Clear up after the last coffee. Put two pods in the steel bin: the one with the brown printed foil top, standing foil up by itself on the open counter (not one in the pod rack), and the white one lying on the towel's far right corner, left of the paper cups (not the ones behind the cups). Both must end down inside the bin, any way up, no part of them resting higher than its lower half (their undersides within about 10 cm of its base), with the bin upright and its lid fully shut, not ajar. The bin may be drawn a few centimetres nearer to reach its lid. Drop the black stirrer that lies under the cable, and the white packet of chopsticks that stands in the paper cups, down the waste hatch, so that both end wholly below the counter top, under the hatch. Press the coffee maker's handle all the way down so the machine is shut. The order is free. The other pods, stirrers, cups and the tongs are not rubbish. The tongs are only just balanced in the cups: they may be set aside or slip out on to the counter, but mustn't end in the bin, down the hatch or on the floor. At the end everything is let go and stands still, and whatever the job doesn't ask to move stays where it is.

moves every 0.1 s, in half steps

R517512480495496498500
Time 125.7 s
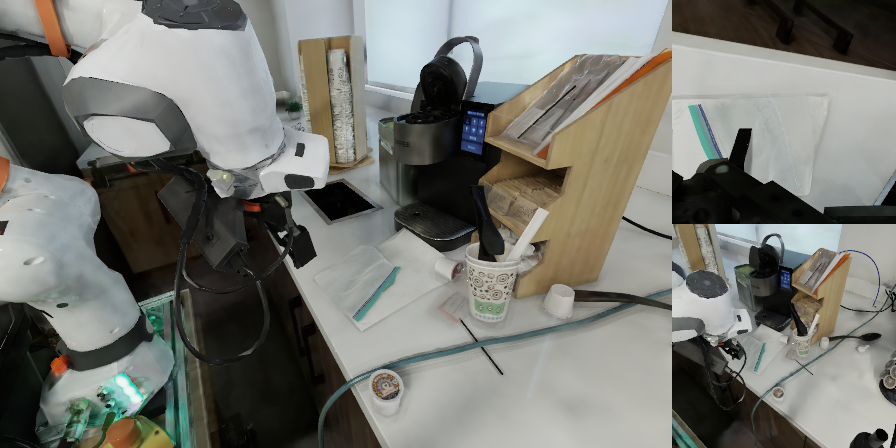C530 R471575360500591542437467570089e356483325

R533524459491492496500
R560542424482486491500
R583554399477482489500
R598562383473478487495
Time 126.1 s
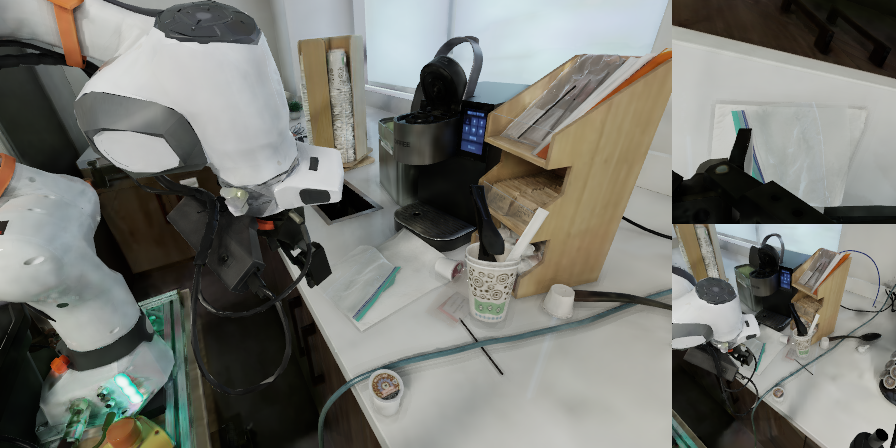C530 R477581350503593536432476569088e363480326

R607566379471476488495
R607568379470474489495
R607568379469474491500
R599562387469476491500
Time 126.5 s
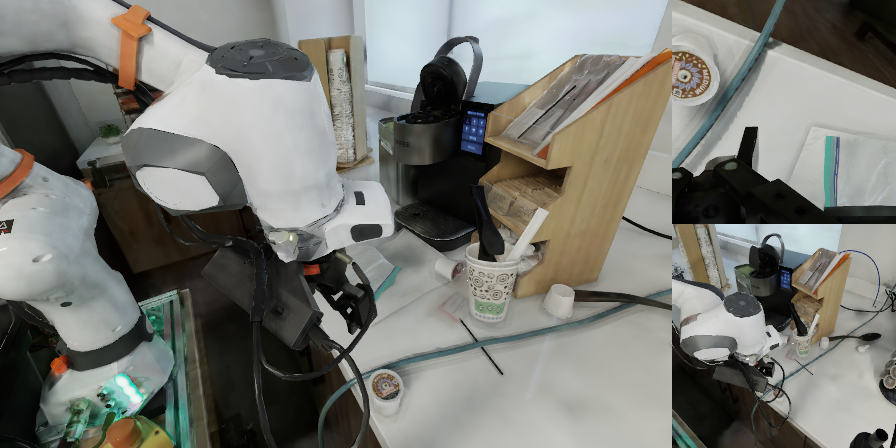C530 R489589336506596526425487565083e378475329

R591556393471478492500
R577544414477482494500
R564532432481484494500
R547518456487490496500
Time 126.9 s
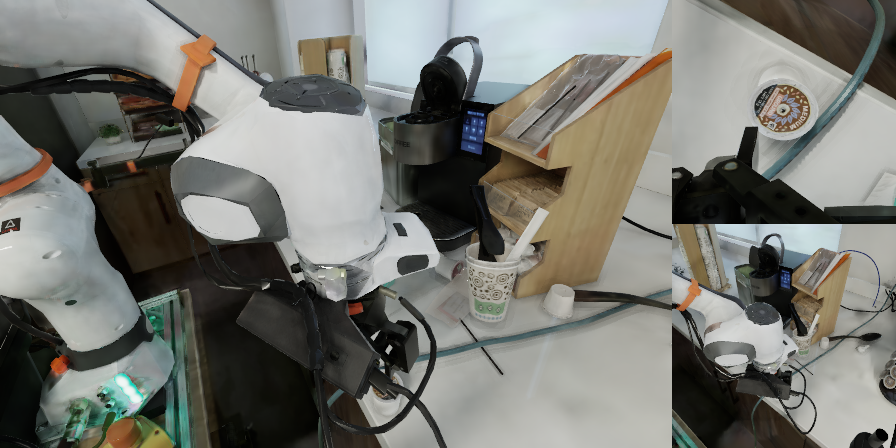C530 R500597322508599514419498559083e395473335

R532506475492492497500
R522500486496496497500
R517494494
R515494495
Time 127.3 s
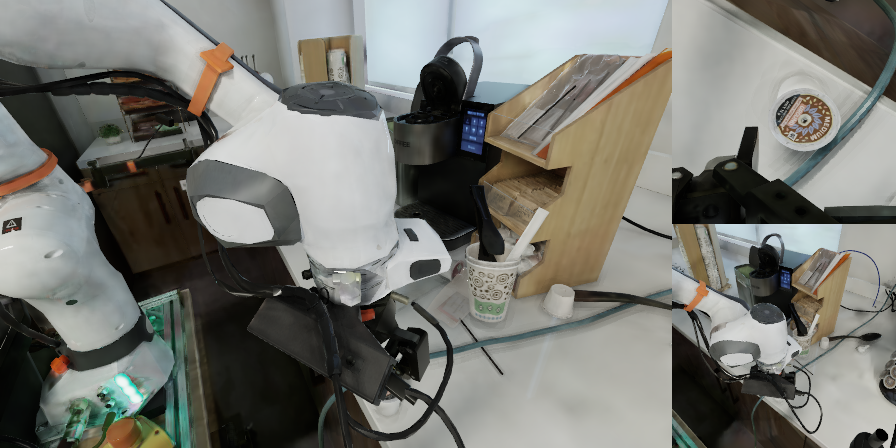C530 R501598320507599511418500558083e398473337

R513494495
R512494496
R508498498
R504500500
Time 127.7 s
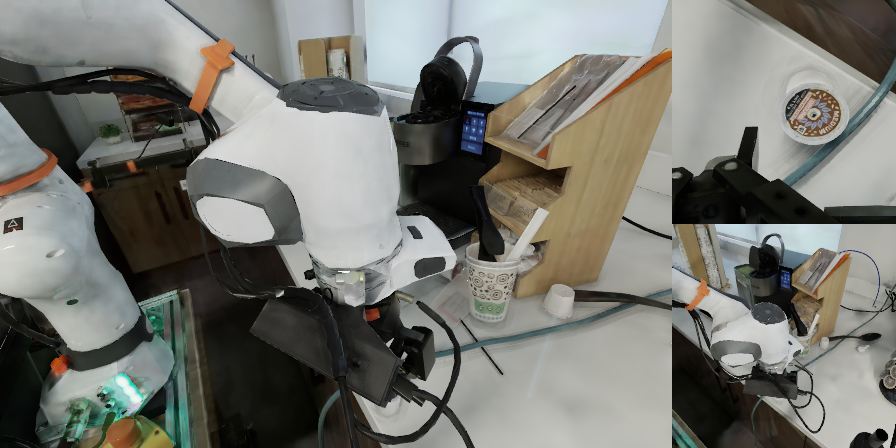C530 R503597320509599512418500557083e399473337

hold
hold
hold
hold
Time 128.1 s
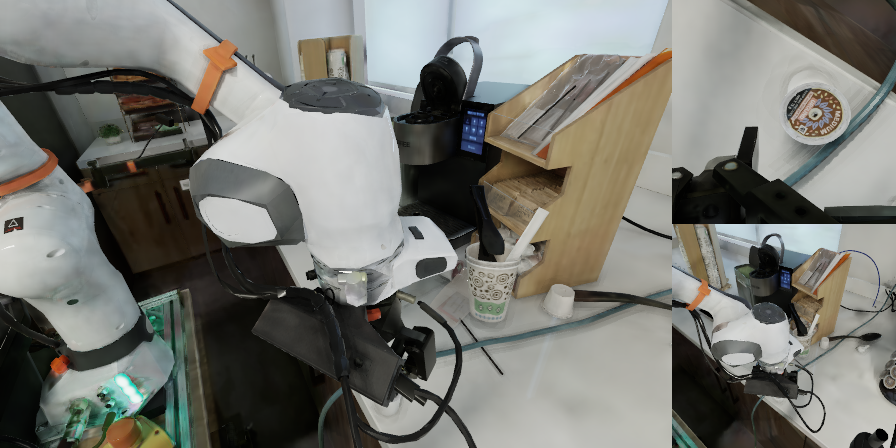C530 R503598320509599511418501557083e400473338

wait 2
R505524502
R511548504
R513574504
R513592504
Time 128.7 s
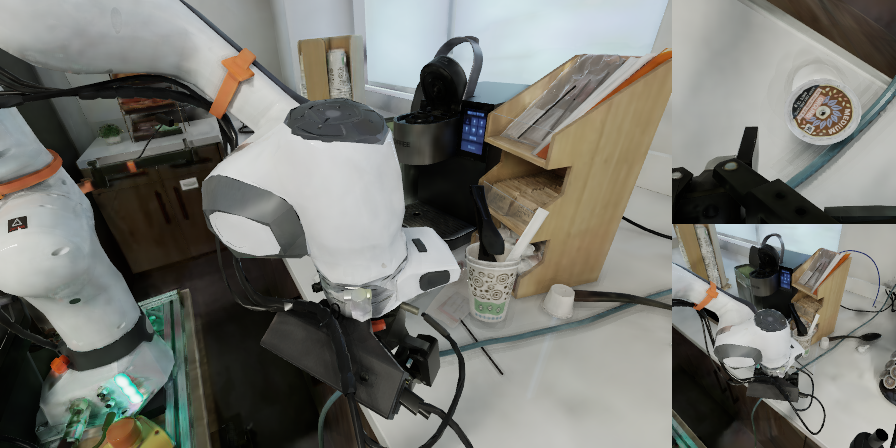C530 R505603321510598514418500558083e405473341

R510592502496498505500
R504584498494498505500
R502556495493498504500
R504530494495498503500
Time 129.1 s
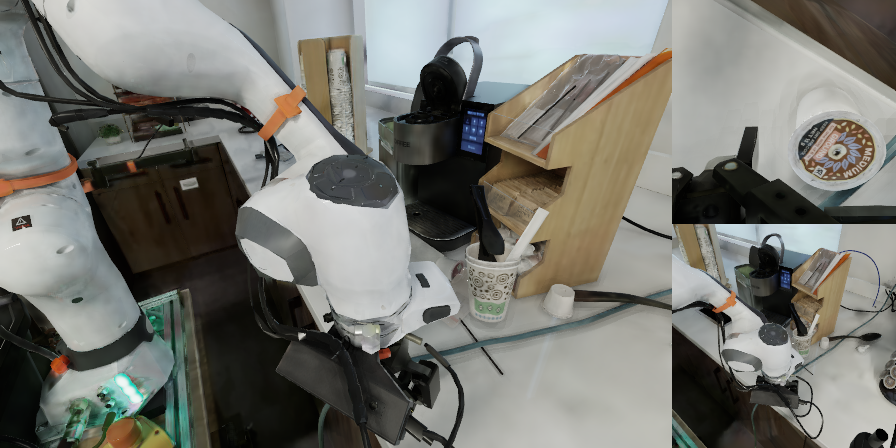C530 R506613322509599513418500557083e416475350

R504510498498498501460
R503500501500500500460
R500498504502500499460
R498500505502500499460
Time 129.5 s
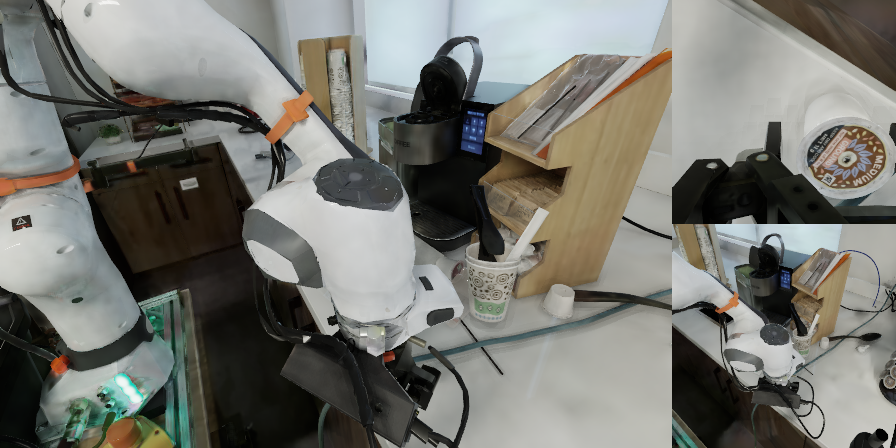C530 R506615321508599511418501557055e418476352

R497500504502500499460
R497500504502500499460
R496500505503500501460
R496500505503500501460
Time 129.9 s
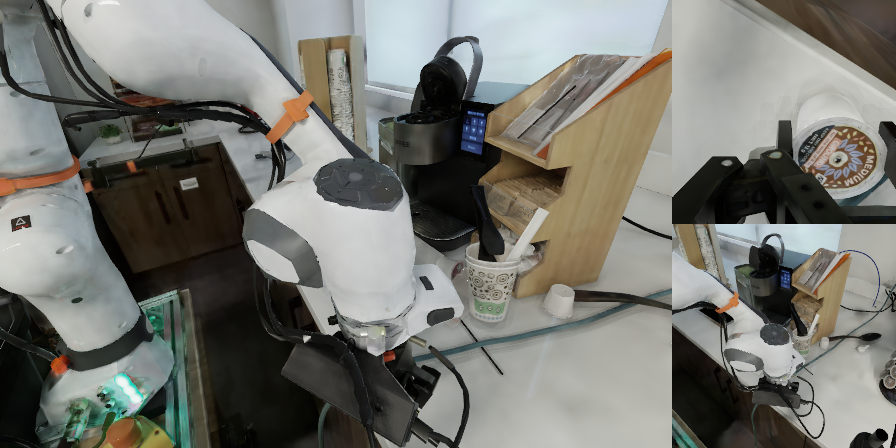C530 R507614321509599511418501557050e418476352

R496500505
R496500505
R496500505
R496500505
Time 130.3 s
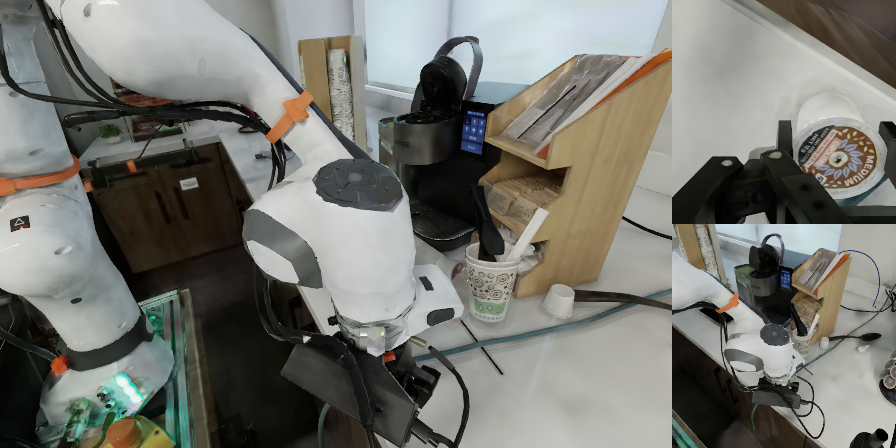C530 R507614321509599512418501557050e418476352

R496500505
R495500503
R495500503
R495500503
R496500502
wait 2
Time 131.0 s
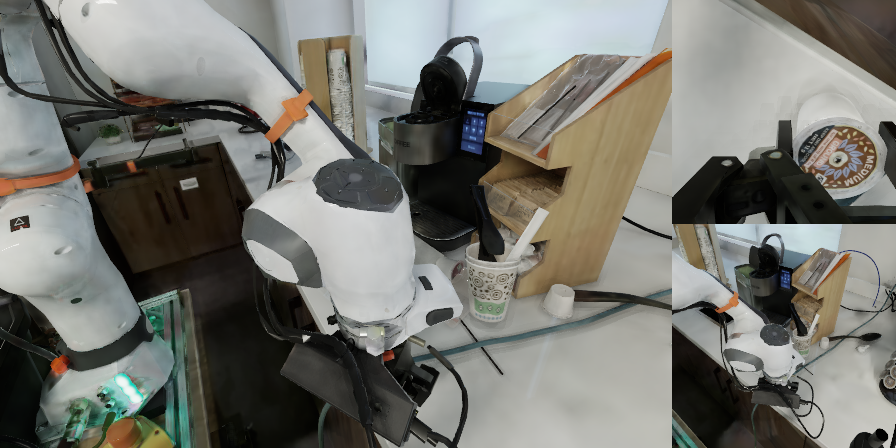C530 R506614322508599512418500557050e418476351

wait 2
R497472495
R495444491
R496416505499504498490
R498394523501508497490
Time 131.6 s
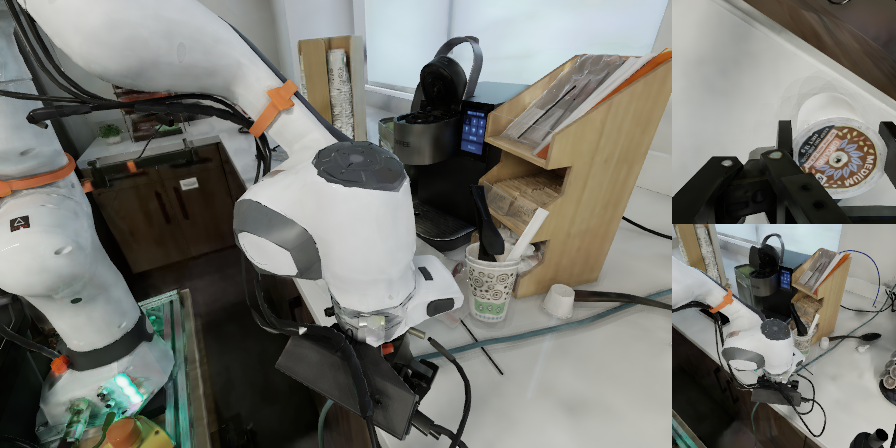C530 R505609320506599511417499555050e412474347

R503398581505516493490
R504410626506522490490
R504424662506524490490
R502436676504526494490
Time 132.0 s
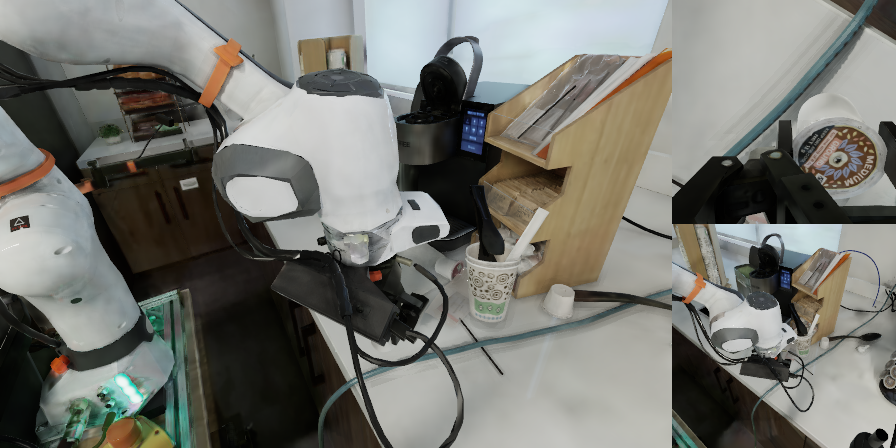C530 R506596338511598514421500561050e398472338

R501442674502528495490
R502444667502530495490
R505446664501530493490
R506446663501530493490
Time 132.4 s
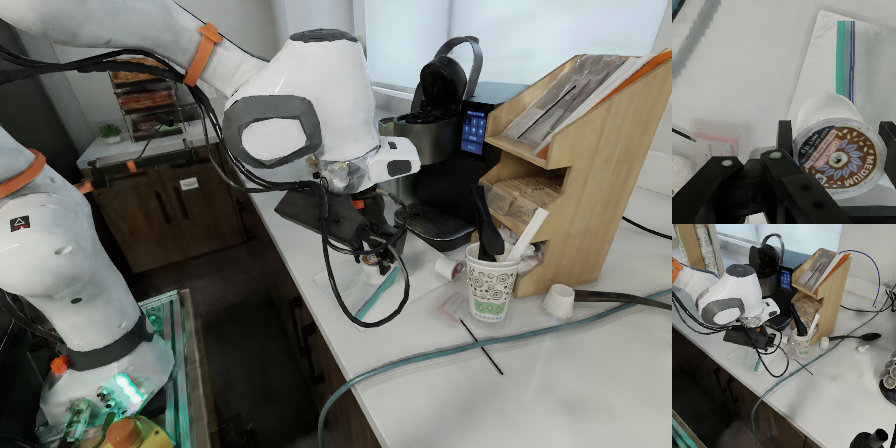C530 R506587365515598515429500570050e392472339

R507448665501530493490
R511448667501530493490
R518446668500530491490
R523446670500530491490
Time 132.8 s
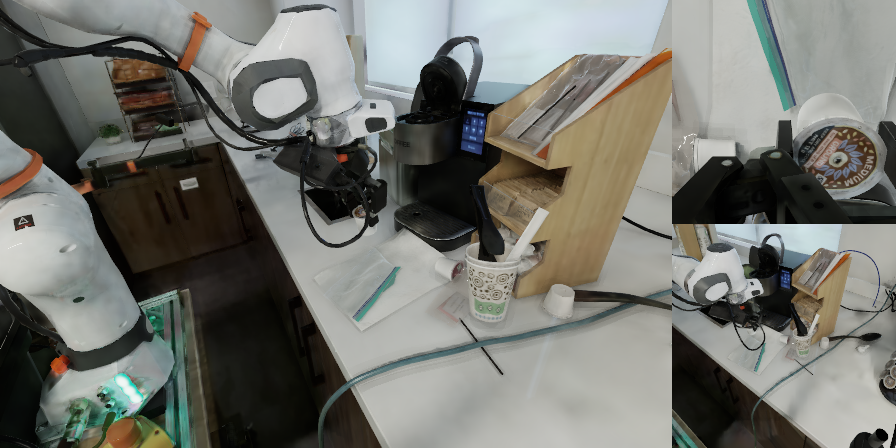C530 R505579391519597515438500578050e391471342

R528448670500530491490
R532454672499530494490
R537458674499530494490
R543462678498530496490
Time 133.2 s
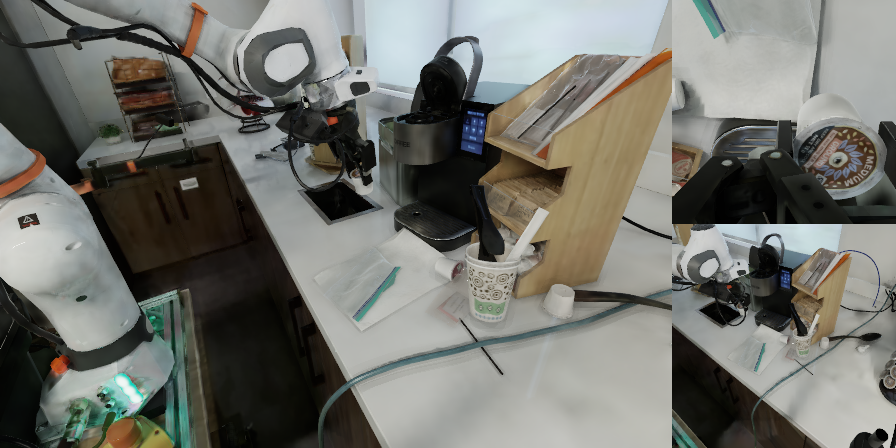C530 R505570413525596515446501584050e392471347

R549464679498530496490
R556466680498530496490
R563468681496528497490
R567472681496528497490
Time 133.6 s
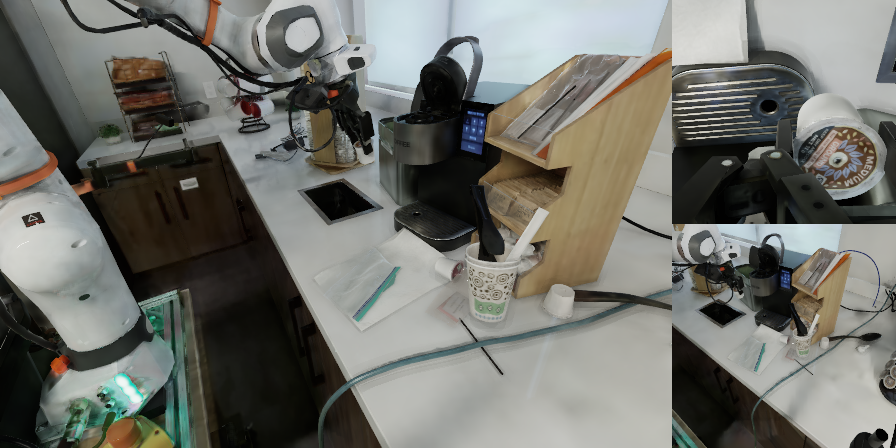C530 R509561441529595514458500591050e402472359

R572474677496526497490
R575478673498526496490
R576482663498524496490
R575486657498524496490
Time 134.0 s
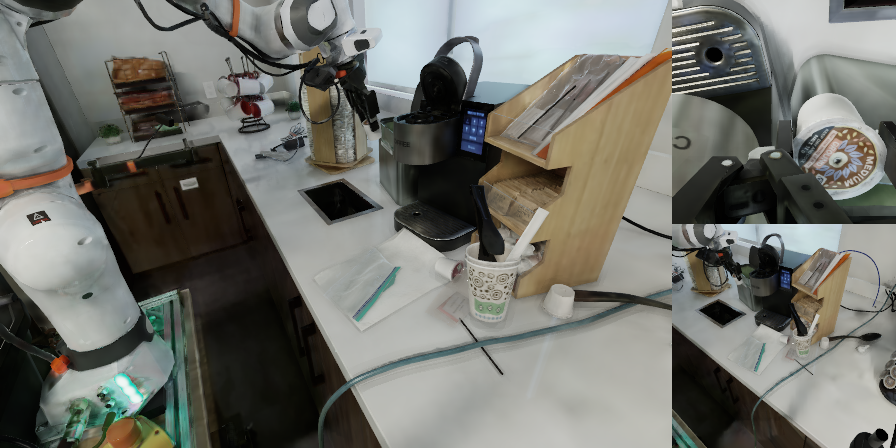C530 R516555463531594513466499594050e412477372

R572488645496522497490
R566490639495520496490
R562494630497520495490
R558496623497518495490
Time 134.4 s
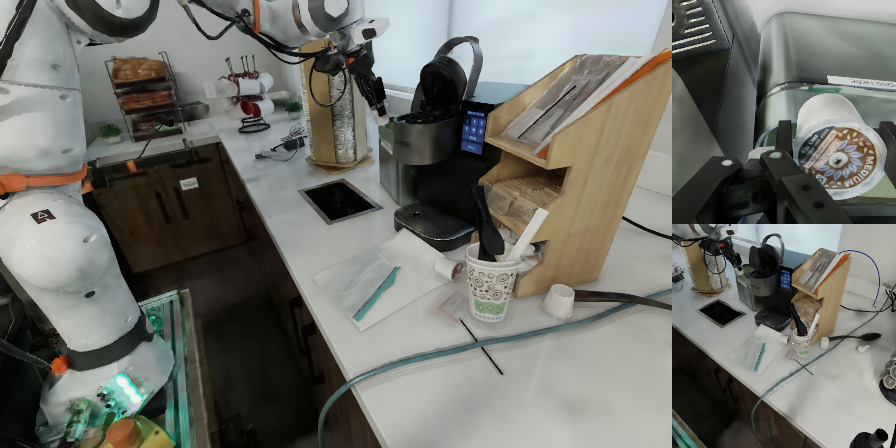C530 R523551480533594511473498596050e421485385

R551500609497516495490
R545502598497516495490
R534508572495514496490
R526512552495510496490
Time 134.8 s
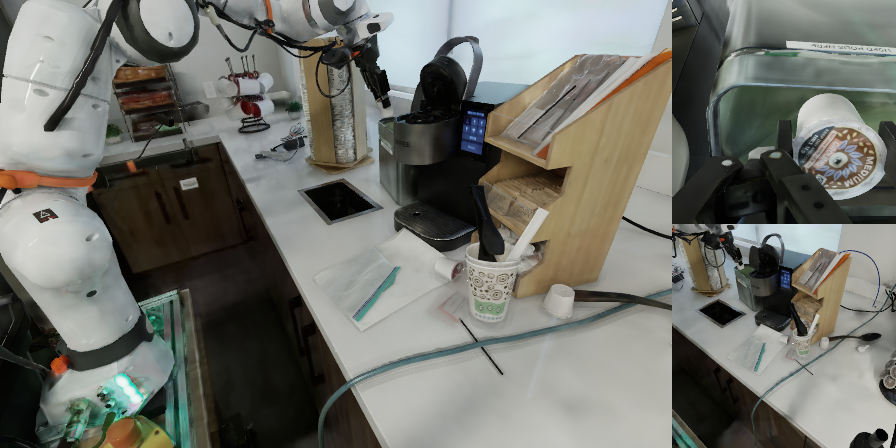C530 R527549490533594510476498597050e426493394

R519516533495508496490
R514516524495508496490
R509518518495508496490
R508518516495508496490
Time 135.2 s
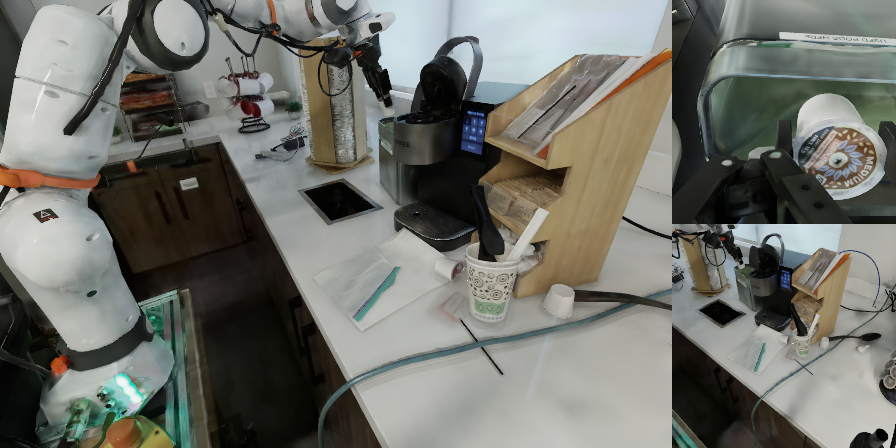C530 R529549492534594509478499597050e428496396

R505516515498506496490
R505512513
R504504507
hold
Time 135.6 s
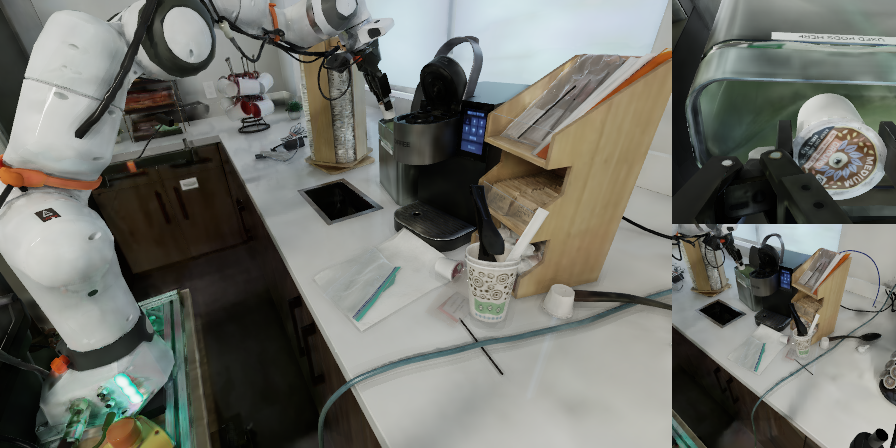C530 R529551494535593507480500598050e429498399

R501494497
R498496496
R495498496
R495500496
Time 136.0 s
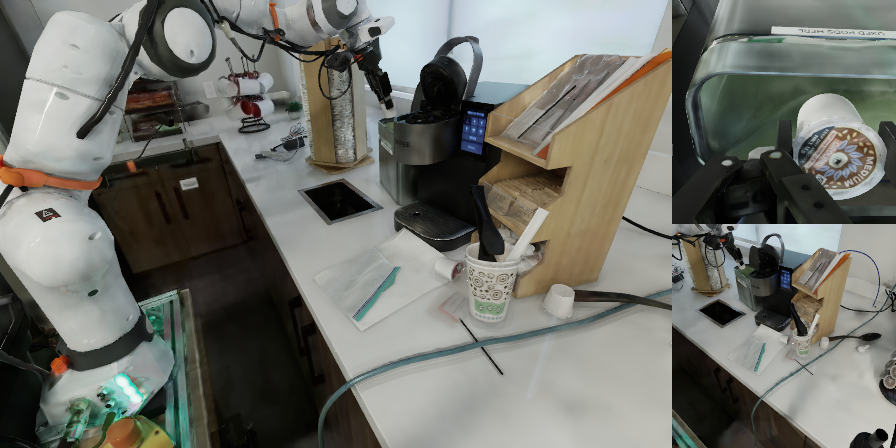C530 R530551494536593507480500598050e429499399

R495500496
R495500496
R495500496
R495500496
R495500496
R495500496
R495500496
R496500497
R496500497
hold
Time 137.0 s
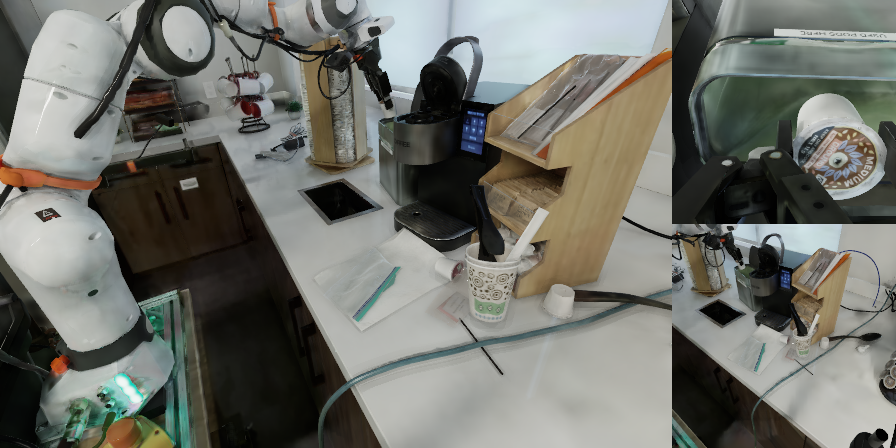C530 R530551494536593507480500598050e429498398

hold
hold
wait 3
R521502510500500500490
R541502515500502500490
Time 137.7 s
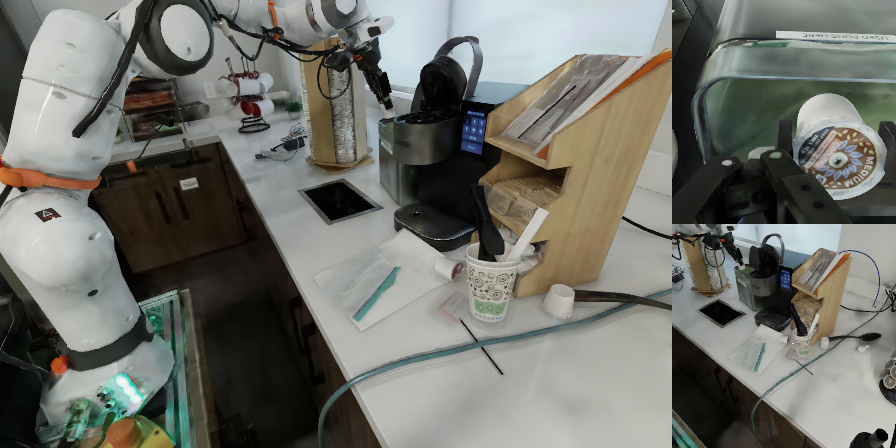C530 R530551493536593507480500598050e429499399

R555504519
R567510526500504500490
R567522531
R566530534
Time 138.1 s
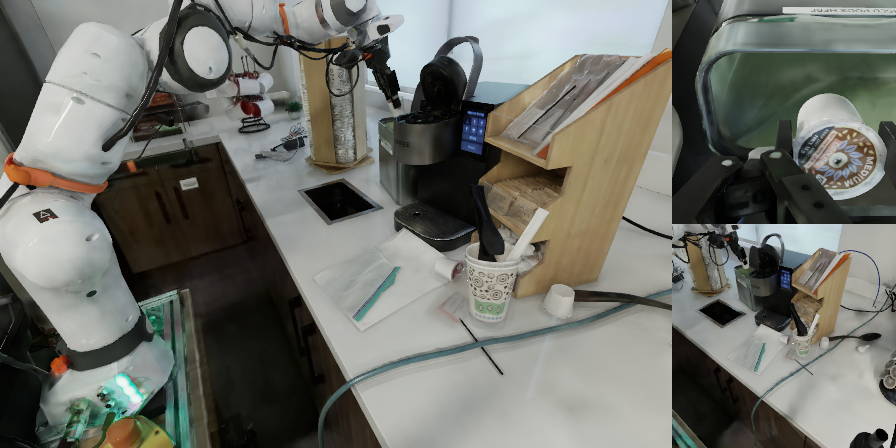C530 R536551493535594505483501599050e434506402

R559556533
R554576531
R545594527
R540600525
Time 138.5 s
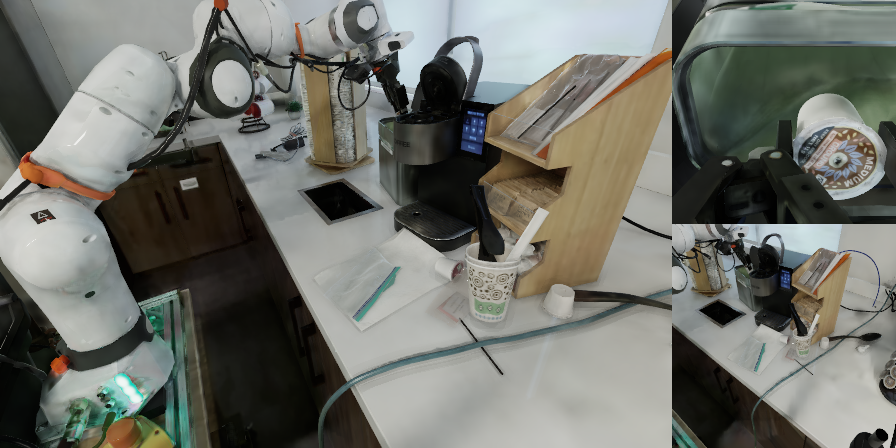C530 R542562495534594504484502599050e439517406

R536596522504496495490
R532590519504498495490
R529586512
R526580511
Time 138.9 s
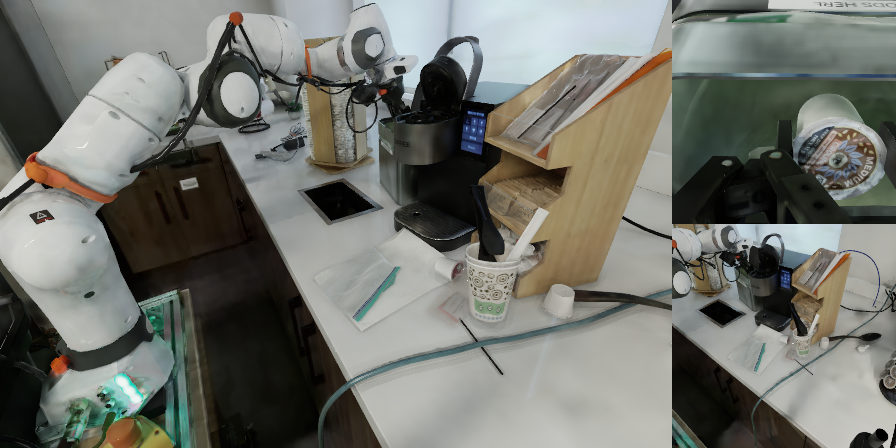C530 R545575497535594505483501599050e441521407

R523574511
R523568511
R519548511
R516528510
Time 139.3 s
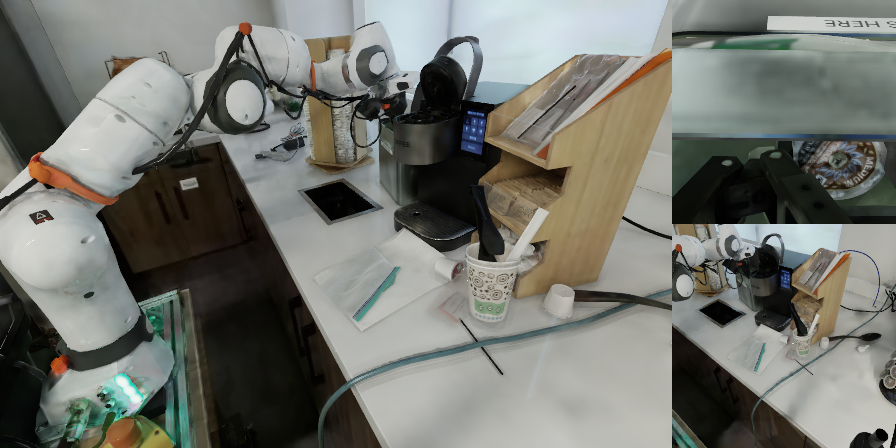C530 R547584497535594505483501598050e442524407

R512514510503500496517
R512506510503500496517
R510504511503500496517
R509504509503500496510
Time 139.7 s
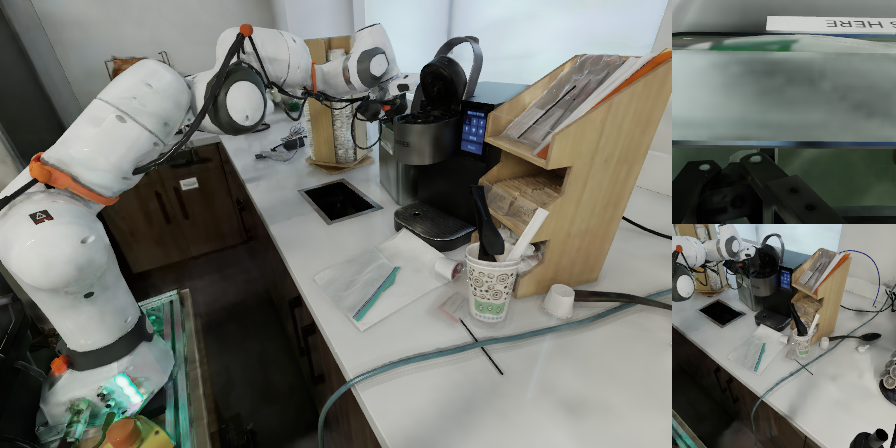C530 R547584497535594505483501598065e442524407

R509506509
R506506508
R504506507
R501502506
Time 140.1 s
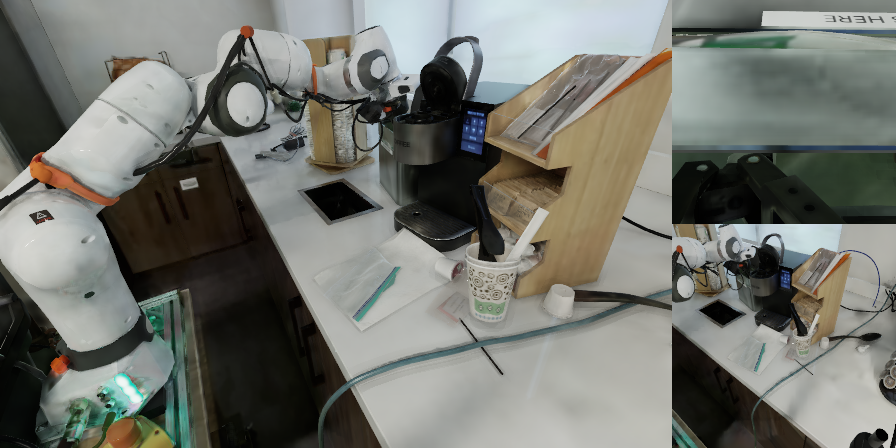C530 R548585498536593506483500598067e442525408

R502498504
R501496502
hold
hold
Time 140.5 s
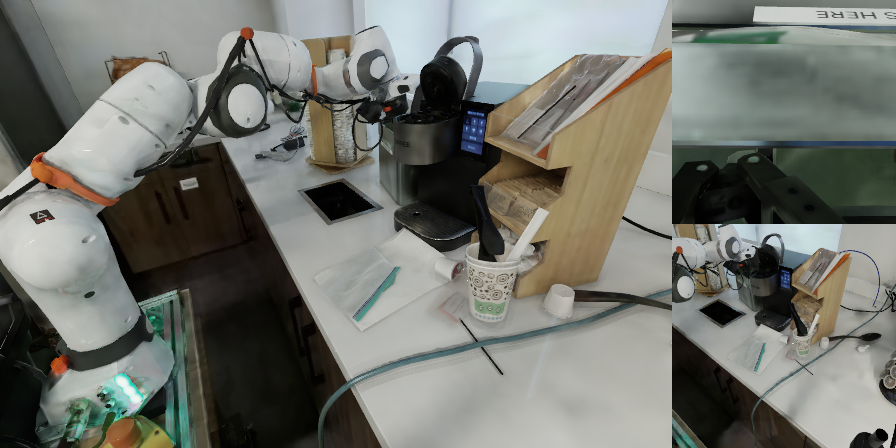C530 R549585499537593506482500598067e442526408

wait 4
R491472496
R481444494
R470412493
R458388488
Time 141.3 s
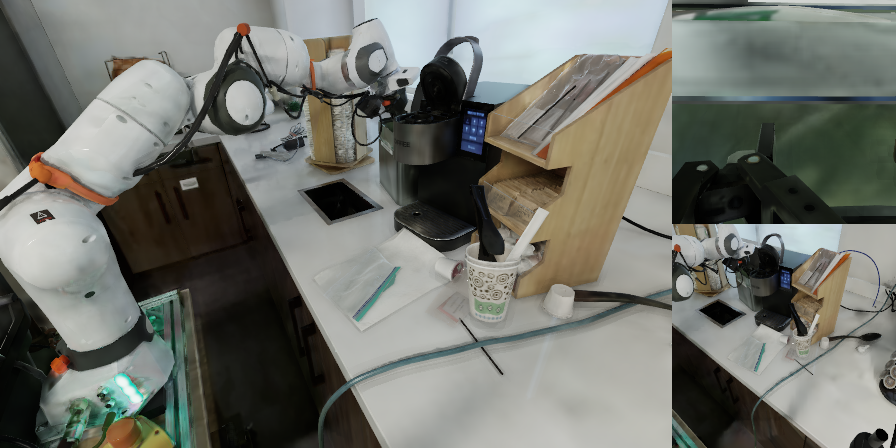C530 R548579500538592507482499598067e441524408

R446372482
R439364477496500505500
R437390465496498505500
R436418454494494505500
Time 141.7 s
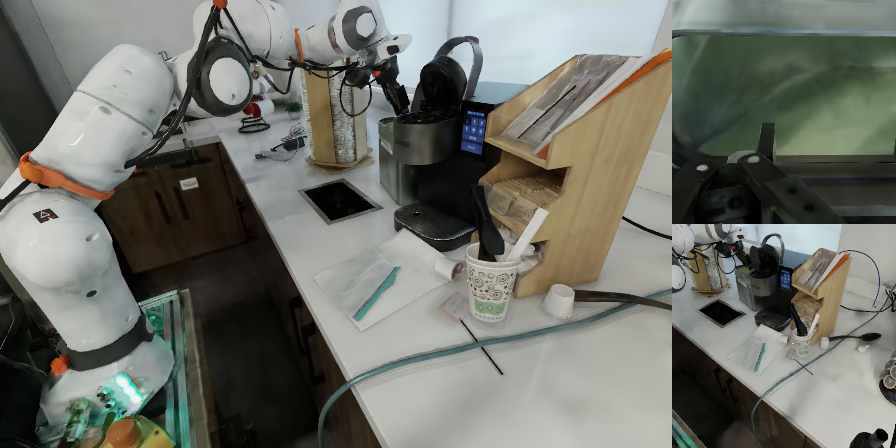C530 R542559499538592508482499598067e437515406

R436458440494490505500
R434486428492486506500
R430502419491482505494
R425508415490480503494
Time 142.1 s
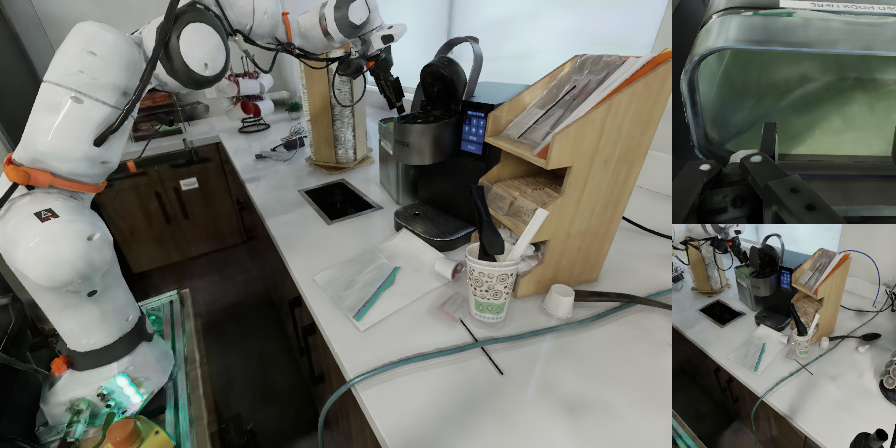C530 R537555493536593509478500598063e432502400

R414510407490478503493
R406508400491474500500
R399508390491472500495
R392508384490468498500
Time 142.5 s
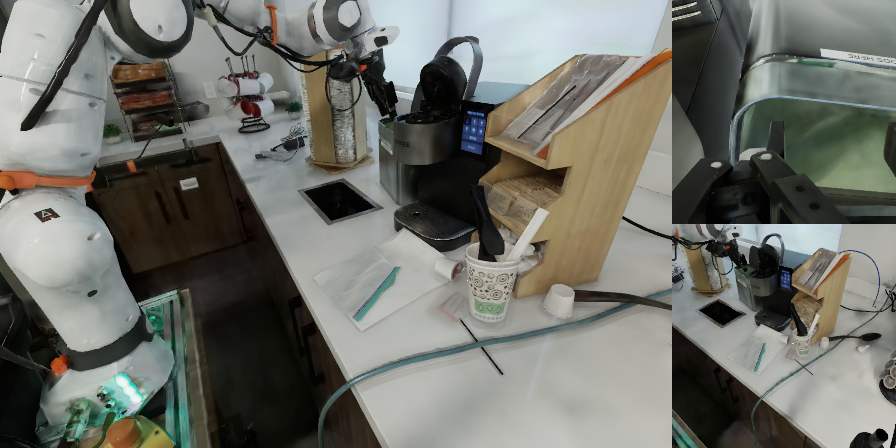C530 R530556484535593509471502596057e426491392

R383510376490466498494
R377510372490464498500
R378512358490460498492
R382514347490456498500
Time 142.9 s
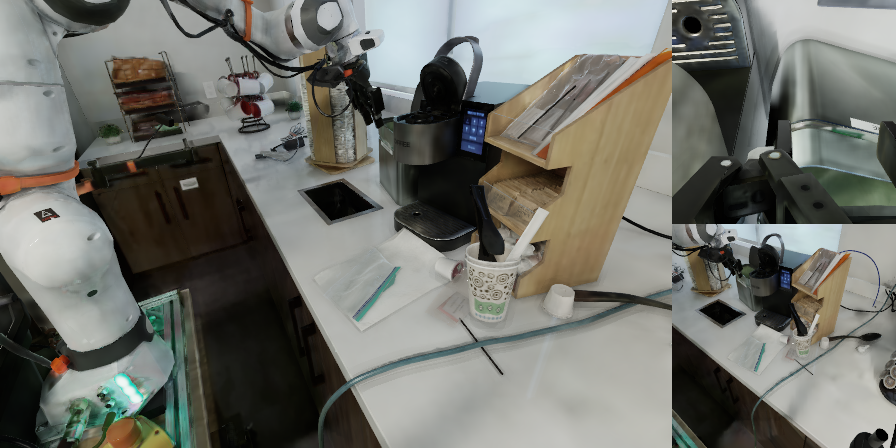C530 R517557468532594510455506589049e414479377

R408518324489448496493
R433522310489444496500
R471524306489440496495
R501526311492440497500
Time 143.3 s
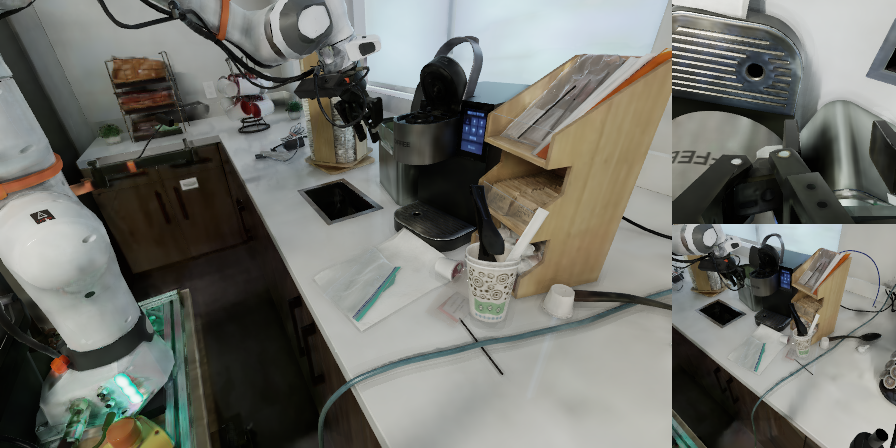C530 R514559441530595512435511575042e405473362

R527528327492440497500
R544528339492442497500
R557528352492446497500
R568526360492450497500
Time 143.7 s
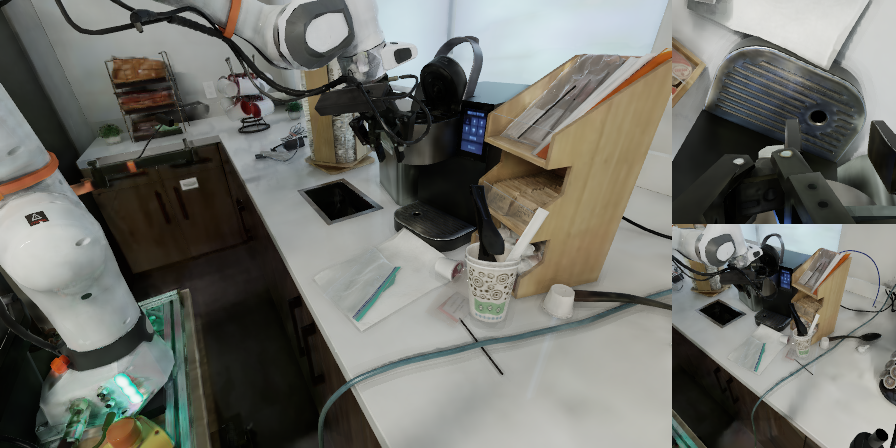C530 R524563415526596514419514557041e404472355

R580524370494454496500
R591524375494458496500
R605522379492462497500
R614524384490464498500
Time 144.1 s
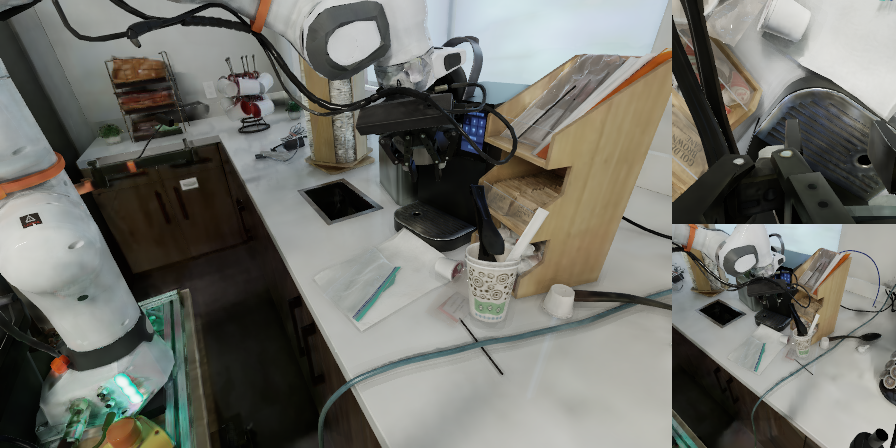C530 R536565395525595517411515543041e408473355

R609524393491468500500
R604522404492470502500
R584520426492474502500
R567516446492478502500
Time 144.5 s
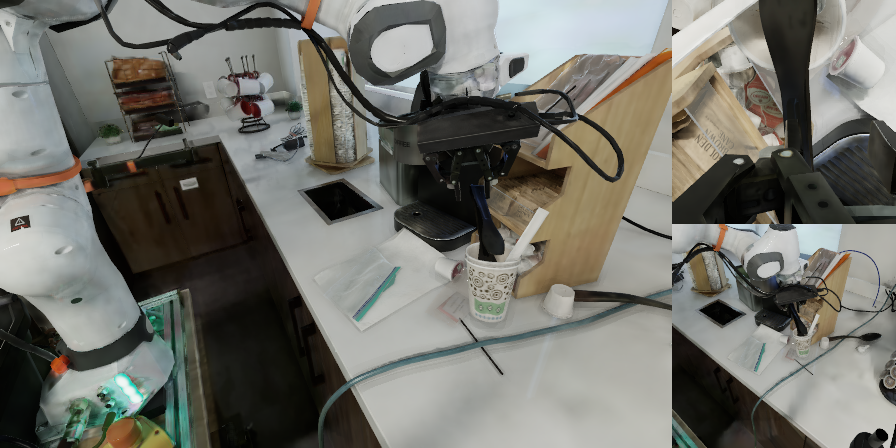C530 R552568376524596517406518531041e420477360

R541512475495484503500
R520508495497488504500
R505504504499490503500
R496502506499492503500
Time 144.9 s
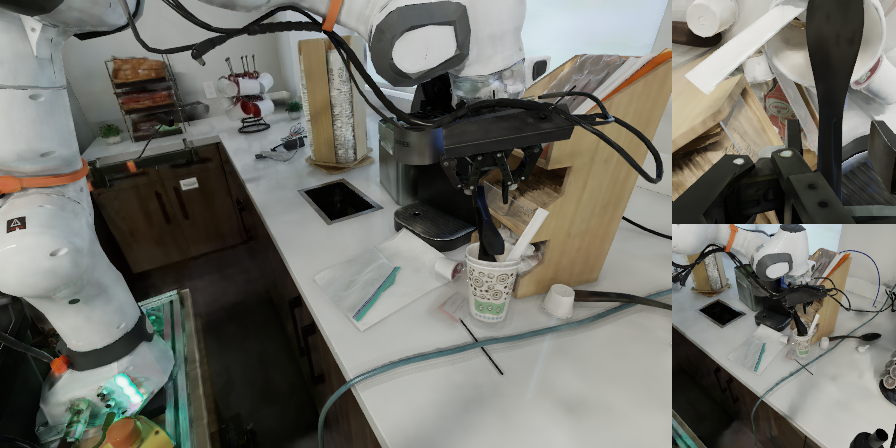C530 R557569374523596516405518527041e425480362

R493502504499494503500
R491502505499494503500
R493502504
R495502503
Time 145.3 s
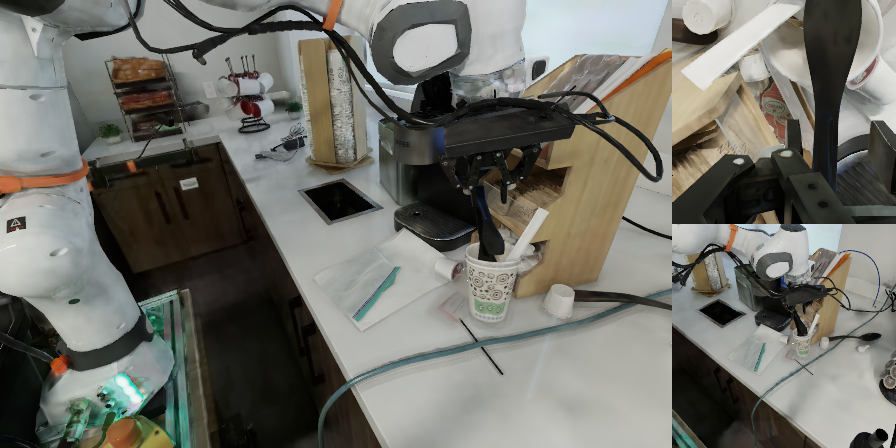C530 R556569374522596516405517525041e425480362

R496500502
hold
hold
hold
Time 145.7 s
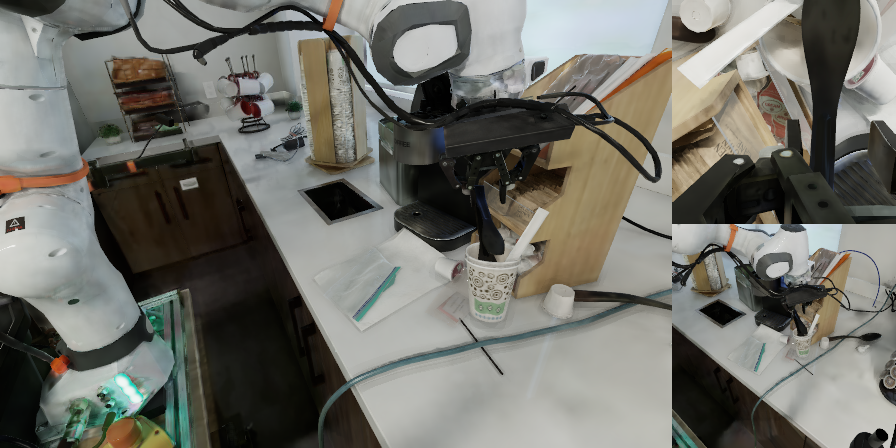C530 R556569375521596517405517524041e426480362

R505524504
R510548511
R514568513
R519578515
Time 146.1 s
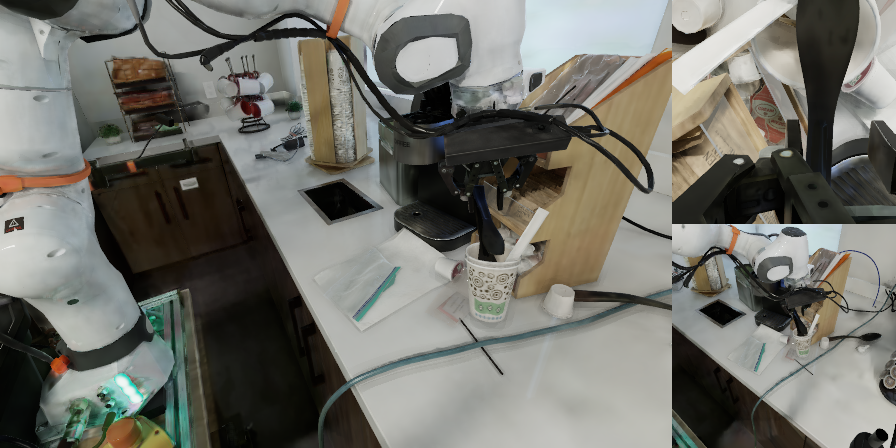C530 R556572376520597517404516524041e427481363

R522574513
R522566509
R518542504502502495500
R514522502502502495500
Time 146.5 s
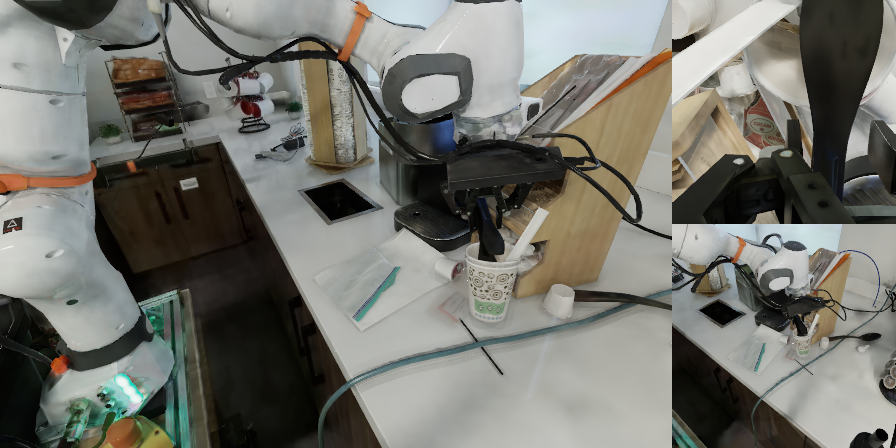C530 R558583378519597516404515523041e432484366

R512506501502502495500
R510500502502502495500
R510498502504502494460
R510498502502502495460
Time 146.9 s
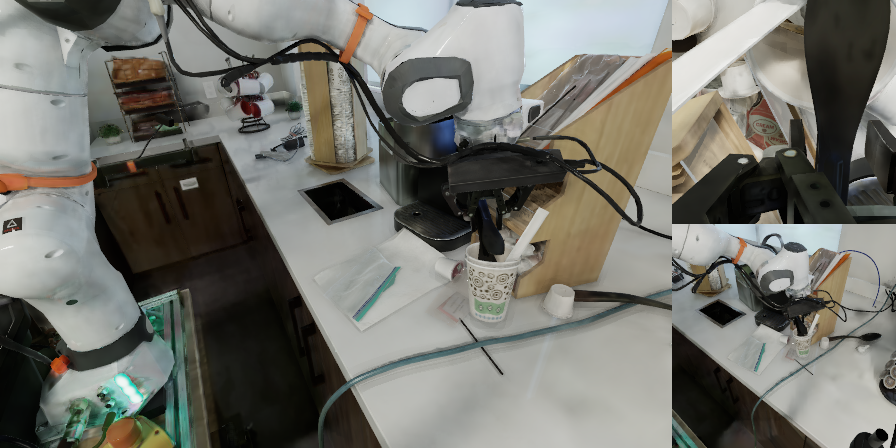C530 R559583378520597516404516524033e432484366

R505500502502502495462
R503502501501502497472
R498504501501500497482
R498504501500500500482
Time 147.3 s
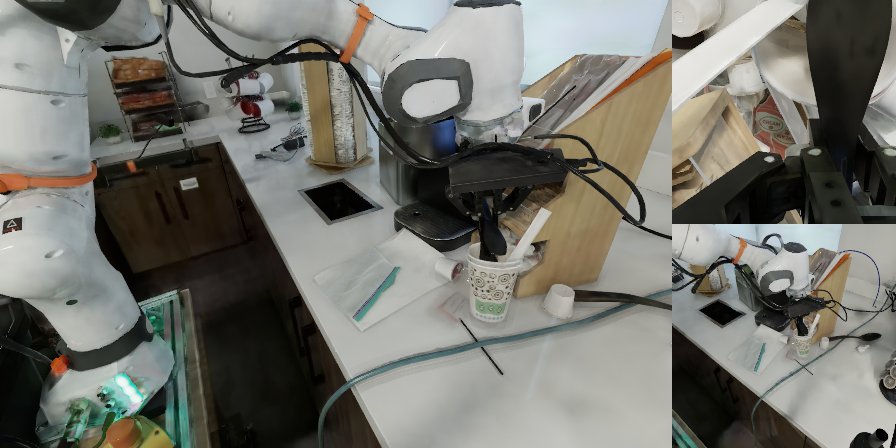C530 R560583377521596517404517524018e432484366

R498504501500502500482
hold
hold
hold
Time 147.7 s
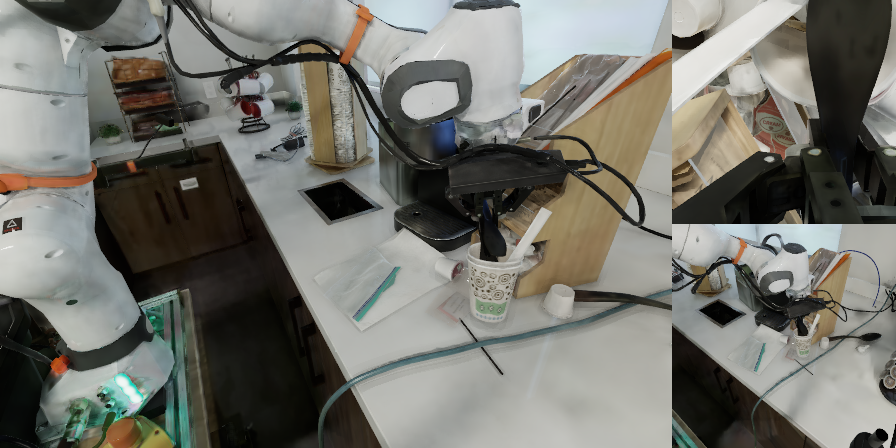C530 R560583378521596517404517524018e432484366

hold
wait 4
R494478501
R491456500
R479432497
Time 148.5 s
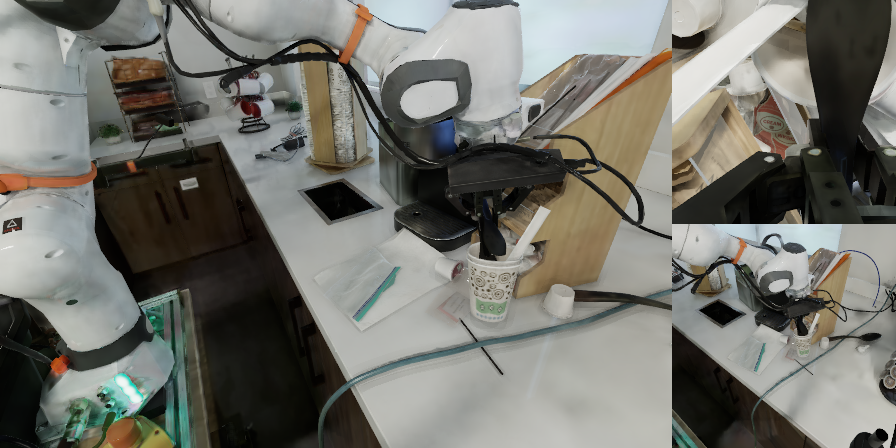C530 R560582378522596517405517525018e431484366

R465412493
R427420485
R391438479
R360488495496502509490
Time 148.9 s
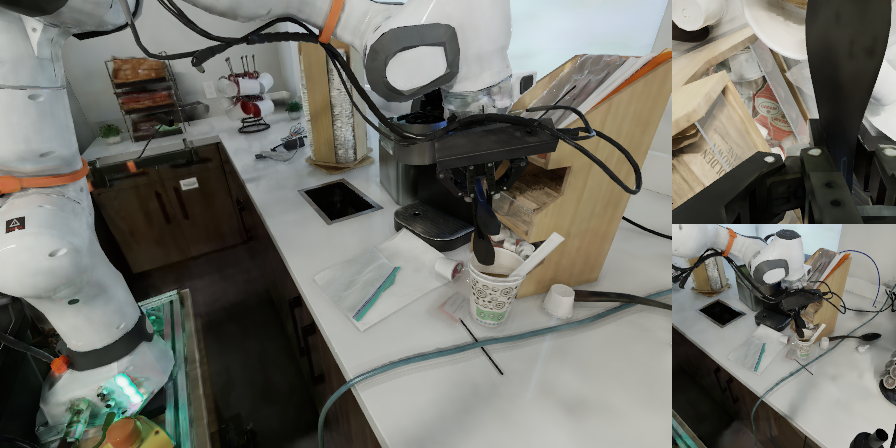C530 R553573377523596516405518526018e424479362

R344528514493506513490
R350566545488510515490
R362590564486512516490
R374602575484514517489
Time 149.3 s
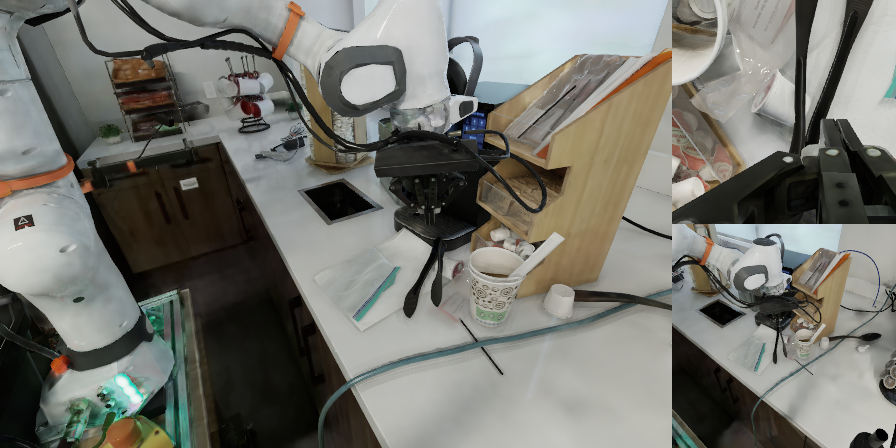C530 R532583384515598510405511530002e414475358

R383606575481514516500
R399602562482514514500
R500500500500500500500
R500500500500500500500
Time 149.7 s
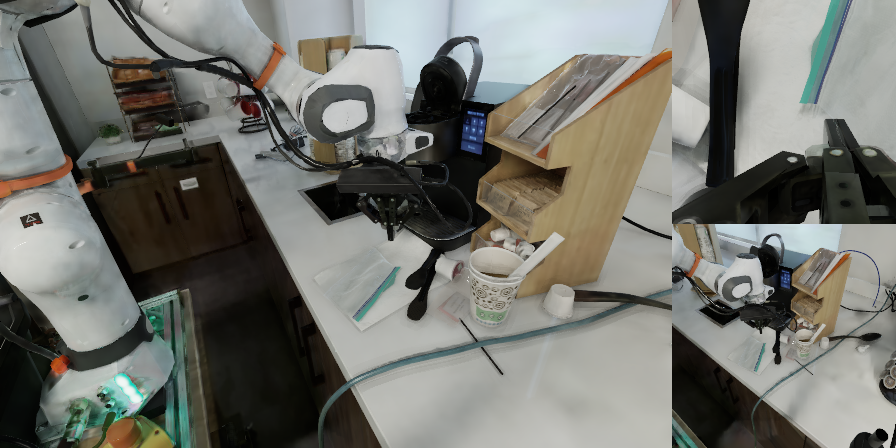C530 R519596394508600504406506534000e414475361

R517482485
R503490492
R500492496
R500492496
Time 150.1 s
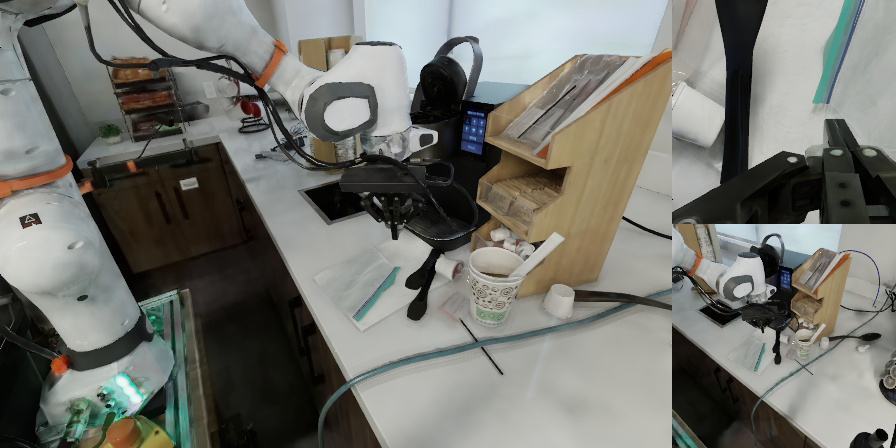C530 R521594393509599504407507535000e414475361

R518504482498502501514
R537516468496506502513
R560534451494510501528
R582548440494514501519
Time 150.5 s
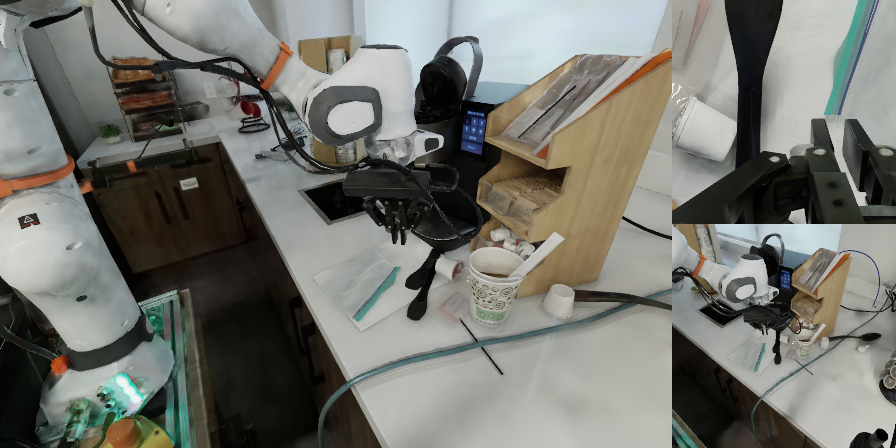C530 R523596389509600504408507539018e416476362

R585560446493512499524
R578568456493508499516
R561568474494502501507
R545566486
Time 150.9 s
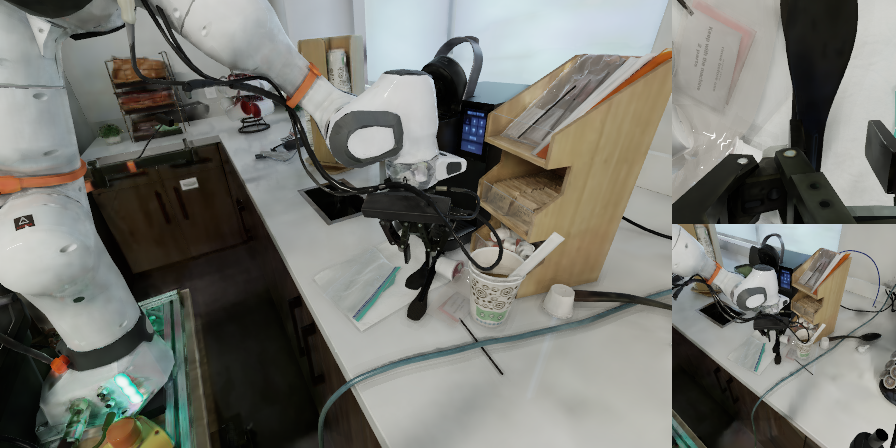C530 R531606383509600501411508545038e425480367

R535558494
R528552497
R523532497
R521518498
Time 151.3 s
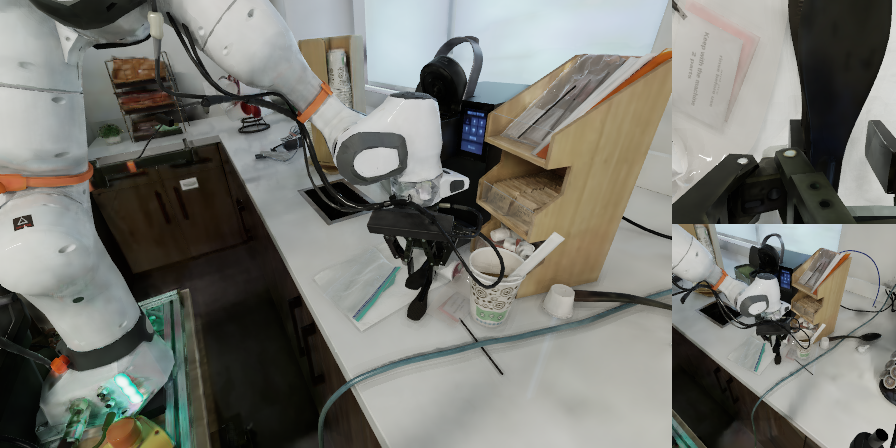C530 R532613383509600499411508545038e429484370

R521504496
R521498496
R519498497502496499462
R516500496500496500462
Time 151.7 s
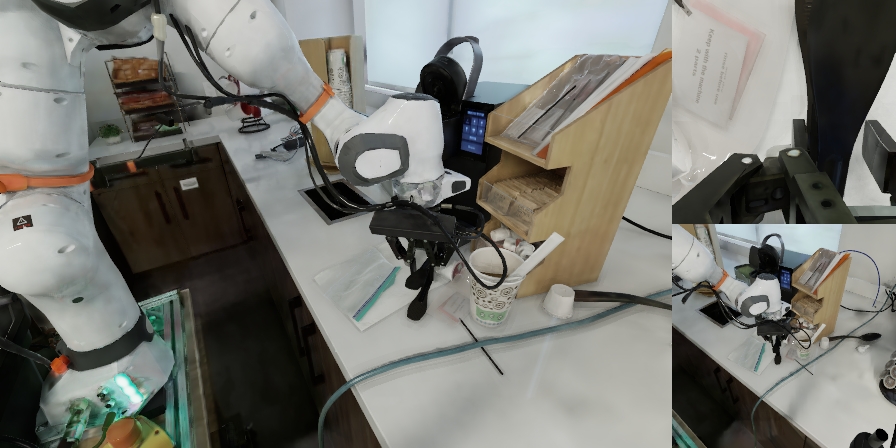C530 R533613383509600500411508545030e430484371

R513502495500496500465
R508504498500496500475
R504504500500498500482
R500502500500500500482
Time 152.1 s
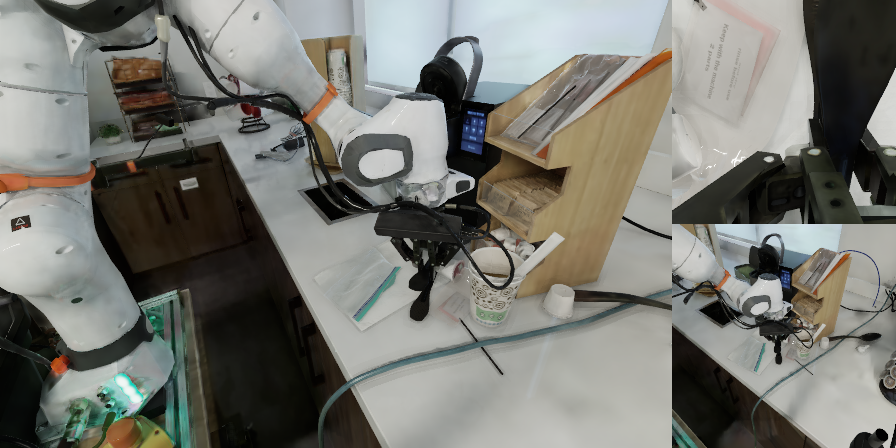C530 R535613382510600500410509543018e431485371

R498502501498500501482
hold
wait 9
R487486493
R476472483
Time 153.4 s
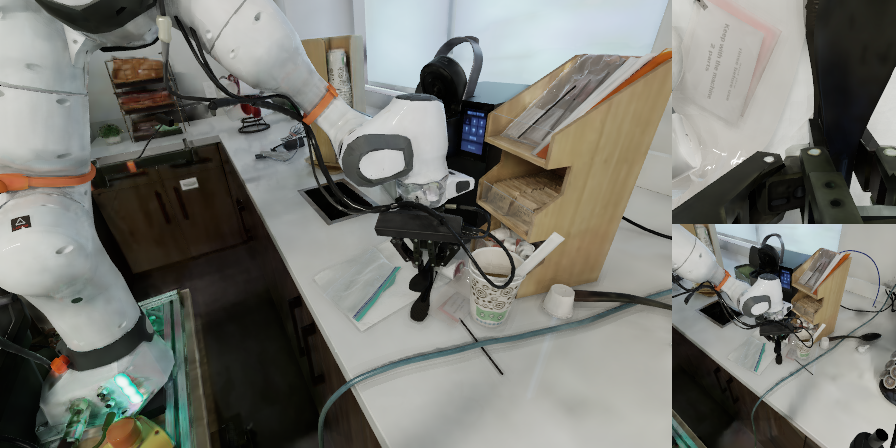C530 R535613382509600499410509542018e430484371

R460460487501500502490
R442450491
R418452519506496504490
R400458546506494504490
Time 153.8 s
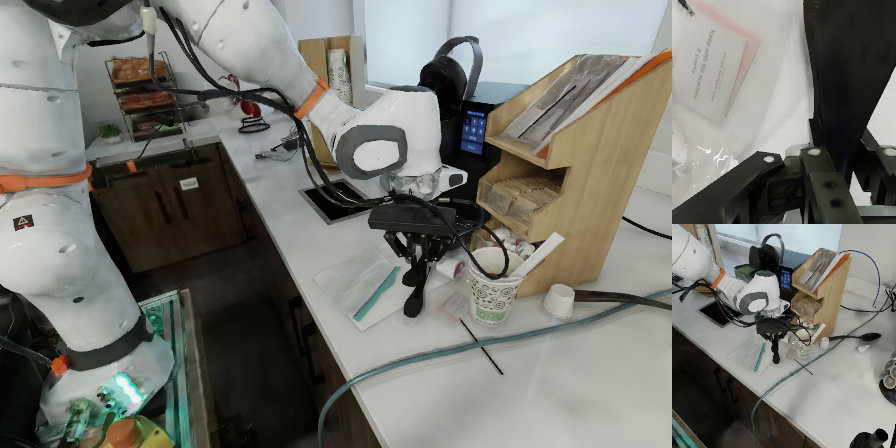C530 R531611382508600498409508540018e428483369

R401476557506492504490
R406494557506494504490
R427512537505498502490
R449522519
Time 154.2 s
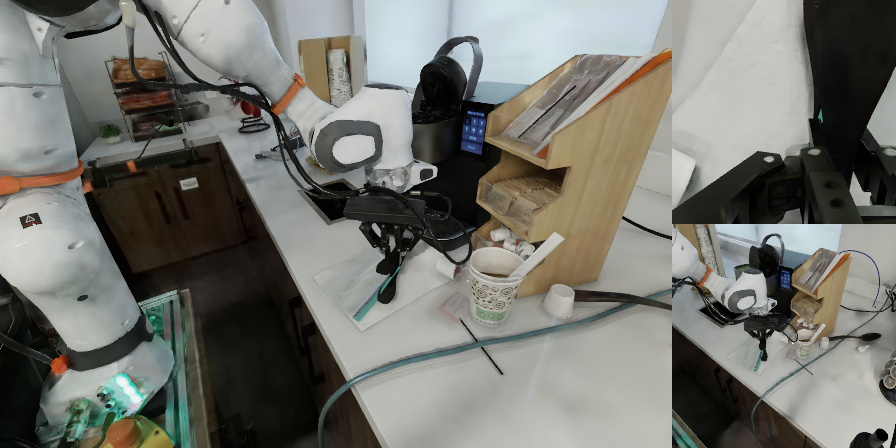C530 R518611392504600500407504536018e422479368

R471514504505502497490
R482506496504504495490
R488498495504504495538
R491496496504504495538
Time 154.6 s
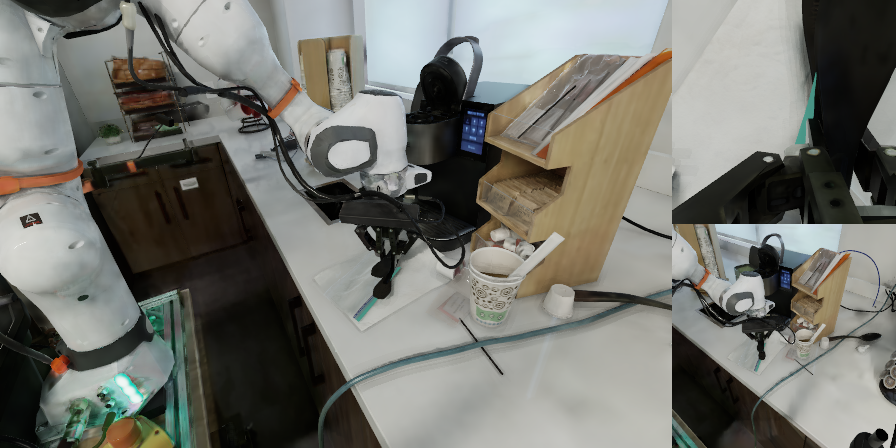C530 R517613393504600500406504535024e422479369

R491496496504504495537
R492494497504504495528
R492492497504504495519
R495490498505502497510
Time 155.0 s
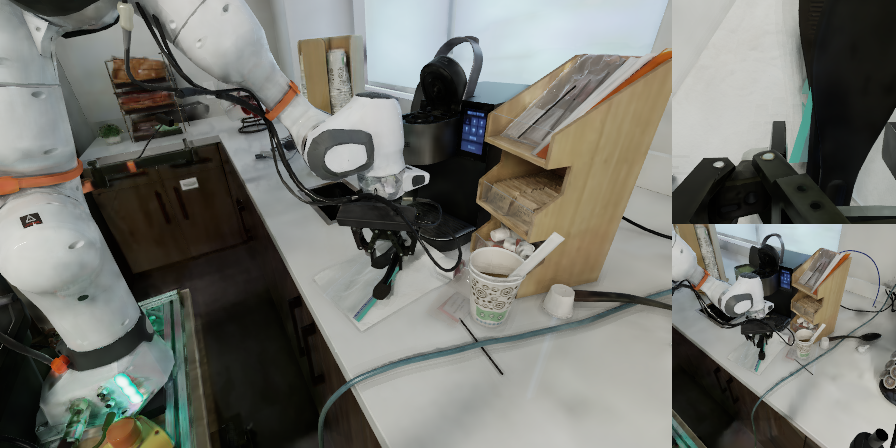C530 R516613393505600500407505536056e421479368

R495490498
R497492499
hold
hold
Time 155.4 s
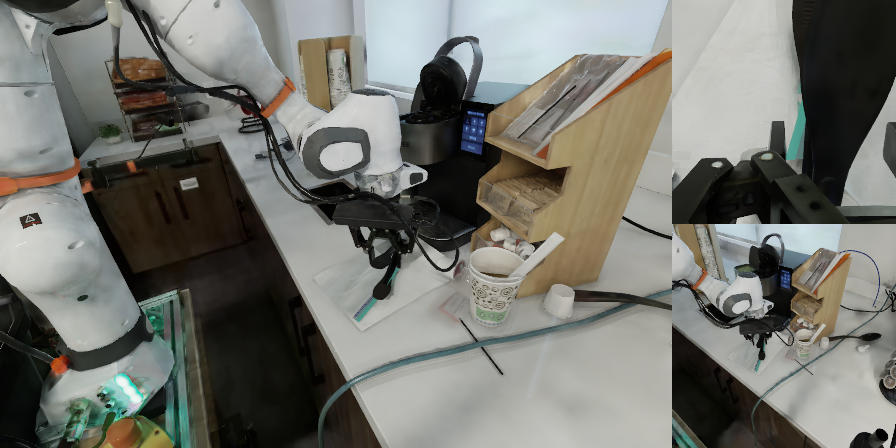C530 R515611392506600502407505537057e420478366

R503504501
R503504501
R503504501
R503504501
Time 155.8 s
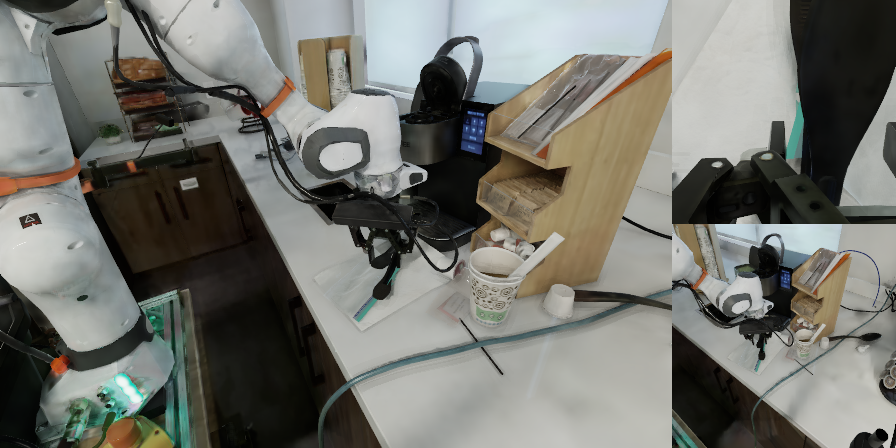C530 R515611392506600502407505538057e419478366

R504504500
R504504498
R504504498
R504504498
R504504500
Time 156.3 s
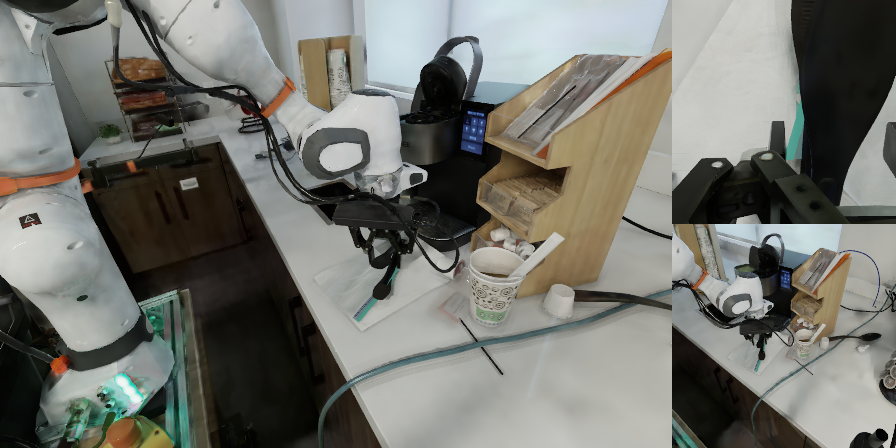C530 R515612392506600502407505537057e420478366

R503504501
R505502502
R505500502
R505498502
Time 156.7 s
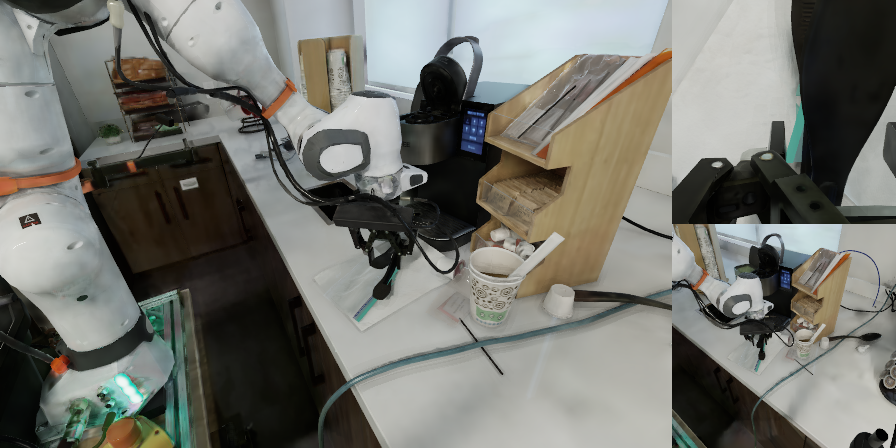C530 R515612392506600502407505537057e420478367

R504498503
hold
hold
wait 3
R497468499
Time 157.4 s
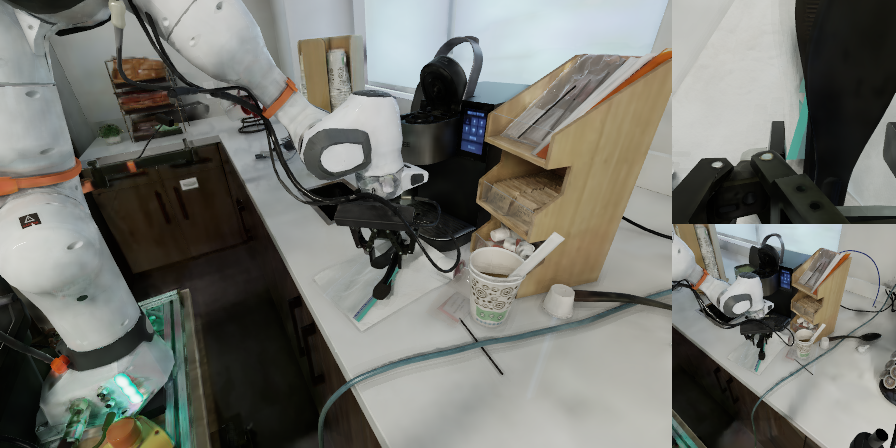C530 R516612392506600502407505537057e420478367

R496438500
R499414498499504498500
R497398495498506496500
R520420490497520486505
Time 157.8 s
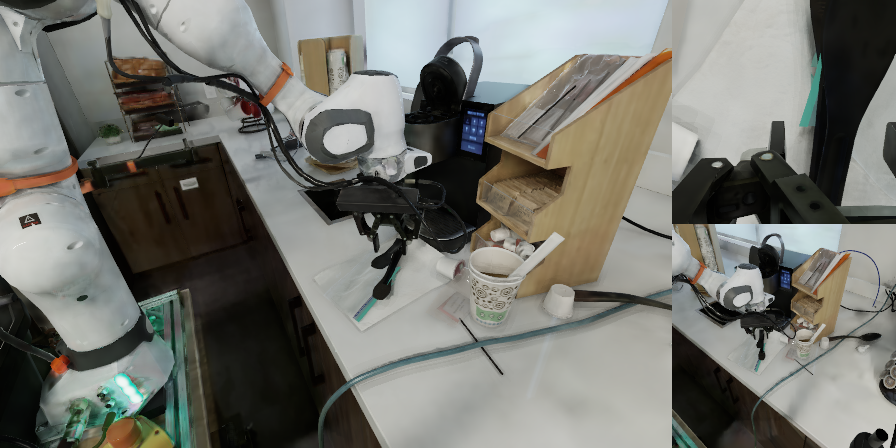C530 R519603394509600503407507537057e417477364

R540448486496532479505
R567478486494542470509
R588498489493550461505
R595508492493550459508
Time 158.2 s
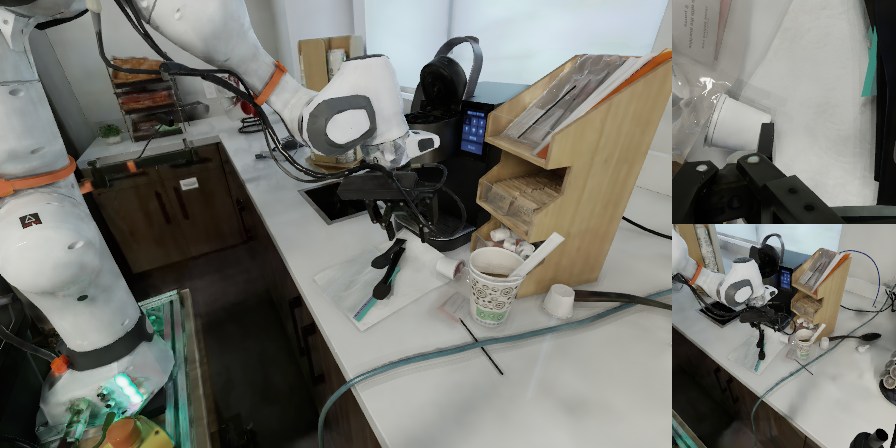C530 R529597392525597498418522554067e417476363

R594512495494548462500
R580512498495538469505
R567508500496532475500
R545504500496520484500
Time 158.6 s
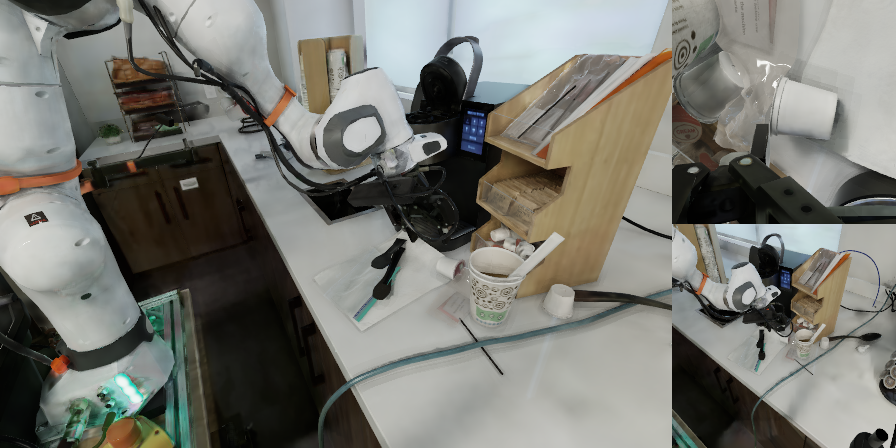C530 R539599392537592491433533566072e421479369

R526500498497514490500
R514496497499508494500
R507494496499506494500
R503494496498504496500
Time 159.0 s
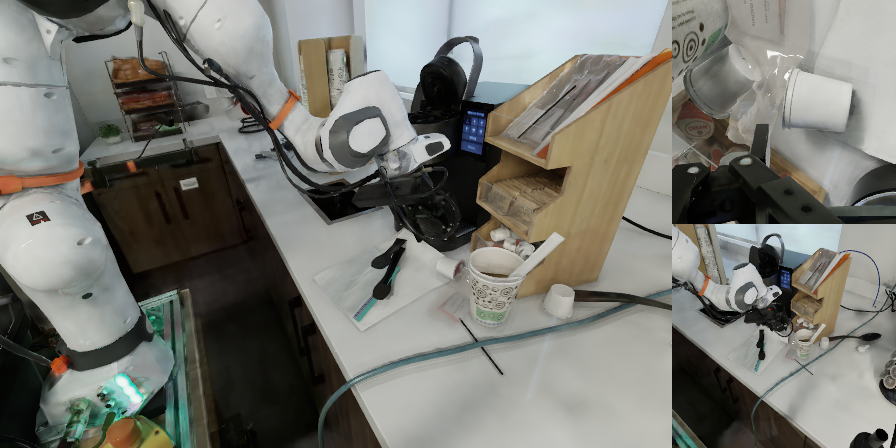C530 R542600392539591490436535568072e423480371

R501496497
hold
hold
hold
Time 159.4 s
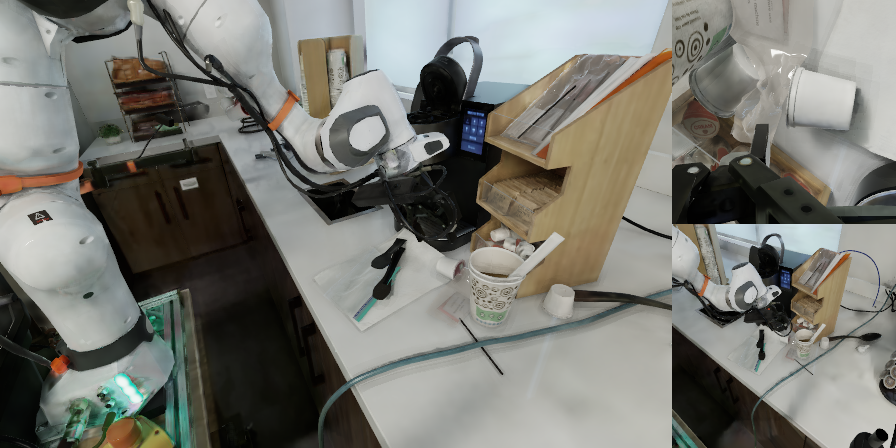C530 R542599392540591489437536569072e423480371

hold
hold
hold
R512526496
R527550495
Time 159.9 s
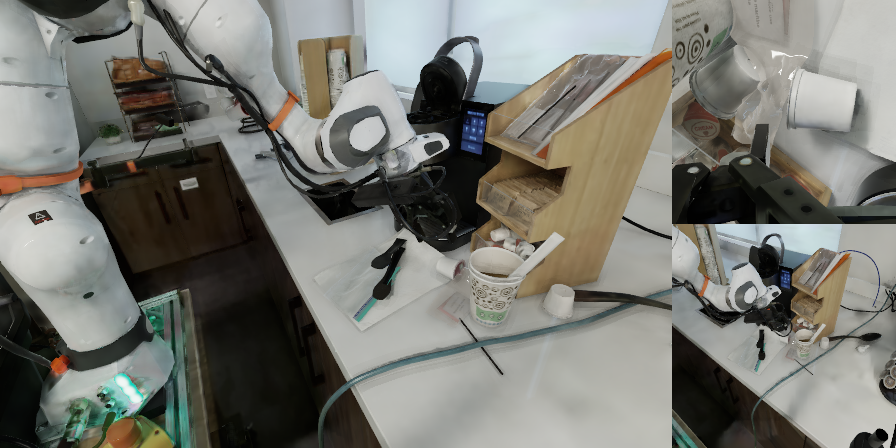C530 R542600391540591488437537569072e424481372

R538572492
R549586491
R548584493
R545576495
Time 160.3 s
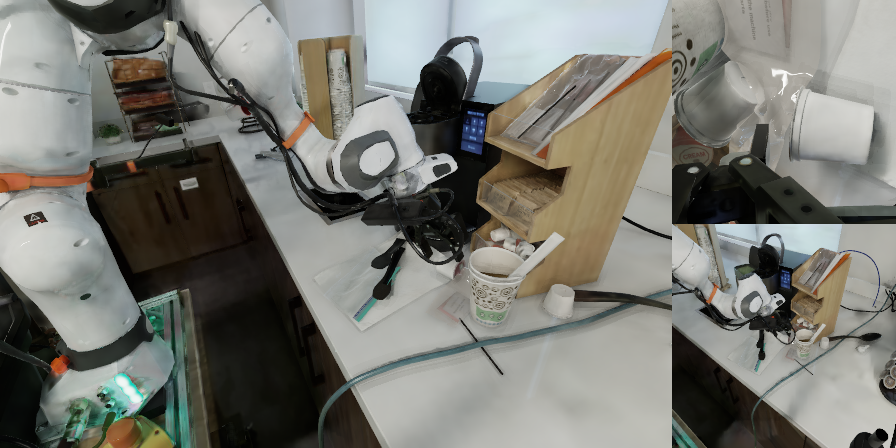C530 R546611389540591487439537570072e430486376

R534550501
R524526503
R516508505502494499460
R511500504504494500460
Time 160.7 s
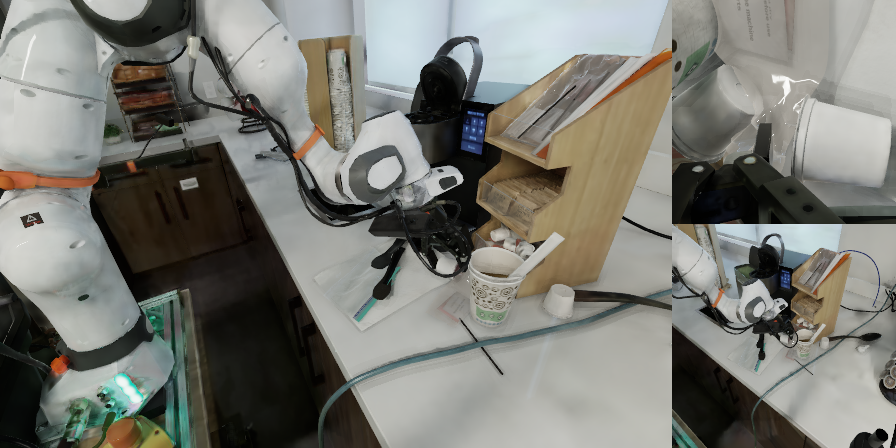C530 R549616389540590487439538570065e434490379

R506498504504494500460
R504500500503496501460
R500502500501496502460
R496502502500498500460
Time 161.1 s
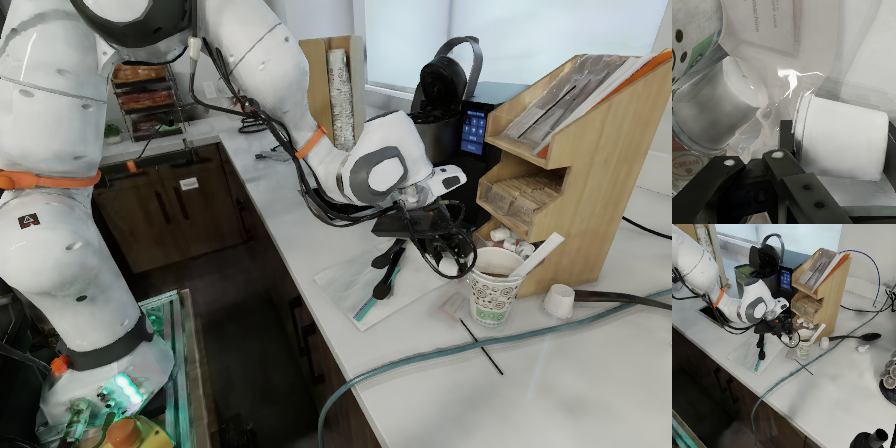C530 R550615389541591489437537569048e435490378

R496502502500500500460
R496502502500500500460
R496502500
R496502500
R496502500
R496502500
R496502500
R496502500
R496502500
R496502500
R496502500
R496502500
R497502499
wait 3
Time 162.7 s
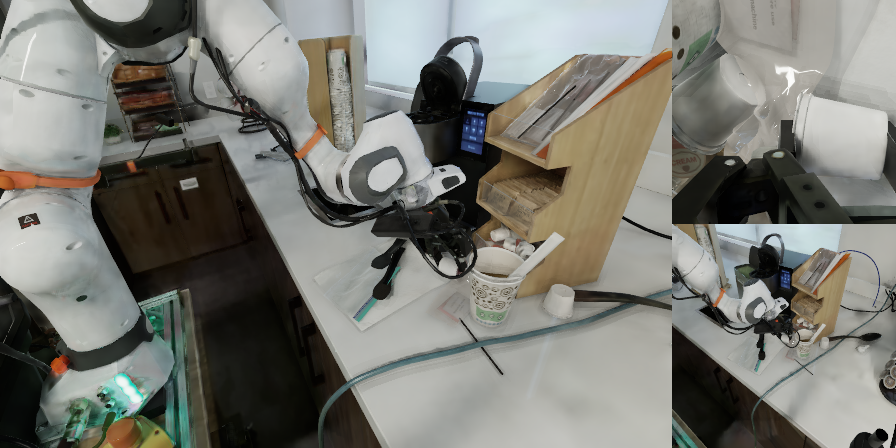C530 R550615390541591489437537569048e435490378

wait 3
R485472501
R471444506
R450404516
R433368527503504501490
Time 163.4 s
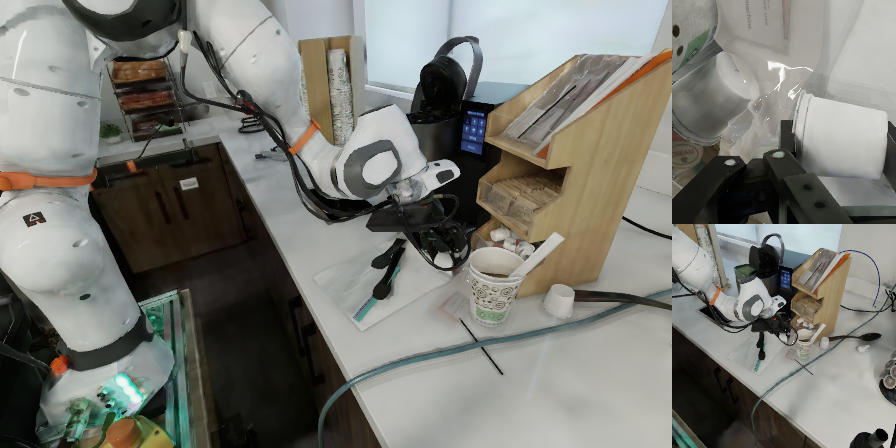C530 R547611391541590488437537568048e430487377

R409358551509510500490
R390362570513516500490
R375380586518520500490
R370394593520522499490
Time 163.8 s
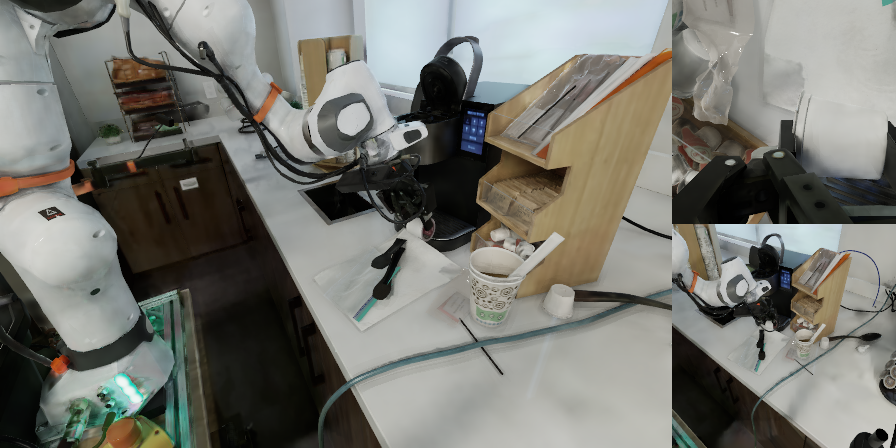C530 R532594404540591491441533574047e416477369

R374402596521522496490
R379404597521524496490
R395402607521524496490
R412398614520526495490
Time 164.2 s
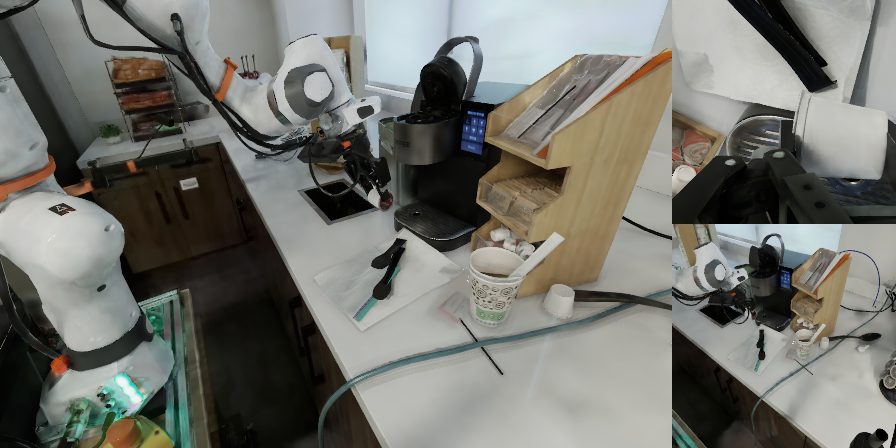C530 R514584422539592497449525583047e407473360

R441398627520526495490
R465398634517526494490
R499402644515526495490
R524406654515526495490
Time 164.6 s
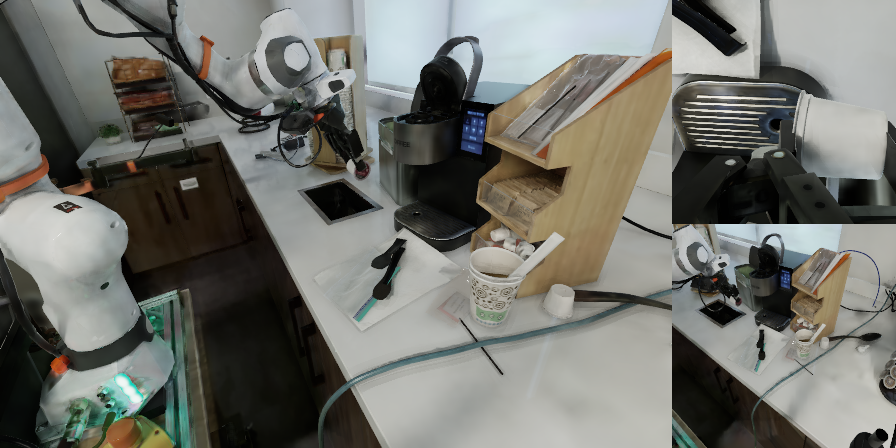C530 R504572442540591503458516589047e404473360

R553416657513524495490
R570428660511524495490
R580436657509524495490
R583440655509522495490
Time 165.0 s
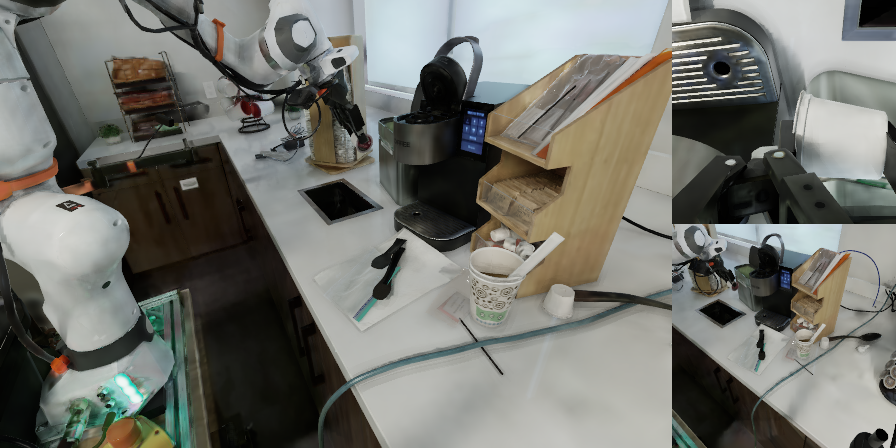C530 R509563464542591506466509594047e407476372

R580444648509520495490
R577444643507520496490
R572446632507518496490
R568446625507518496490
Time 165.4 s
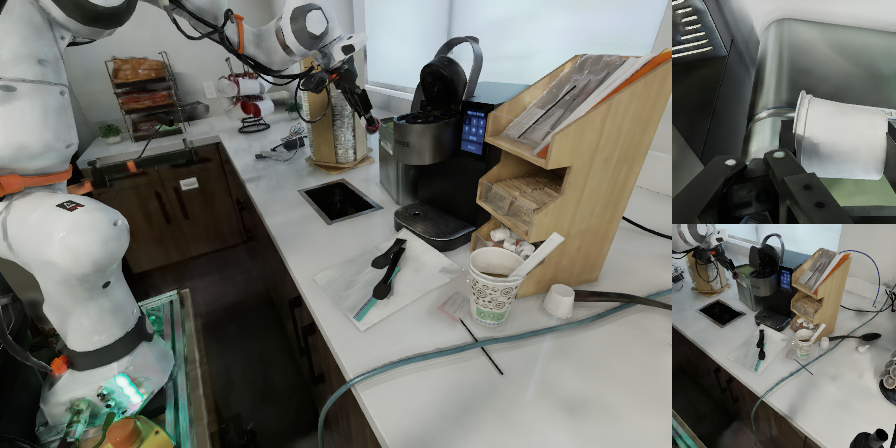C530 R516557483543590508473505596047e413483387

R564450613507516496490
R562452605507516496490
R557458590505514497490
R553462578505512497490
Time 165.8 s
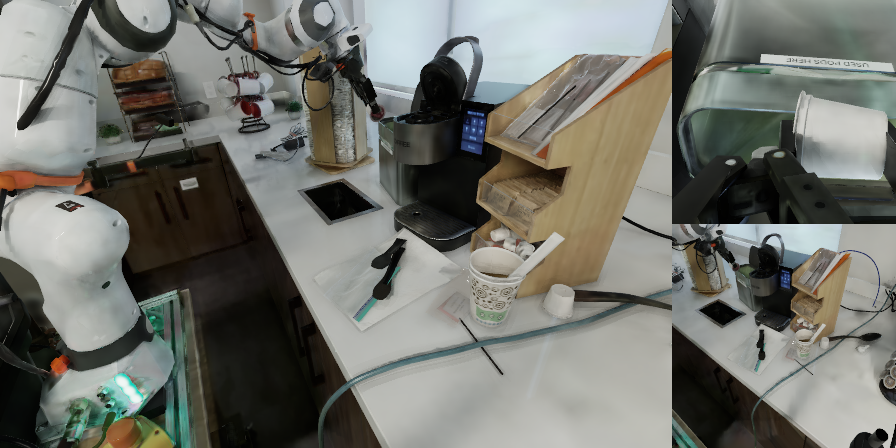C530 R521553497544589508478502597047e417491398

R543470554504510498490
R535476534504508498490
R527480518503506501490
R522480507503506501490
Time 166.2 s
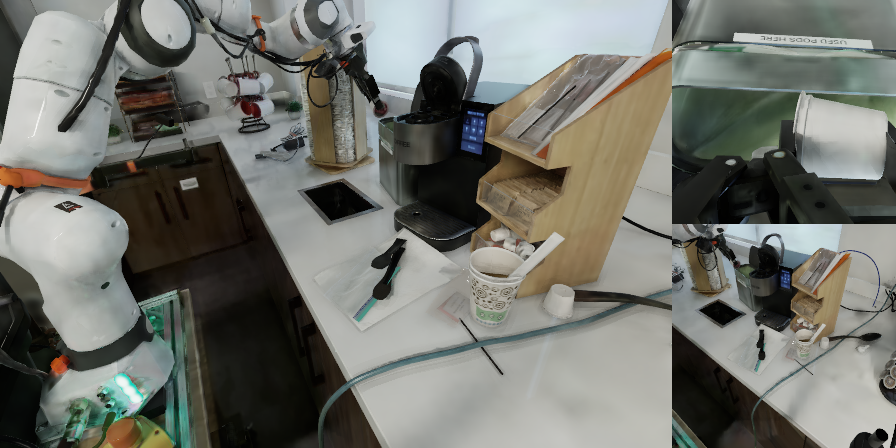C530 R524552502545589508479502598047e420497403

R517480503503506501490
R514480502
R513480503
R510482506
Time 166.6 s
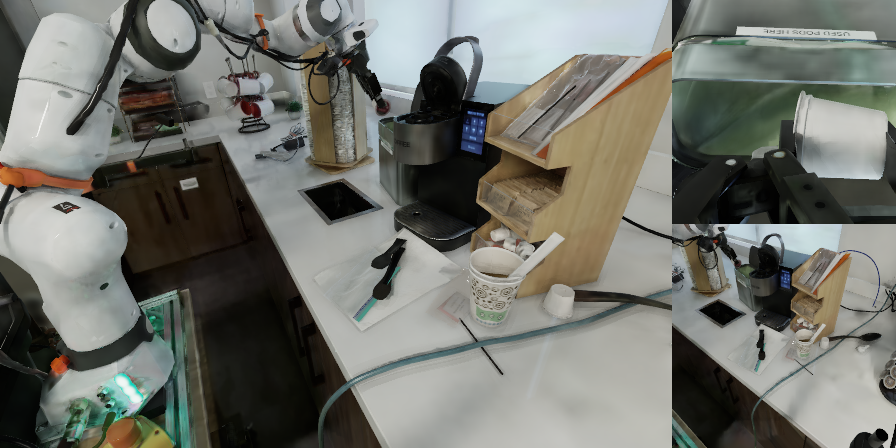C530 R526550501544589508481501598047e422498403

R505488506
R500494504
hold
hold
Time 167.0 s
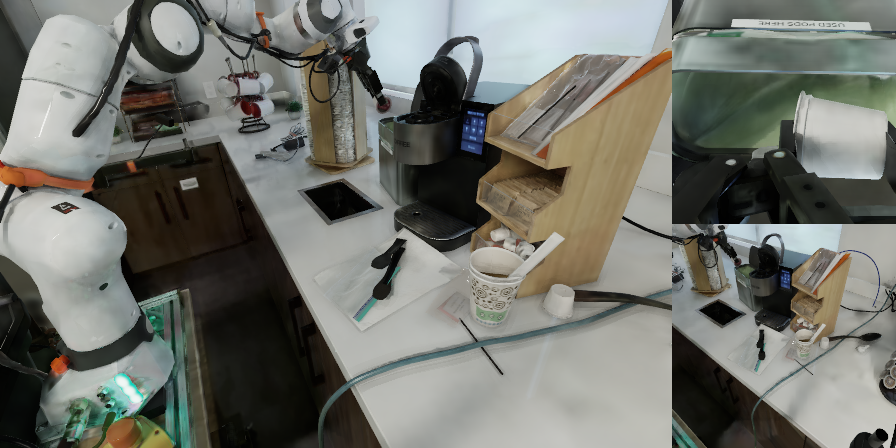C530 R526549502545589508482500598047e423499404

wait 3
R523502502
R548504507
R566510511
R577516515
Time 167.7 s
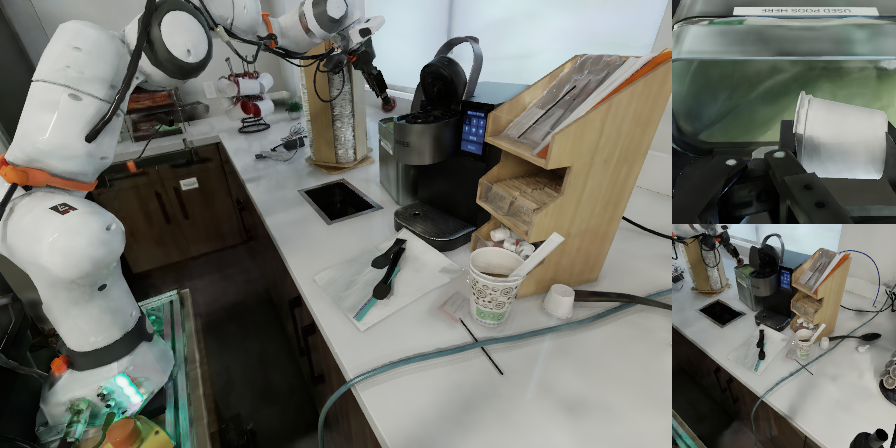C530 R531550502544589507484500599047e426503406

R575540520
R570558523499494498490
R556580521499492498490
R543594518499492498490
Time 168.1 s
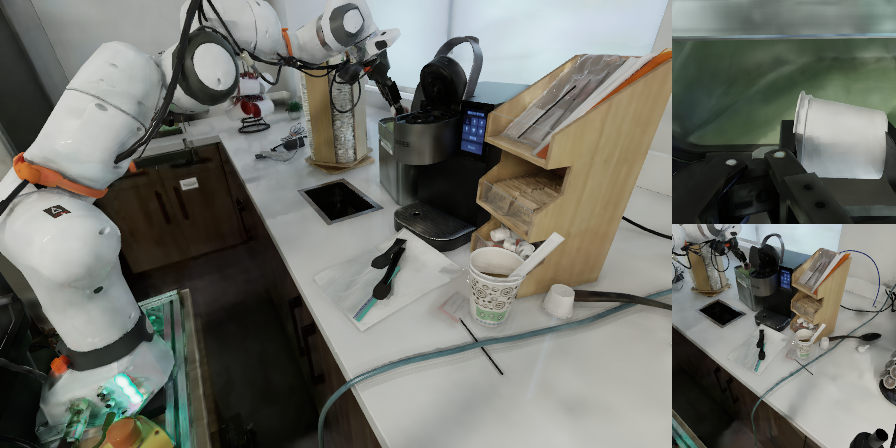C530 R540559503544590506485500599047e433514409

R534594519498492496490
R530588519500492496490
R528580515503492496490
R527572513503494496490
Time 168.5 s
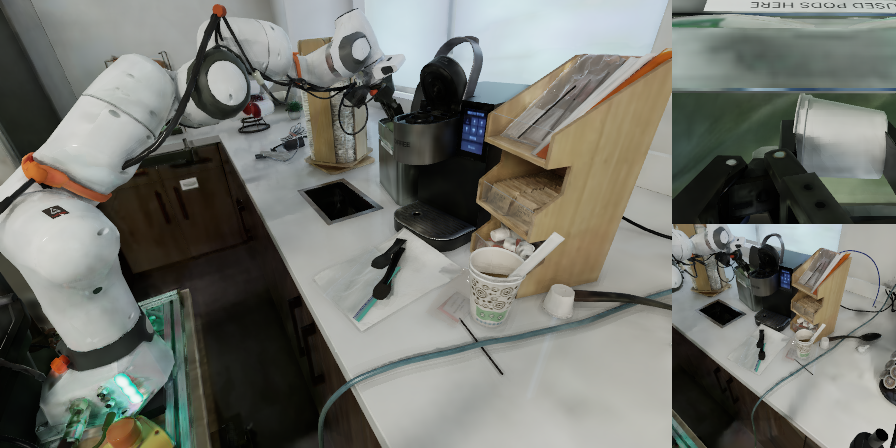C530 R543574505544590506484501599047e435521411

R525564510503494496490
R522560509503494496490
R517538507503494496490
R511518508
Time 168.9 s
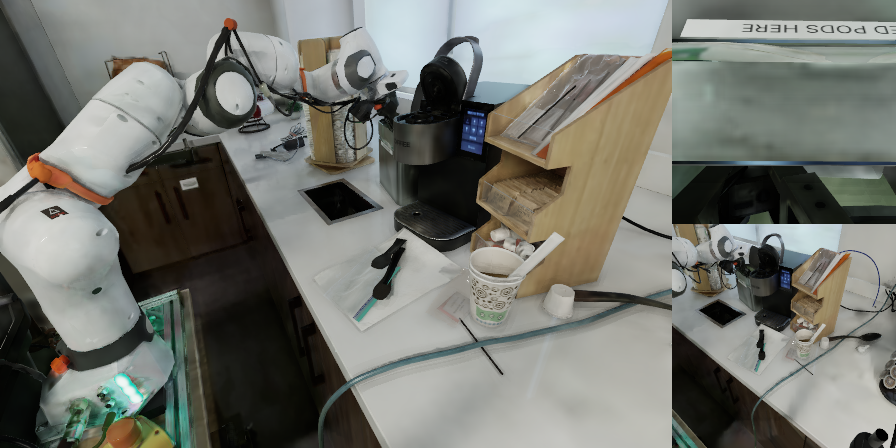C530 R546583505544590506484501599047e437525412

R507502505504496498520
R505494506504496498520
R505494506504496498520
R507494505504496498512
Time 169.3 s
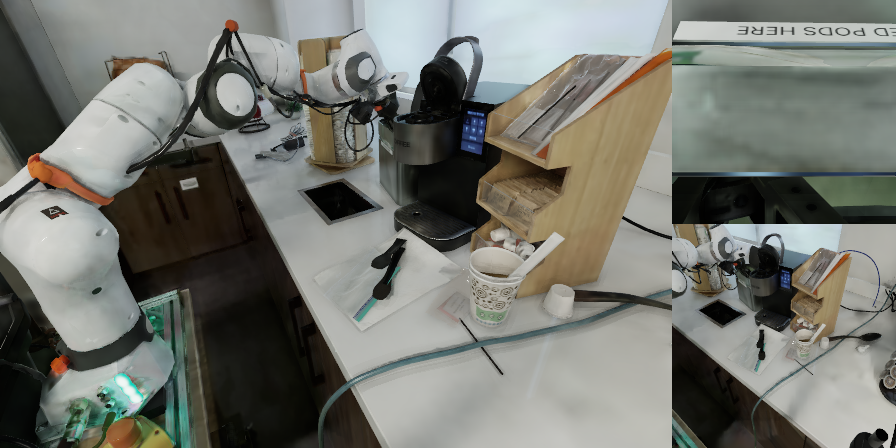C530 R546583506544589507483501599065e437525412

R504496503
hold
hold
hold
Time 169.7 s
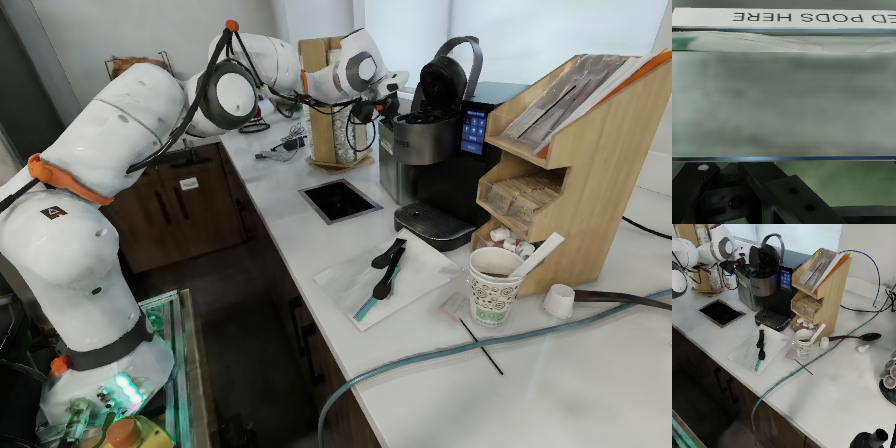C530 R547583506545589508482500598066e437525412

R496502497
R496502497
R496500497
R496498497
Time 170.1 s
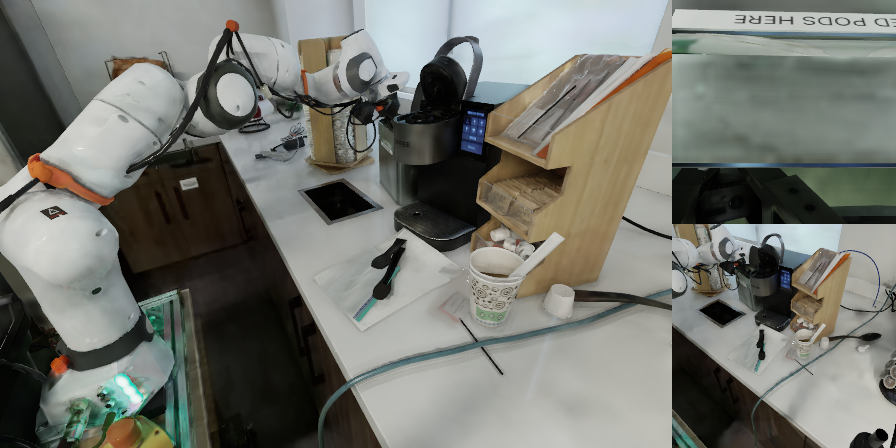C530 R547583506545589508482500598066e437525412

R496498497
R498496496
R499498498
hold
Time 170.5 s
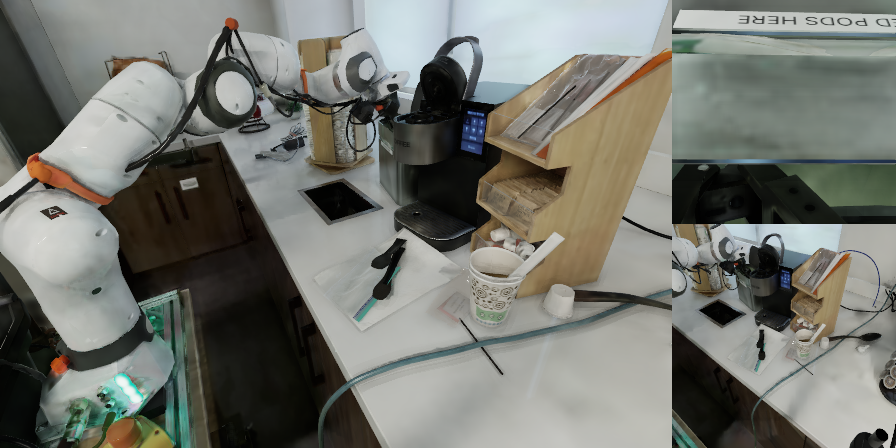C530 R547583506545589508482500598066e437524412

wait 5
R490476498
R479450497
R466422495
R454404490
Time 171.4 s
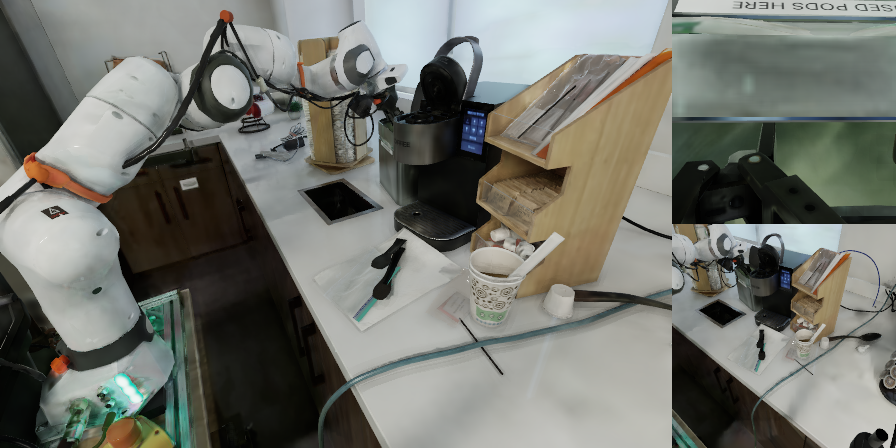C530 R545576507545589511481498598066e435521411

R458396488498498492490
R465396484498494483490
R483394488502490470478
R496392493509486460485
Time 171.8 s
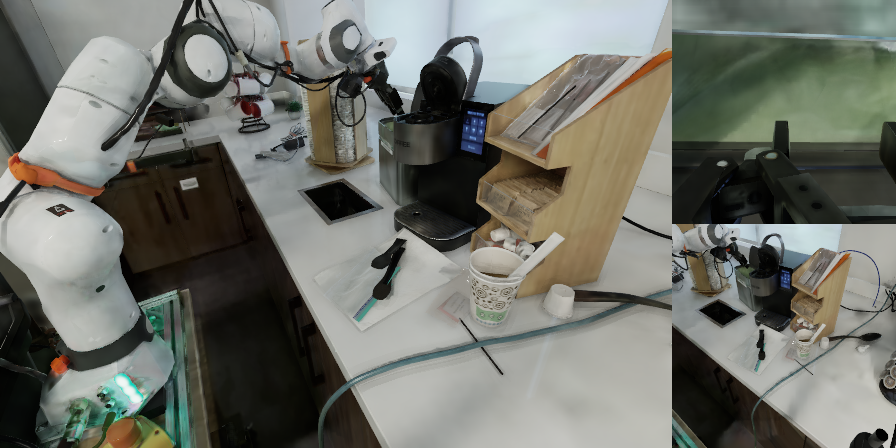C530 R541559509553583516476497597048e429509408

R515396503511482452474
R530402510514482448484
R543408518517482444474
R552412527518480444481
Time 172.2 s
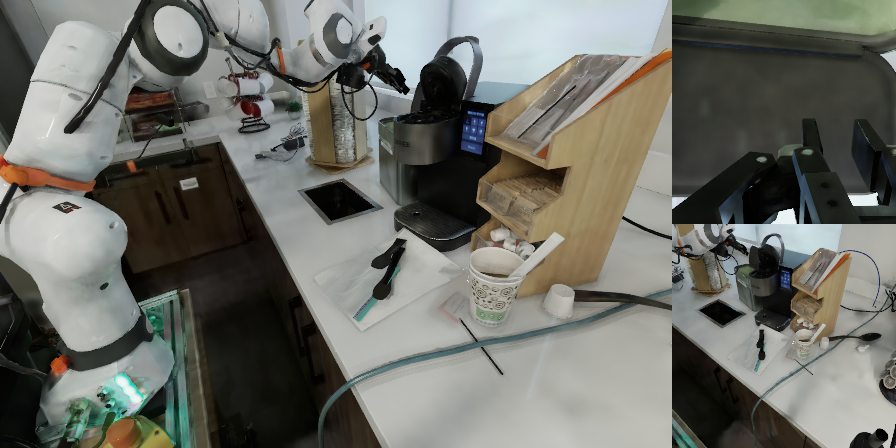C530 R547543512570565529463497593019e424502405

R553418534518482446480
R553424538518482451490
R563444540515488459487
R574466543511490468500
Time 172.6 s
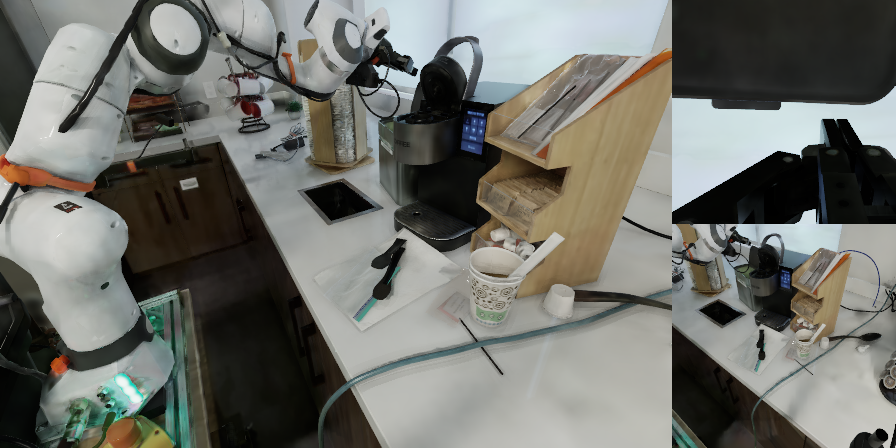C530 R554532514579545541455499589002e426503406

R578486543507496478500
R583498545505498484500
R574504543503498487500
R566506541502498490500
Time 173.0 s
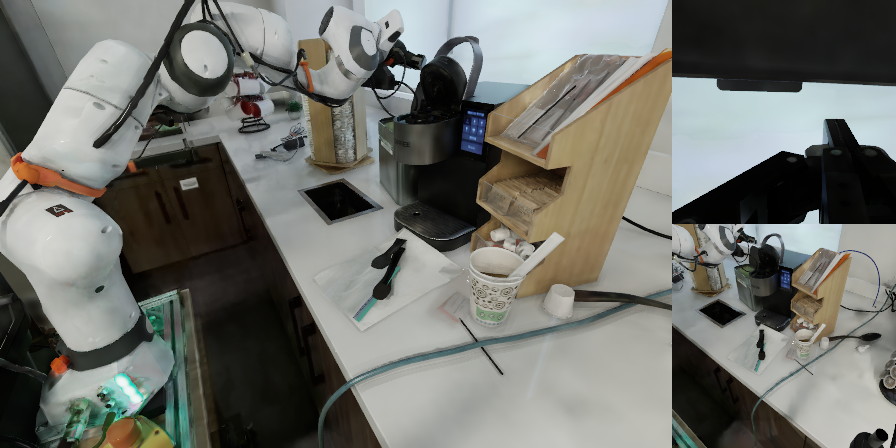C530 R565532516581540543454499589001e434513407

R545504535501498493500
R525500532
R512498528
R506498524
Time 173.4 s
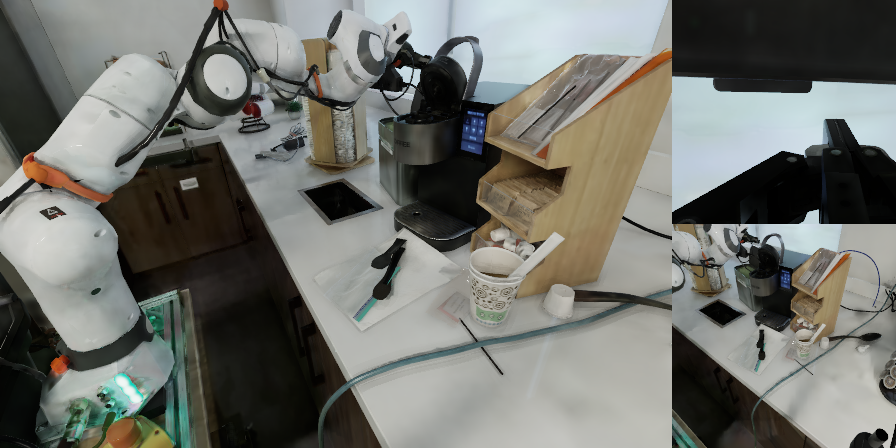C530 R569532518582538544453499588001e439520408

R503500519
R504502516
R502496517
R499484516
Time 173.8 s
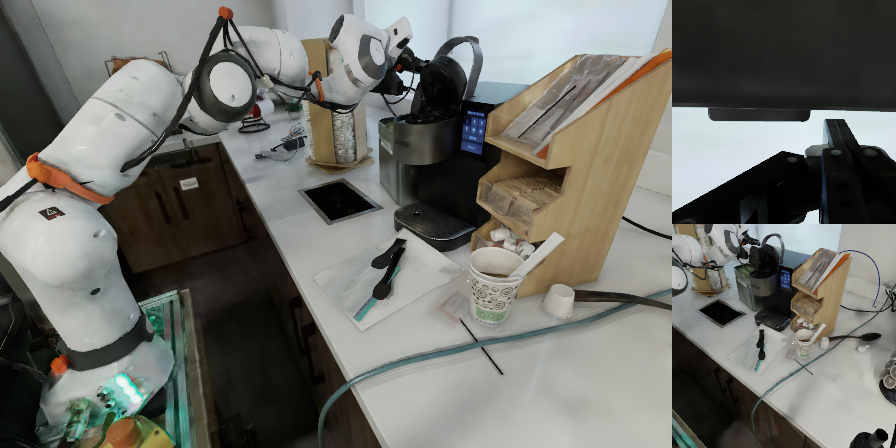C530 R569536519581540543454500589001e440523409

R496472513
R496468509
R496472505
R498484501
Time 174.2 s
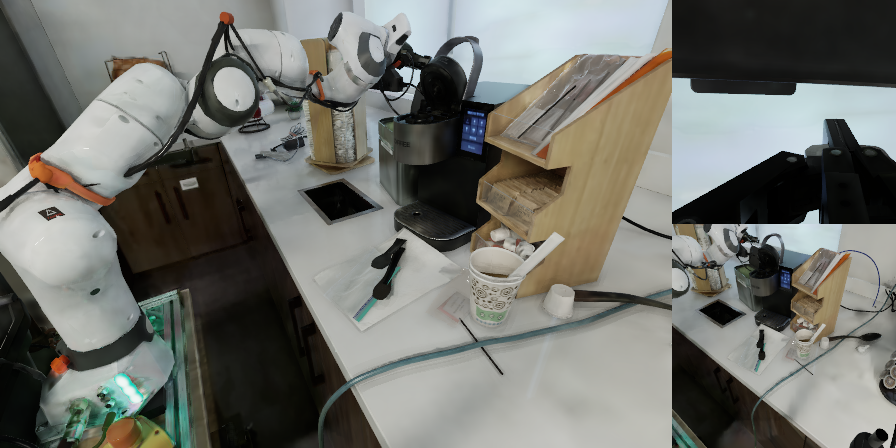C530 R569532521582537544453500588001e441525409

R499496498
R499504498
R499506498
R499506498
R499504498
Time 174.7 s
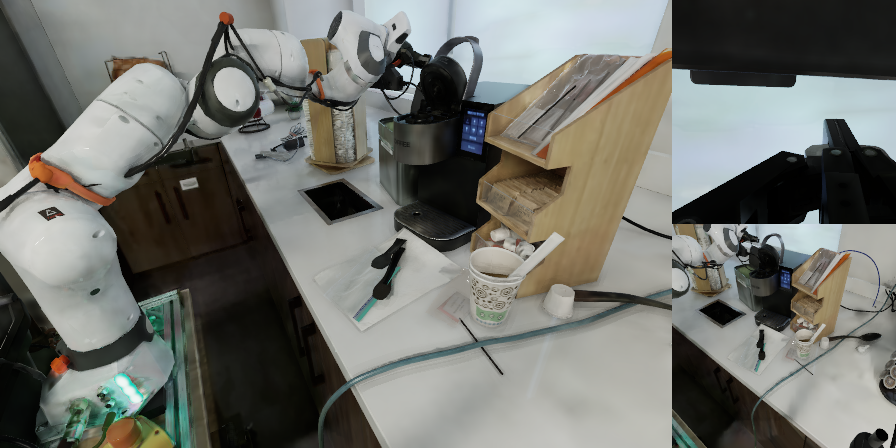C530 R569532521582537544453500588001e441525409

R499504498
hold
hold
hold
hold
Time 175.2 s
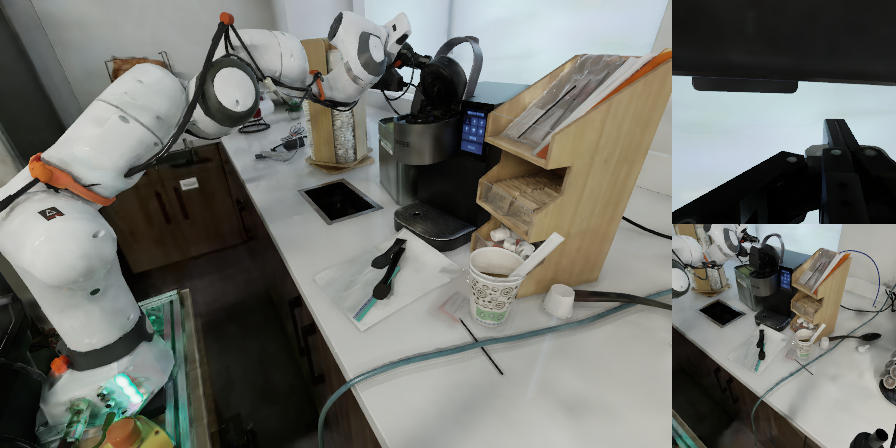C530 R569533520582537543453500588001e441525409

hold
R497498499
R497496499
R497508499
R497518499
R496528500
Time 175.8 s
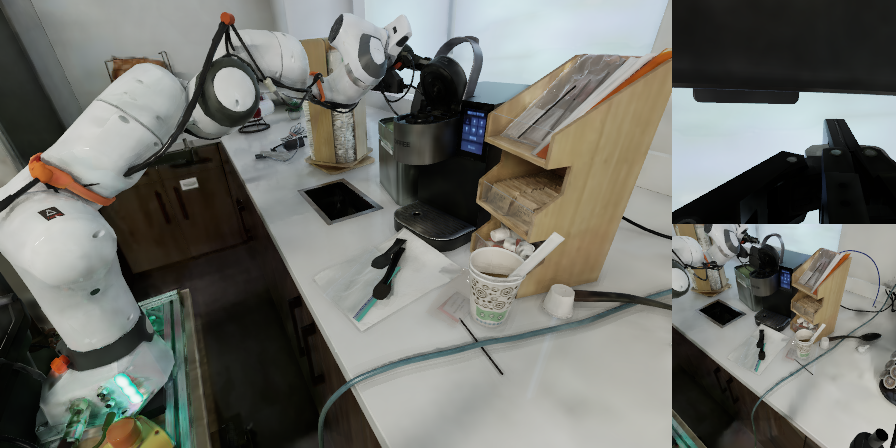C530 R569535520582538544453500588001e441525409

R496532500
R497530499
R499528498
R485516497
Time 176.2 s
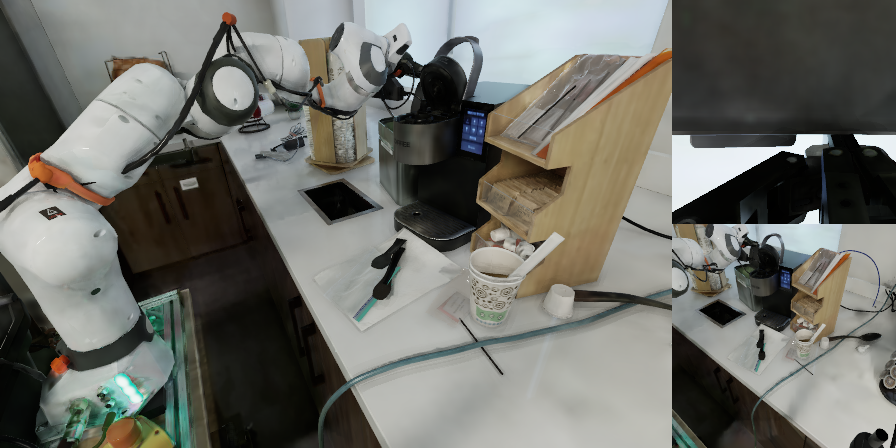C530 R569539521581538545452501587001e440524410

R471508492
R452508489
R437508487500504504500
R419516483496504511500
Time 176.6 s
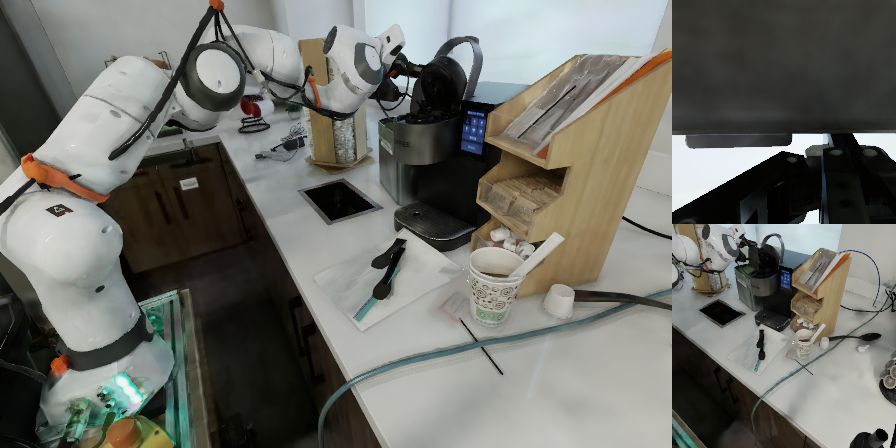C530 R564538520582536545452501587001e435518410

R408522477494504514500
R397528474491504522500
R392532468488504529500
R406528465488504529500
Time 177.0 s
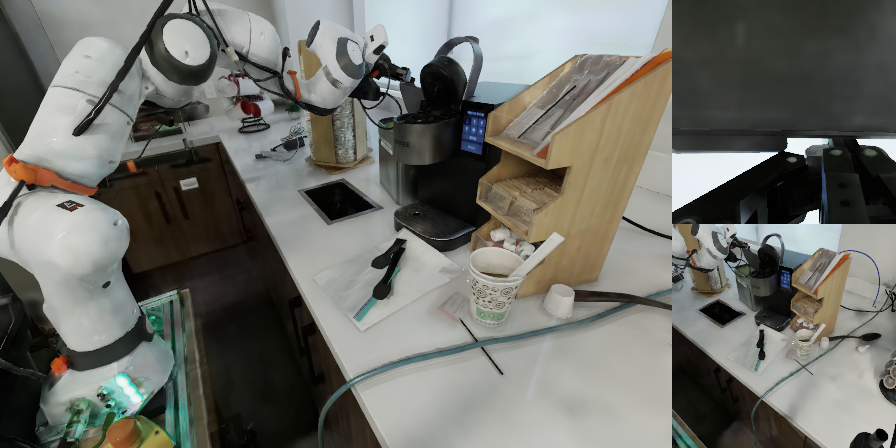C530 R551540520579544543452500588001e425507410

R420518467488504524500
R447506471490502516500
R469502475491502509500
R486502480493502504500
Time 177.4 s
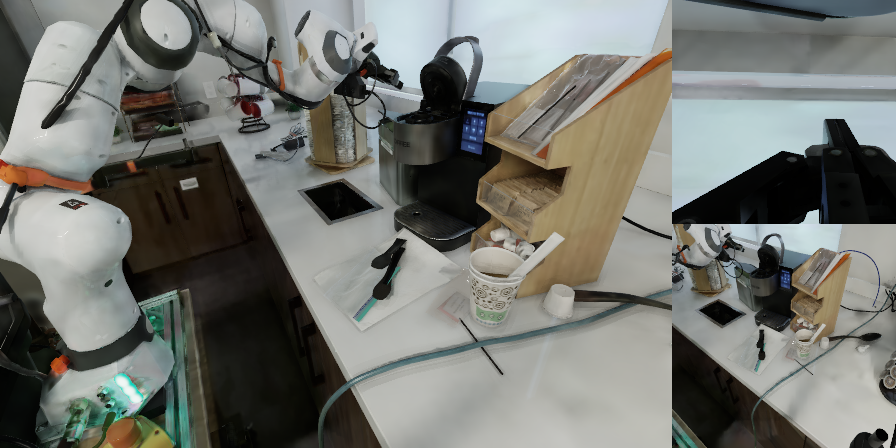C530 R544541517575552542452499588001e421500406

R495500485494502501500
R497500490
R498496492
R499494494
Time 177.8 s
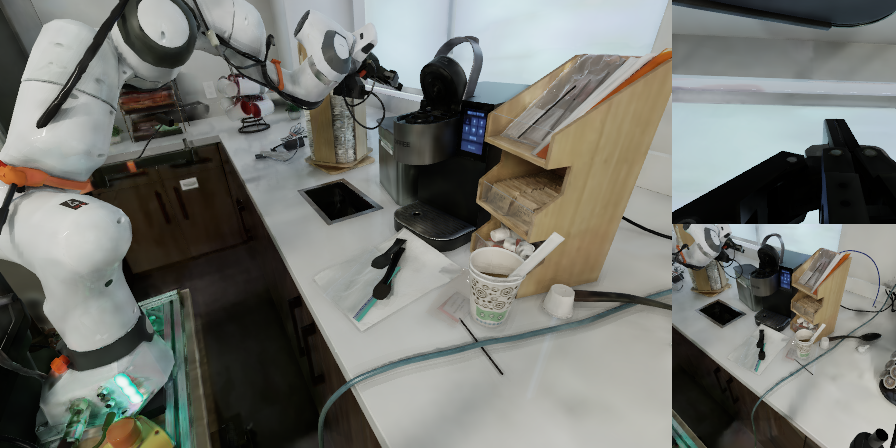C530 R543542516575553540452500588001e420499406

R500494496
R501496497
hold
hold
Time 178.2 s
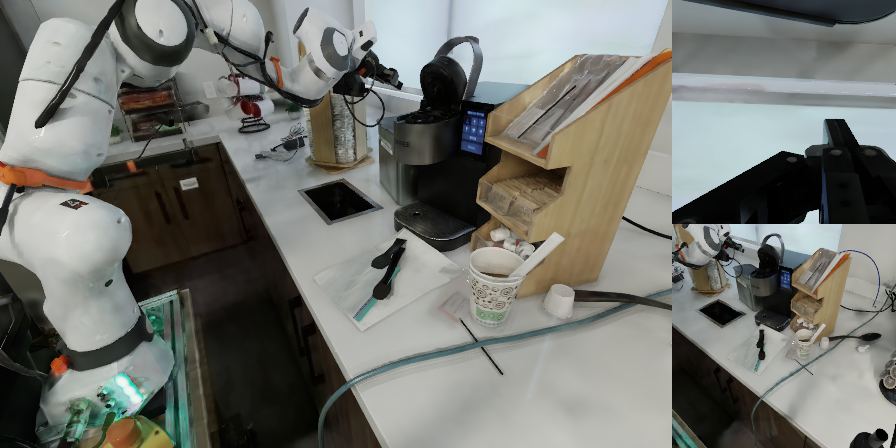C530 R543541515575553540453501588001e420498405

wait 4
R507472487501500502500
R514446470500500504500
R526404444497498508500
R536370426496496509500
R541348414494494510500
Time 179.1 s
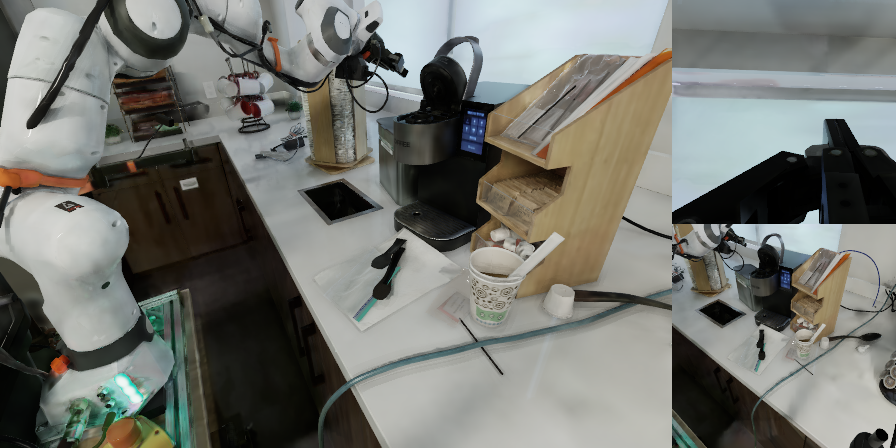C530 R547529507574556538454500589001e421494399

R541340412494492510500
R541352409494490510500
R546364409492490511500
R557400392490490512500
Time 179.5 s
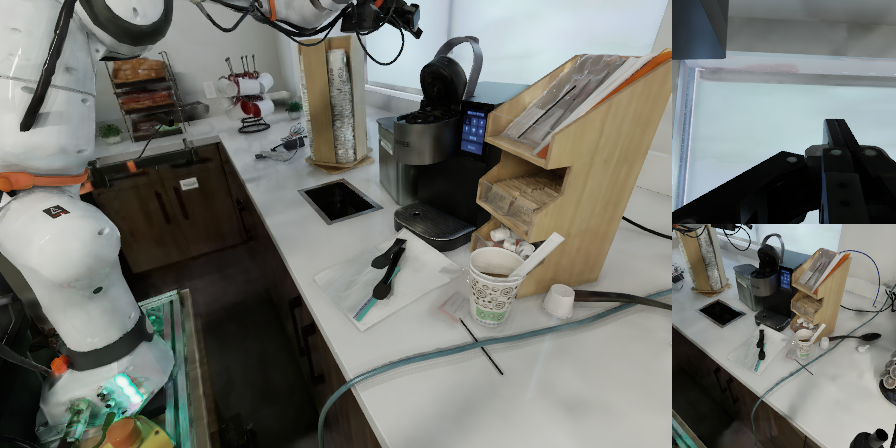C530 R552506491569562537453500588001e423488389

R568430378491488513500
R577468369491488513500
R584494365492488515500
R591510402494490510500
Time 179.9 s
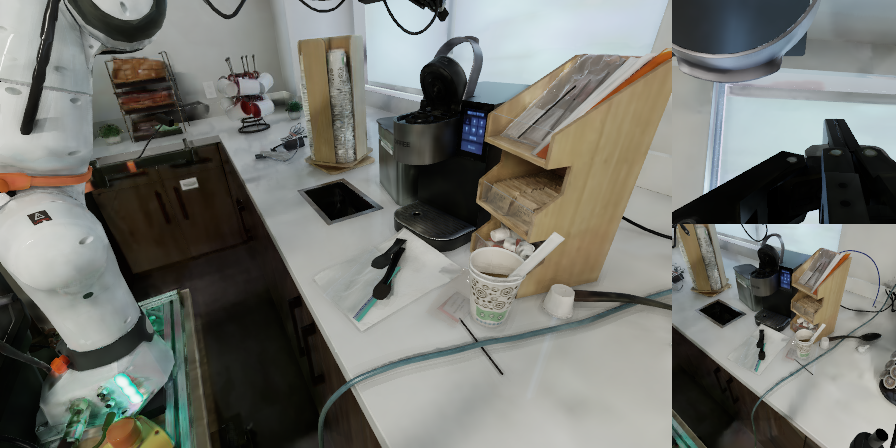C530 R562501469563569536451500587001e427487383

R599516439496490506500
R594514481498490501500
R594516508499492498500
R573512521501494497500
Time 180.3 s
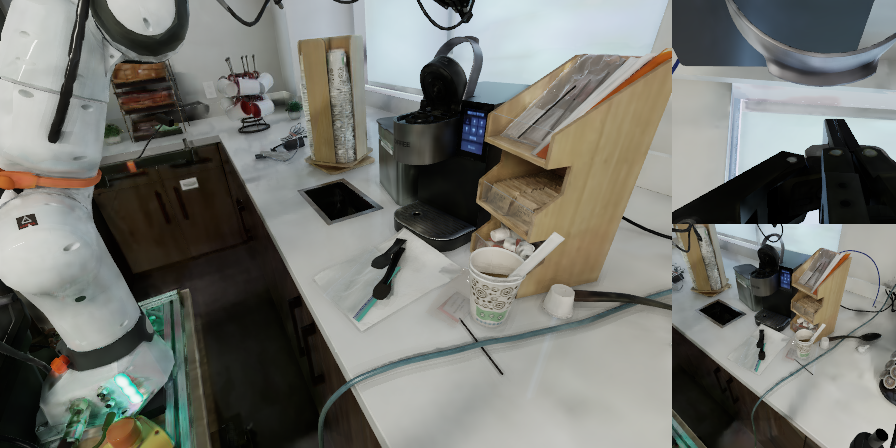C530 R572503462559572535449500586001e434492382

R555506524502494495500
R539500520504494494500
R528494515504494495500
R522494509503494496500
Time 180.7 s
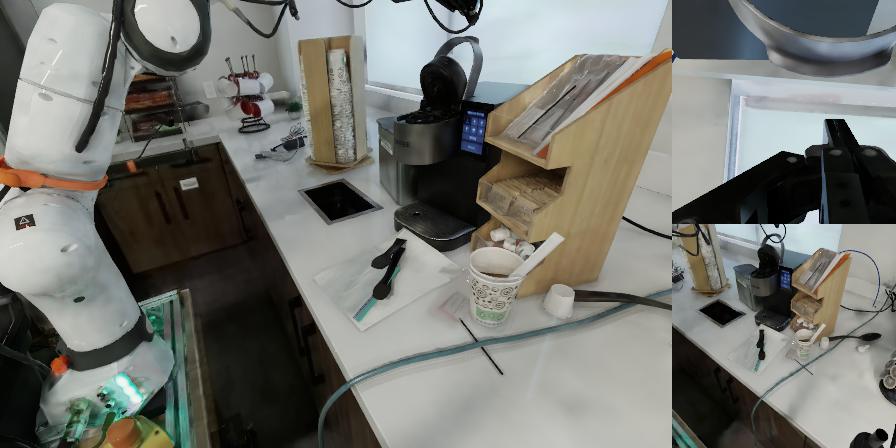C530 R575504464560572535449500586001e439497385

R521494505503494496500
R520494503503496496500
R516490505
R507486505
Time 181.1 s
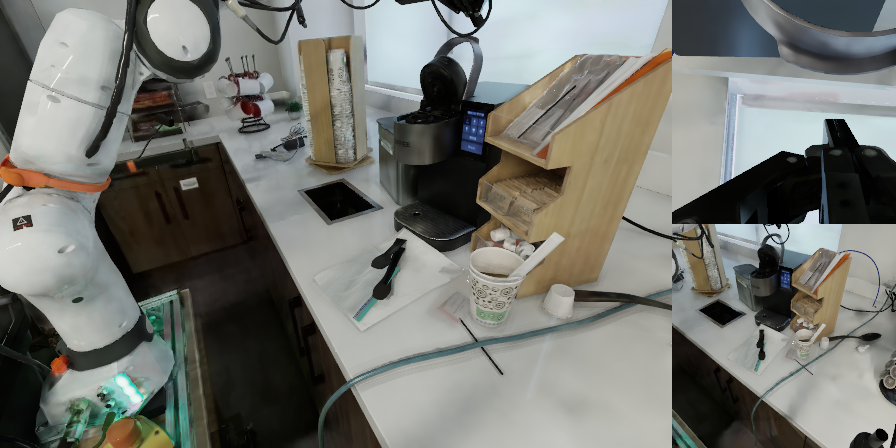C530 R577505464559572537448500585001e441499385

R501486506
R497490504
R496496500
hold
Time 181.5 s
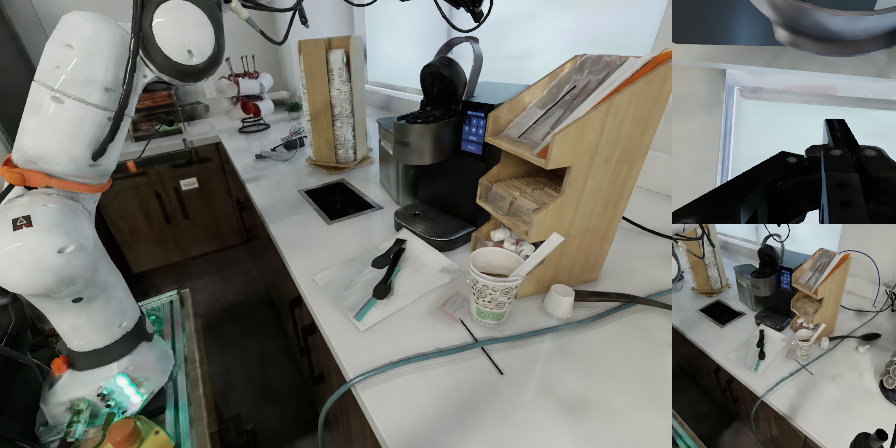C530 R578503465560570538447500585001e442500386

R498504496
R498504496
R498504496
R498504496
R498504496
R498504496
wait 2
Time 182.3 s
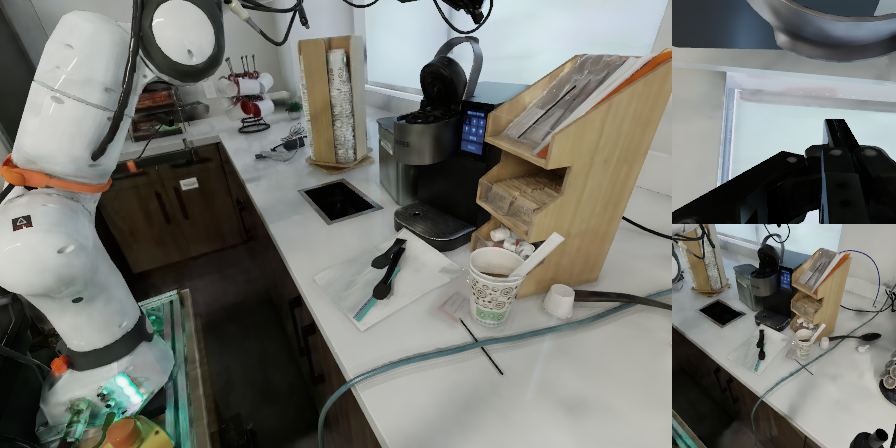C530 R578504465560571537447500585001e442500386

hold
R497496499
R497496499
R497496499
R497496499
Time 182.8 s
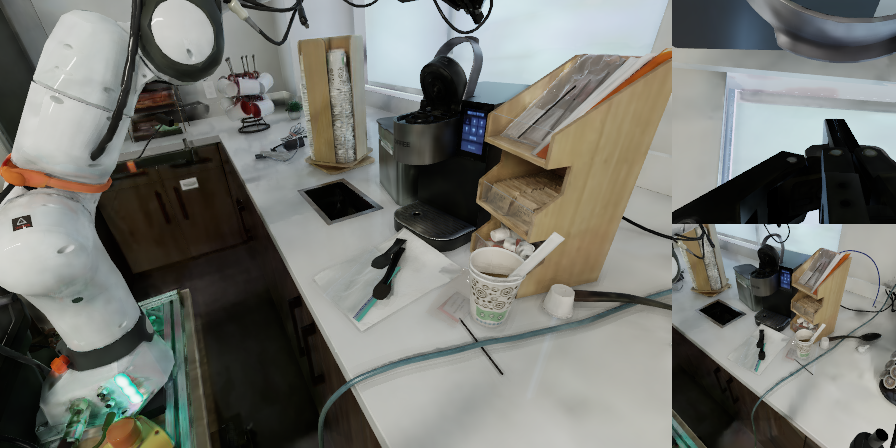C530 R578504464560571537447500585001e442500386

hold
hold
hold
hold
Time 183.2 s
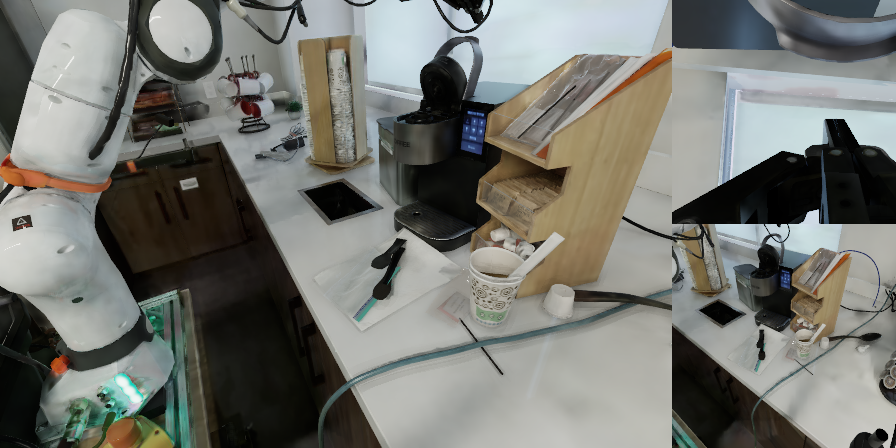C530 R577503464560571537447500585001e442499385

hold
hold
hold
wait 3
R502512499
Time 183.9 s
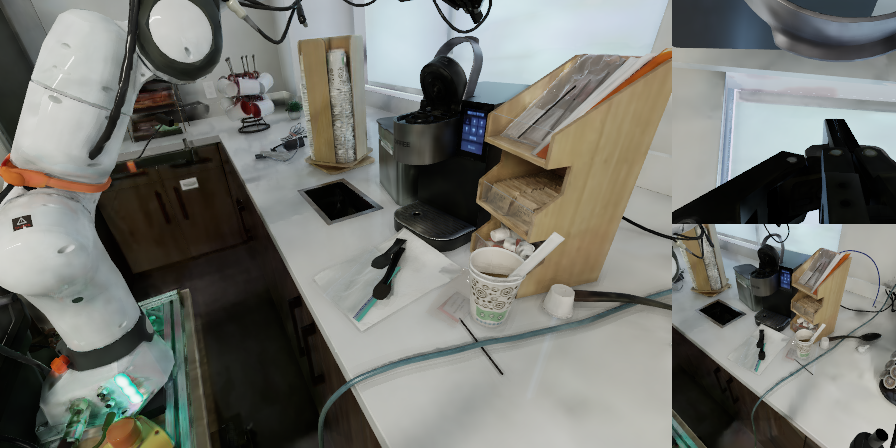C530 R577503464560571538447500585001e441499386

R500524500
R500538500500498500500
R496548500
R493546499
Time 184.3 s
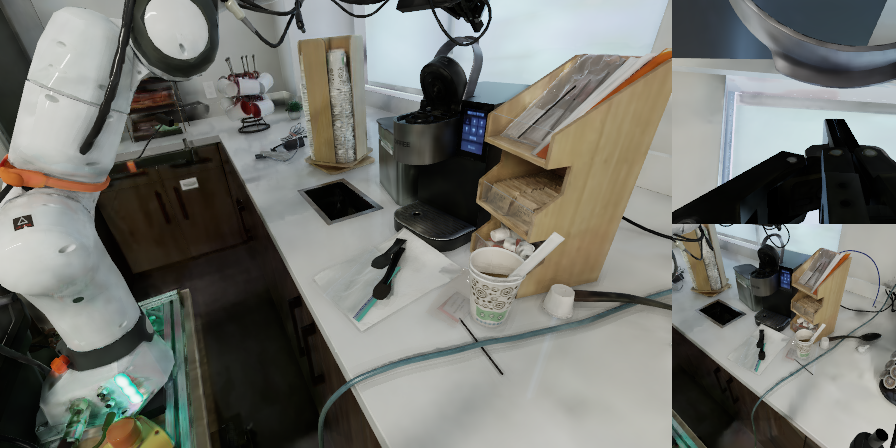C530 R578509465560570538447499585001e440498385

R490542498
R477522489
R462504479
R442490465
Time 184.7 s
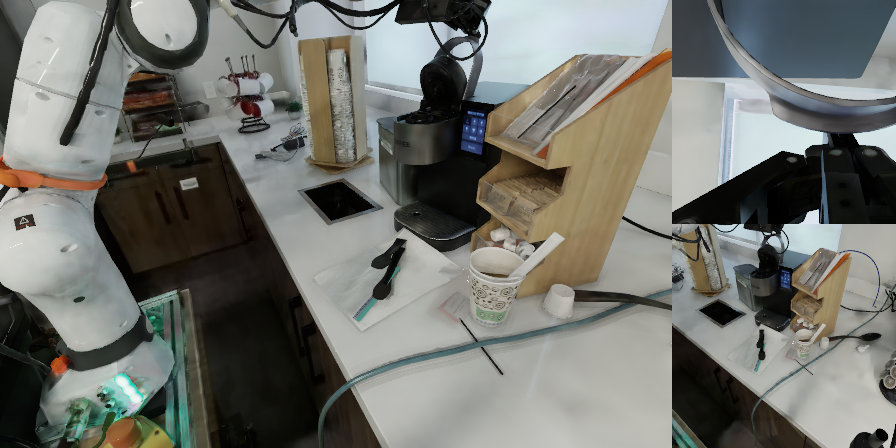C530 R577513464560570538448499585001e437494384

R425484453
R406486442493496504500
R392494434491496509500
R382508427486496516500
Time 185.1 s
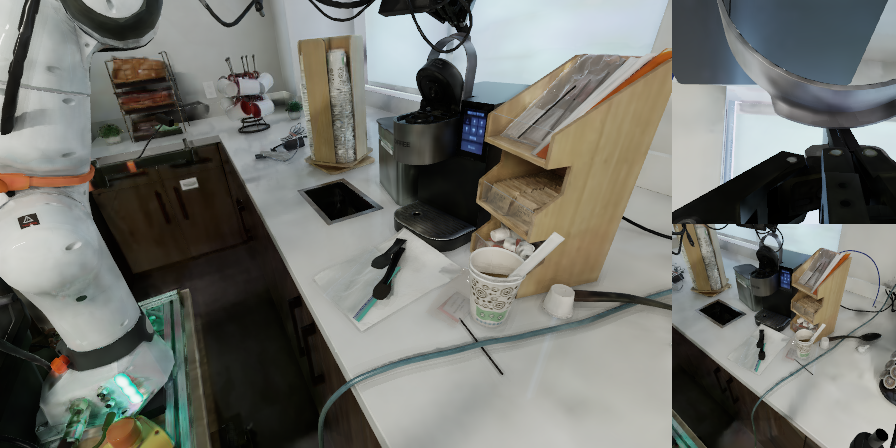C530 R567508458560571538447499585001e427485377

R378518423483496520500
R378538423481496525500
R381552424479498529500
R388566429477500530500
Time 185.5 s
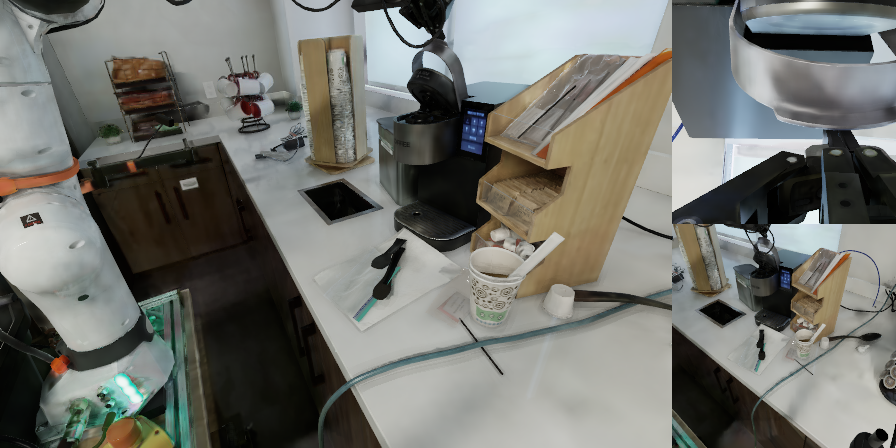C530 R551512448551579534445499584001e416477369

R397572434477500530500
R407564442478502531500
R416552446476502532500
R434540458477504530500
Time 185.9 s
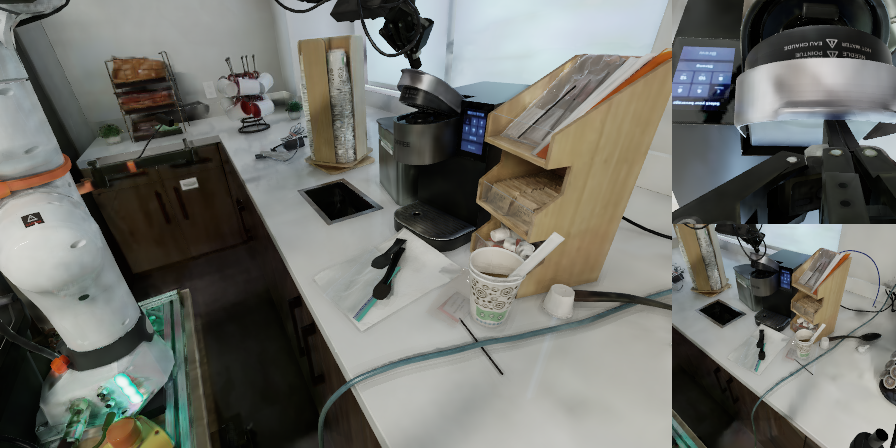C530 R539522441538588527444499583001e411475364

R450532467478504527500
R466530477480504523500
R478530482482504522500
R489528488484504517500
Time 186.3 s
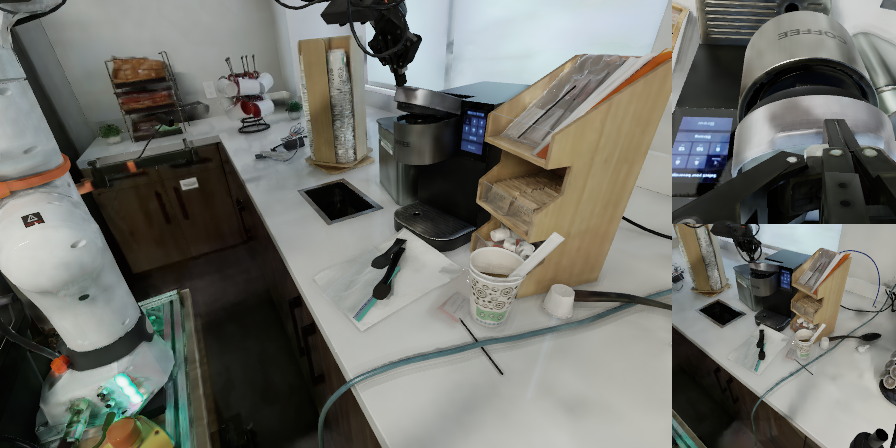C530 R530528436525595519444498583001e411474364

R501526493485504514500
R508524498488504511500
R513522503488504508500
R515518503492504506500
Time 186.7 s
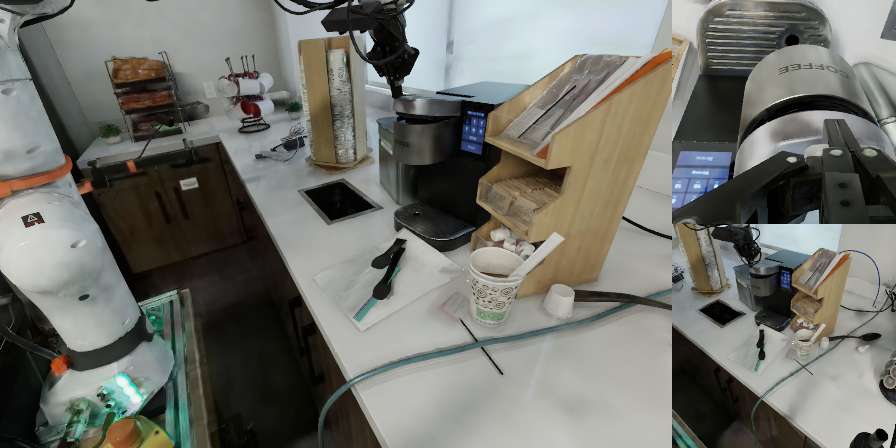C530 R528534434519597515444498583001e412475365

R515516503493504504500
R513512504495504503500
R513512503494504501500
R511514504496504500500
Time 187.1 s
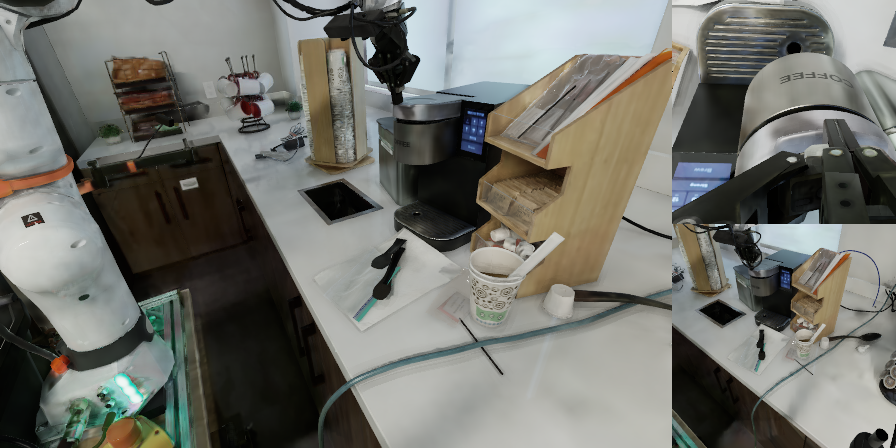C530 R528537434517598513445498583001e413476366

R510516502
R511518504
R513518504
R513510504
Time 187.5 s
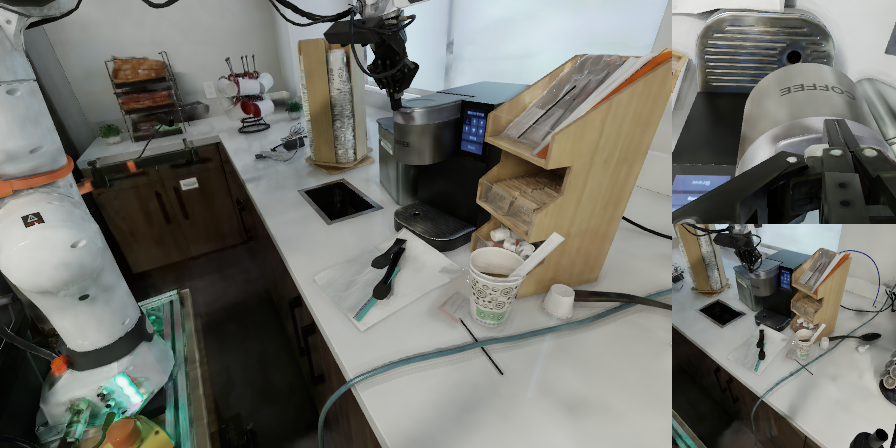C530 R527540433516598513445498583001e413476366

R513508504
R513508504
R513508504
R513508504
R513508504
R513508504
R513508504
R506480495
R497454486
R497442459497512499500
R498436434496518502500
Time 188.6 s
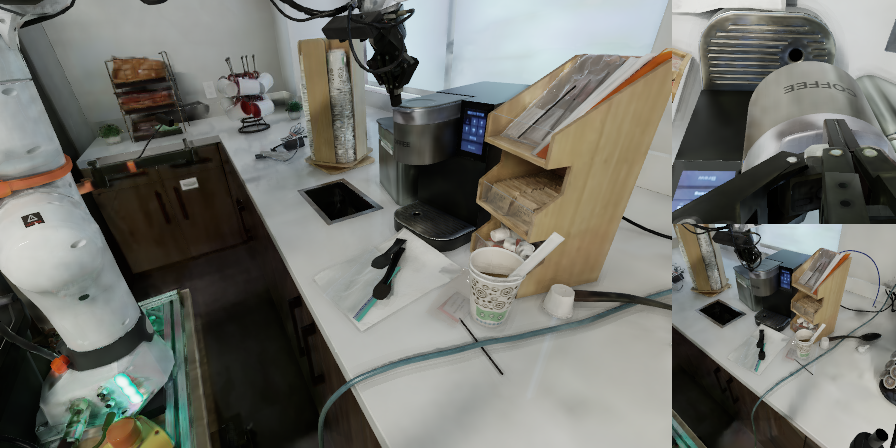C530 R527537431517598513446498584001e412475364

R517464397497534504514
R536496372497548504507
R551526353496558506509
R556544346497562508500
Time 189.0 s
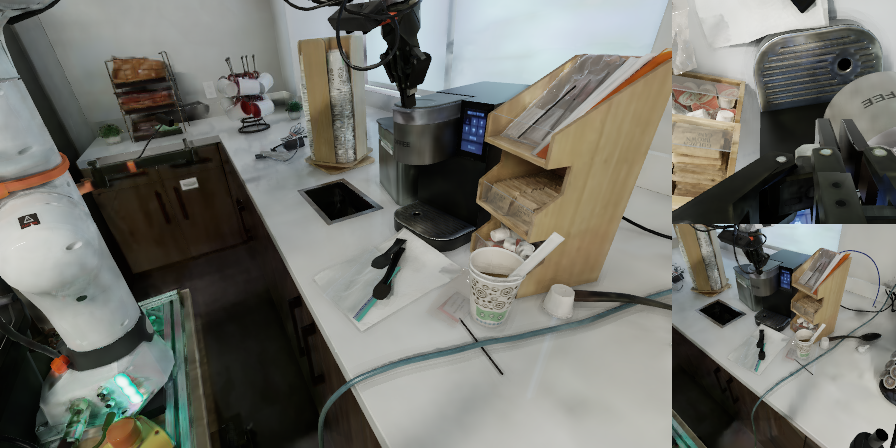C530 R531536412516598510466496594011e410474360

R563548351496564506509
R572546358498564505505
R584546365498564505509
R593548370498564505505
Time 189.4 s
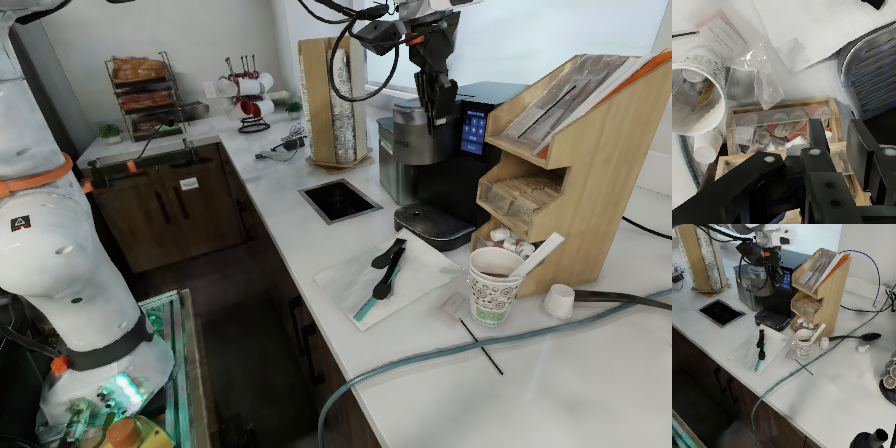C530 R538544388514599505496495600020e414475358

R606548377500564504510
R616546380500564504505
R628542386498564505510
R635542386498564505505
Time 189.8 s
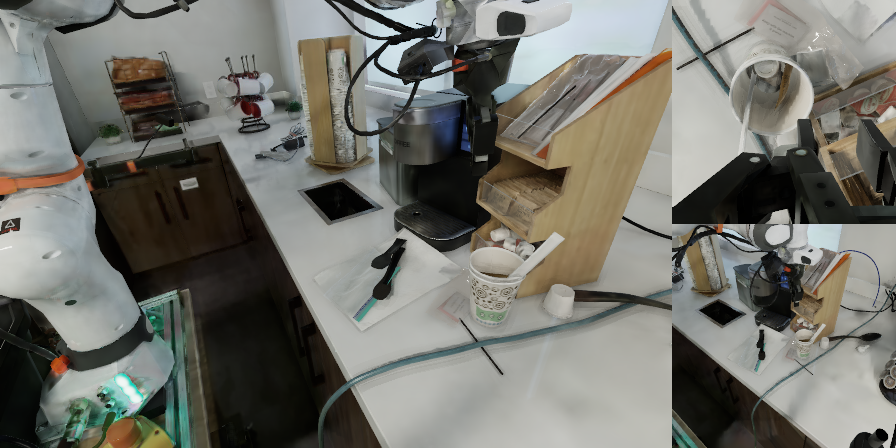C530 R550553368512599503528493596031e423479359

R630540398496560506507
R619540408496554509500
R600530431495542507500
R585520450496534506500
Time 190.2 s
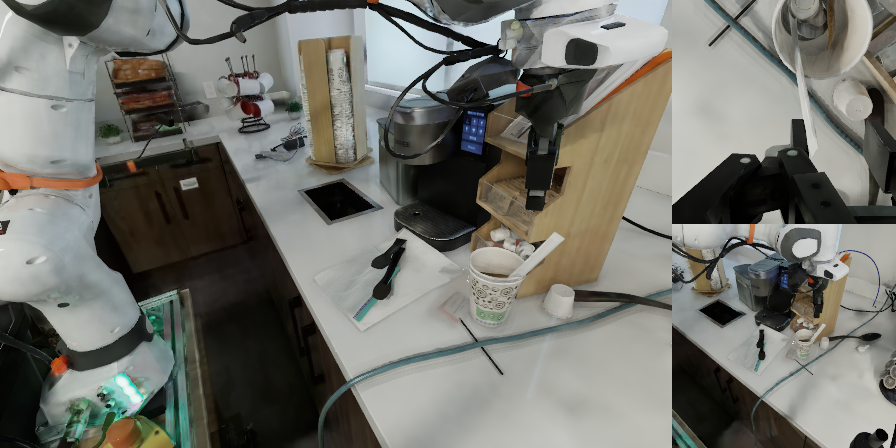C530 R562559354510599501550494587036e437486361

R560508476496522505500
R542500494497512504500
R527494504497506504500
R520492508
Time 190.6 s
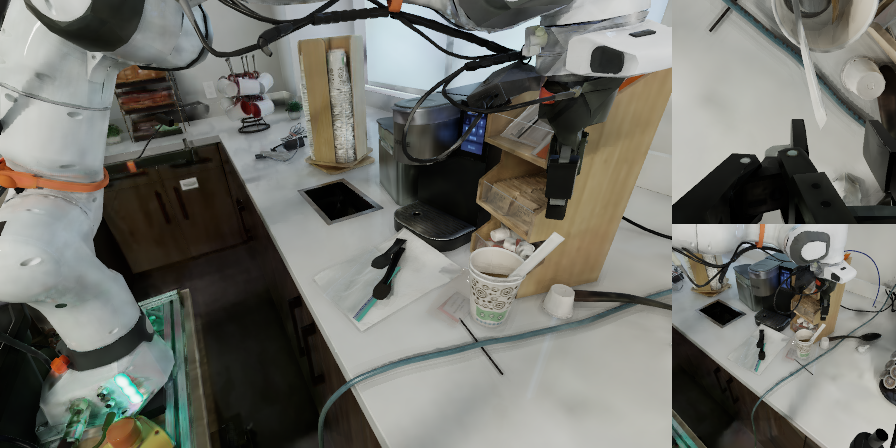C530 R568561350510600499556495583036e443491362

R517492507
R516494505
R518494504
R520490503
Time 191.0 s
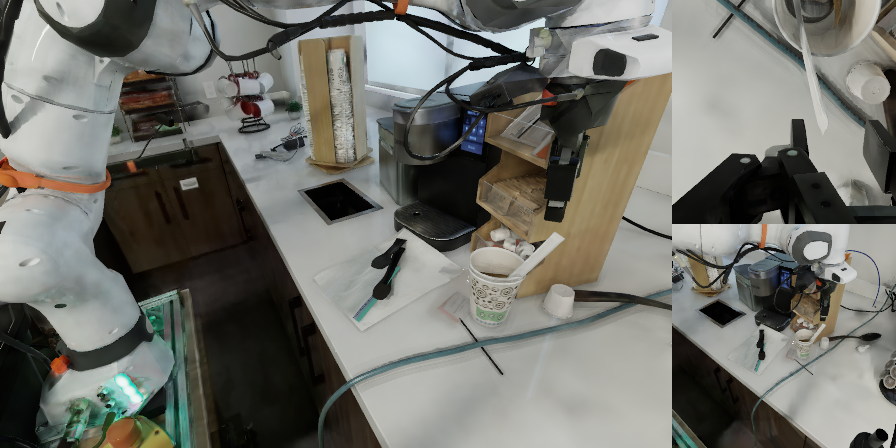C530 R568562350507600499557497582036e445493362

R516484505
R512482505
R505484504
R499490503
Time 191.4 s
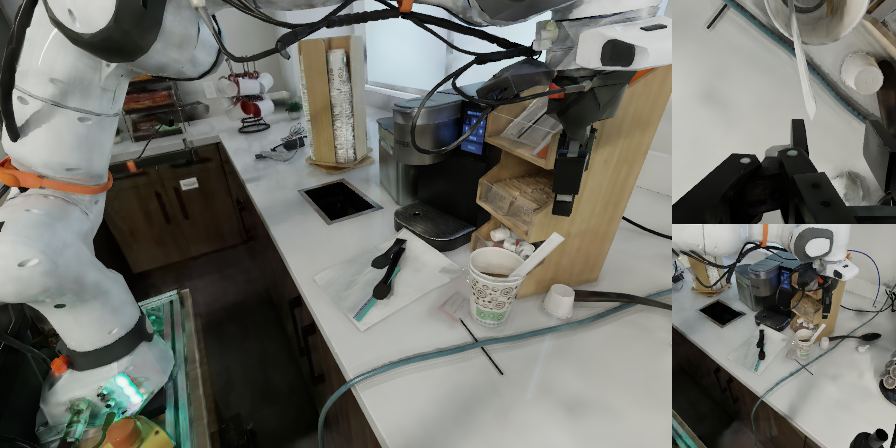C530 R570560351508600498557497582036e446494362

R496498502
R496502500
R496502500
R496502500
R496502500
R495502503
R496502502
R496500500
R496500500
R496500500
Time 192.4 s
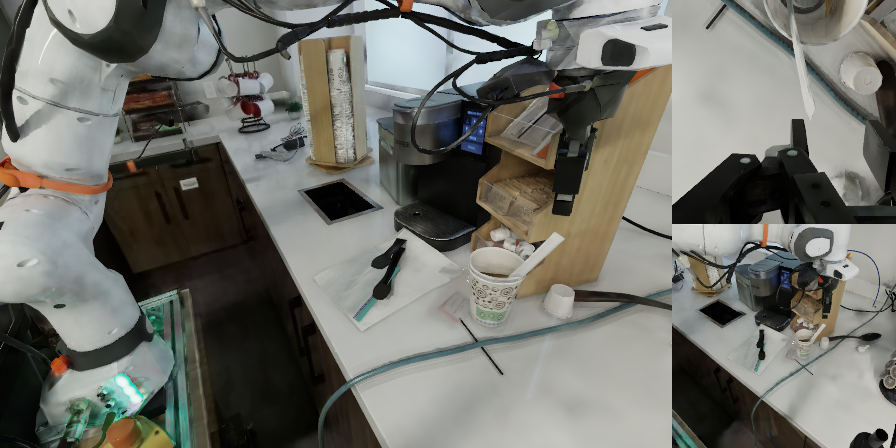C530 R570560351508600499557497582036e446494362

hold
hold
R498496501
hold
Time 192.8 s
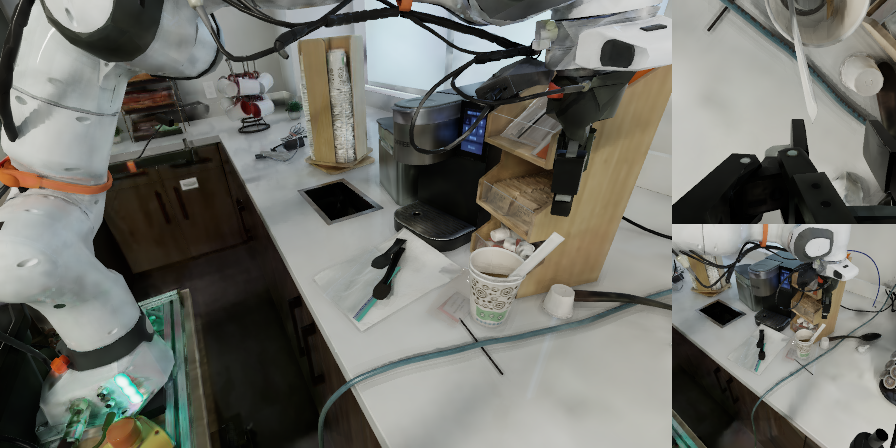C530 R569560351508600499557497582036e446494362

hold
hold
hold
hold
hold
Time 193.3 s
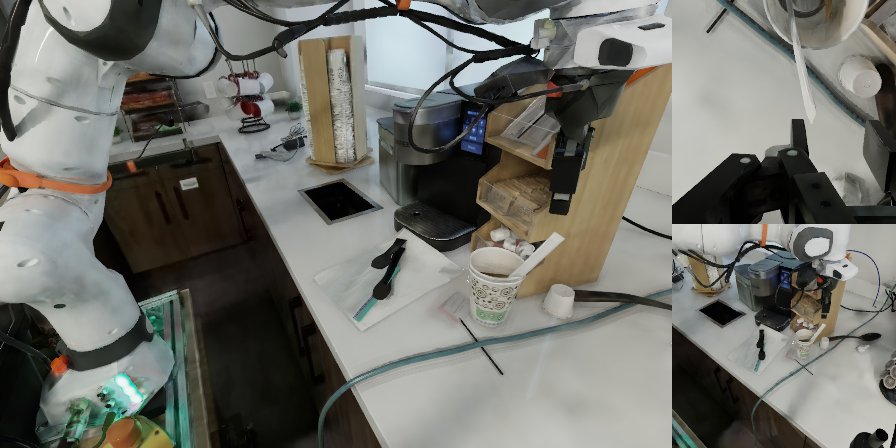C530 R569560351508600499557496582036e445494362

hold
hold
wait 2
R498514496498492501500
R497528495496482502500
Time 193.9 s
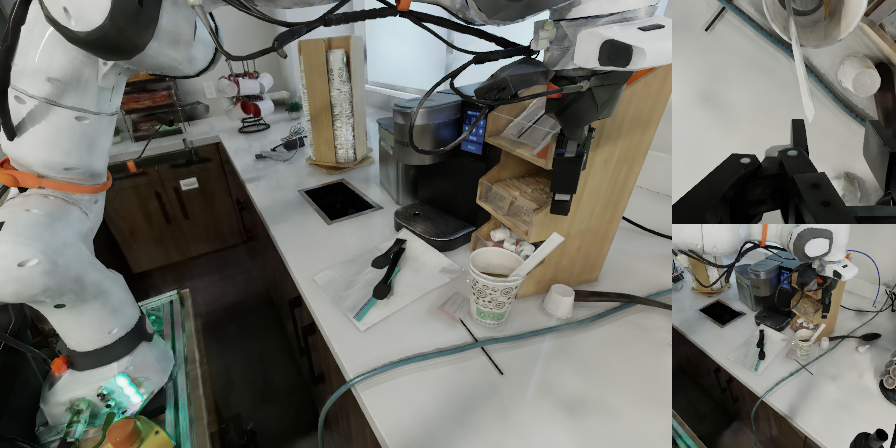C530 R569560351508600499556496582036e445494362

R495544494495472503500
R494554492493464504500
R496562493493470504500
R499568494495476503500
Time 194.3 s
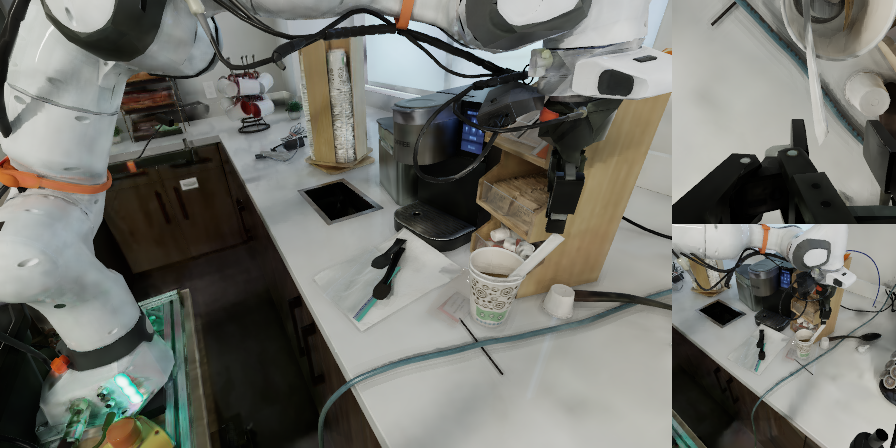C530 R568568351507600498545499589036e445494362

R504564494496486502500
R505558493496490502500
R507540492496494502500
R508522494497494499500
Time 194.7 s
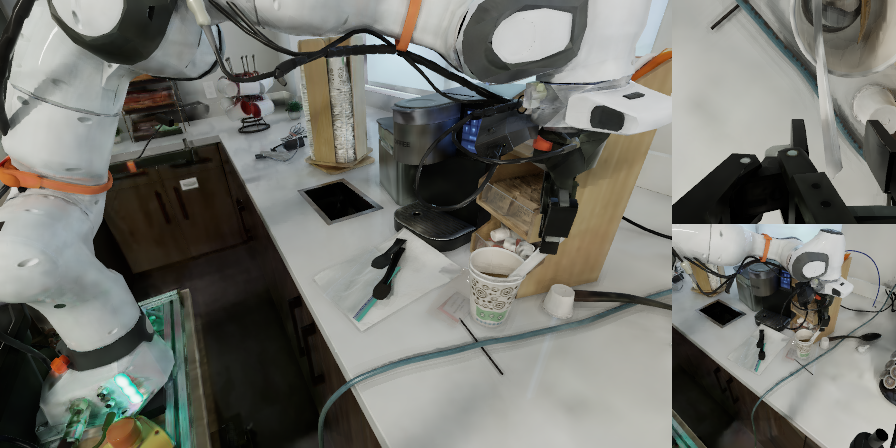C530 R568575350506600497542500591036e446495363

R509510495
R507504496
R504502495498496501464
R504502495498496501464
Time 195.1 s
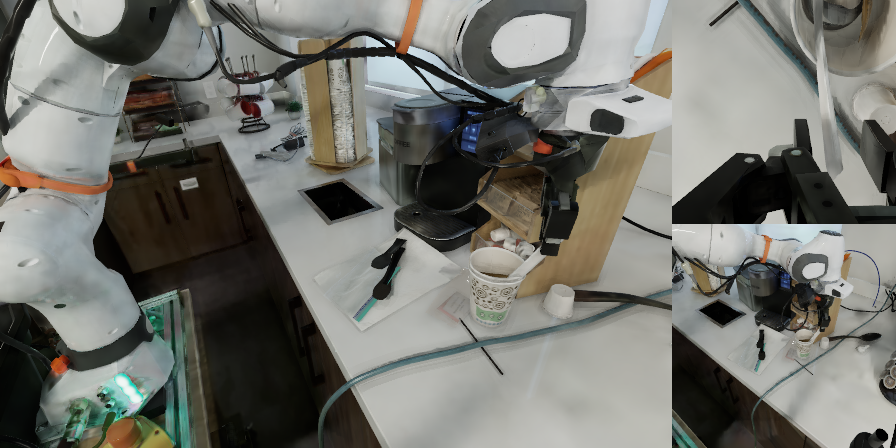C530 R568576350507600497542500591033e446495363

R504502495498496501467
R504502495498498501477
R504502495498498501487
R504502495498500501492
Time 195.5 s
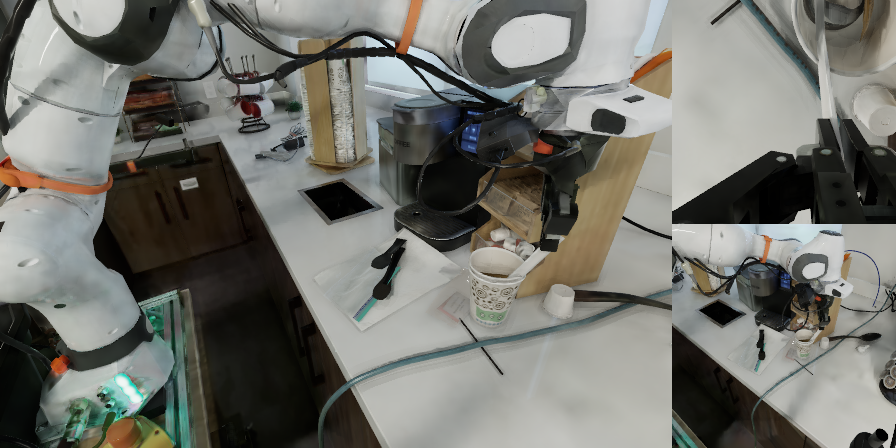C530 R568576350507600497540500591009e446495363

R505502497498500501492
R505502497500500500492
R505502497
R503502496
hold
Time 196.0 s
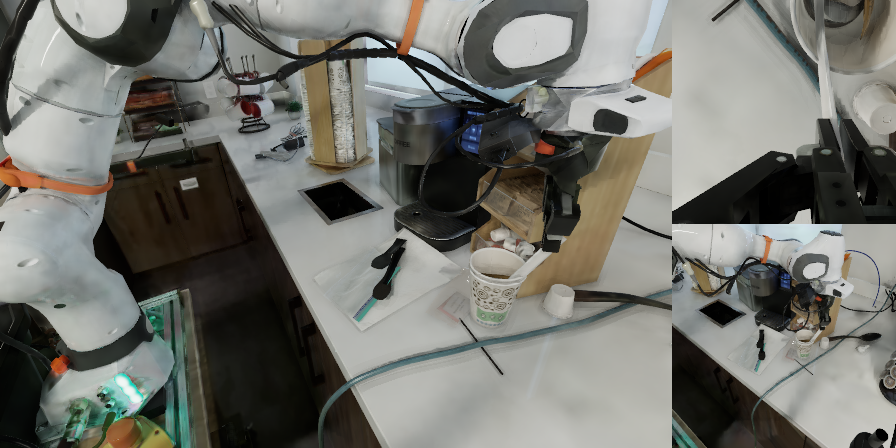C530 R569576350507600497540500592009e447495363

hold
hold
hold
hold
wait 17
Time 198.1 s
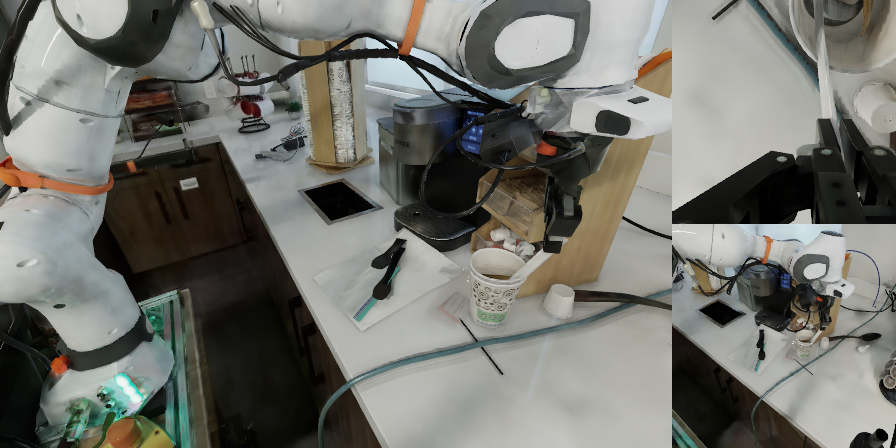C530 R569576350507600497540500592009e447495363

hold
hold
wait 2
R509478495497500495492
R514458493495500491492
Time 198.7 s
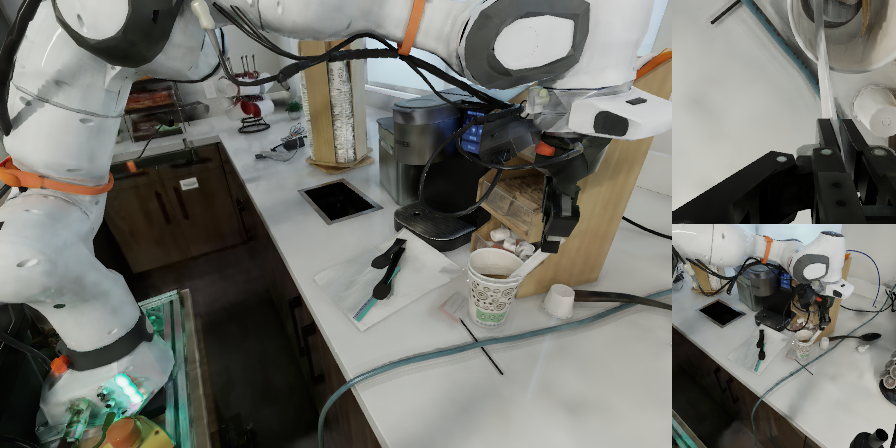C530 R569576350506600497540500592009e447495363

R516430492492500484492
R517406489489500479492
R508382494485502471492
R499368498483502466492
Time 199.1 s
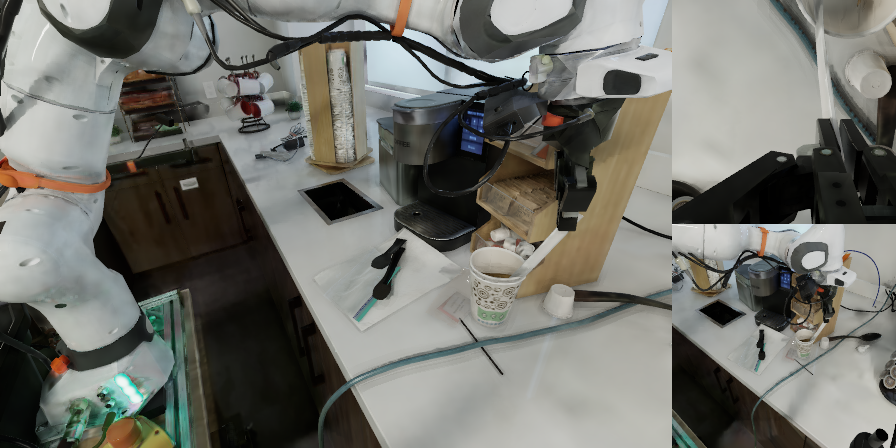C530 R572565349516599493539500592009e443492362

R484358504483504466492
R471354508485504467492
R462352513488506468492
R458354515489506470492
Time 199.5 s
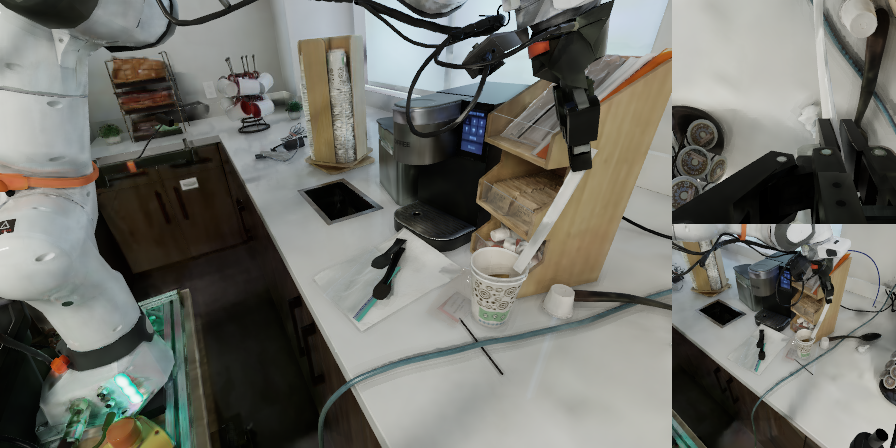C530 R571543350530594485539502592009e432484362

R442392545493510477492
R429428572496512484492
R413478607502516490492
R402512629504520498492
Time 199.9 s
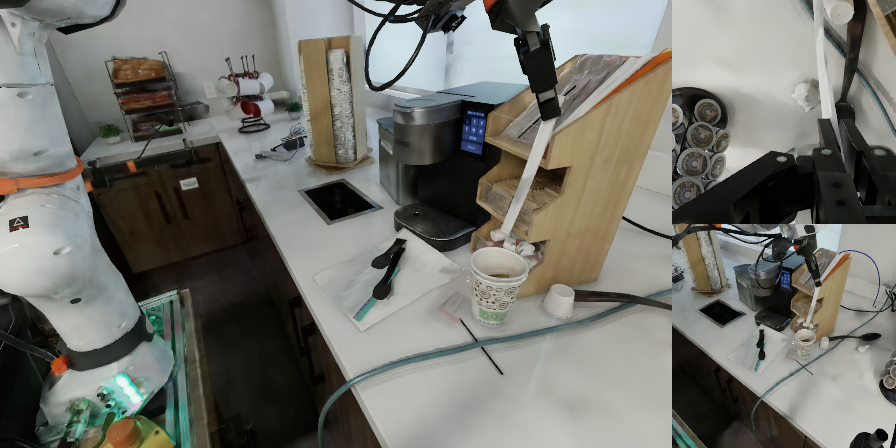C530 R562531361536591482543501590009e420477360

R392530640505522502492
R388536642505522502492
R386532639505522502492
R386530634505524502492
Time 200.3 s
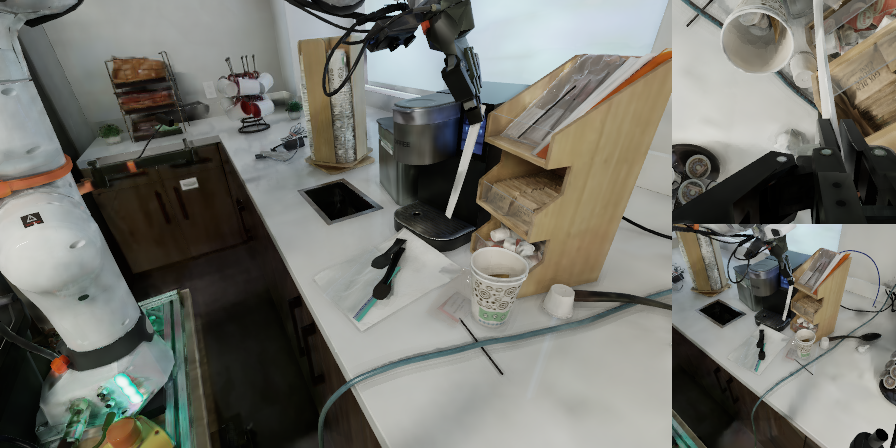C530 R548537385531593481551500586009e413475360

R387528631505524502492
R389526630505524502492
R392526631505524502492
R395526629504524503492
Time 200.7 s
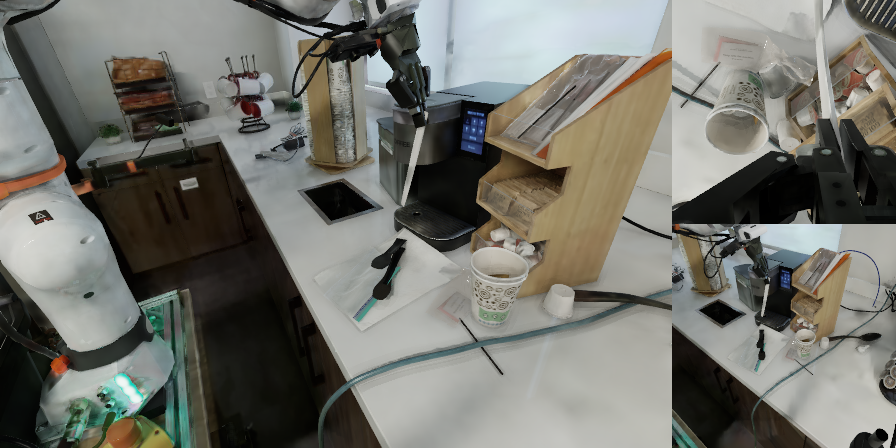C530 R532543407526595481559499580009e410474362

R397526629503526501492
R400526629503526501492
R403528632503526501492
R408530637504526503492
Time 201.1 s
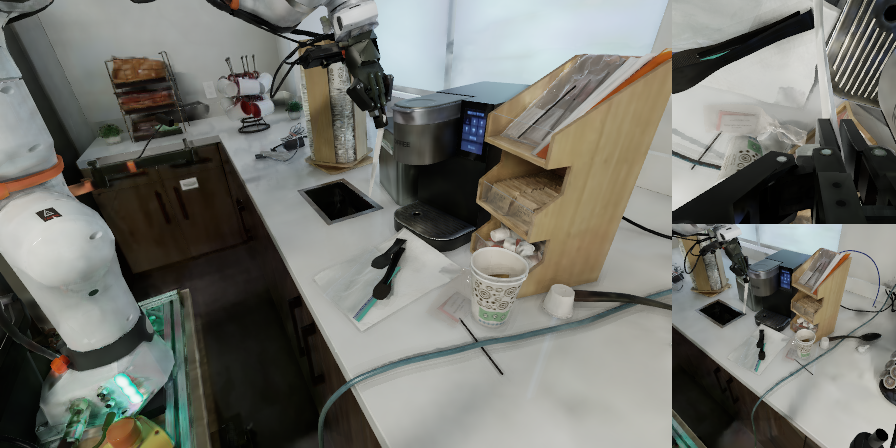C530 R518546425523595481566500575009e408474365

R415534642505526502492
R420532648506526504492
R430530654505526504492
R435528659505528504492
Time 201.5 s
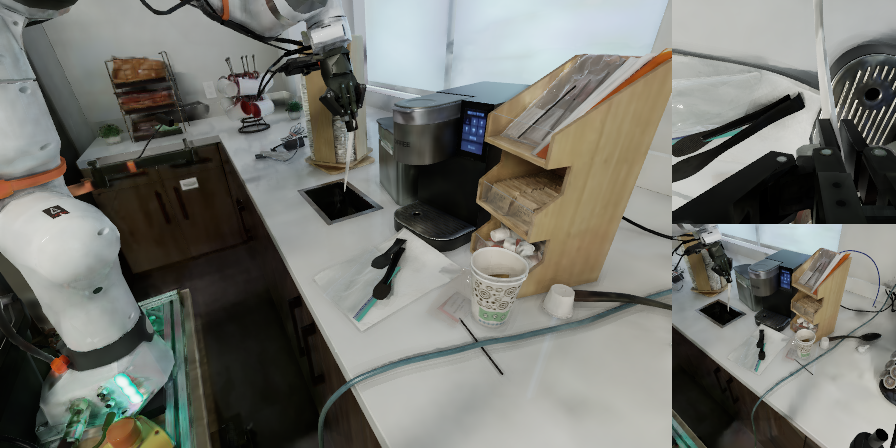C530 R503552447518597482573499568009e409476372

R442528664504528503492
R448528668504528503492
R451530673504528503492
R454532674504528503492
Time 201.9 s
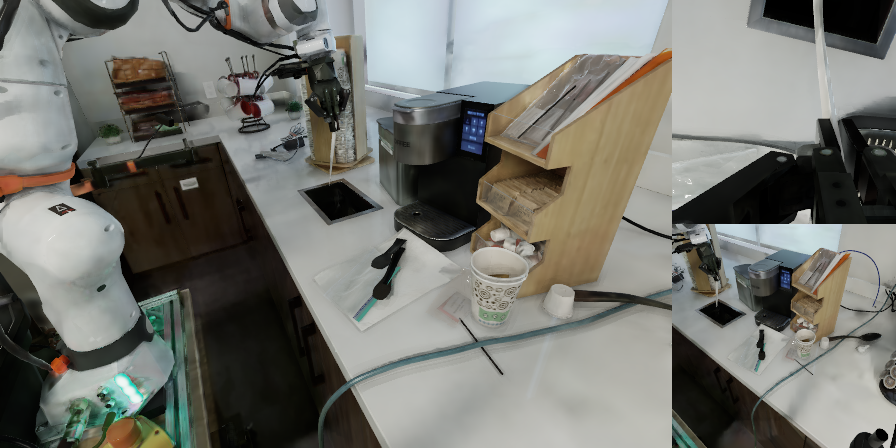C530 R491558473512598483580500559009e413482386

R461556666504524503492
R465578657501522502492
R478602624500516500492
R487614598499512498492
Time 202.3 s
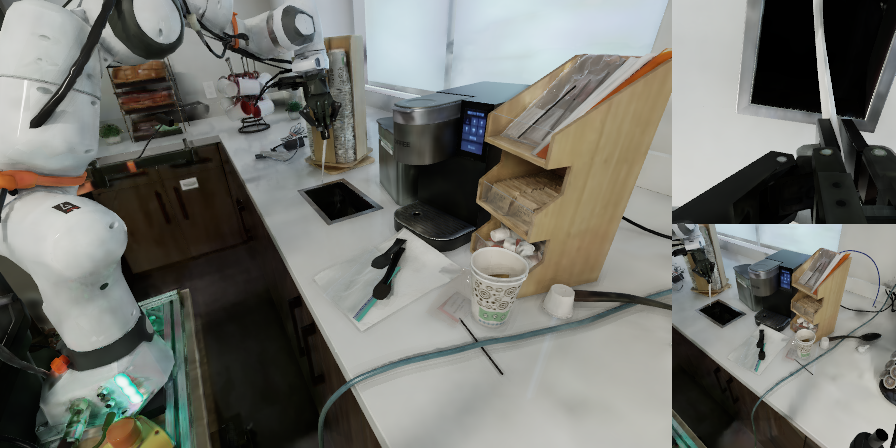C530 R484568491509598483584502554009e416492400

R496598572501510497492
R502576557503508496492
R506538542504508495492
R506510533506506495492
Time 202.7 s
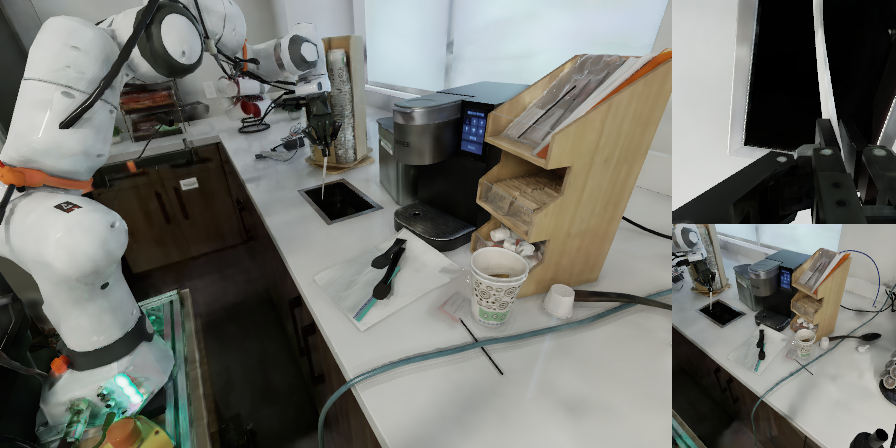C530 R483584498507598480585504553008e418500407

R505494527506506495492
R503488523506506495492
R502490521506506495492
R500494518504506495492
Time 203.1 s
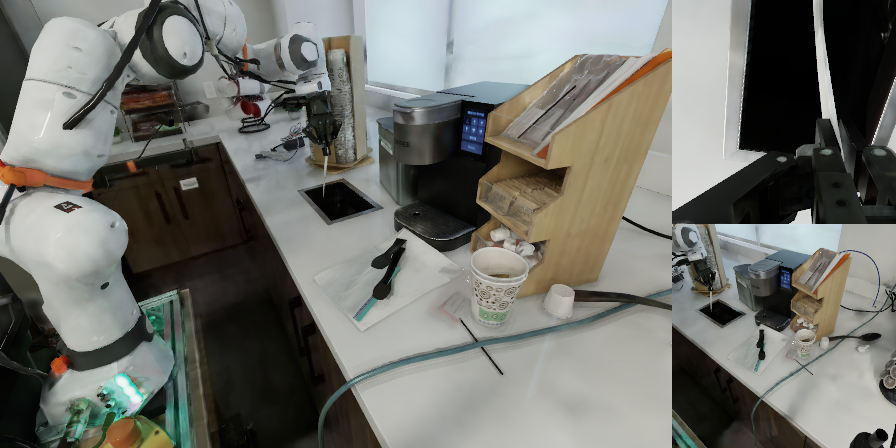C530 R483583499508598482585503552008e418500408

R501496515503504496492
R501500511
R503502505
R505504502
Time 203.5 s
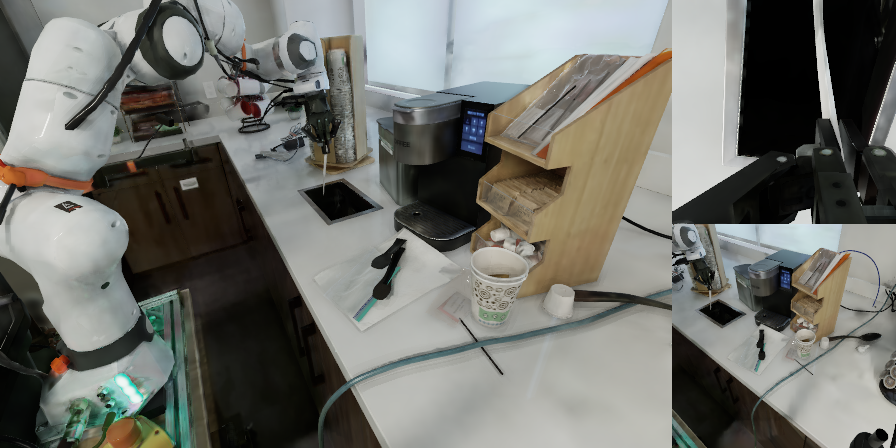C530 R483582501509598483586501551008e418500408

R506502499
R504502498
hold
hold
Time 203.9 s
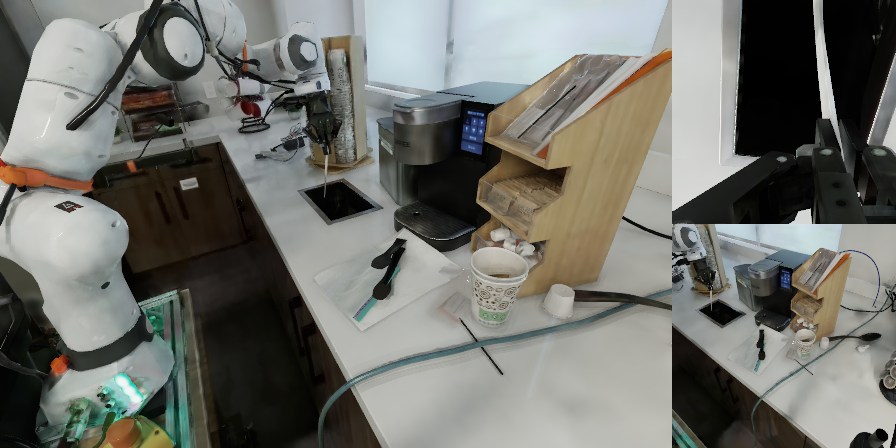C530 R483583501509598483586501550008e418501408

hold
R498498501500500500532
R500498500500500500532
R500498500500500500531
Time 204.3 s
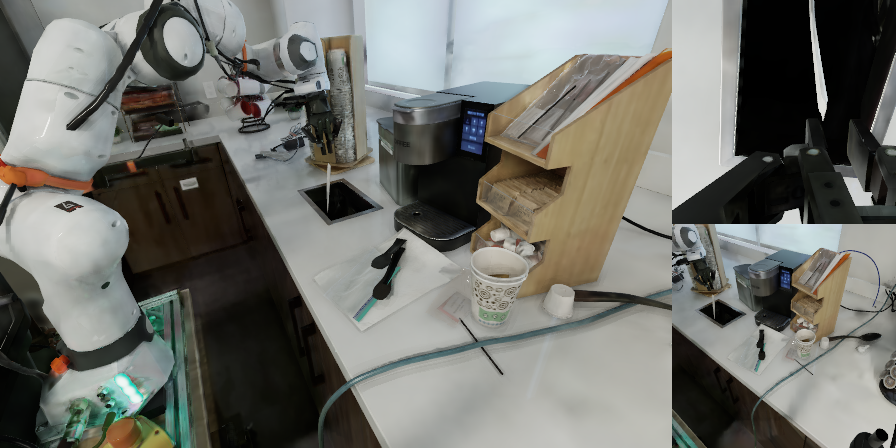C530 R483583501509598483586501551024e418501408

R499500498500500500521
R499500498500500500512
hold
hold
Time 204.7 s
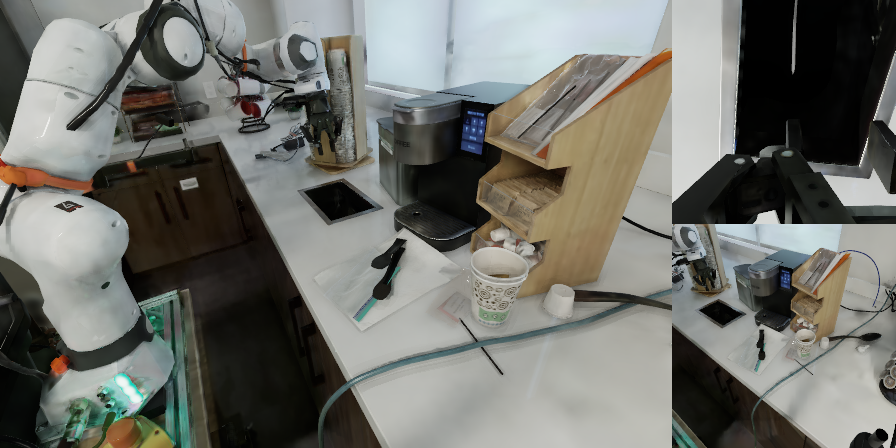C530 R483582501509598483586501551041e418501408

hold
hold
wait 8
R506500468
R512500436503504501500
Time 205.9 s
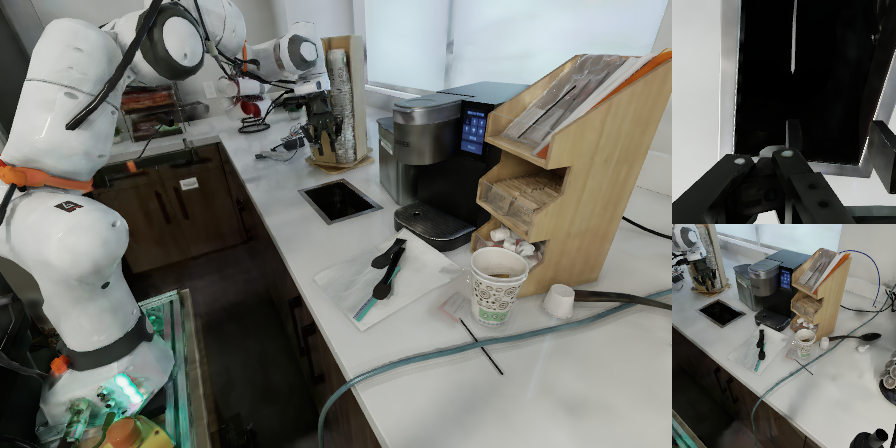C530 R483583501509598483586501550041e418501408

R521498395
R521492364504506503500
R520488337505504504500
R517486321505502504500
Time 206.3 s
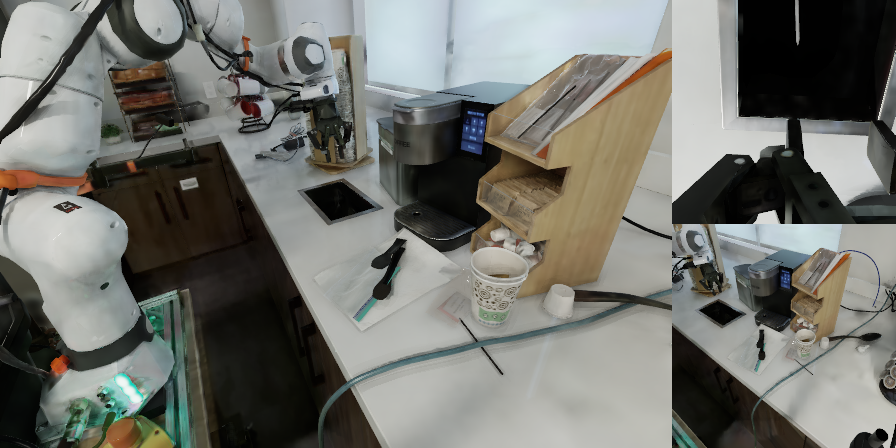C530 R490584484509598483589500545041e417491398

R515488308505502506500
R513490305506500504500
R512492303506500504500
R511492306506500504500
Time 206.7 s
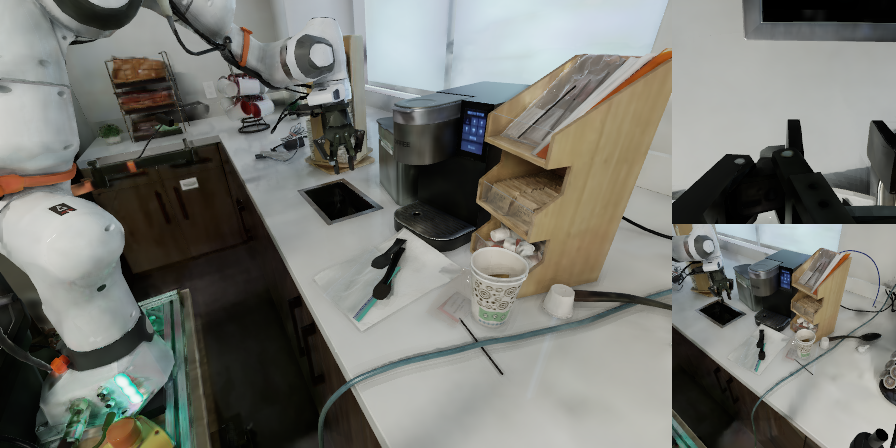C530 R496583457506599485591501540041e414481383

R515494308505498502500
R519494313504498500500
R525498315506498499500
R528500317506498499500
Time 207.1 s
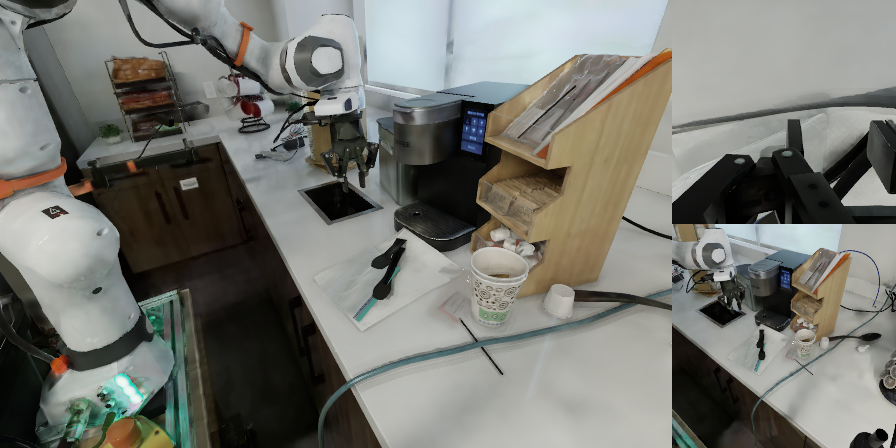C530 R502584428504599487593501536041e410475368

R533504322506498499495
R536508324504498498495
R543512328504498498494
R546516331504498498500
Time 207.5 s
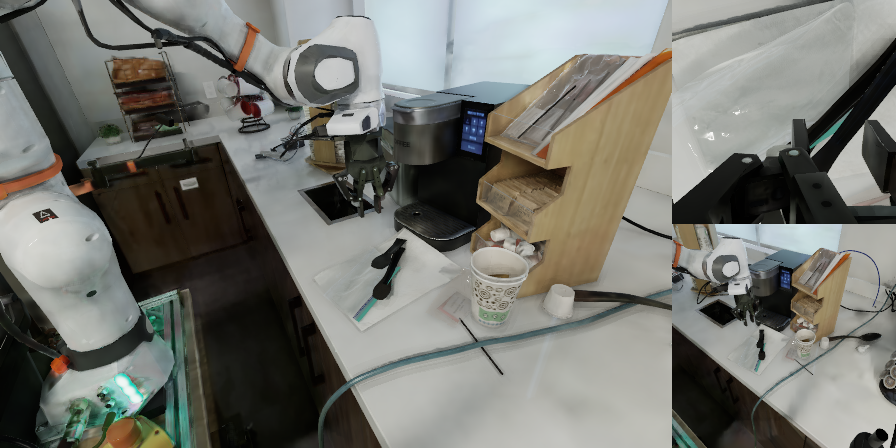C530 R509586401502599490595501532035e408473359

R552520332504498498500
R555522335504498498500
R560526339504500500500
R564530344
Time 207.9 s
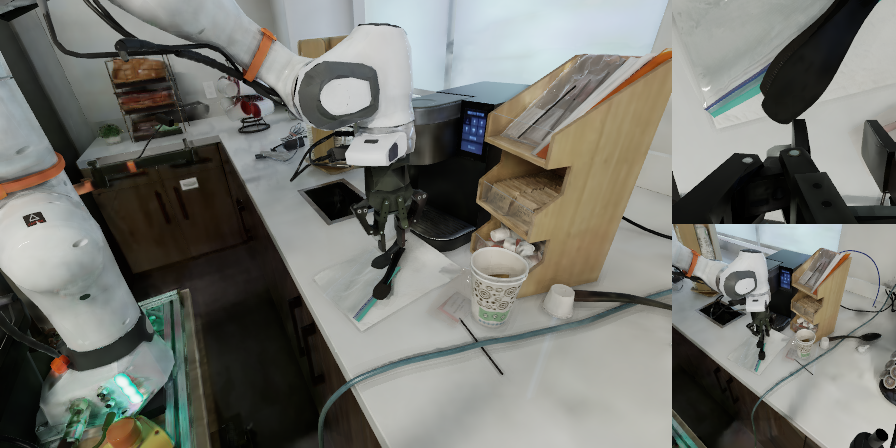C530 R516590375502600493596500529035e410474355

R571534345503500501500
R578538344501500502500
R584538343499500503500
R589538340498500501500
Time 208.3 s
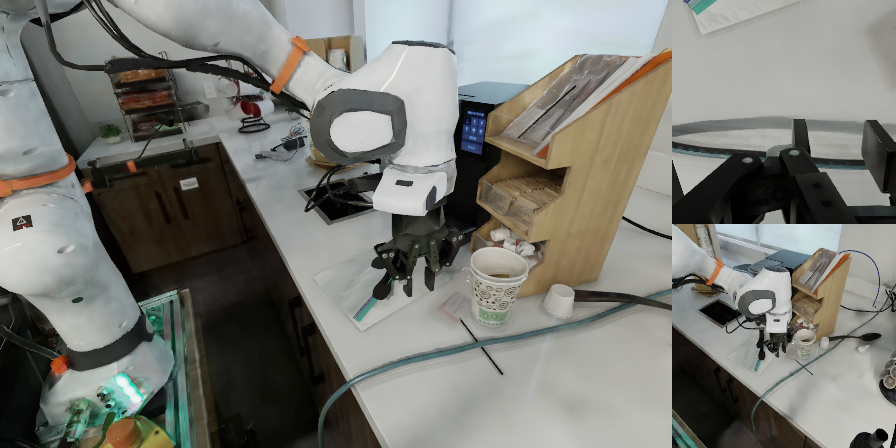C530 R524595350501600497597500525035e417476355

R599544355498498501500
R606550372496498502500
R619560426496496502500
R629568475496494505500
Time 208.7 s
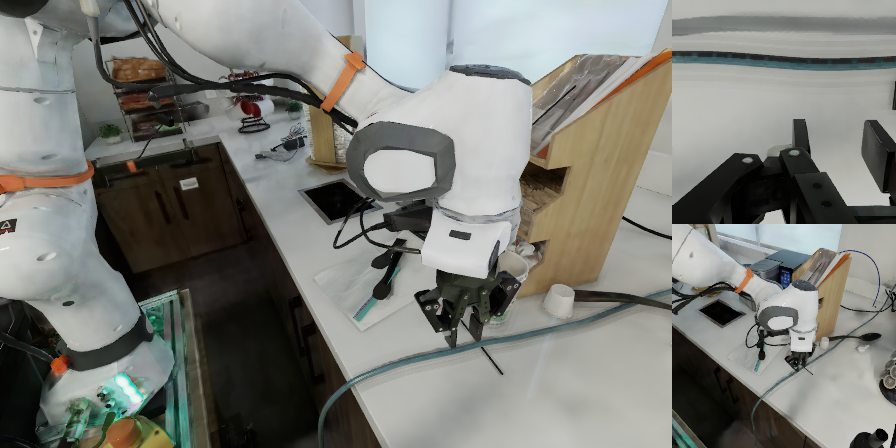C530 R536601332503600497598498521035e431483359

R616566513496492505500
R599560528496490506500
R567542522499490507500
R541522510501492506500
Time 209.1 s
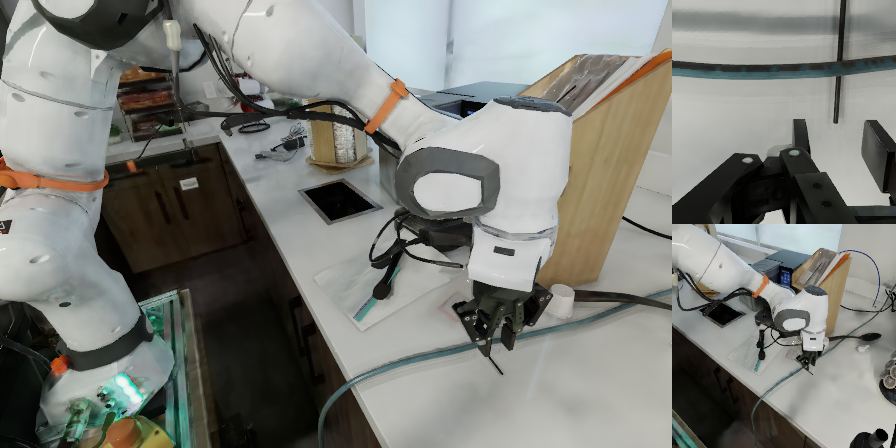C530 R548610335503600495598499522035e443492364

R523506502501494506500
R513498500503494505500
R508496503503494505500
R507498505503494505500
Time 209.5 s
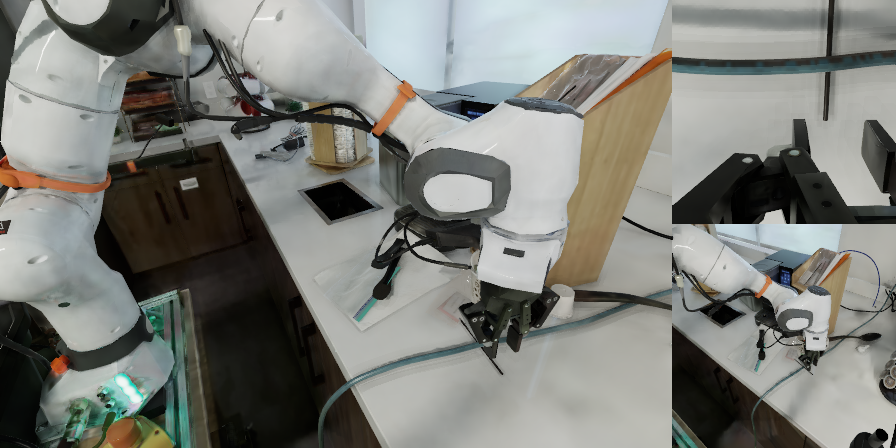C530 R550610334502600495597499522035e444493364

R507500505502494504500
R505504502502494504500
R503504501
R502504499
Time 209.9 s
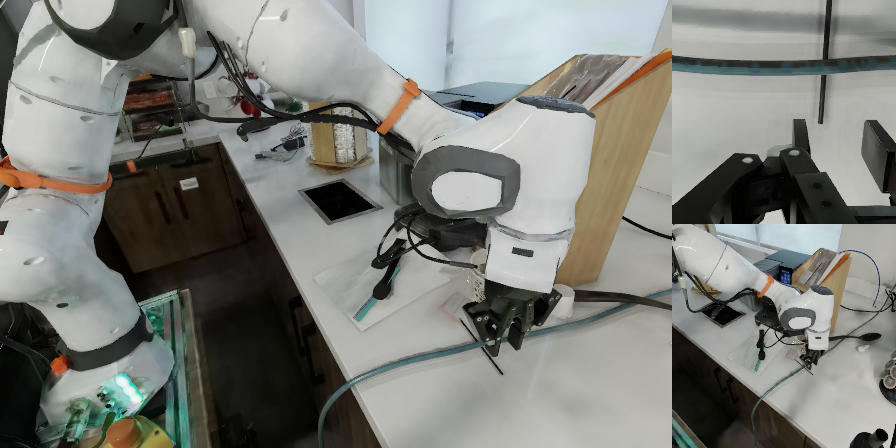C530 R551610335500600496597501525035e446494363

hold
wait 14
R497510504
R498524505
R497536504
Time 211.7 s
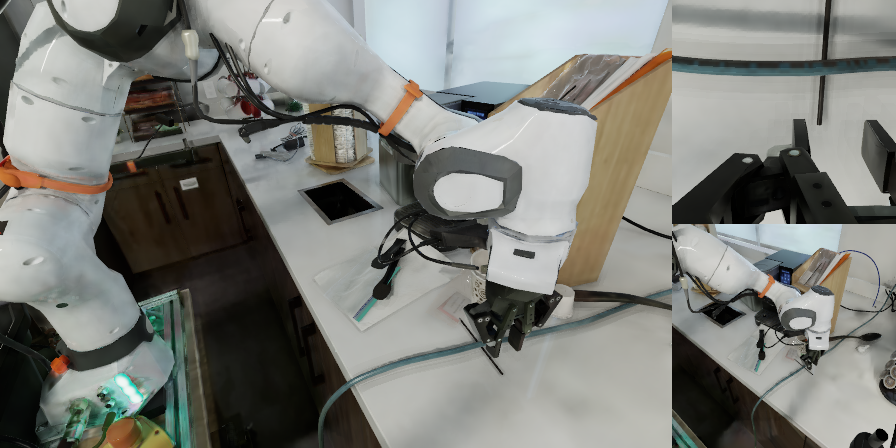C530 R551611335500600496597501525035e446495363

R499546503
R502548499
R505544497
R509538495
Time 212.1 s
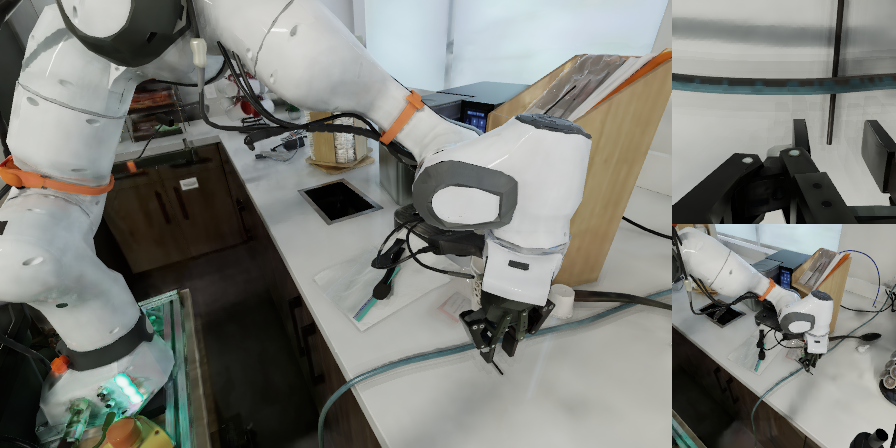C530 R550615336498600497597503525035e447496364

R509532495497498495500
R509528495497498495500
R509526495
R509524495
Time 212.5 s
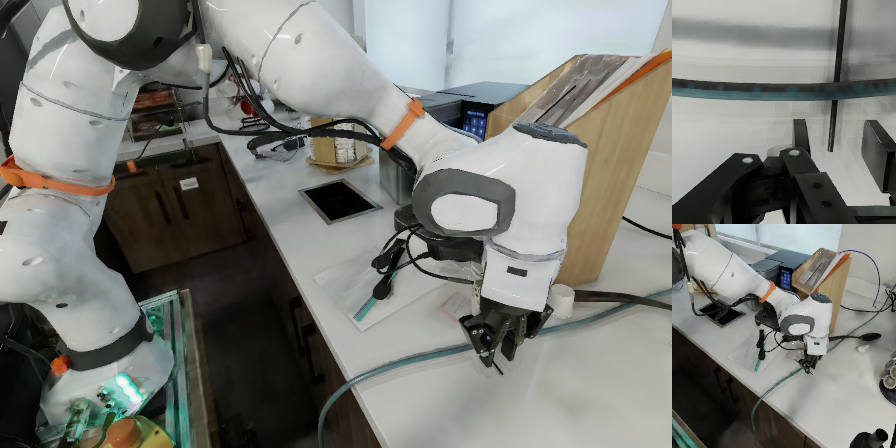C530 R550617336498600496597503525035e448497364

R509524495
R508524494
R509526495
R509522495
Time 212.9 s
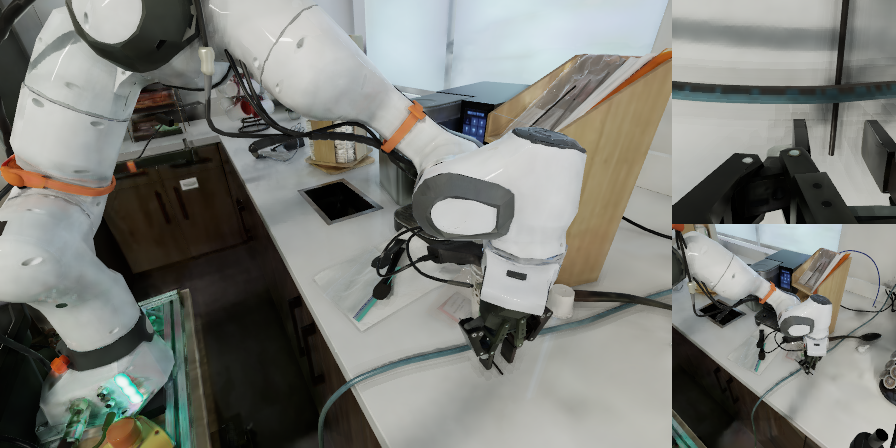C530 R550619336498600496597503525035e449498364

R509520495
R509518495
R509516495
R509516495
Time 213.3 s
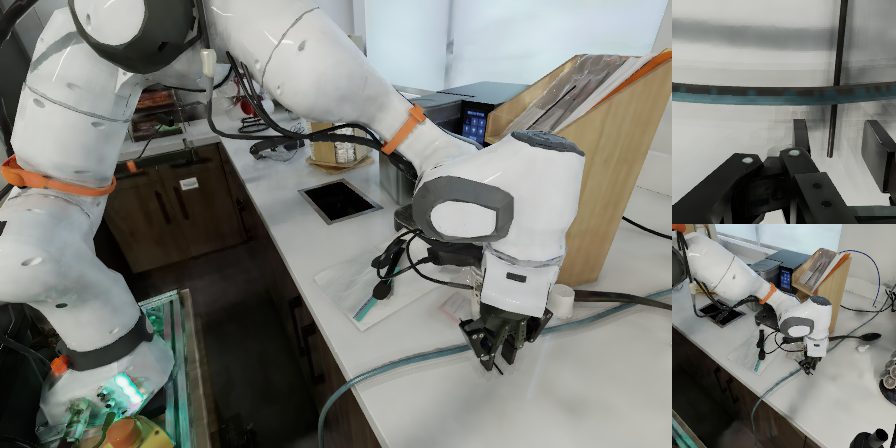C530 R550619336499600496597502525035e449498364

R504514495
R503510496
R502504499
hold
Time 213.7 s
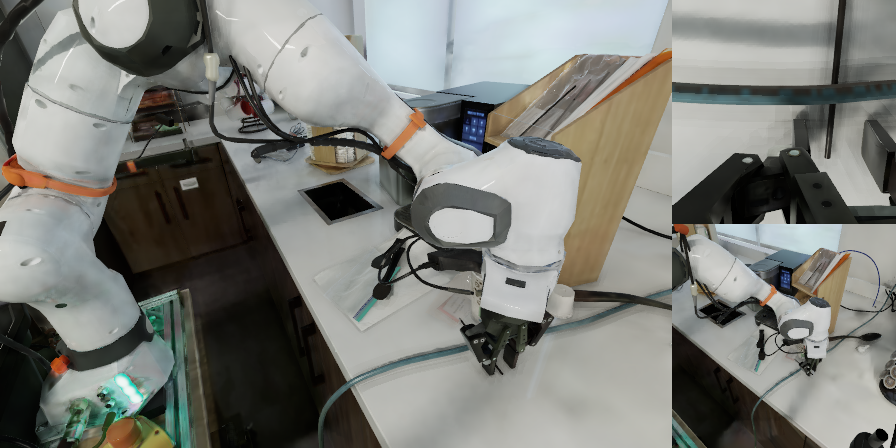C530 R551621335500600496597501526035e450499364

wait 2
R498496501
R498492501
R498492501500500500466
R498492501500500500466
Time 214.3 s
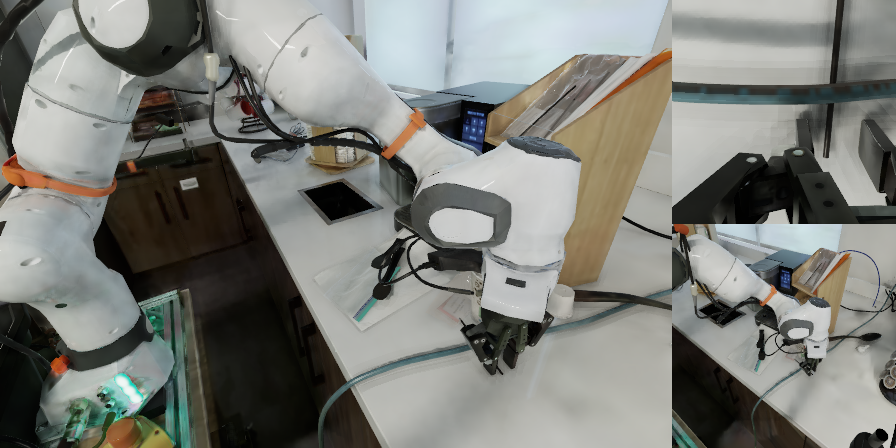C530 R551621335501600495597500526027e450499364

R498492501500500500469
R496494500501500502479
R494494501501500502489
R494494501
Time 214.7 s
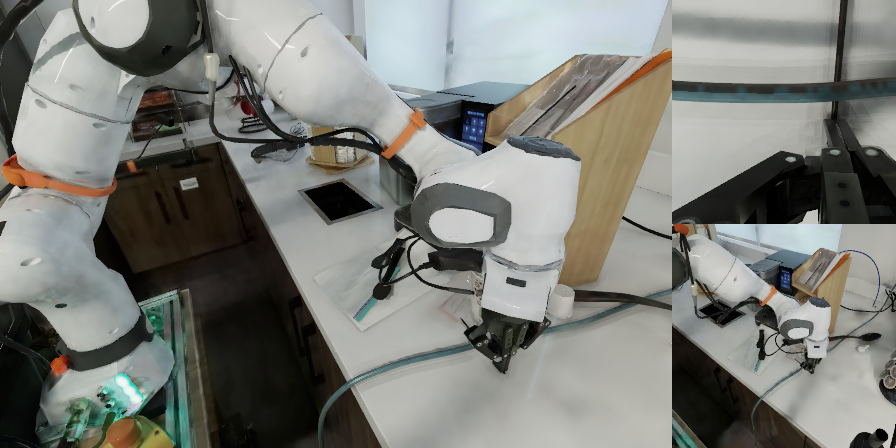C530 R551621335501600495597500526002e450499364

R494494501
R494494501
R494494501
R494494501
R496494500
R496494500
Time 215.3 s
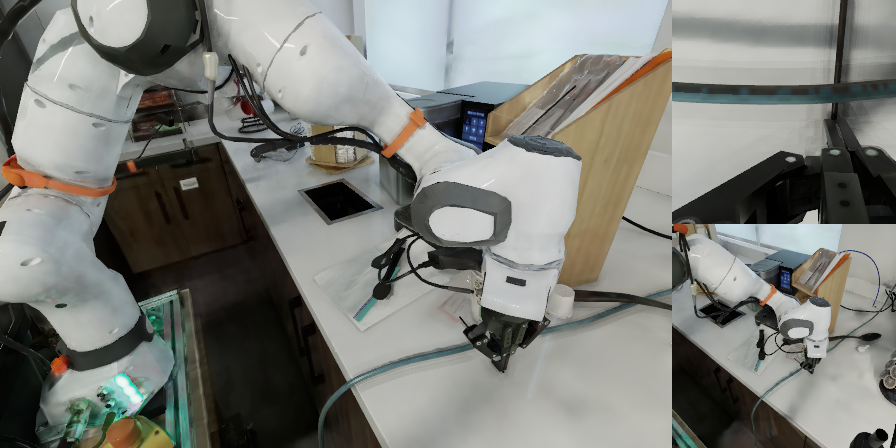C530 R551620335500600496597501526002e450499364

R497496499
hold
hold
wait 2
R508502471
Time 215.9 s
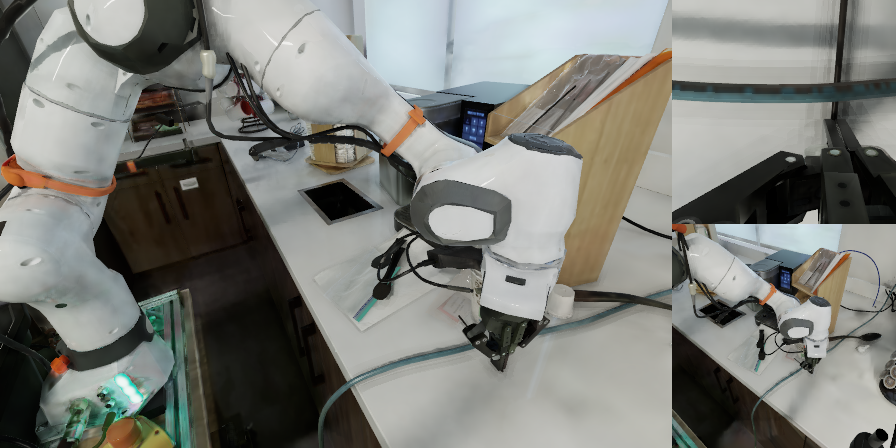C530 R551620335500600496597501525002e449498364

R517502444
R526502415
R537502396
R547504389
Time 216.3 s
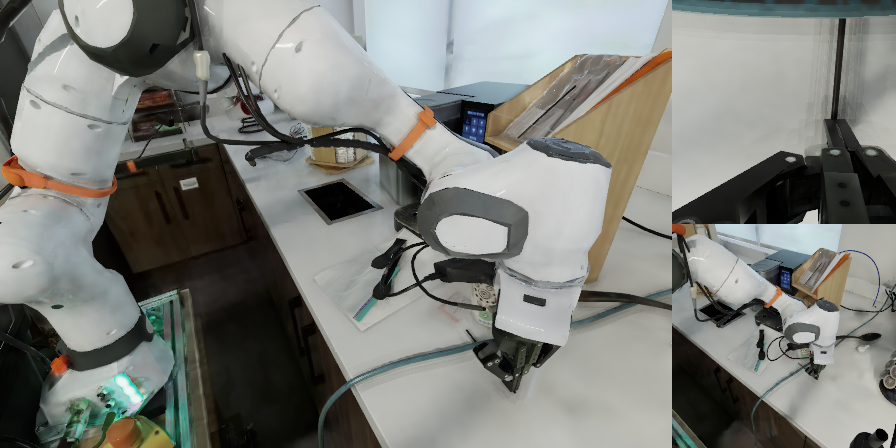C530 R551618323500600496597501526002e450499360

R552508391
R546484414
R537456436
R514432488499498498499
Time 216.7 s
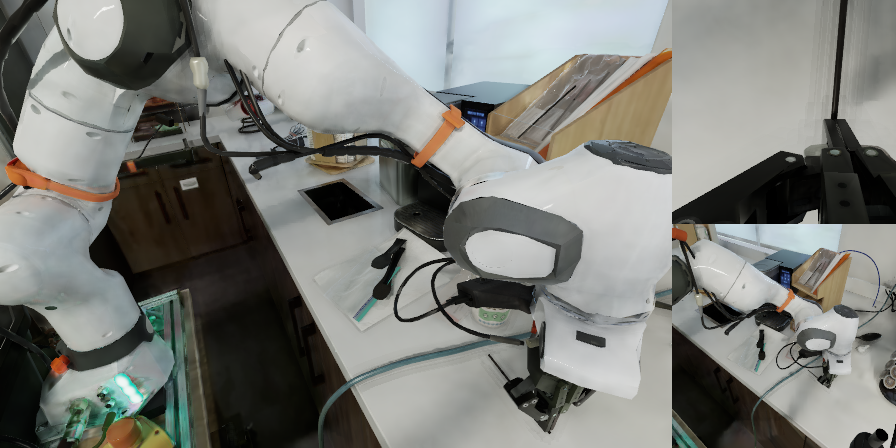C530 R554614309500600496597501525002e452501355

R494418528497496499499
R462418580495494498499
R436422618493494499499
R417436645492496497499
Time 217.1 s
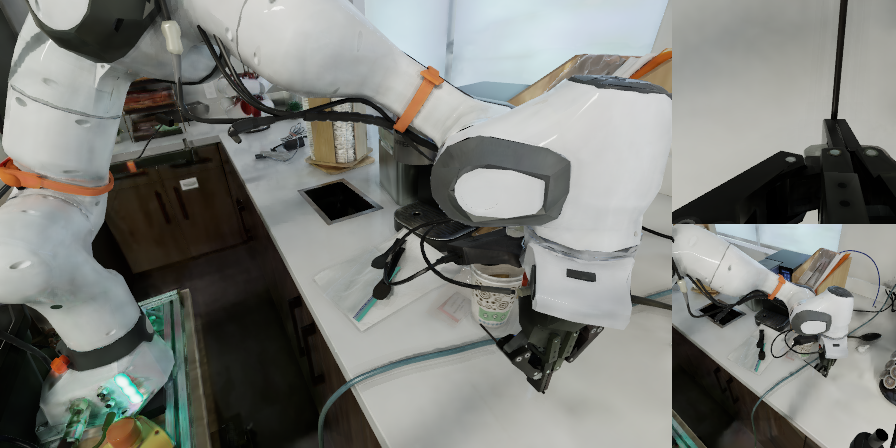C530 R551602319500600493595502530002e445493358

R409448656492496497499
R411464660493498495499
R415476660494498492499
R424488660495500491499
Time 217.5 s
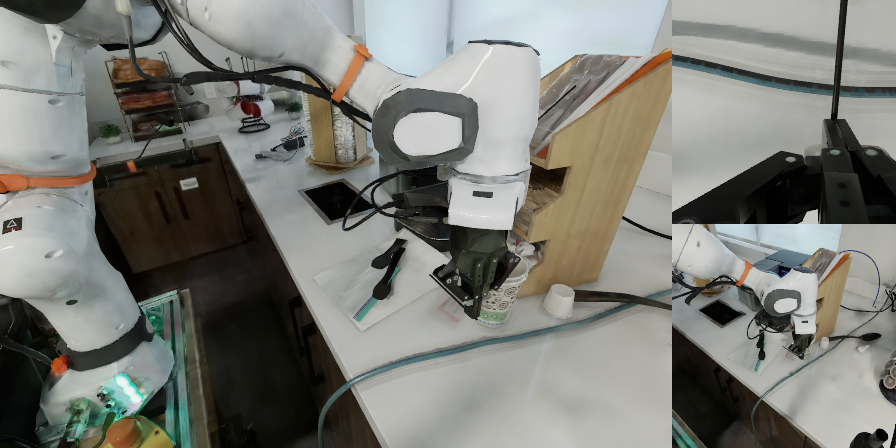C530 R538596343500599490594504534002e430483363

R430496659495500489499
R437498658495500489499
R440500661495500489499
R443498661496500488499
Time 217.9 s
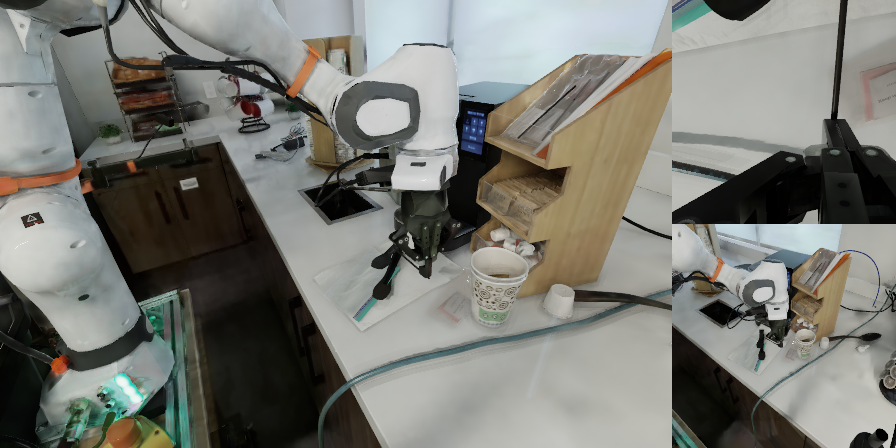C530 R527596368501599487593504537002e421478363

R447498661496500488499
R450496662496500488499
R452496661496500488499
R452498661495500491499
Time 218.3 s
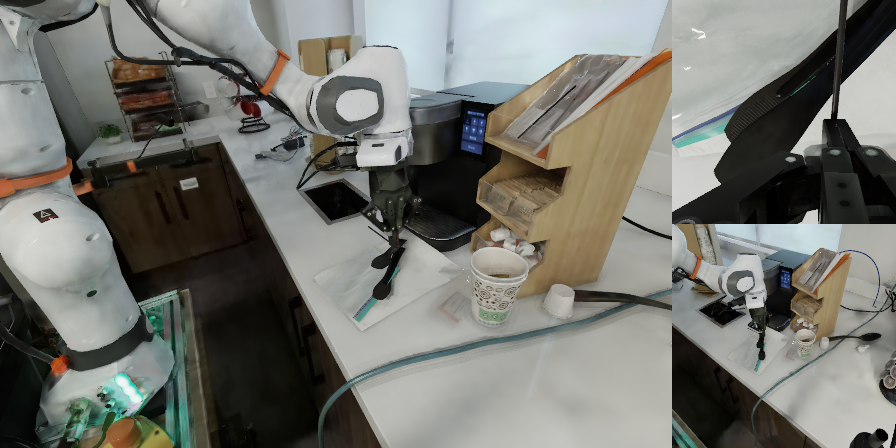C530 R517597393504599485591503541002e416476366

R452498661495502491499
R452498661494502492499
R451498660494502492499
R456498661492502493499
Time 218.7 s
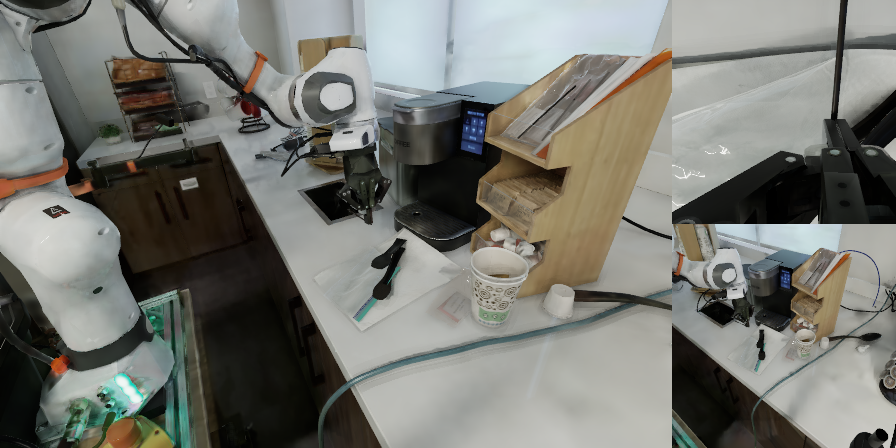C530 R506597417506599484590501544002e413477370

R463500665492502493499
R466504667490502494499
R470508670490502494499
R470516675490502494499
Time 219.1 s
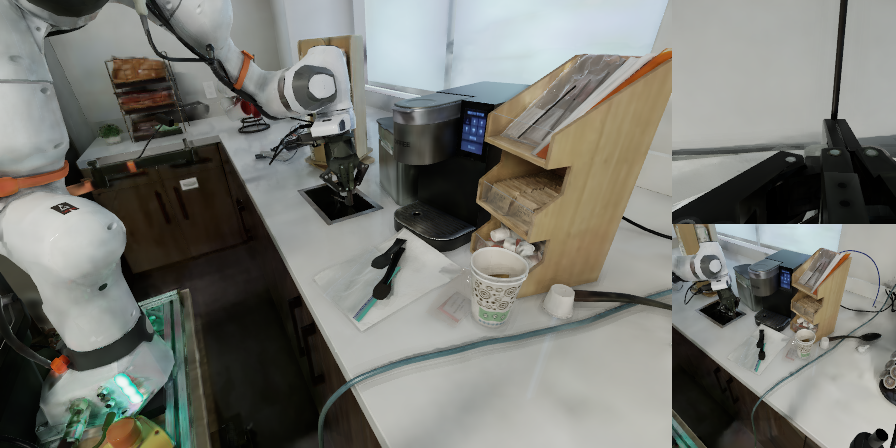C530 R497596437508598482589501546002e412478377

R472522678492502493499
R478544677493504495499
R485564678494504496499
R498584663496506497499
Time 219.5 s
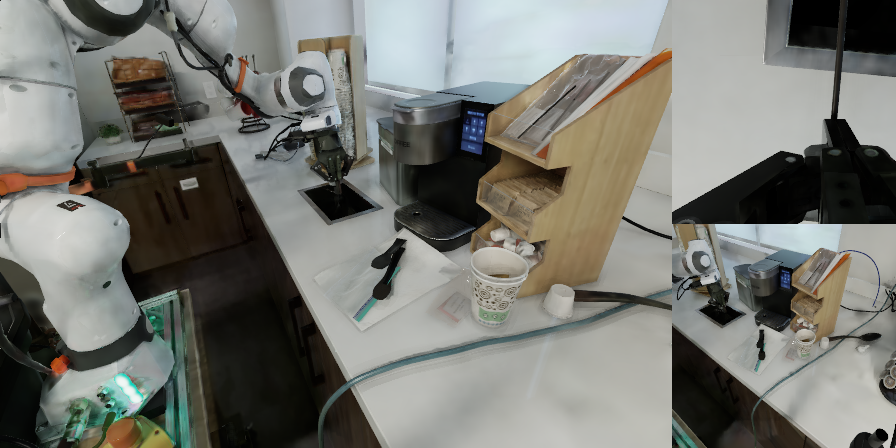C530 R490598461510597479587501549002e413484390

R506596649496508497499
R512588620496508497499
R514574598499508498499
R513548570499508498499
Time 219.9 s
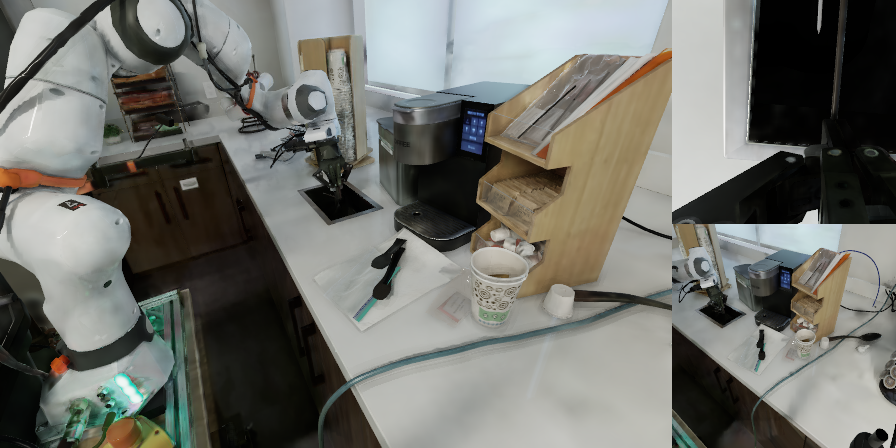C530 R489611478511597478587501549002e416496404

R511526548502508499499
R506514535502508499499
R505508527502508499499
R503510523502508499499
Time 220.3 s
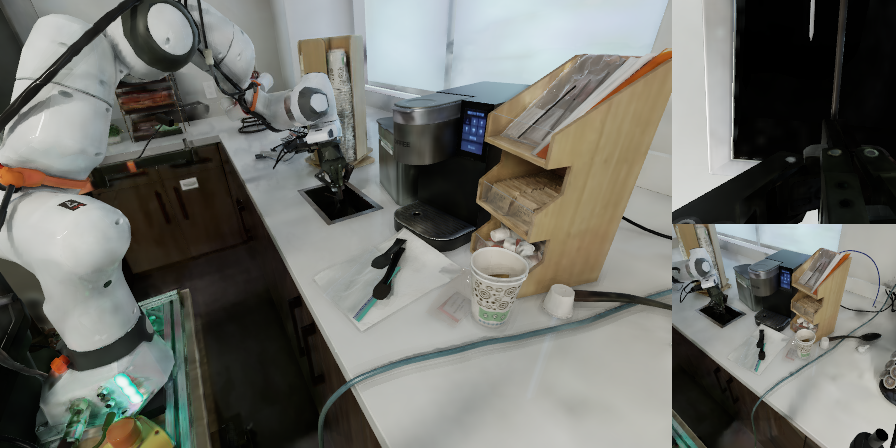C530 R490612480512597478587501549002e417499406

R502512521500508500499
R501514520500508500499
R501512515
R501508511
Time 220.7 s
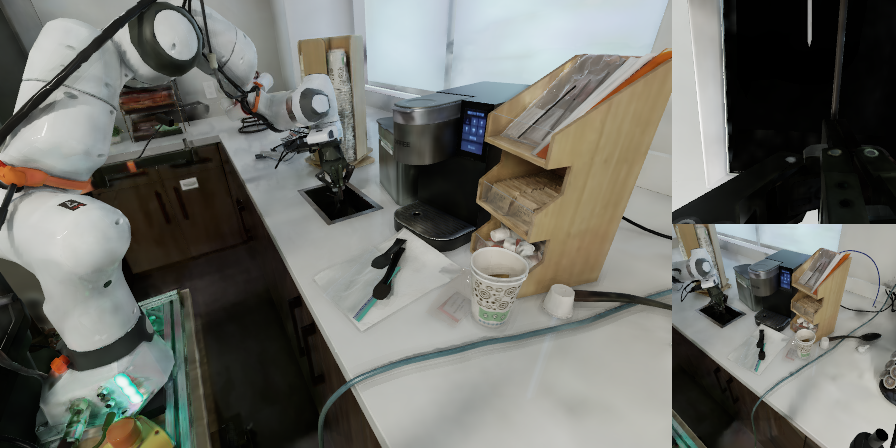C530 R491613482511597477589501546002e418501408

R500502504
hold
R499496498
R498496496
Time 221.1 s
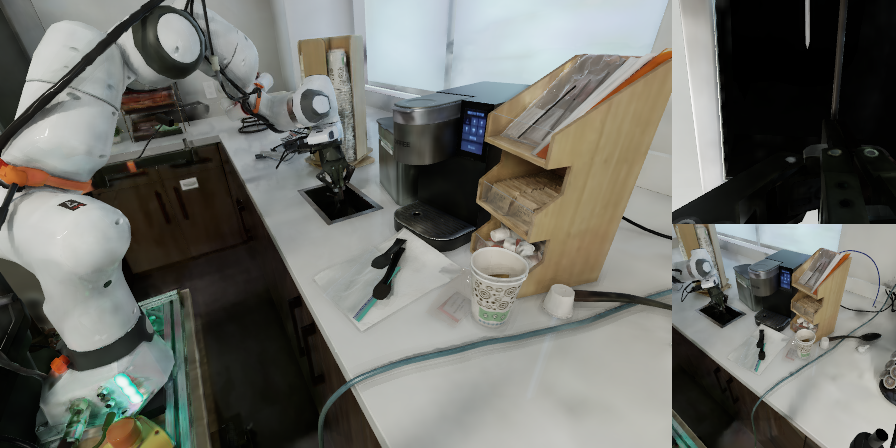C530 R491614483511597477589501545002e418502409

R498496496
R498498496
R498498496
R498498496
R498498496
R498498496
R498498496
R498498496
R498498496
R498498496
R498498496
R498498496
R498500496
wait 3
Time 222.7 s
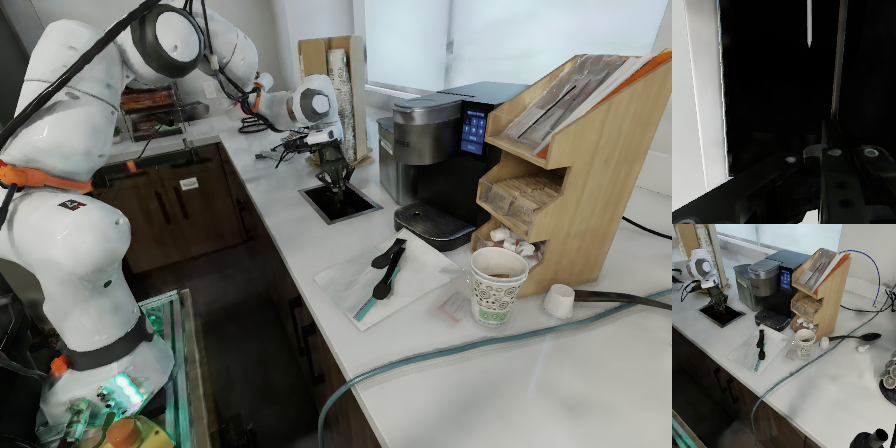C530 R491613483511597477589501545002e418501408

hold
hold
R501500502502498499540
R501500502502498499540
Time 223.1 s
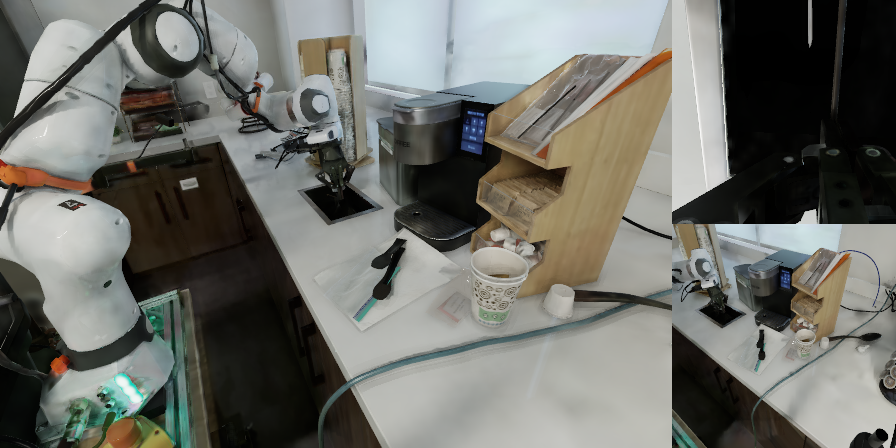C530 R491613483510597477589501545008e418501408

R501500502502498499540
R501500502502498499533
R502500504502498499524
R502502504502498499515
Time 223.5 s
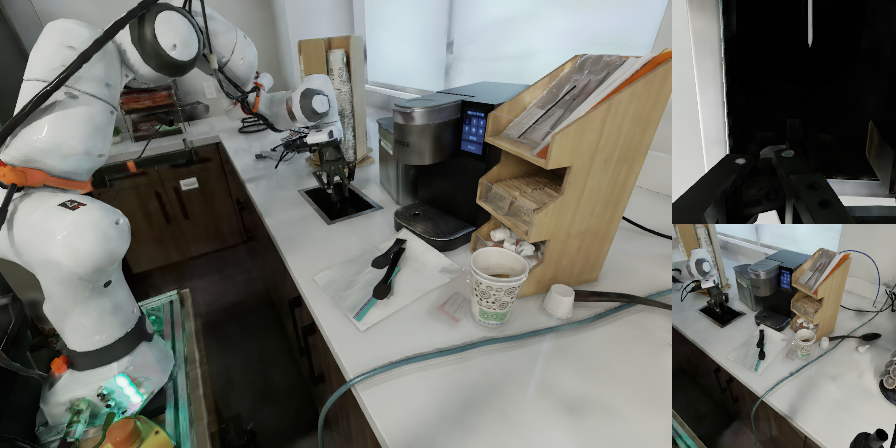C530 R490613482510597477589501545040e418501408

R502502504500498500506
hold
hold
hold
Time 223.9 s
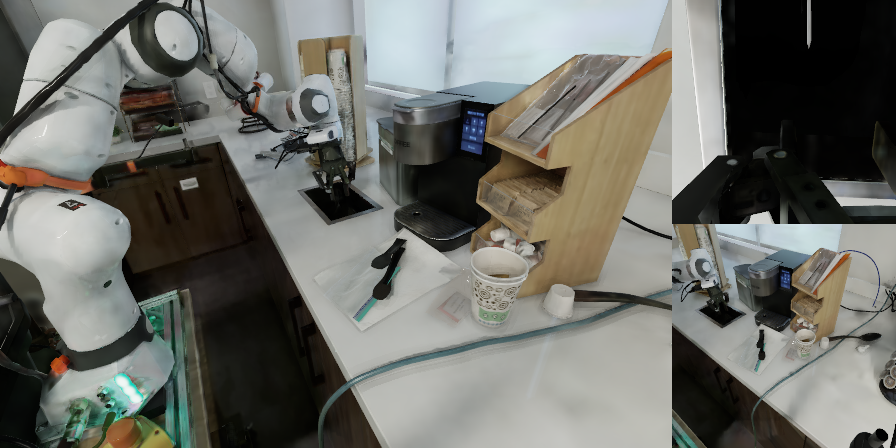C530 R491613483511597478589501546046e418501408

hold
hold
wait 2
R499476507500500500515
R496452511500500500515
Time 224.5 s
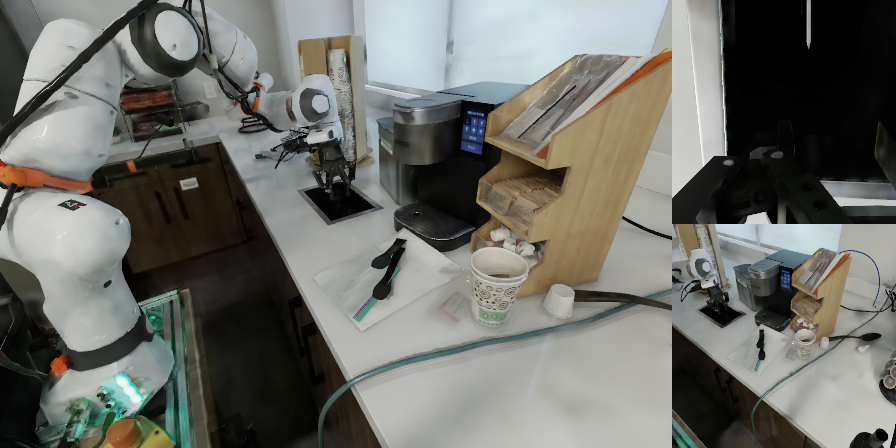C530 R491612483511597478589500546053e418500408

R493424517500500500531
R488402517498502501522
R488406515498502501528
R489420510496502502521
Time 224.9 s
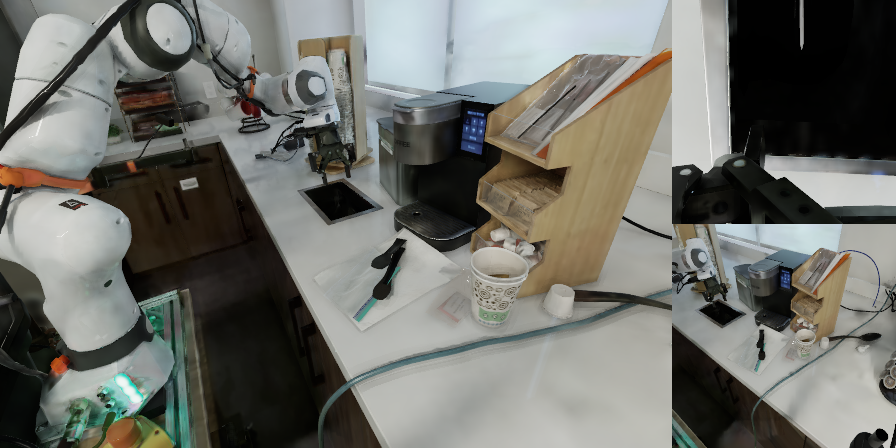C530 R490602486511597479589500546077e416498406

R495452503496502500512
R498478496
R500494496
R501498493
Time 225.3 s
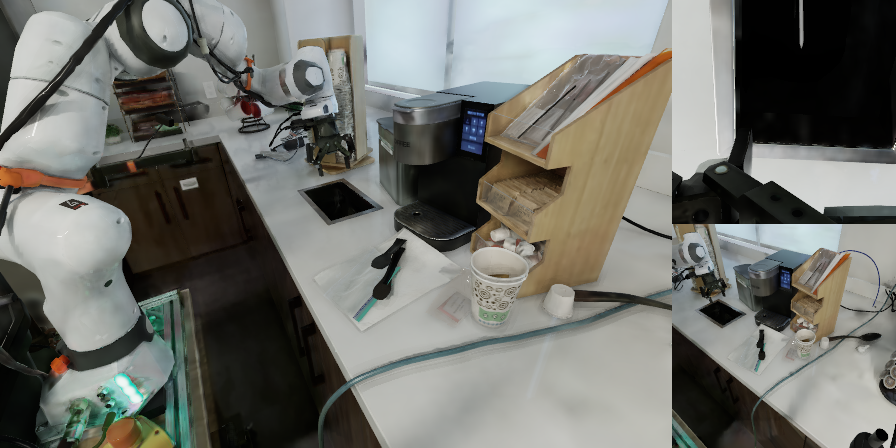C530 R489596487511597480589500546089e416497405

R501498493
R502498495
R503498496
R504496500
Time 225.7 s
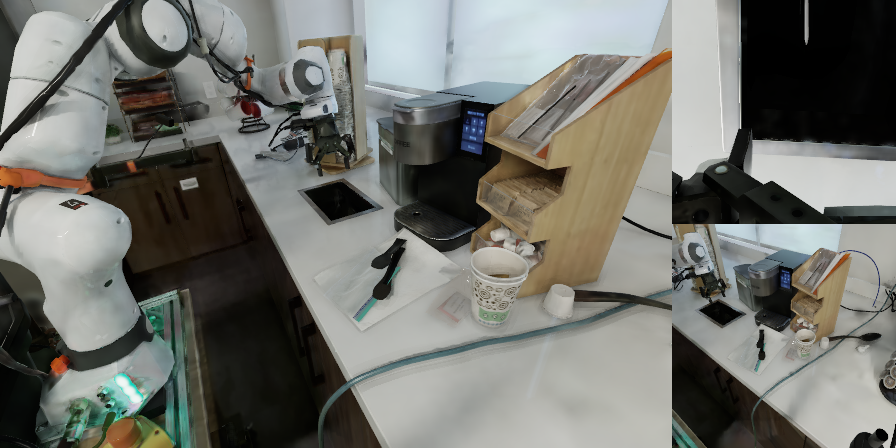C530 R488596486510597478589501546089e416497405

R505498502
R505500502
R505504502
R503504501
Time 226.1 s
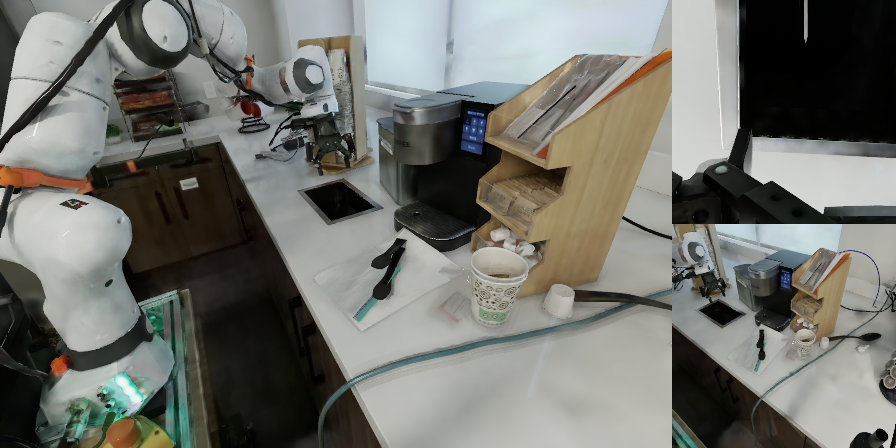C530 R489596487511597478589501546089e415497406

hold
hold
hold
hold
hold
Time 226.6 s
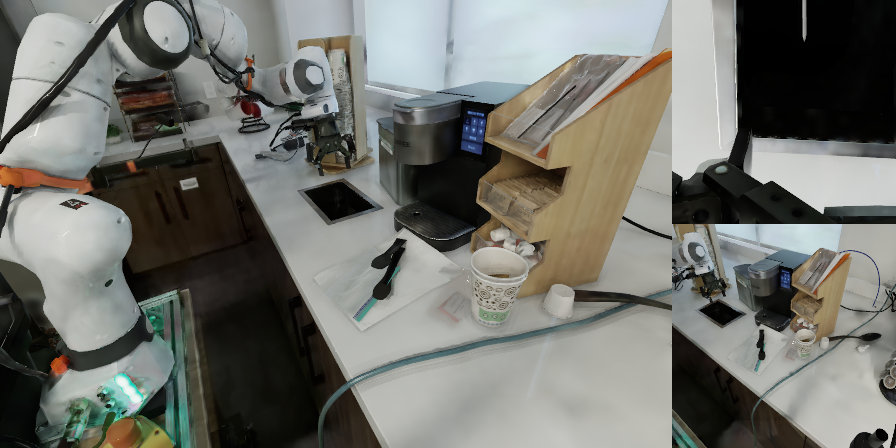C530 R489596487511597477589501546089e416497406

hold
hold
hold
hold
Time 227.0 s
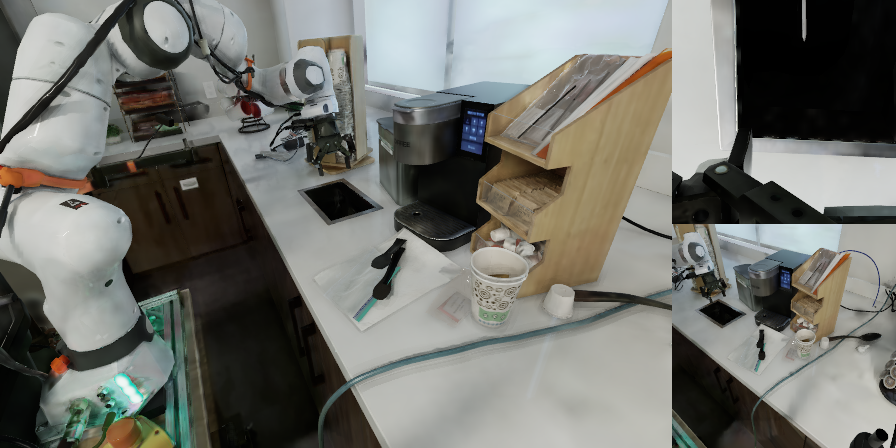C530 R489596487511597477589501546089e416497406

hold
hold
hold
hold
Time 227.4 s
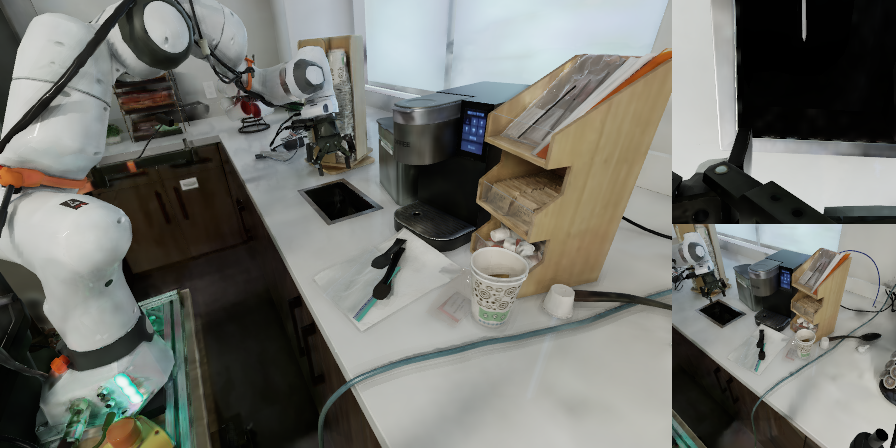C530 R489596487511597477589501546089e416497406

hold
hold
hold
hold
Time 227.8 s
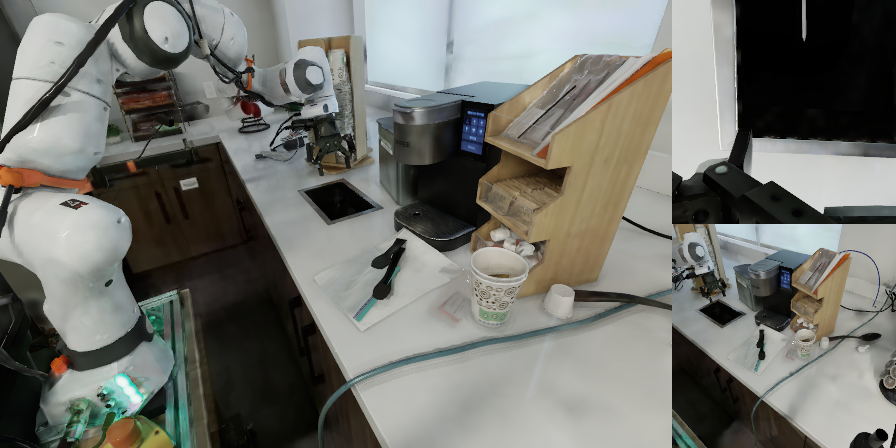C530 R489596487511597477589501546089e416497406

done
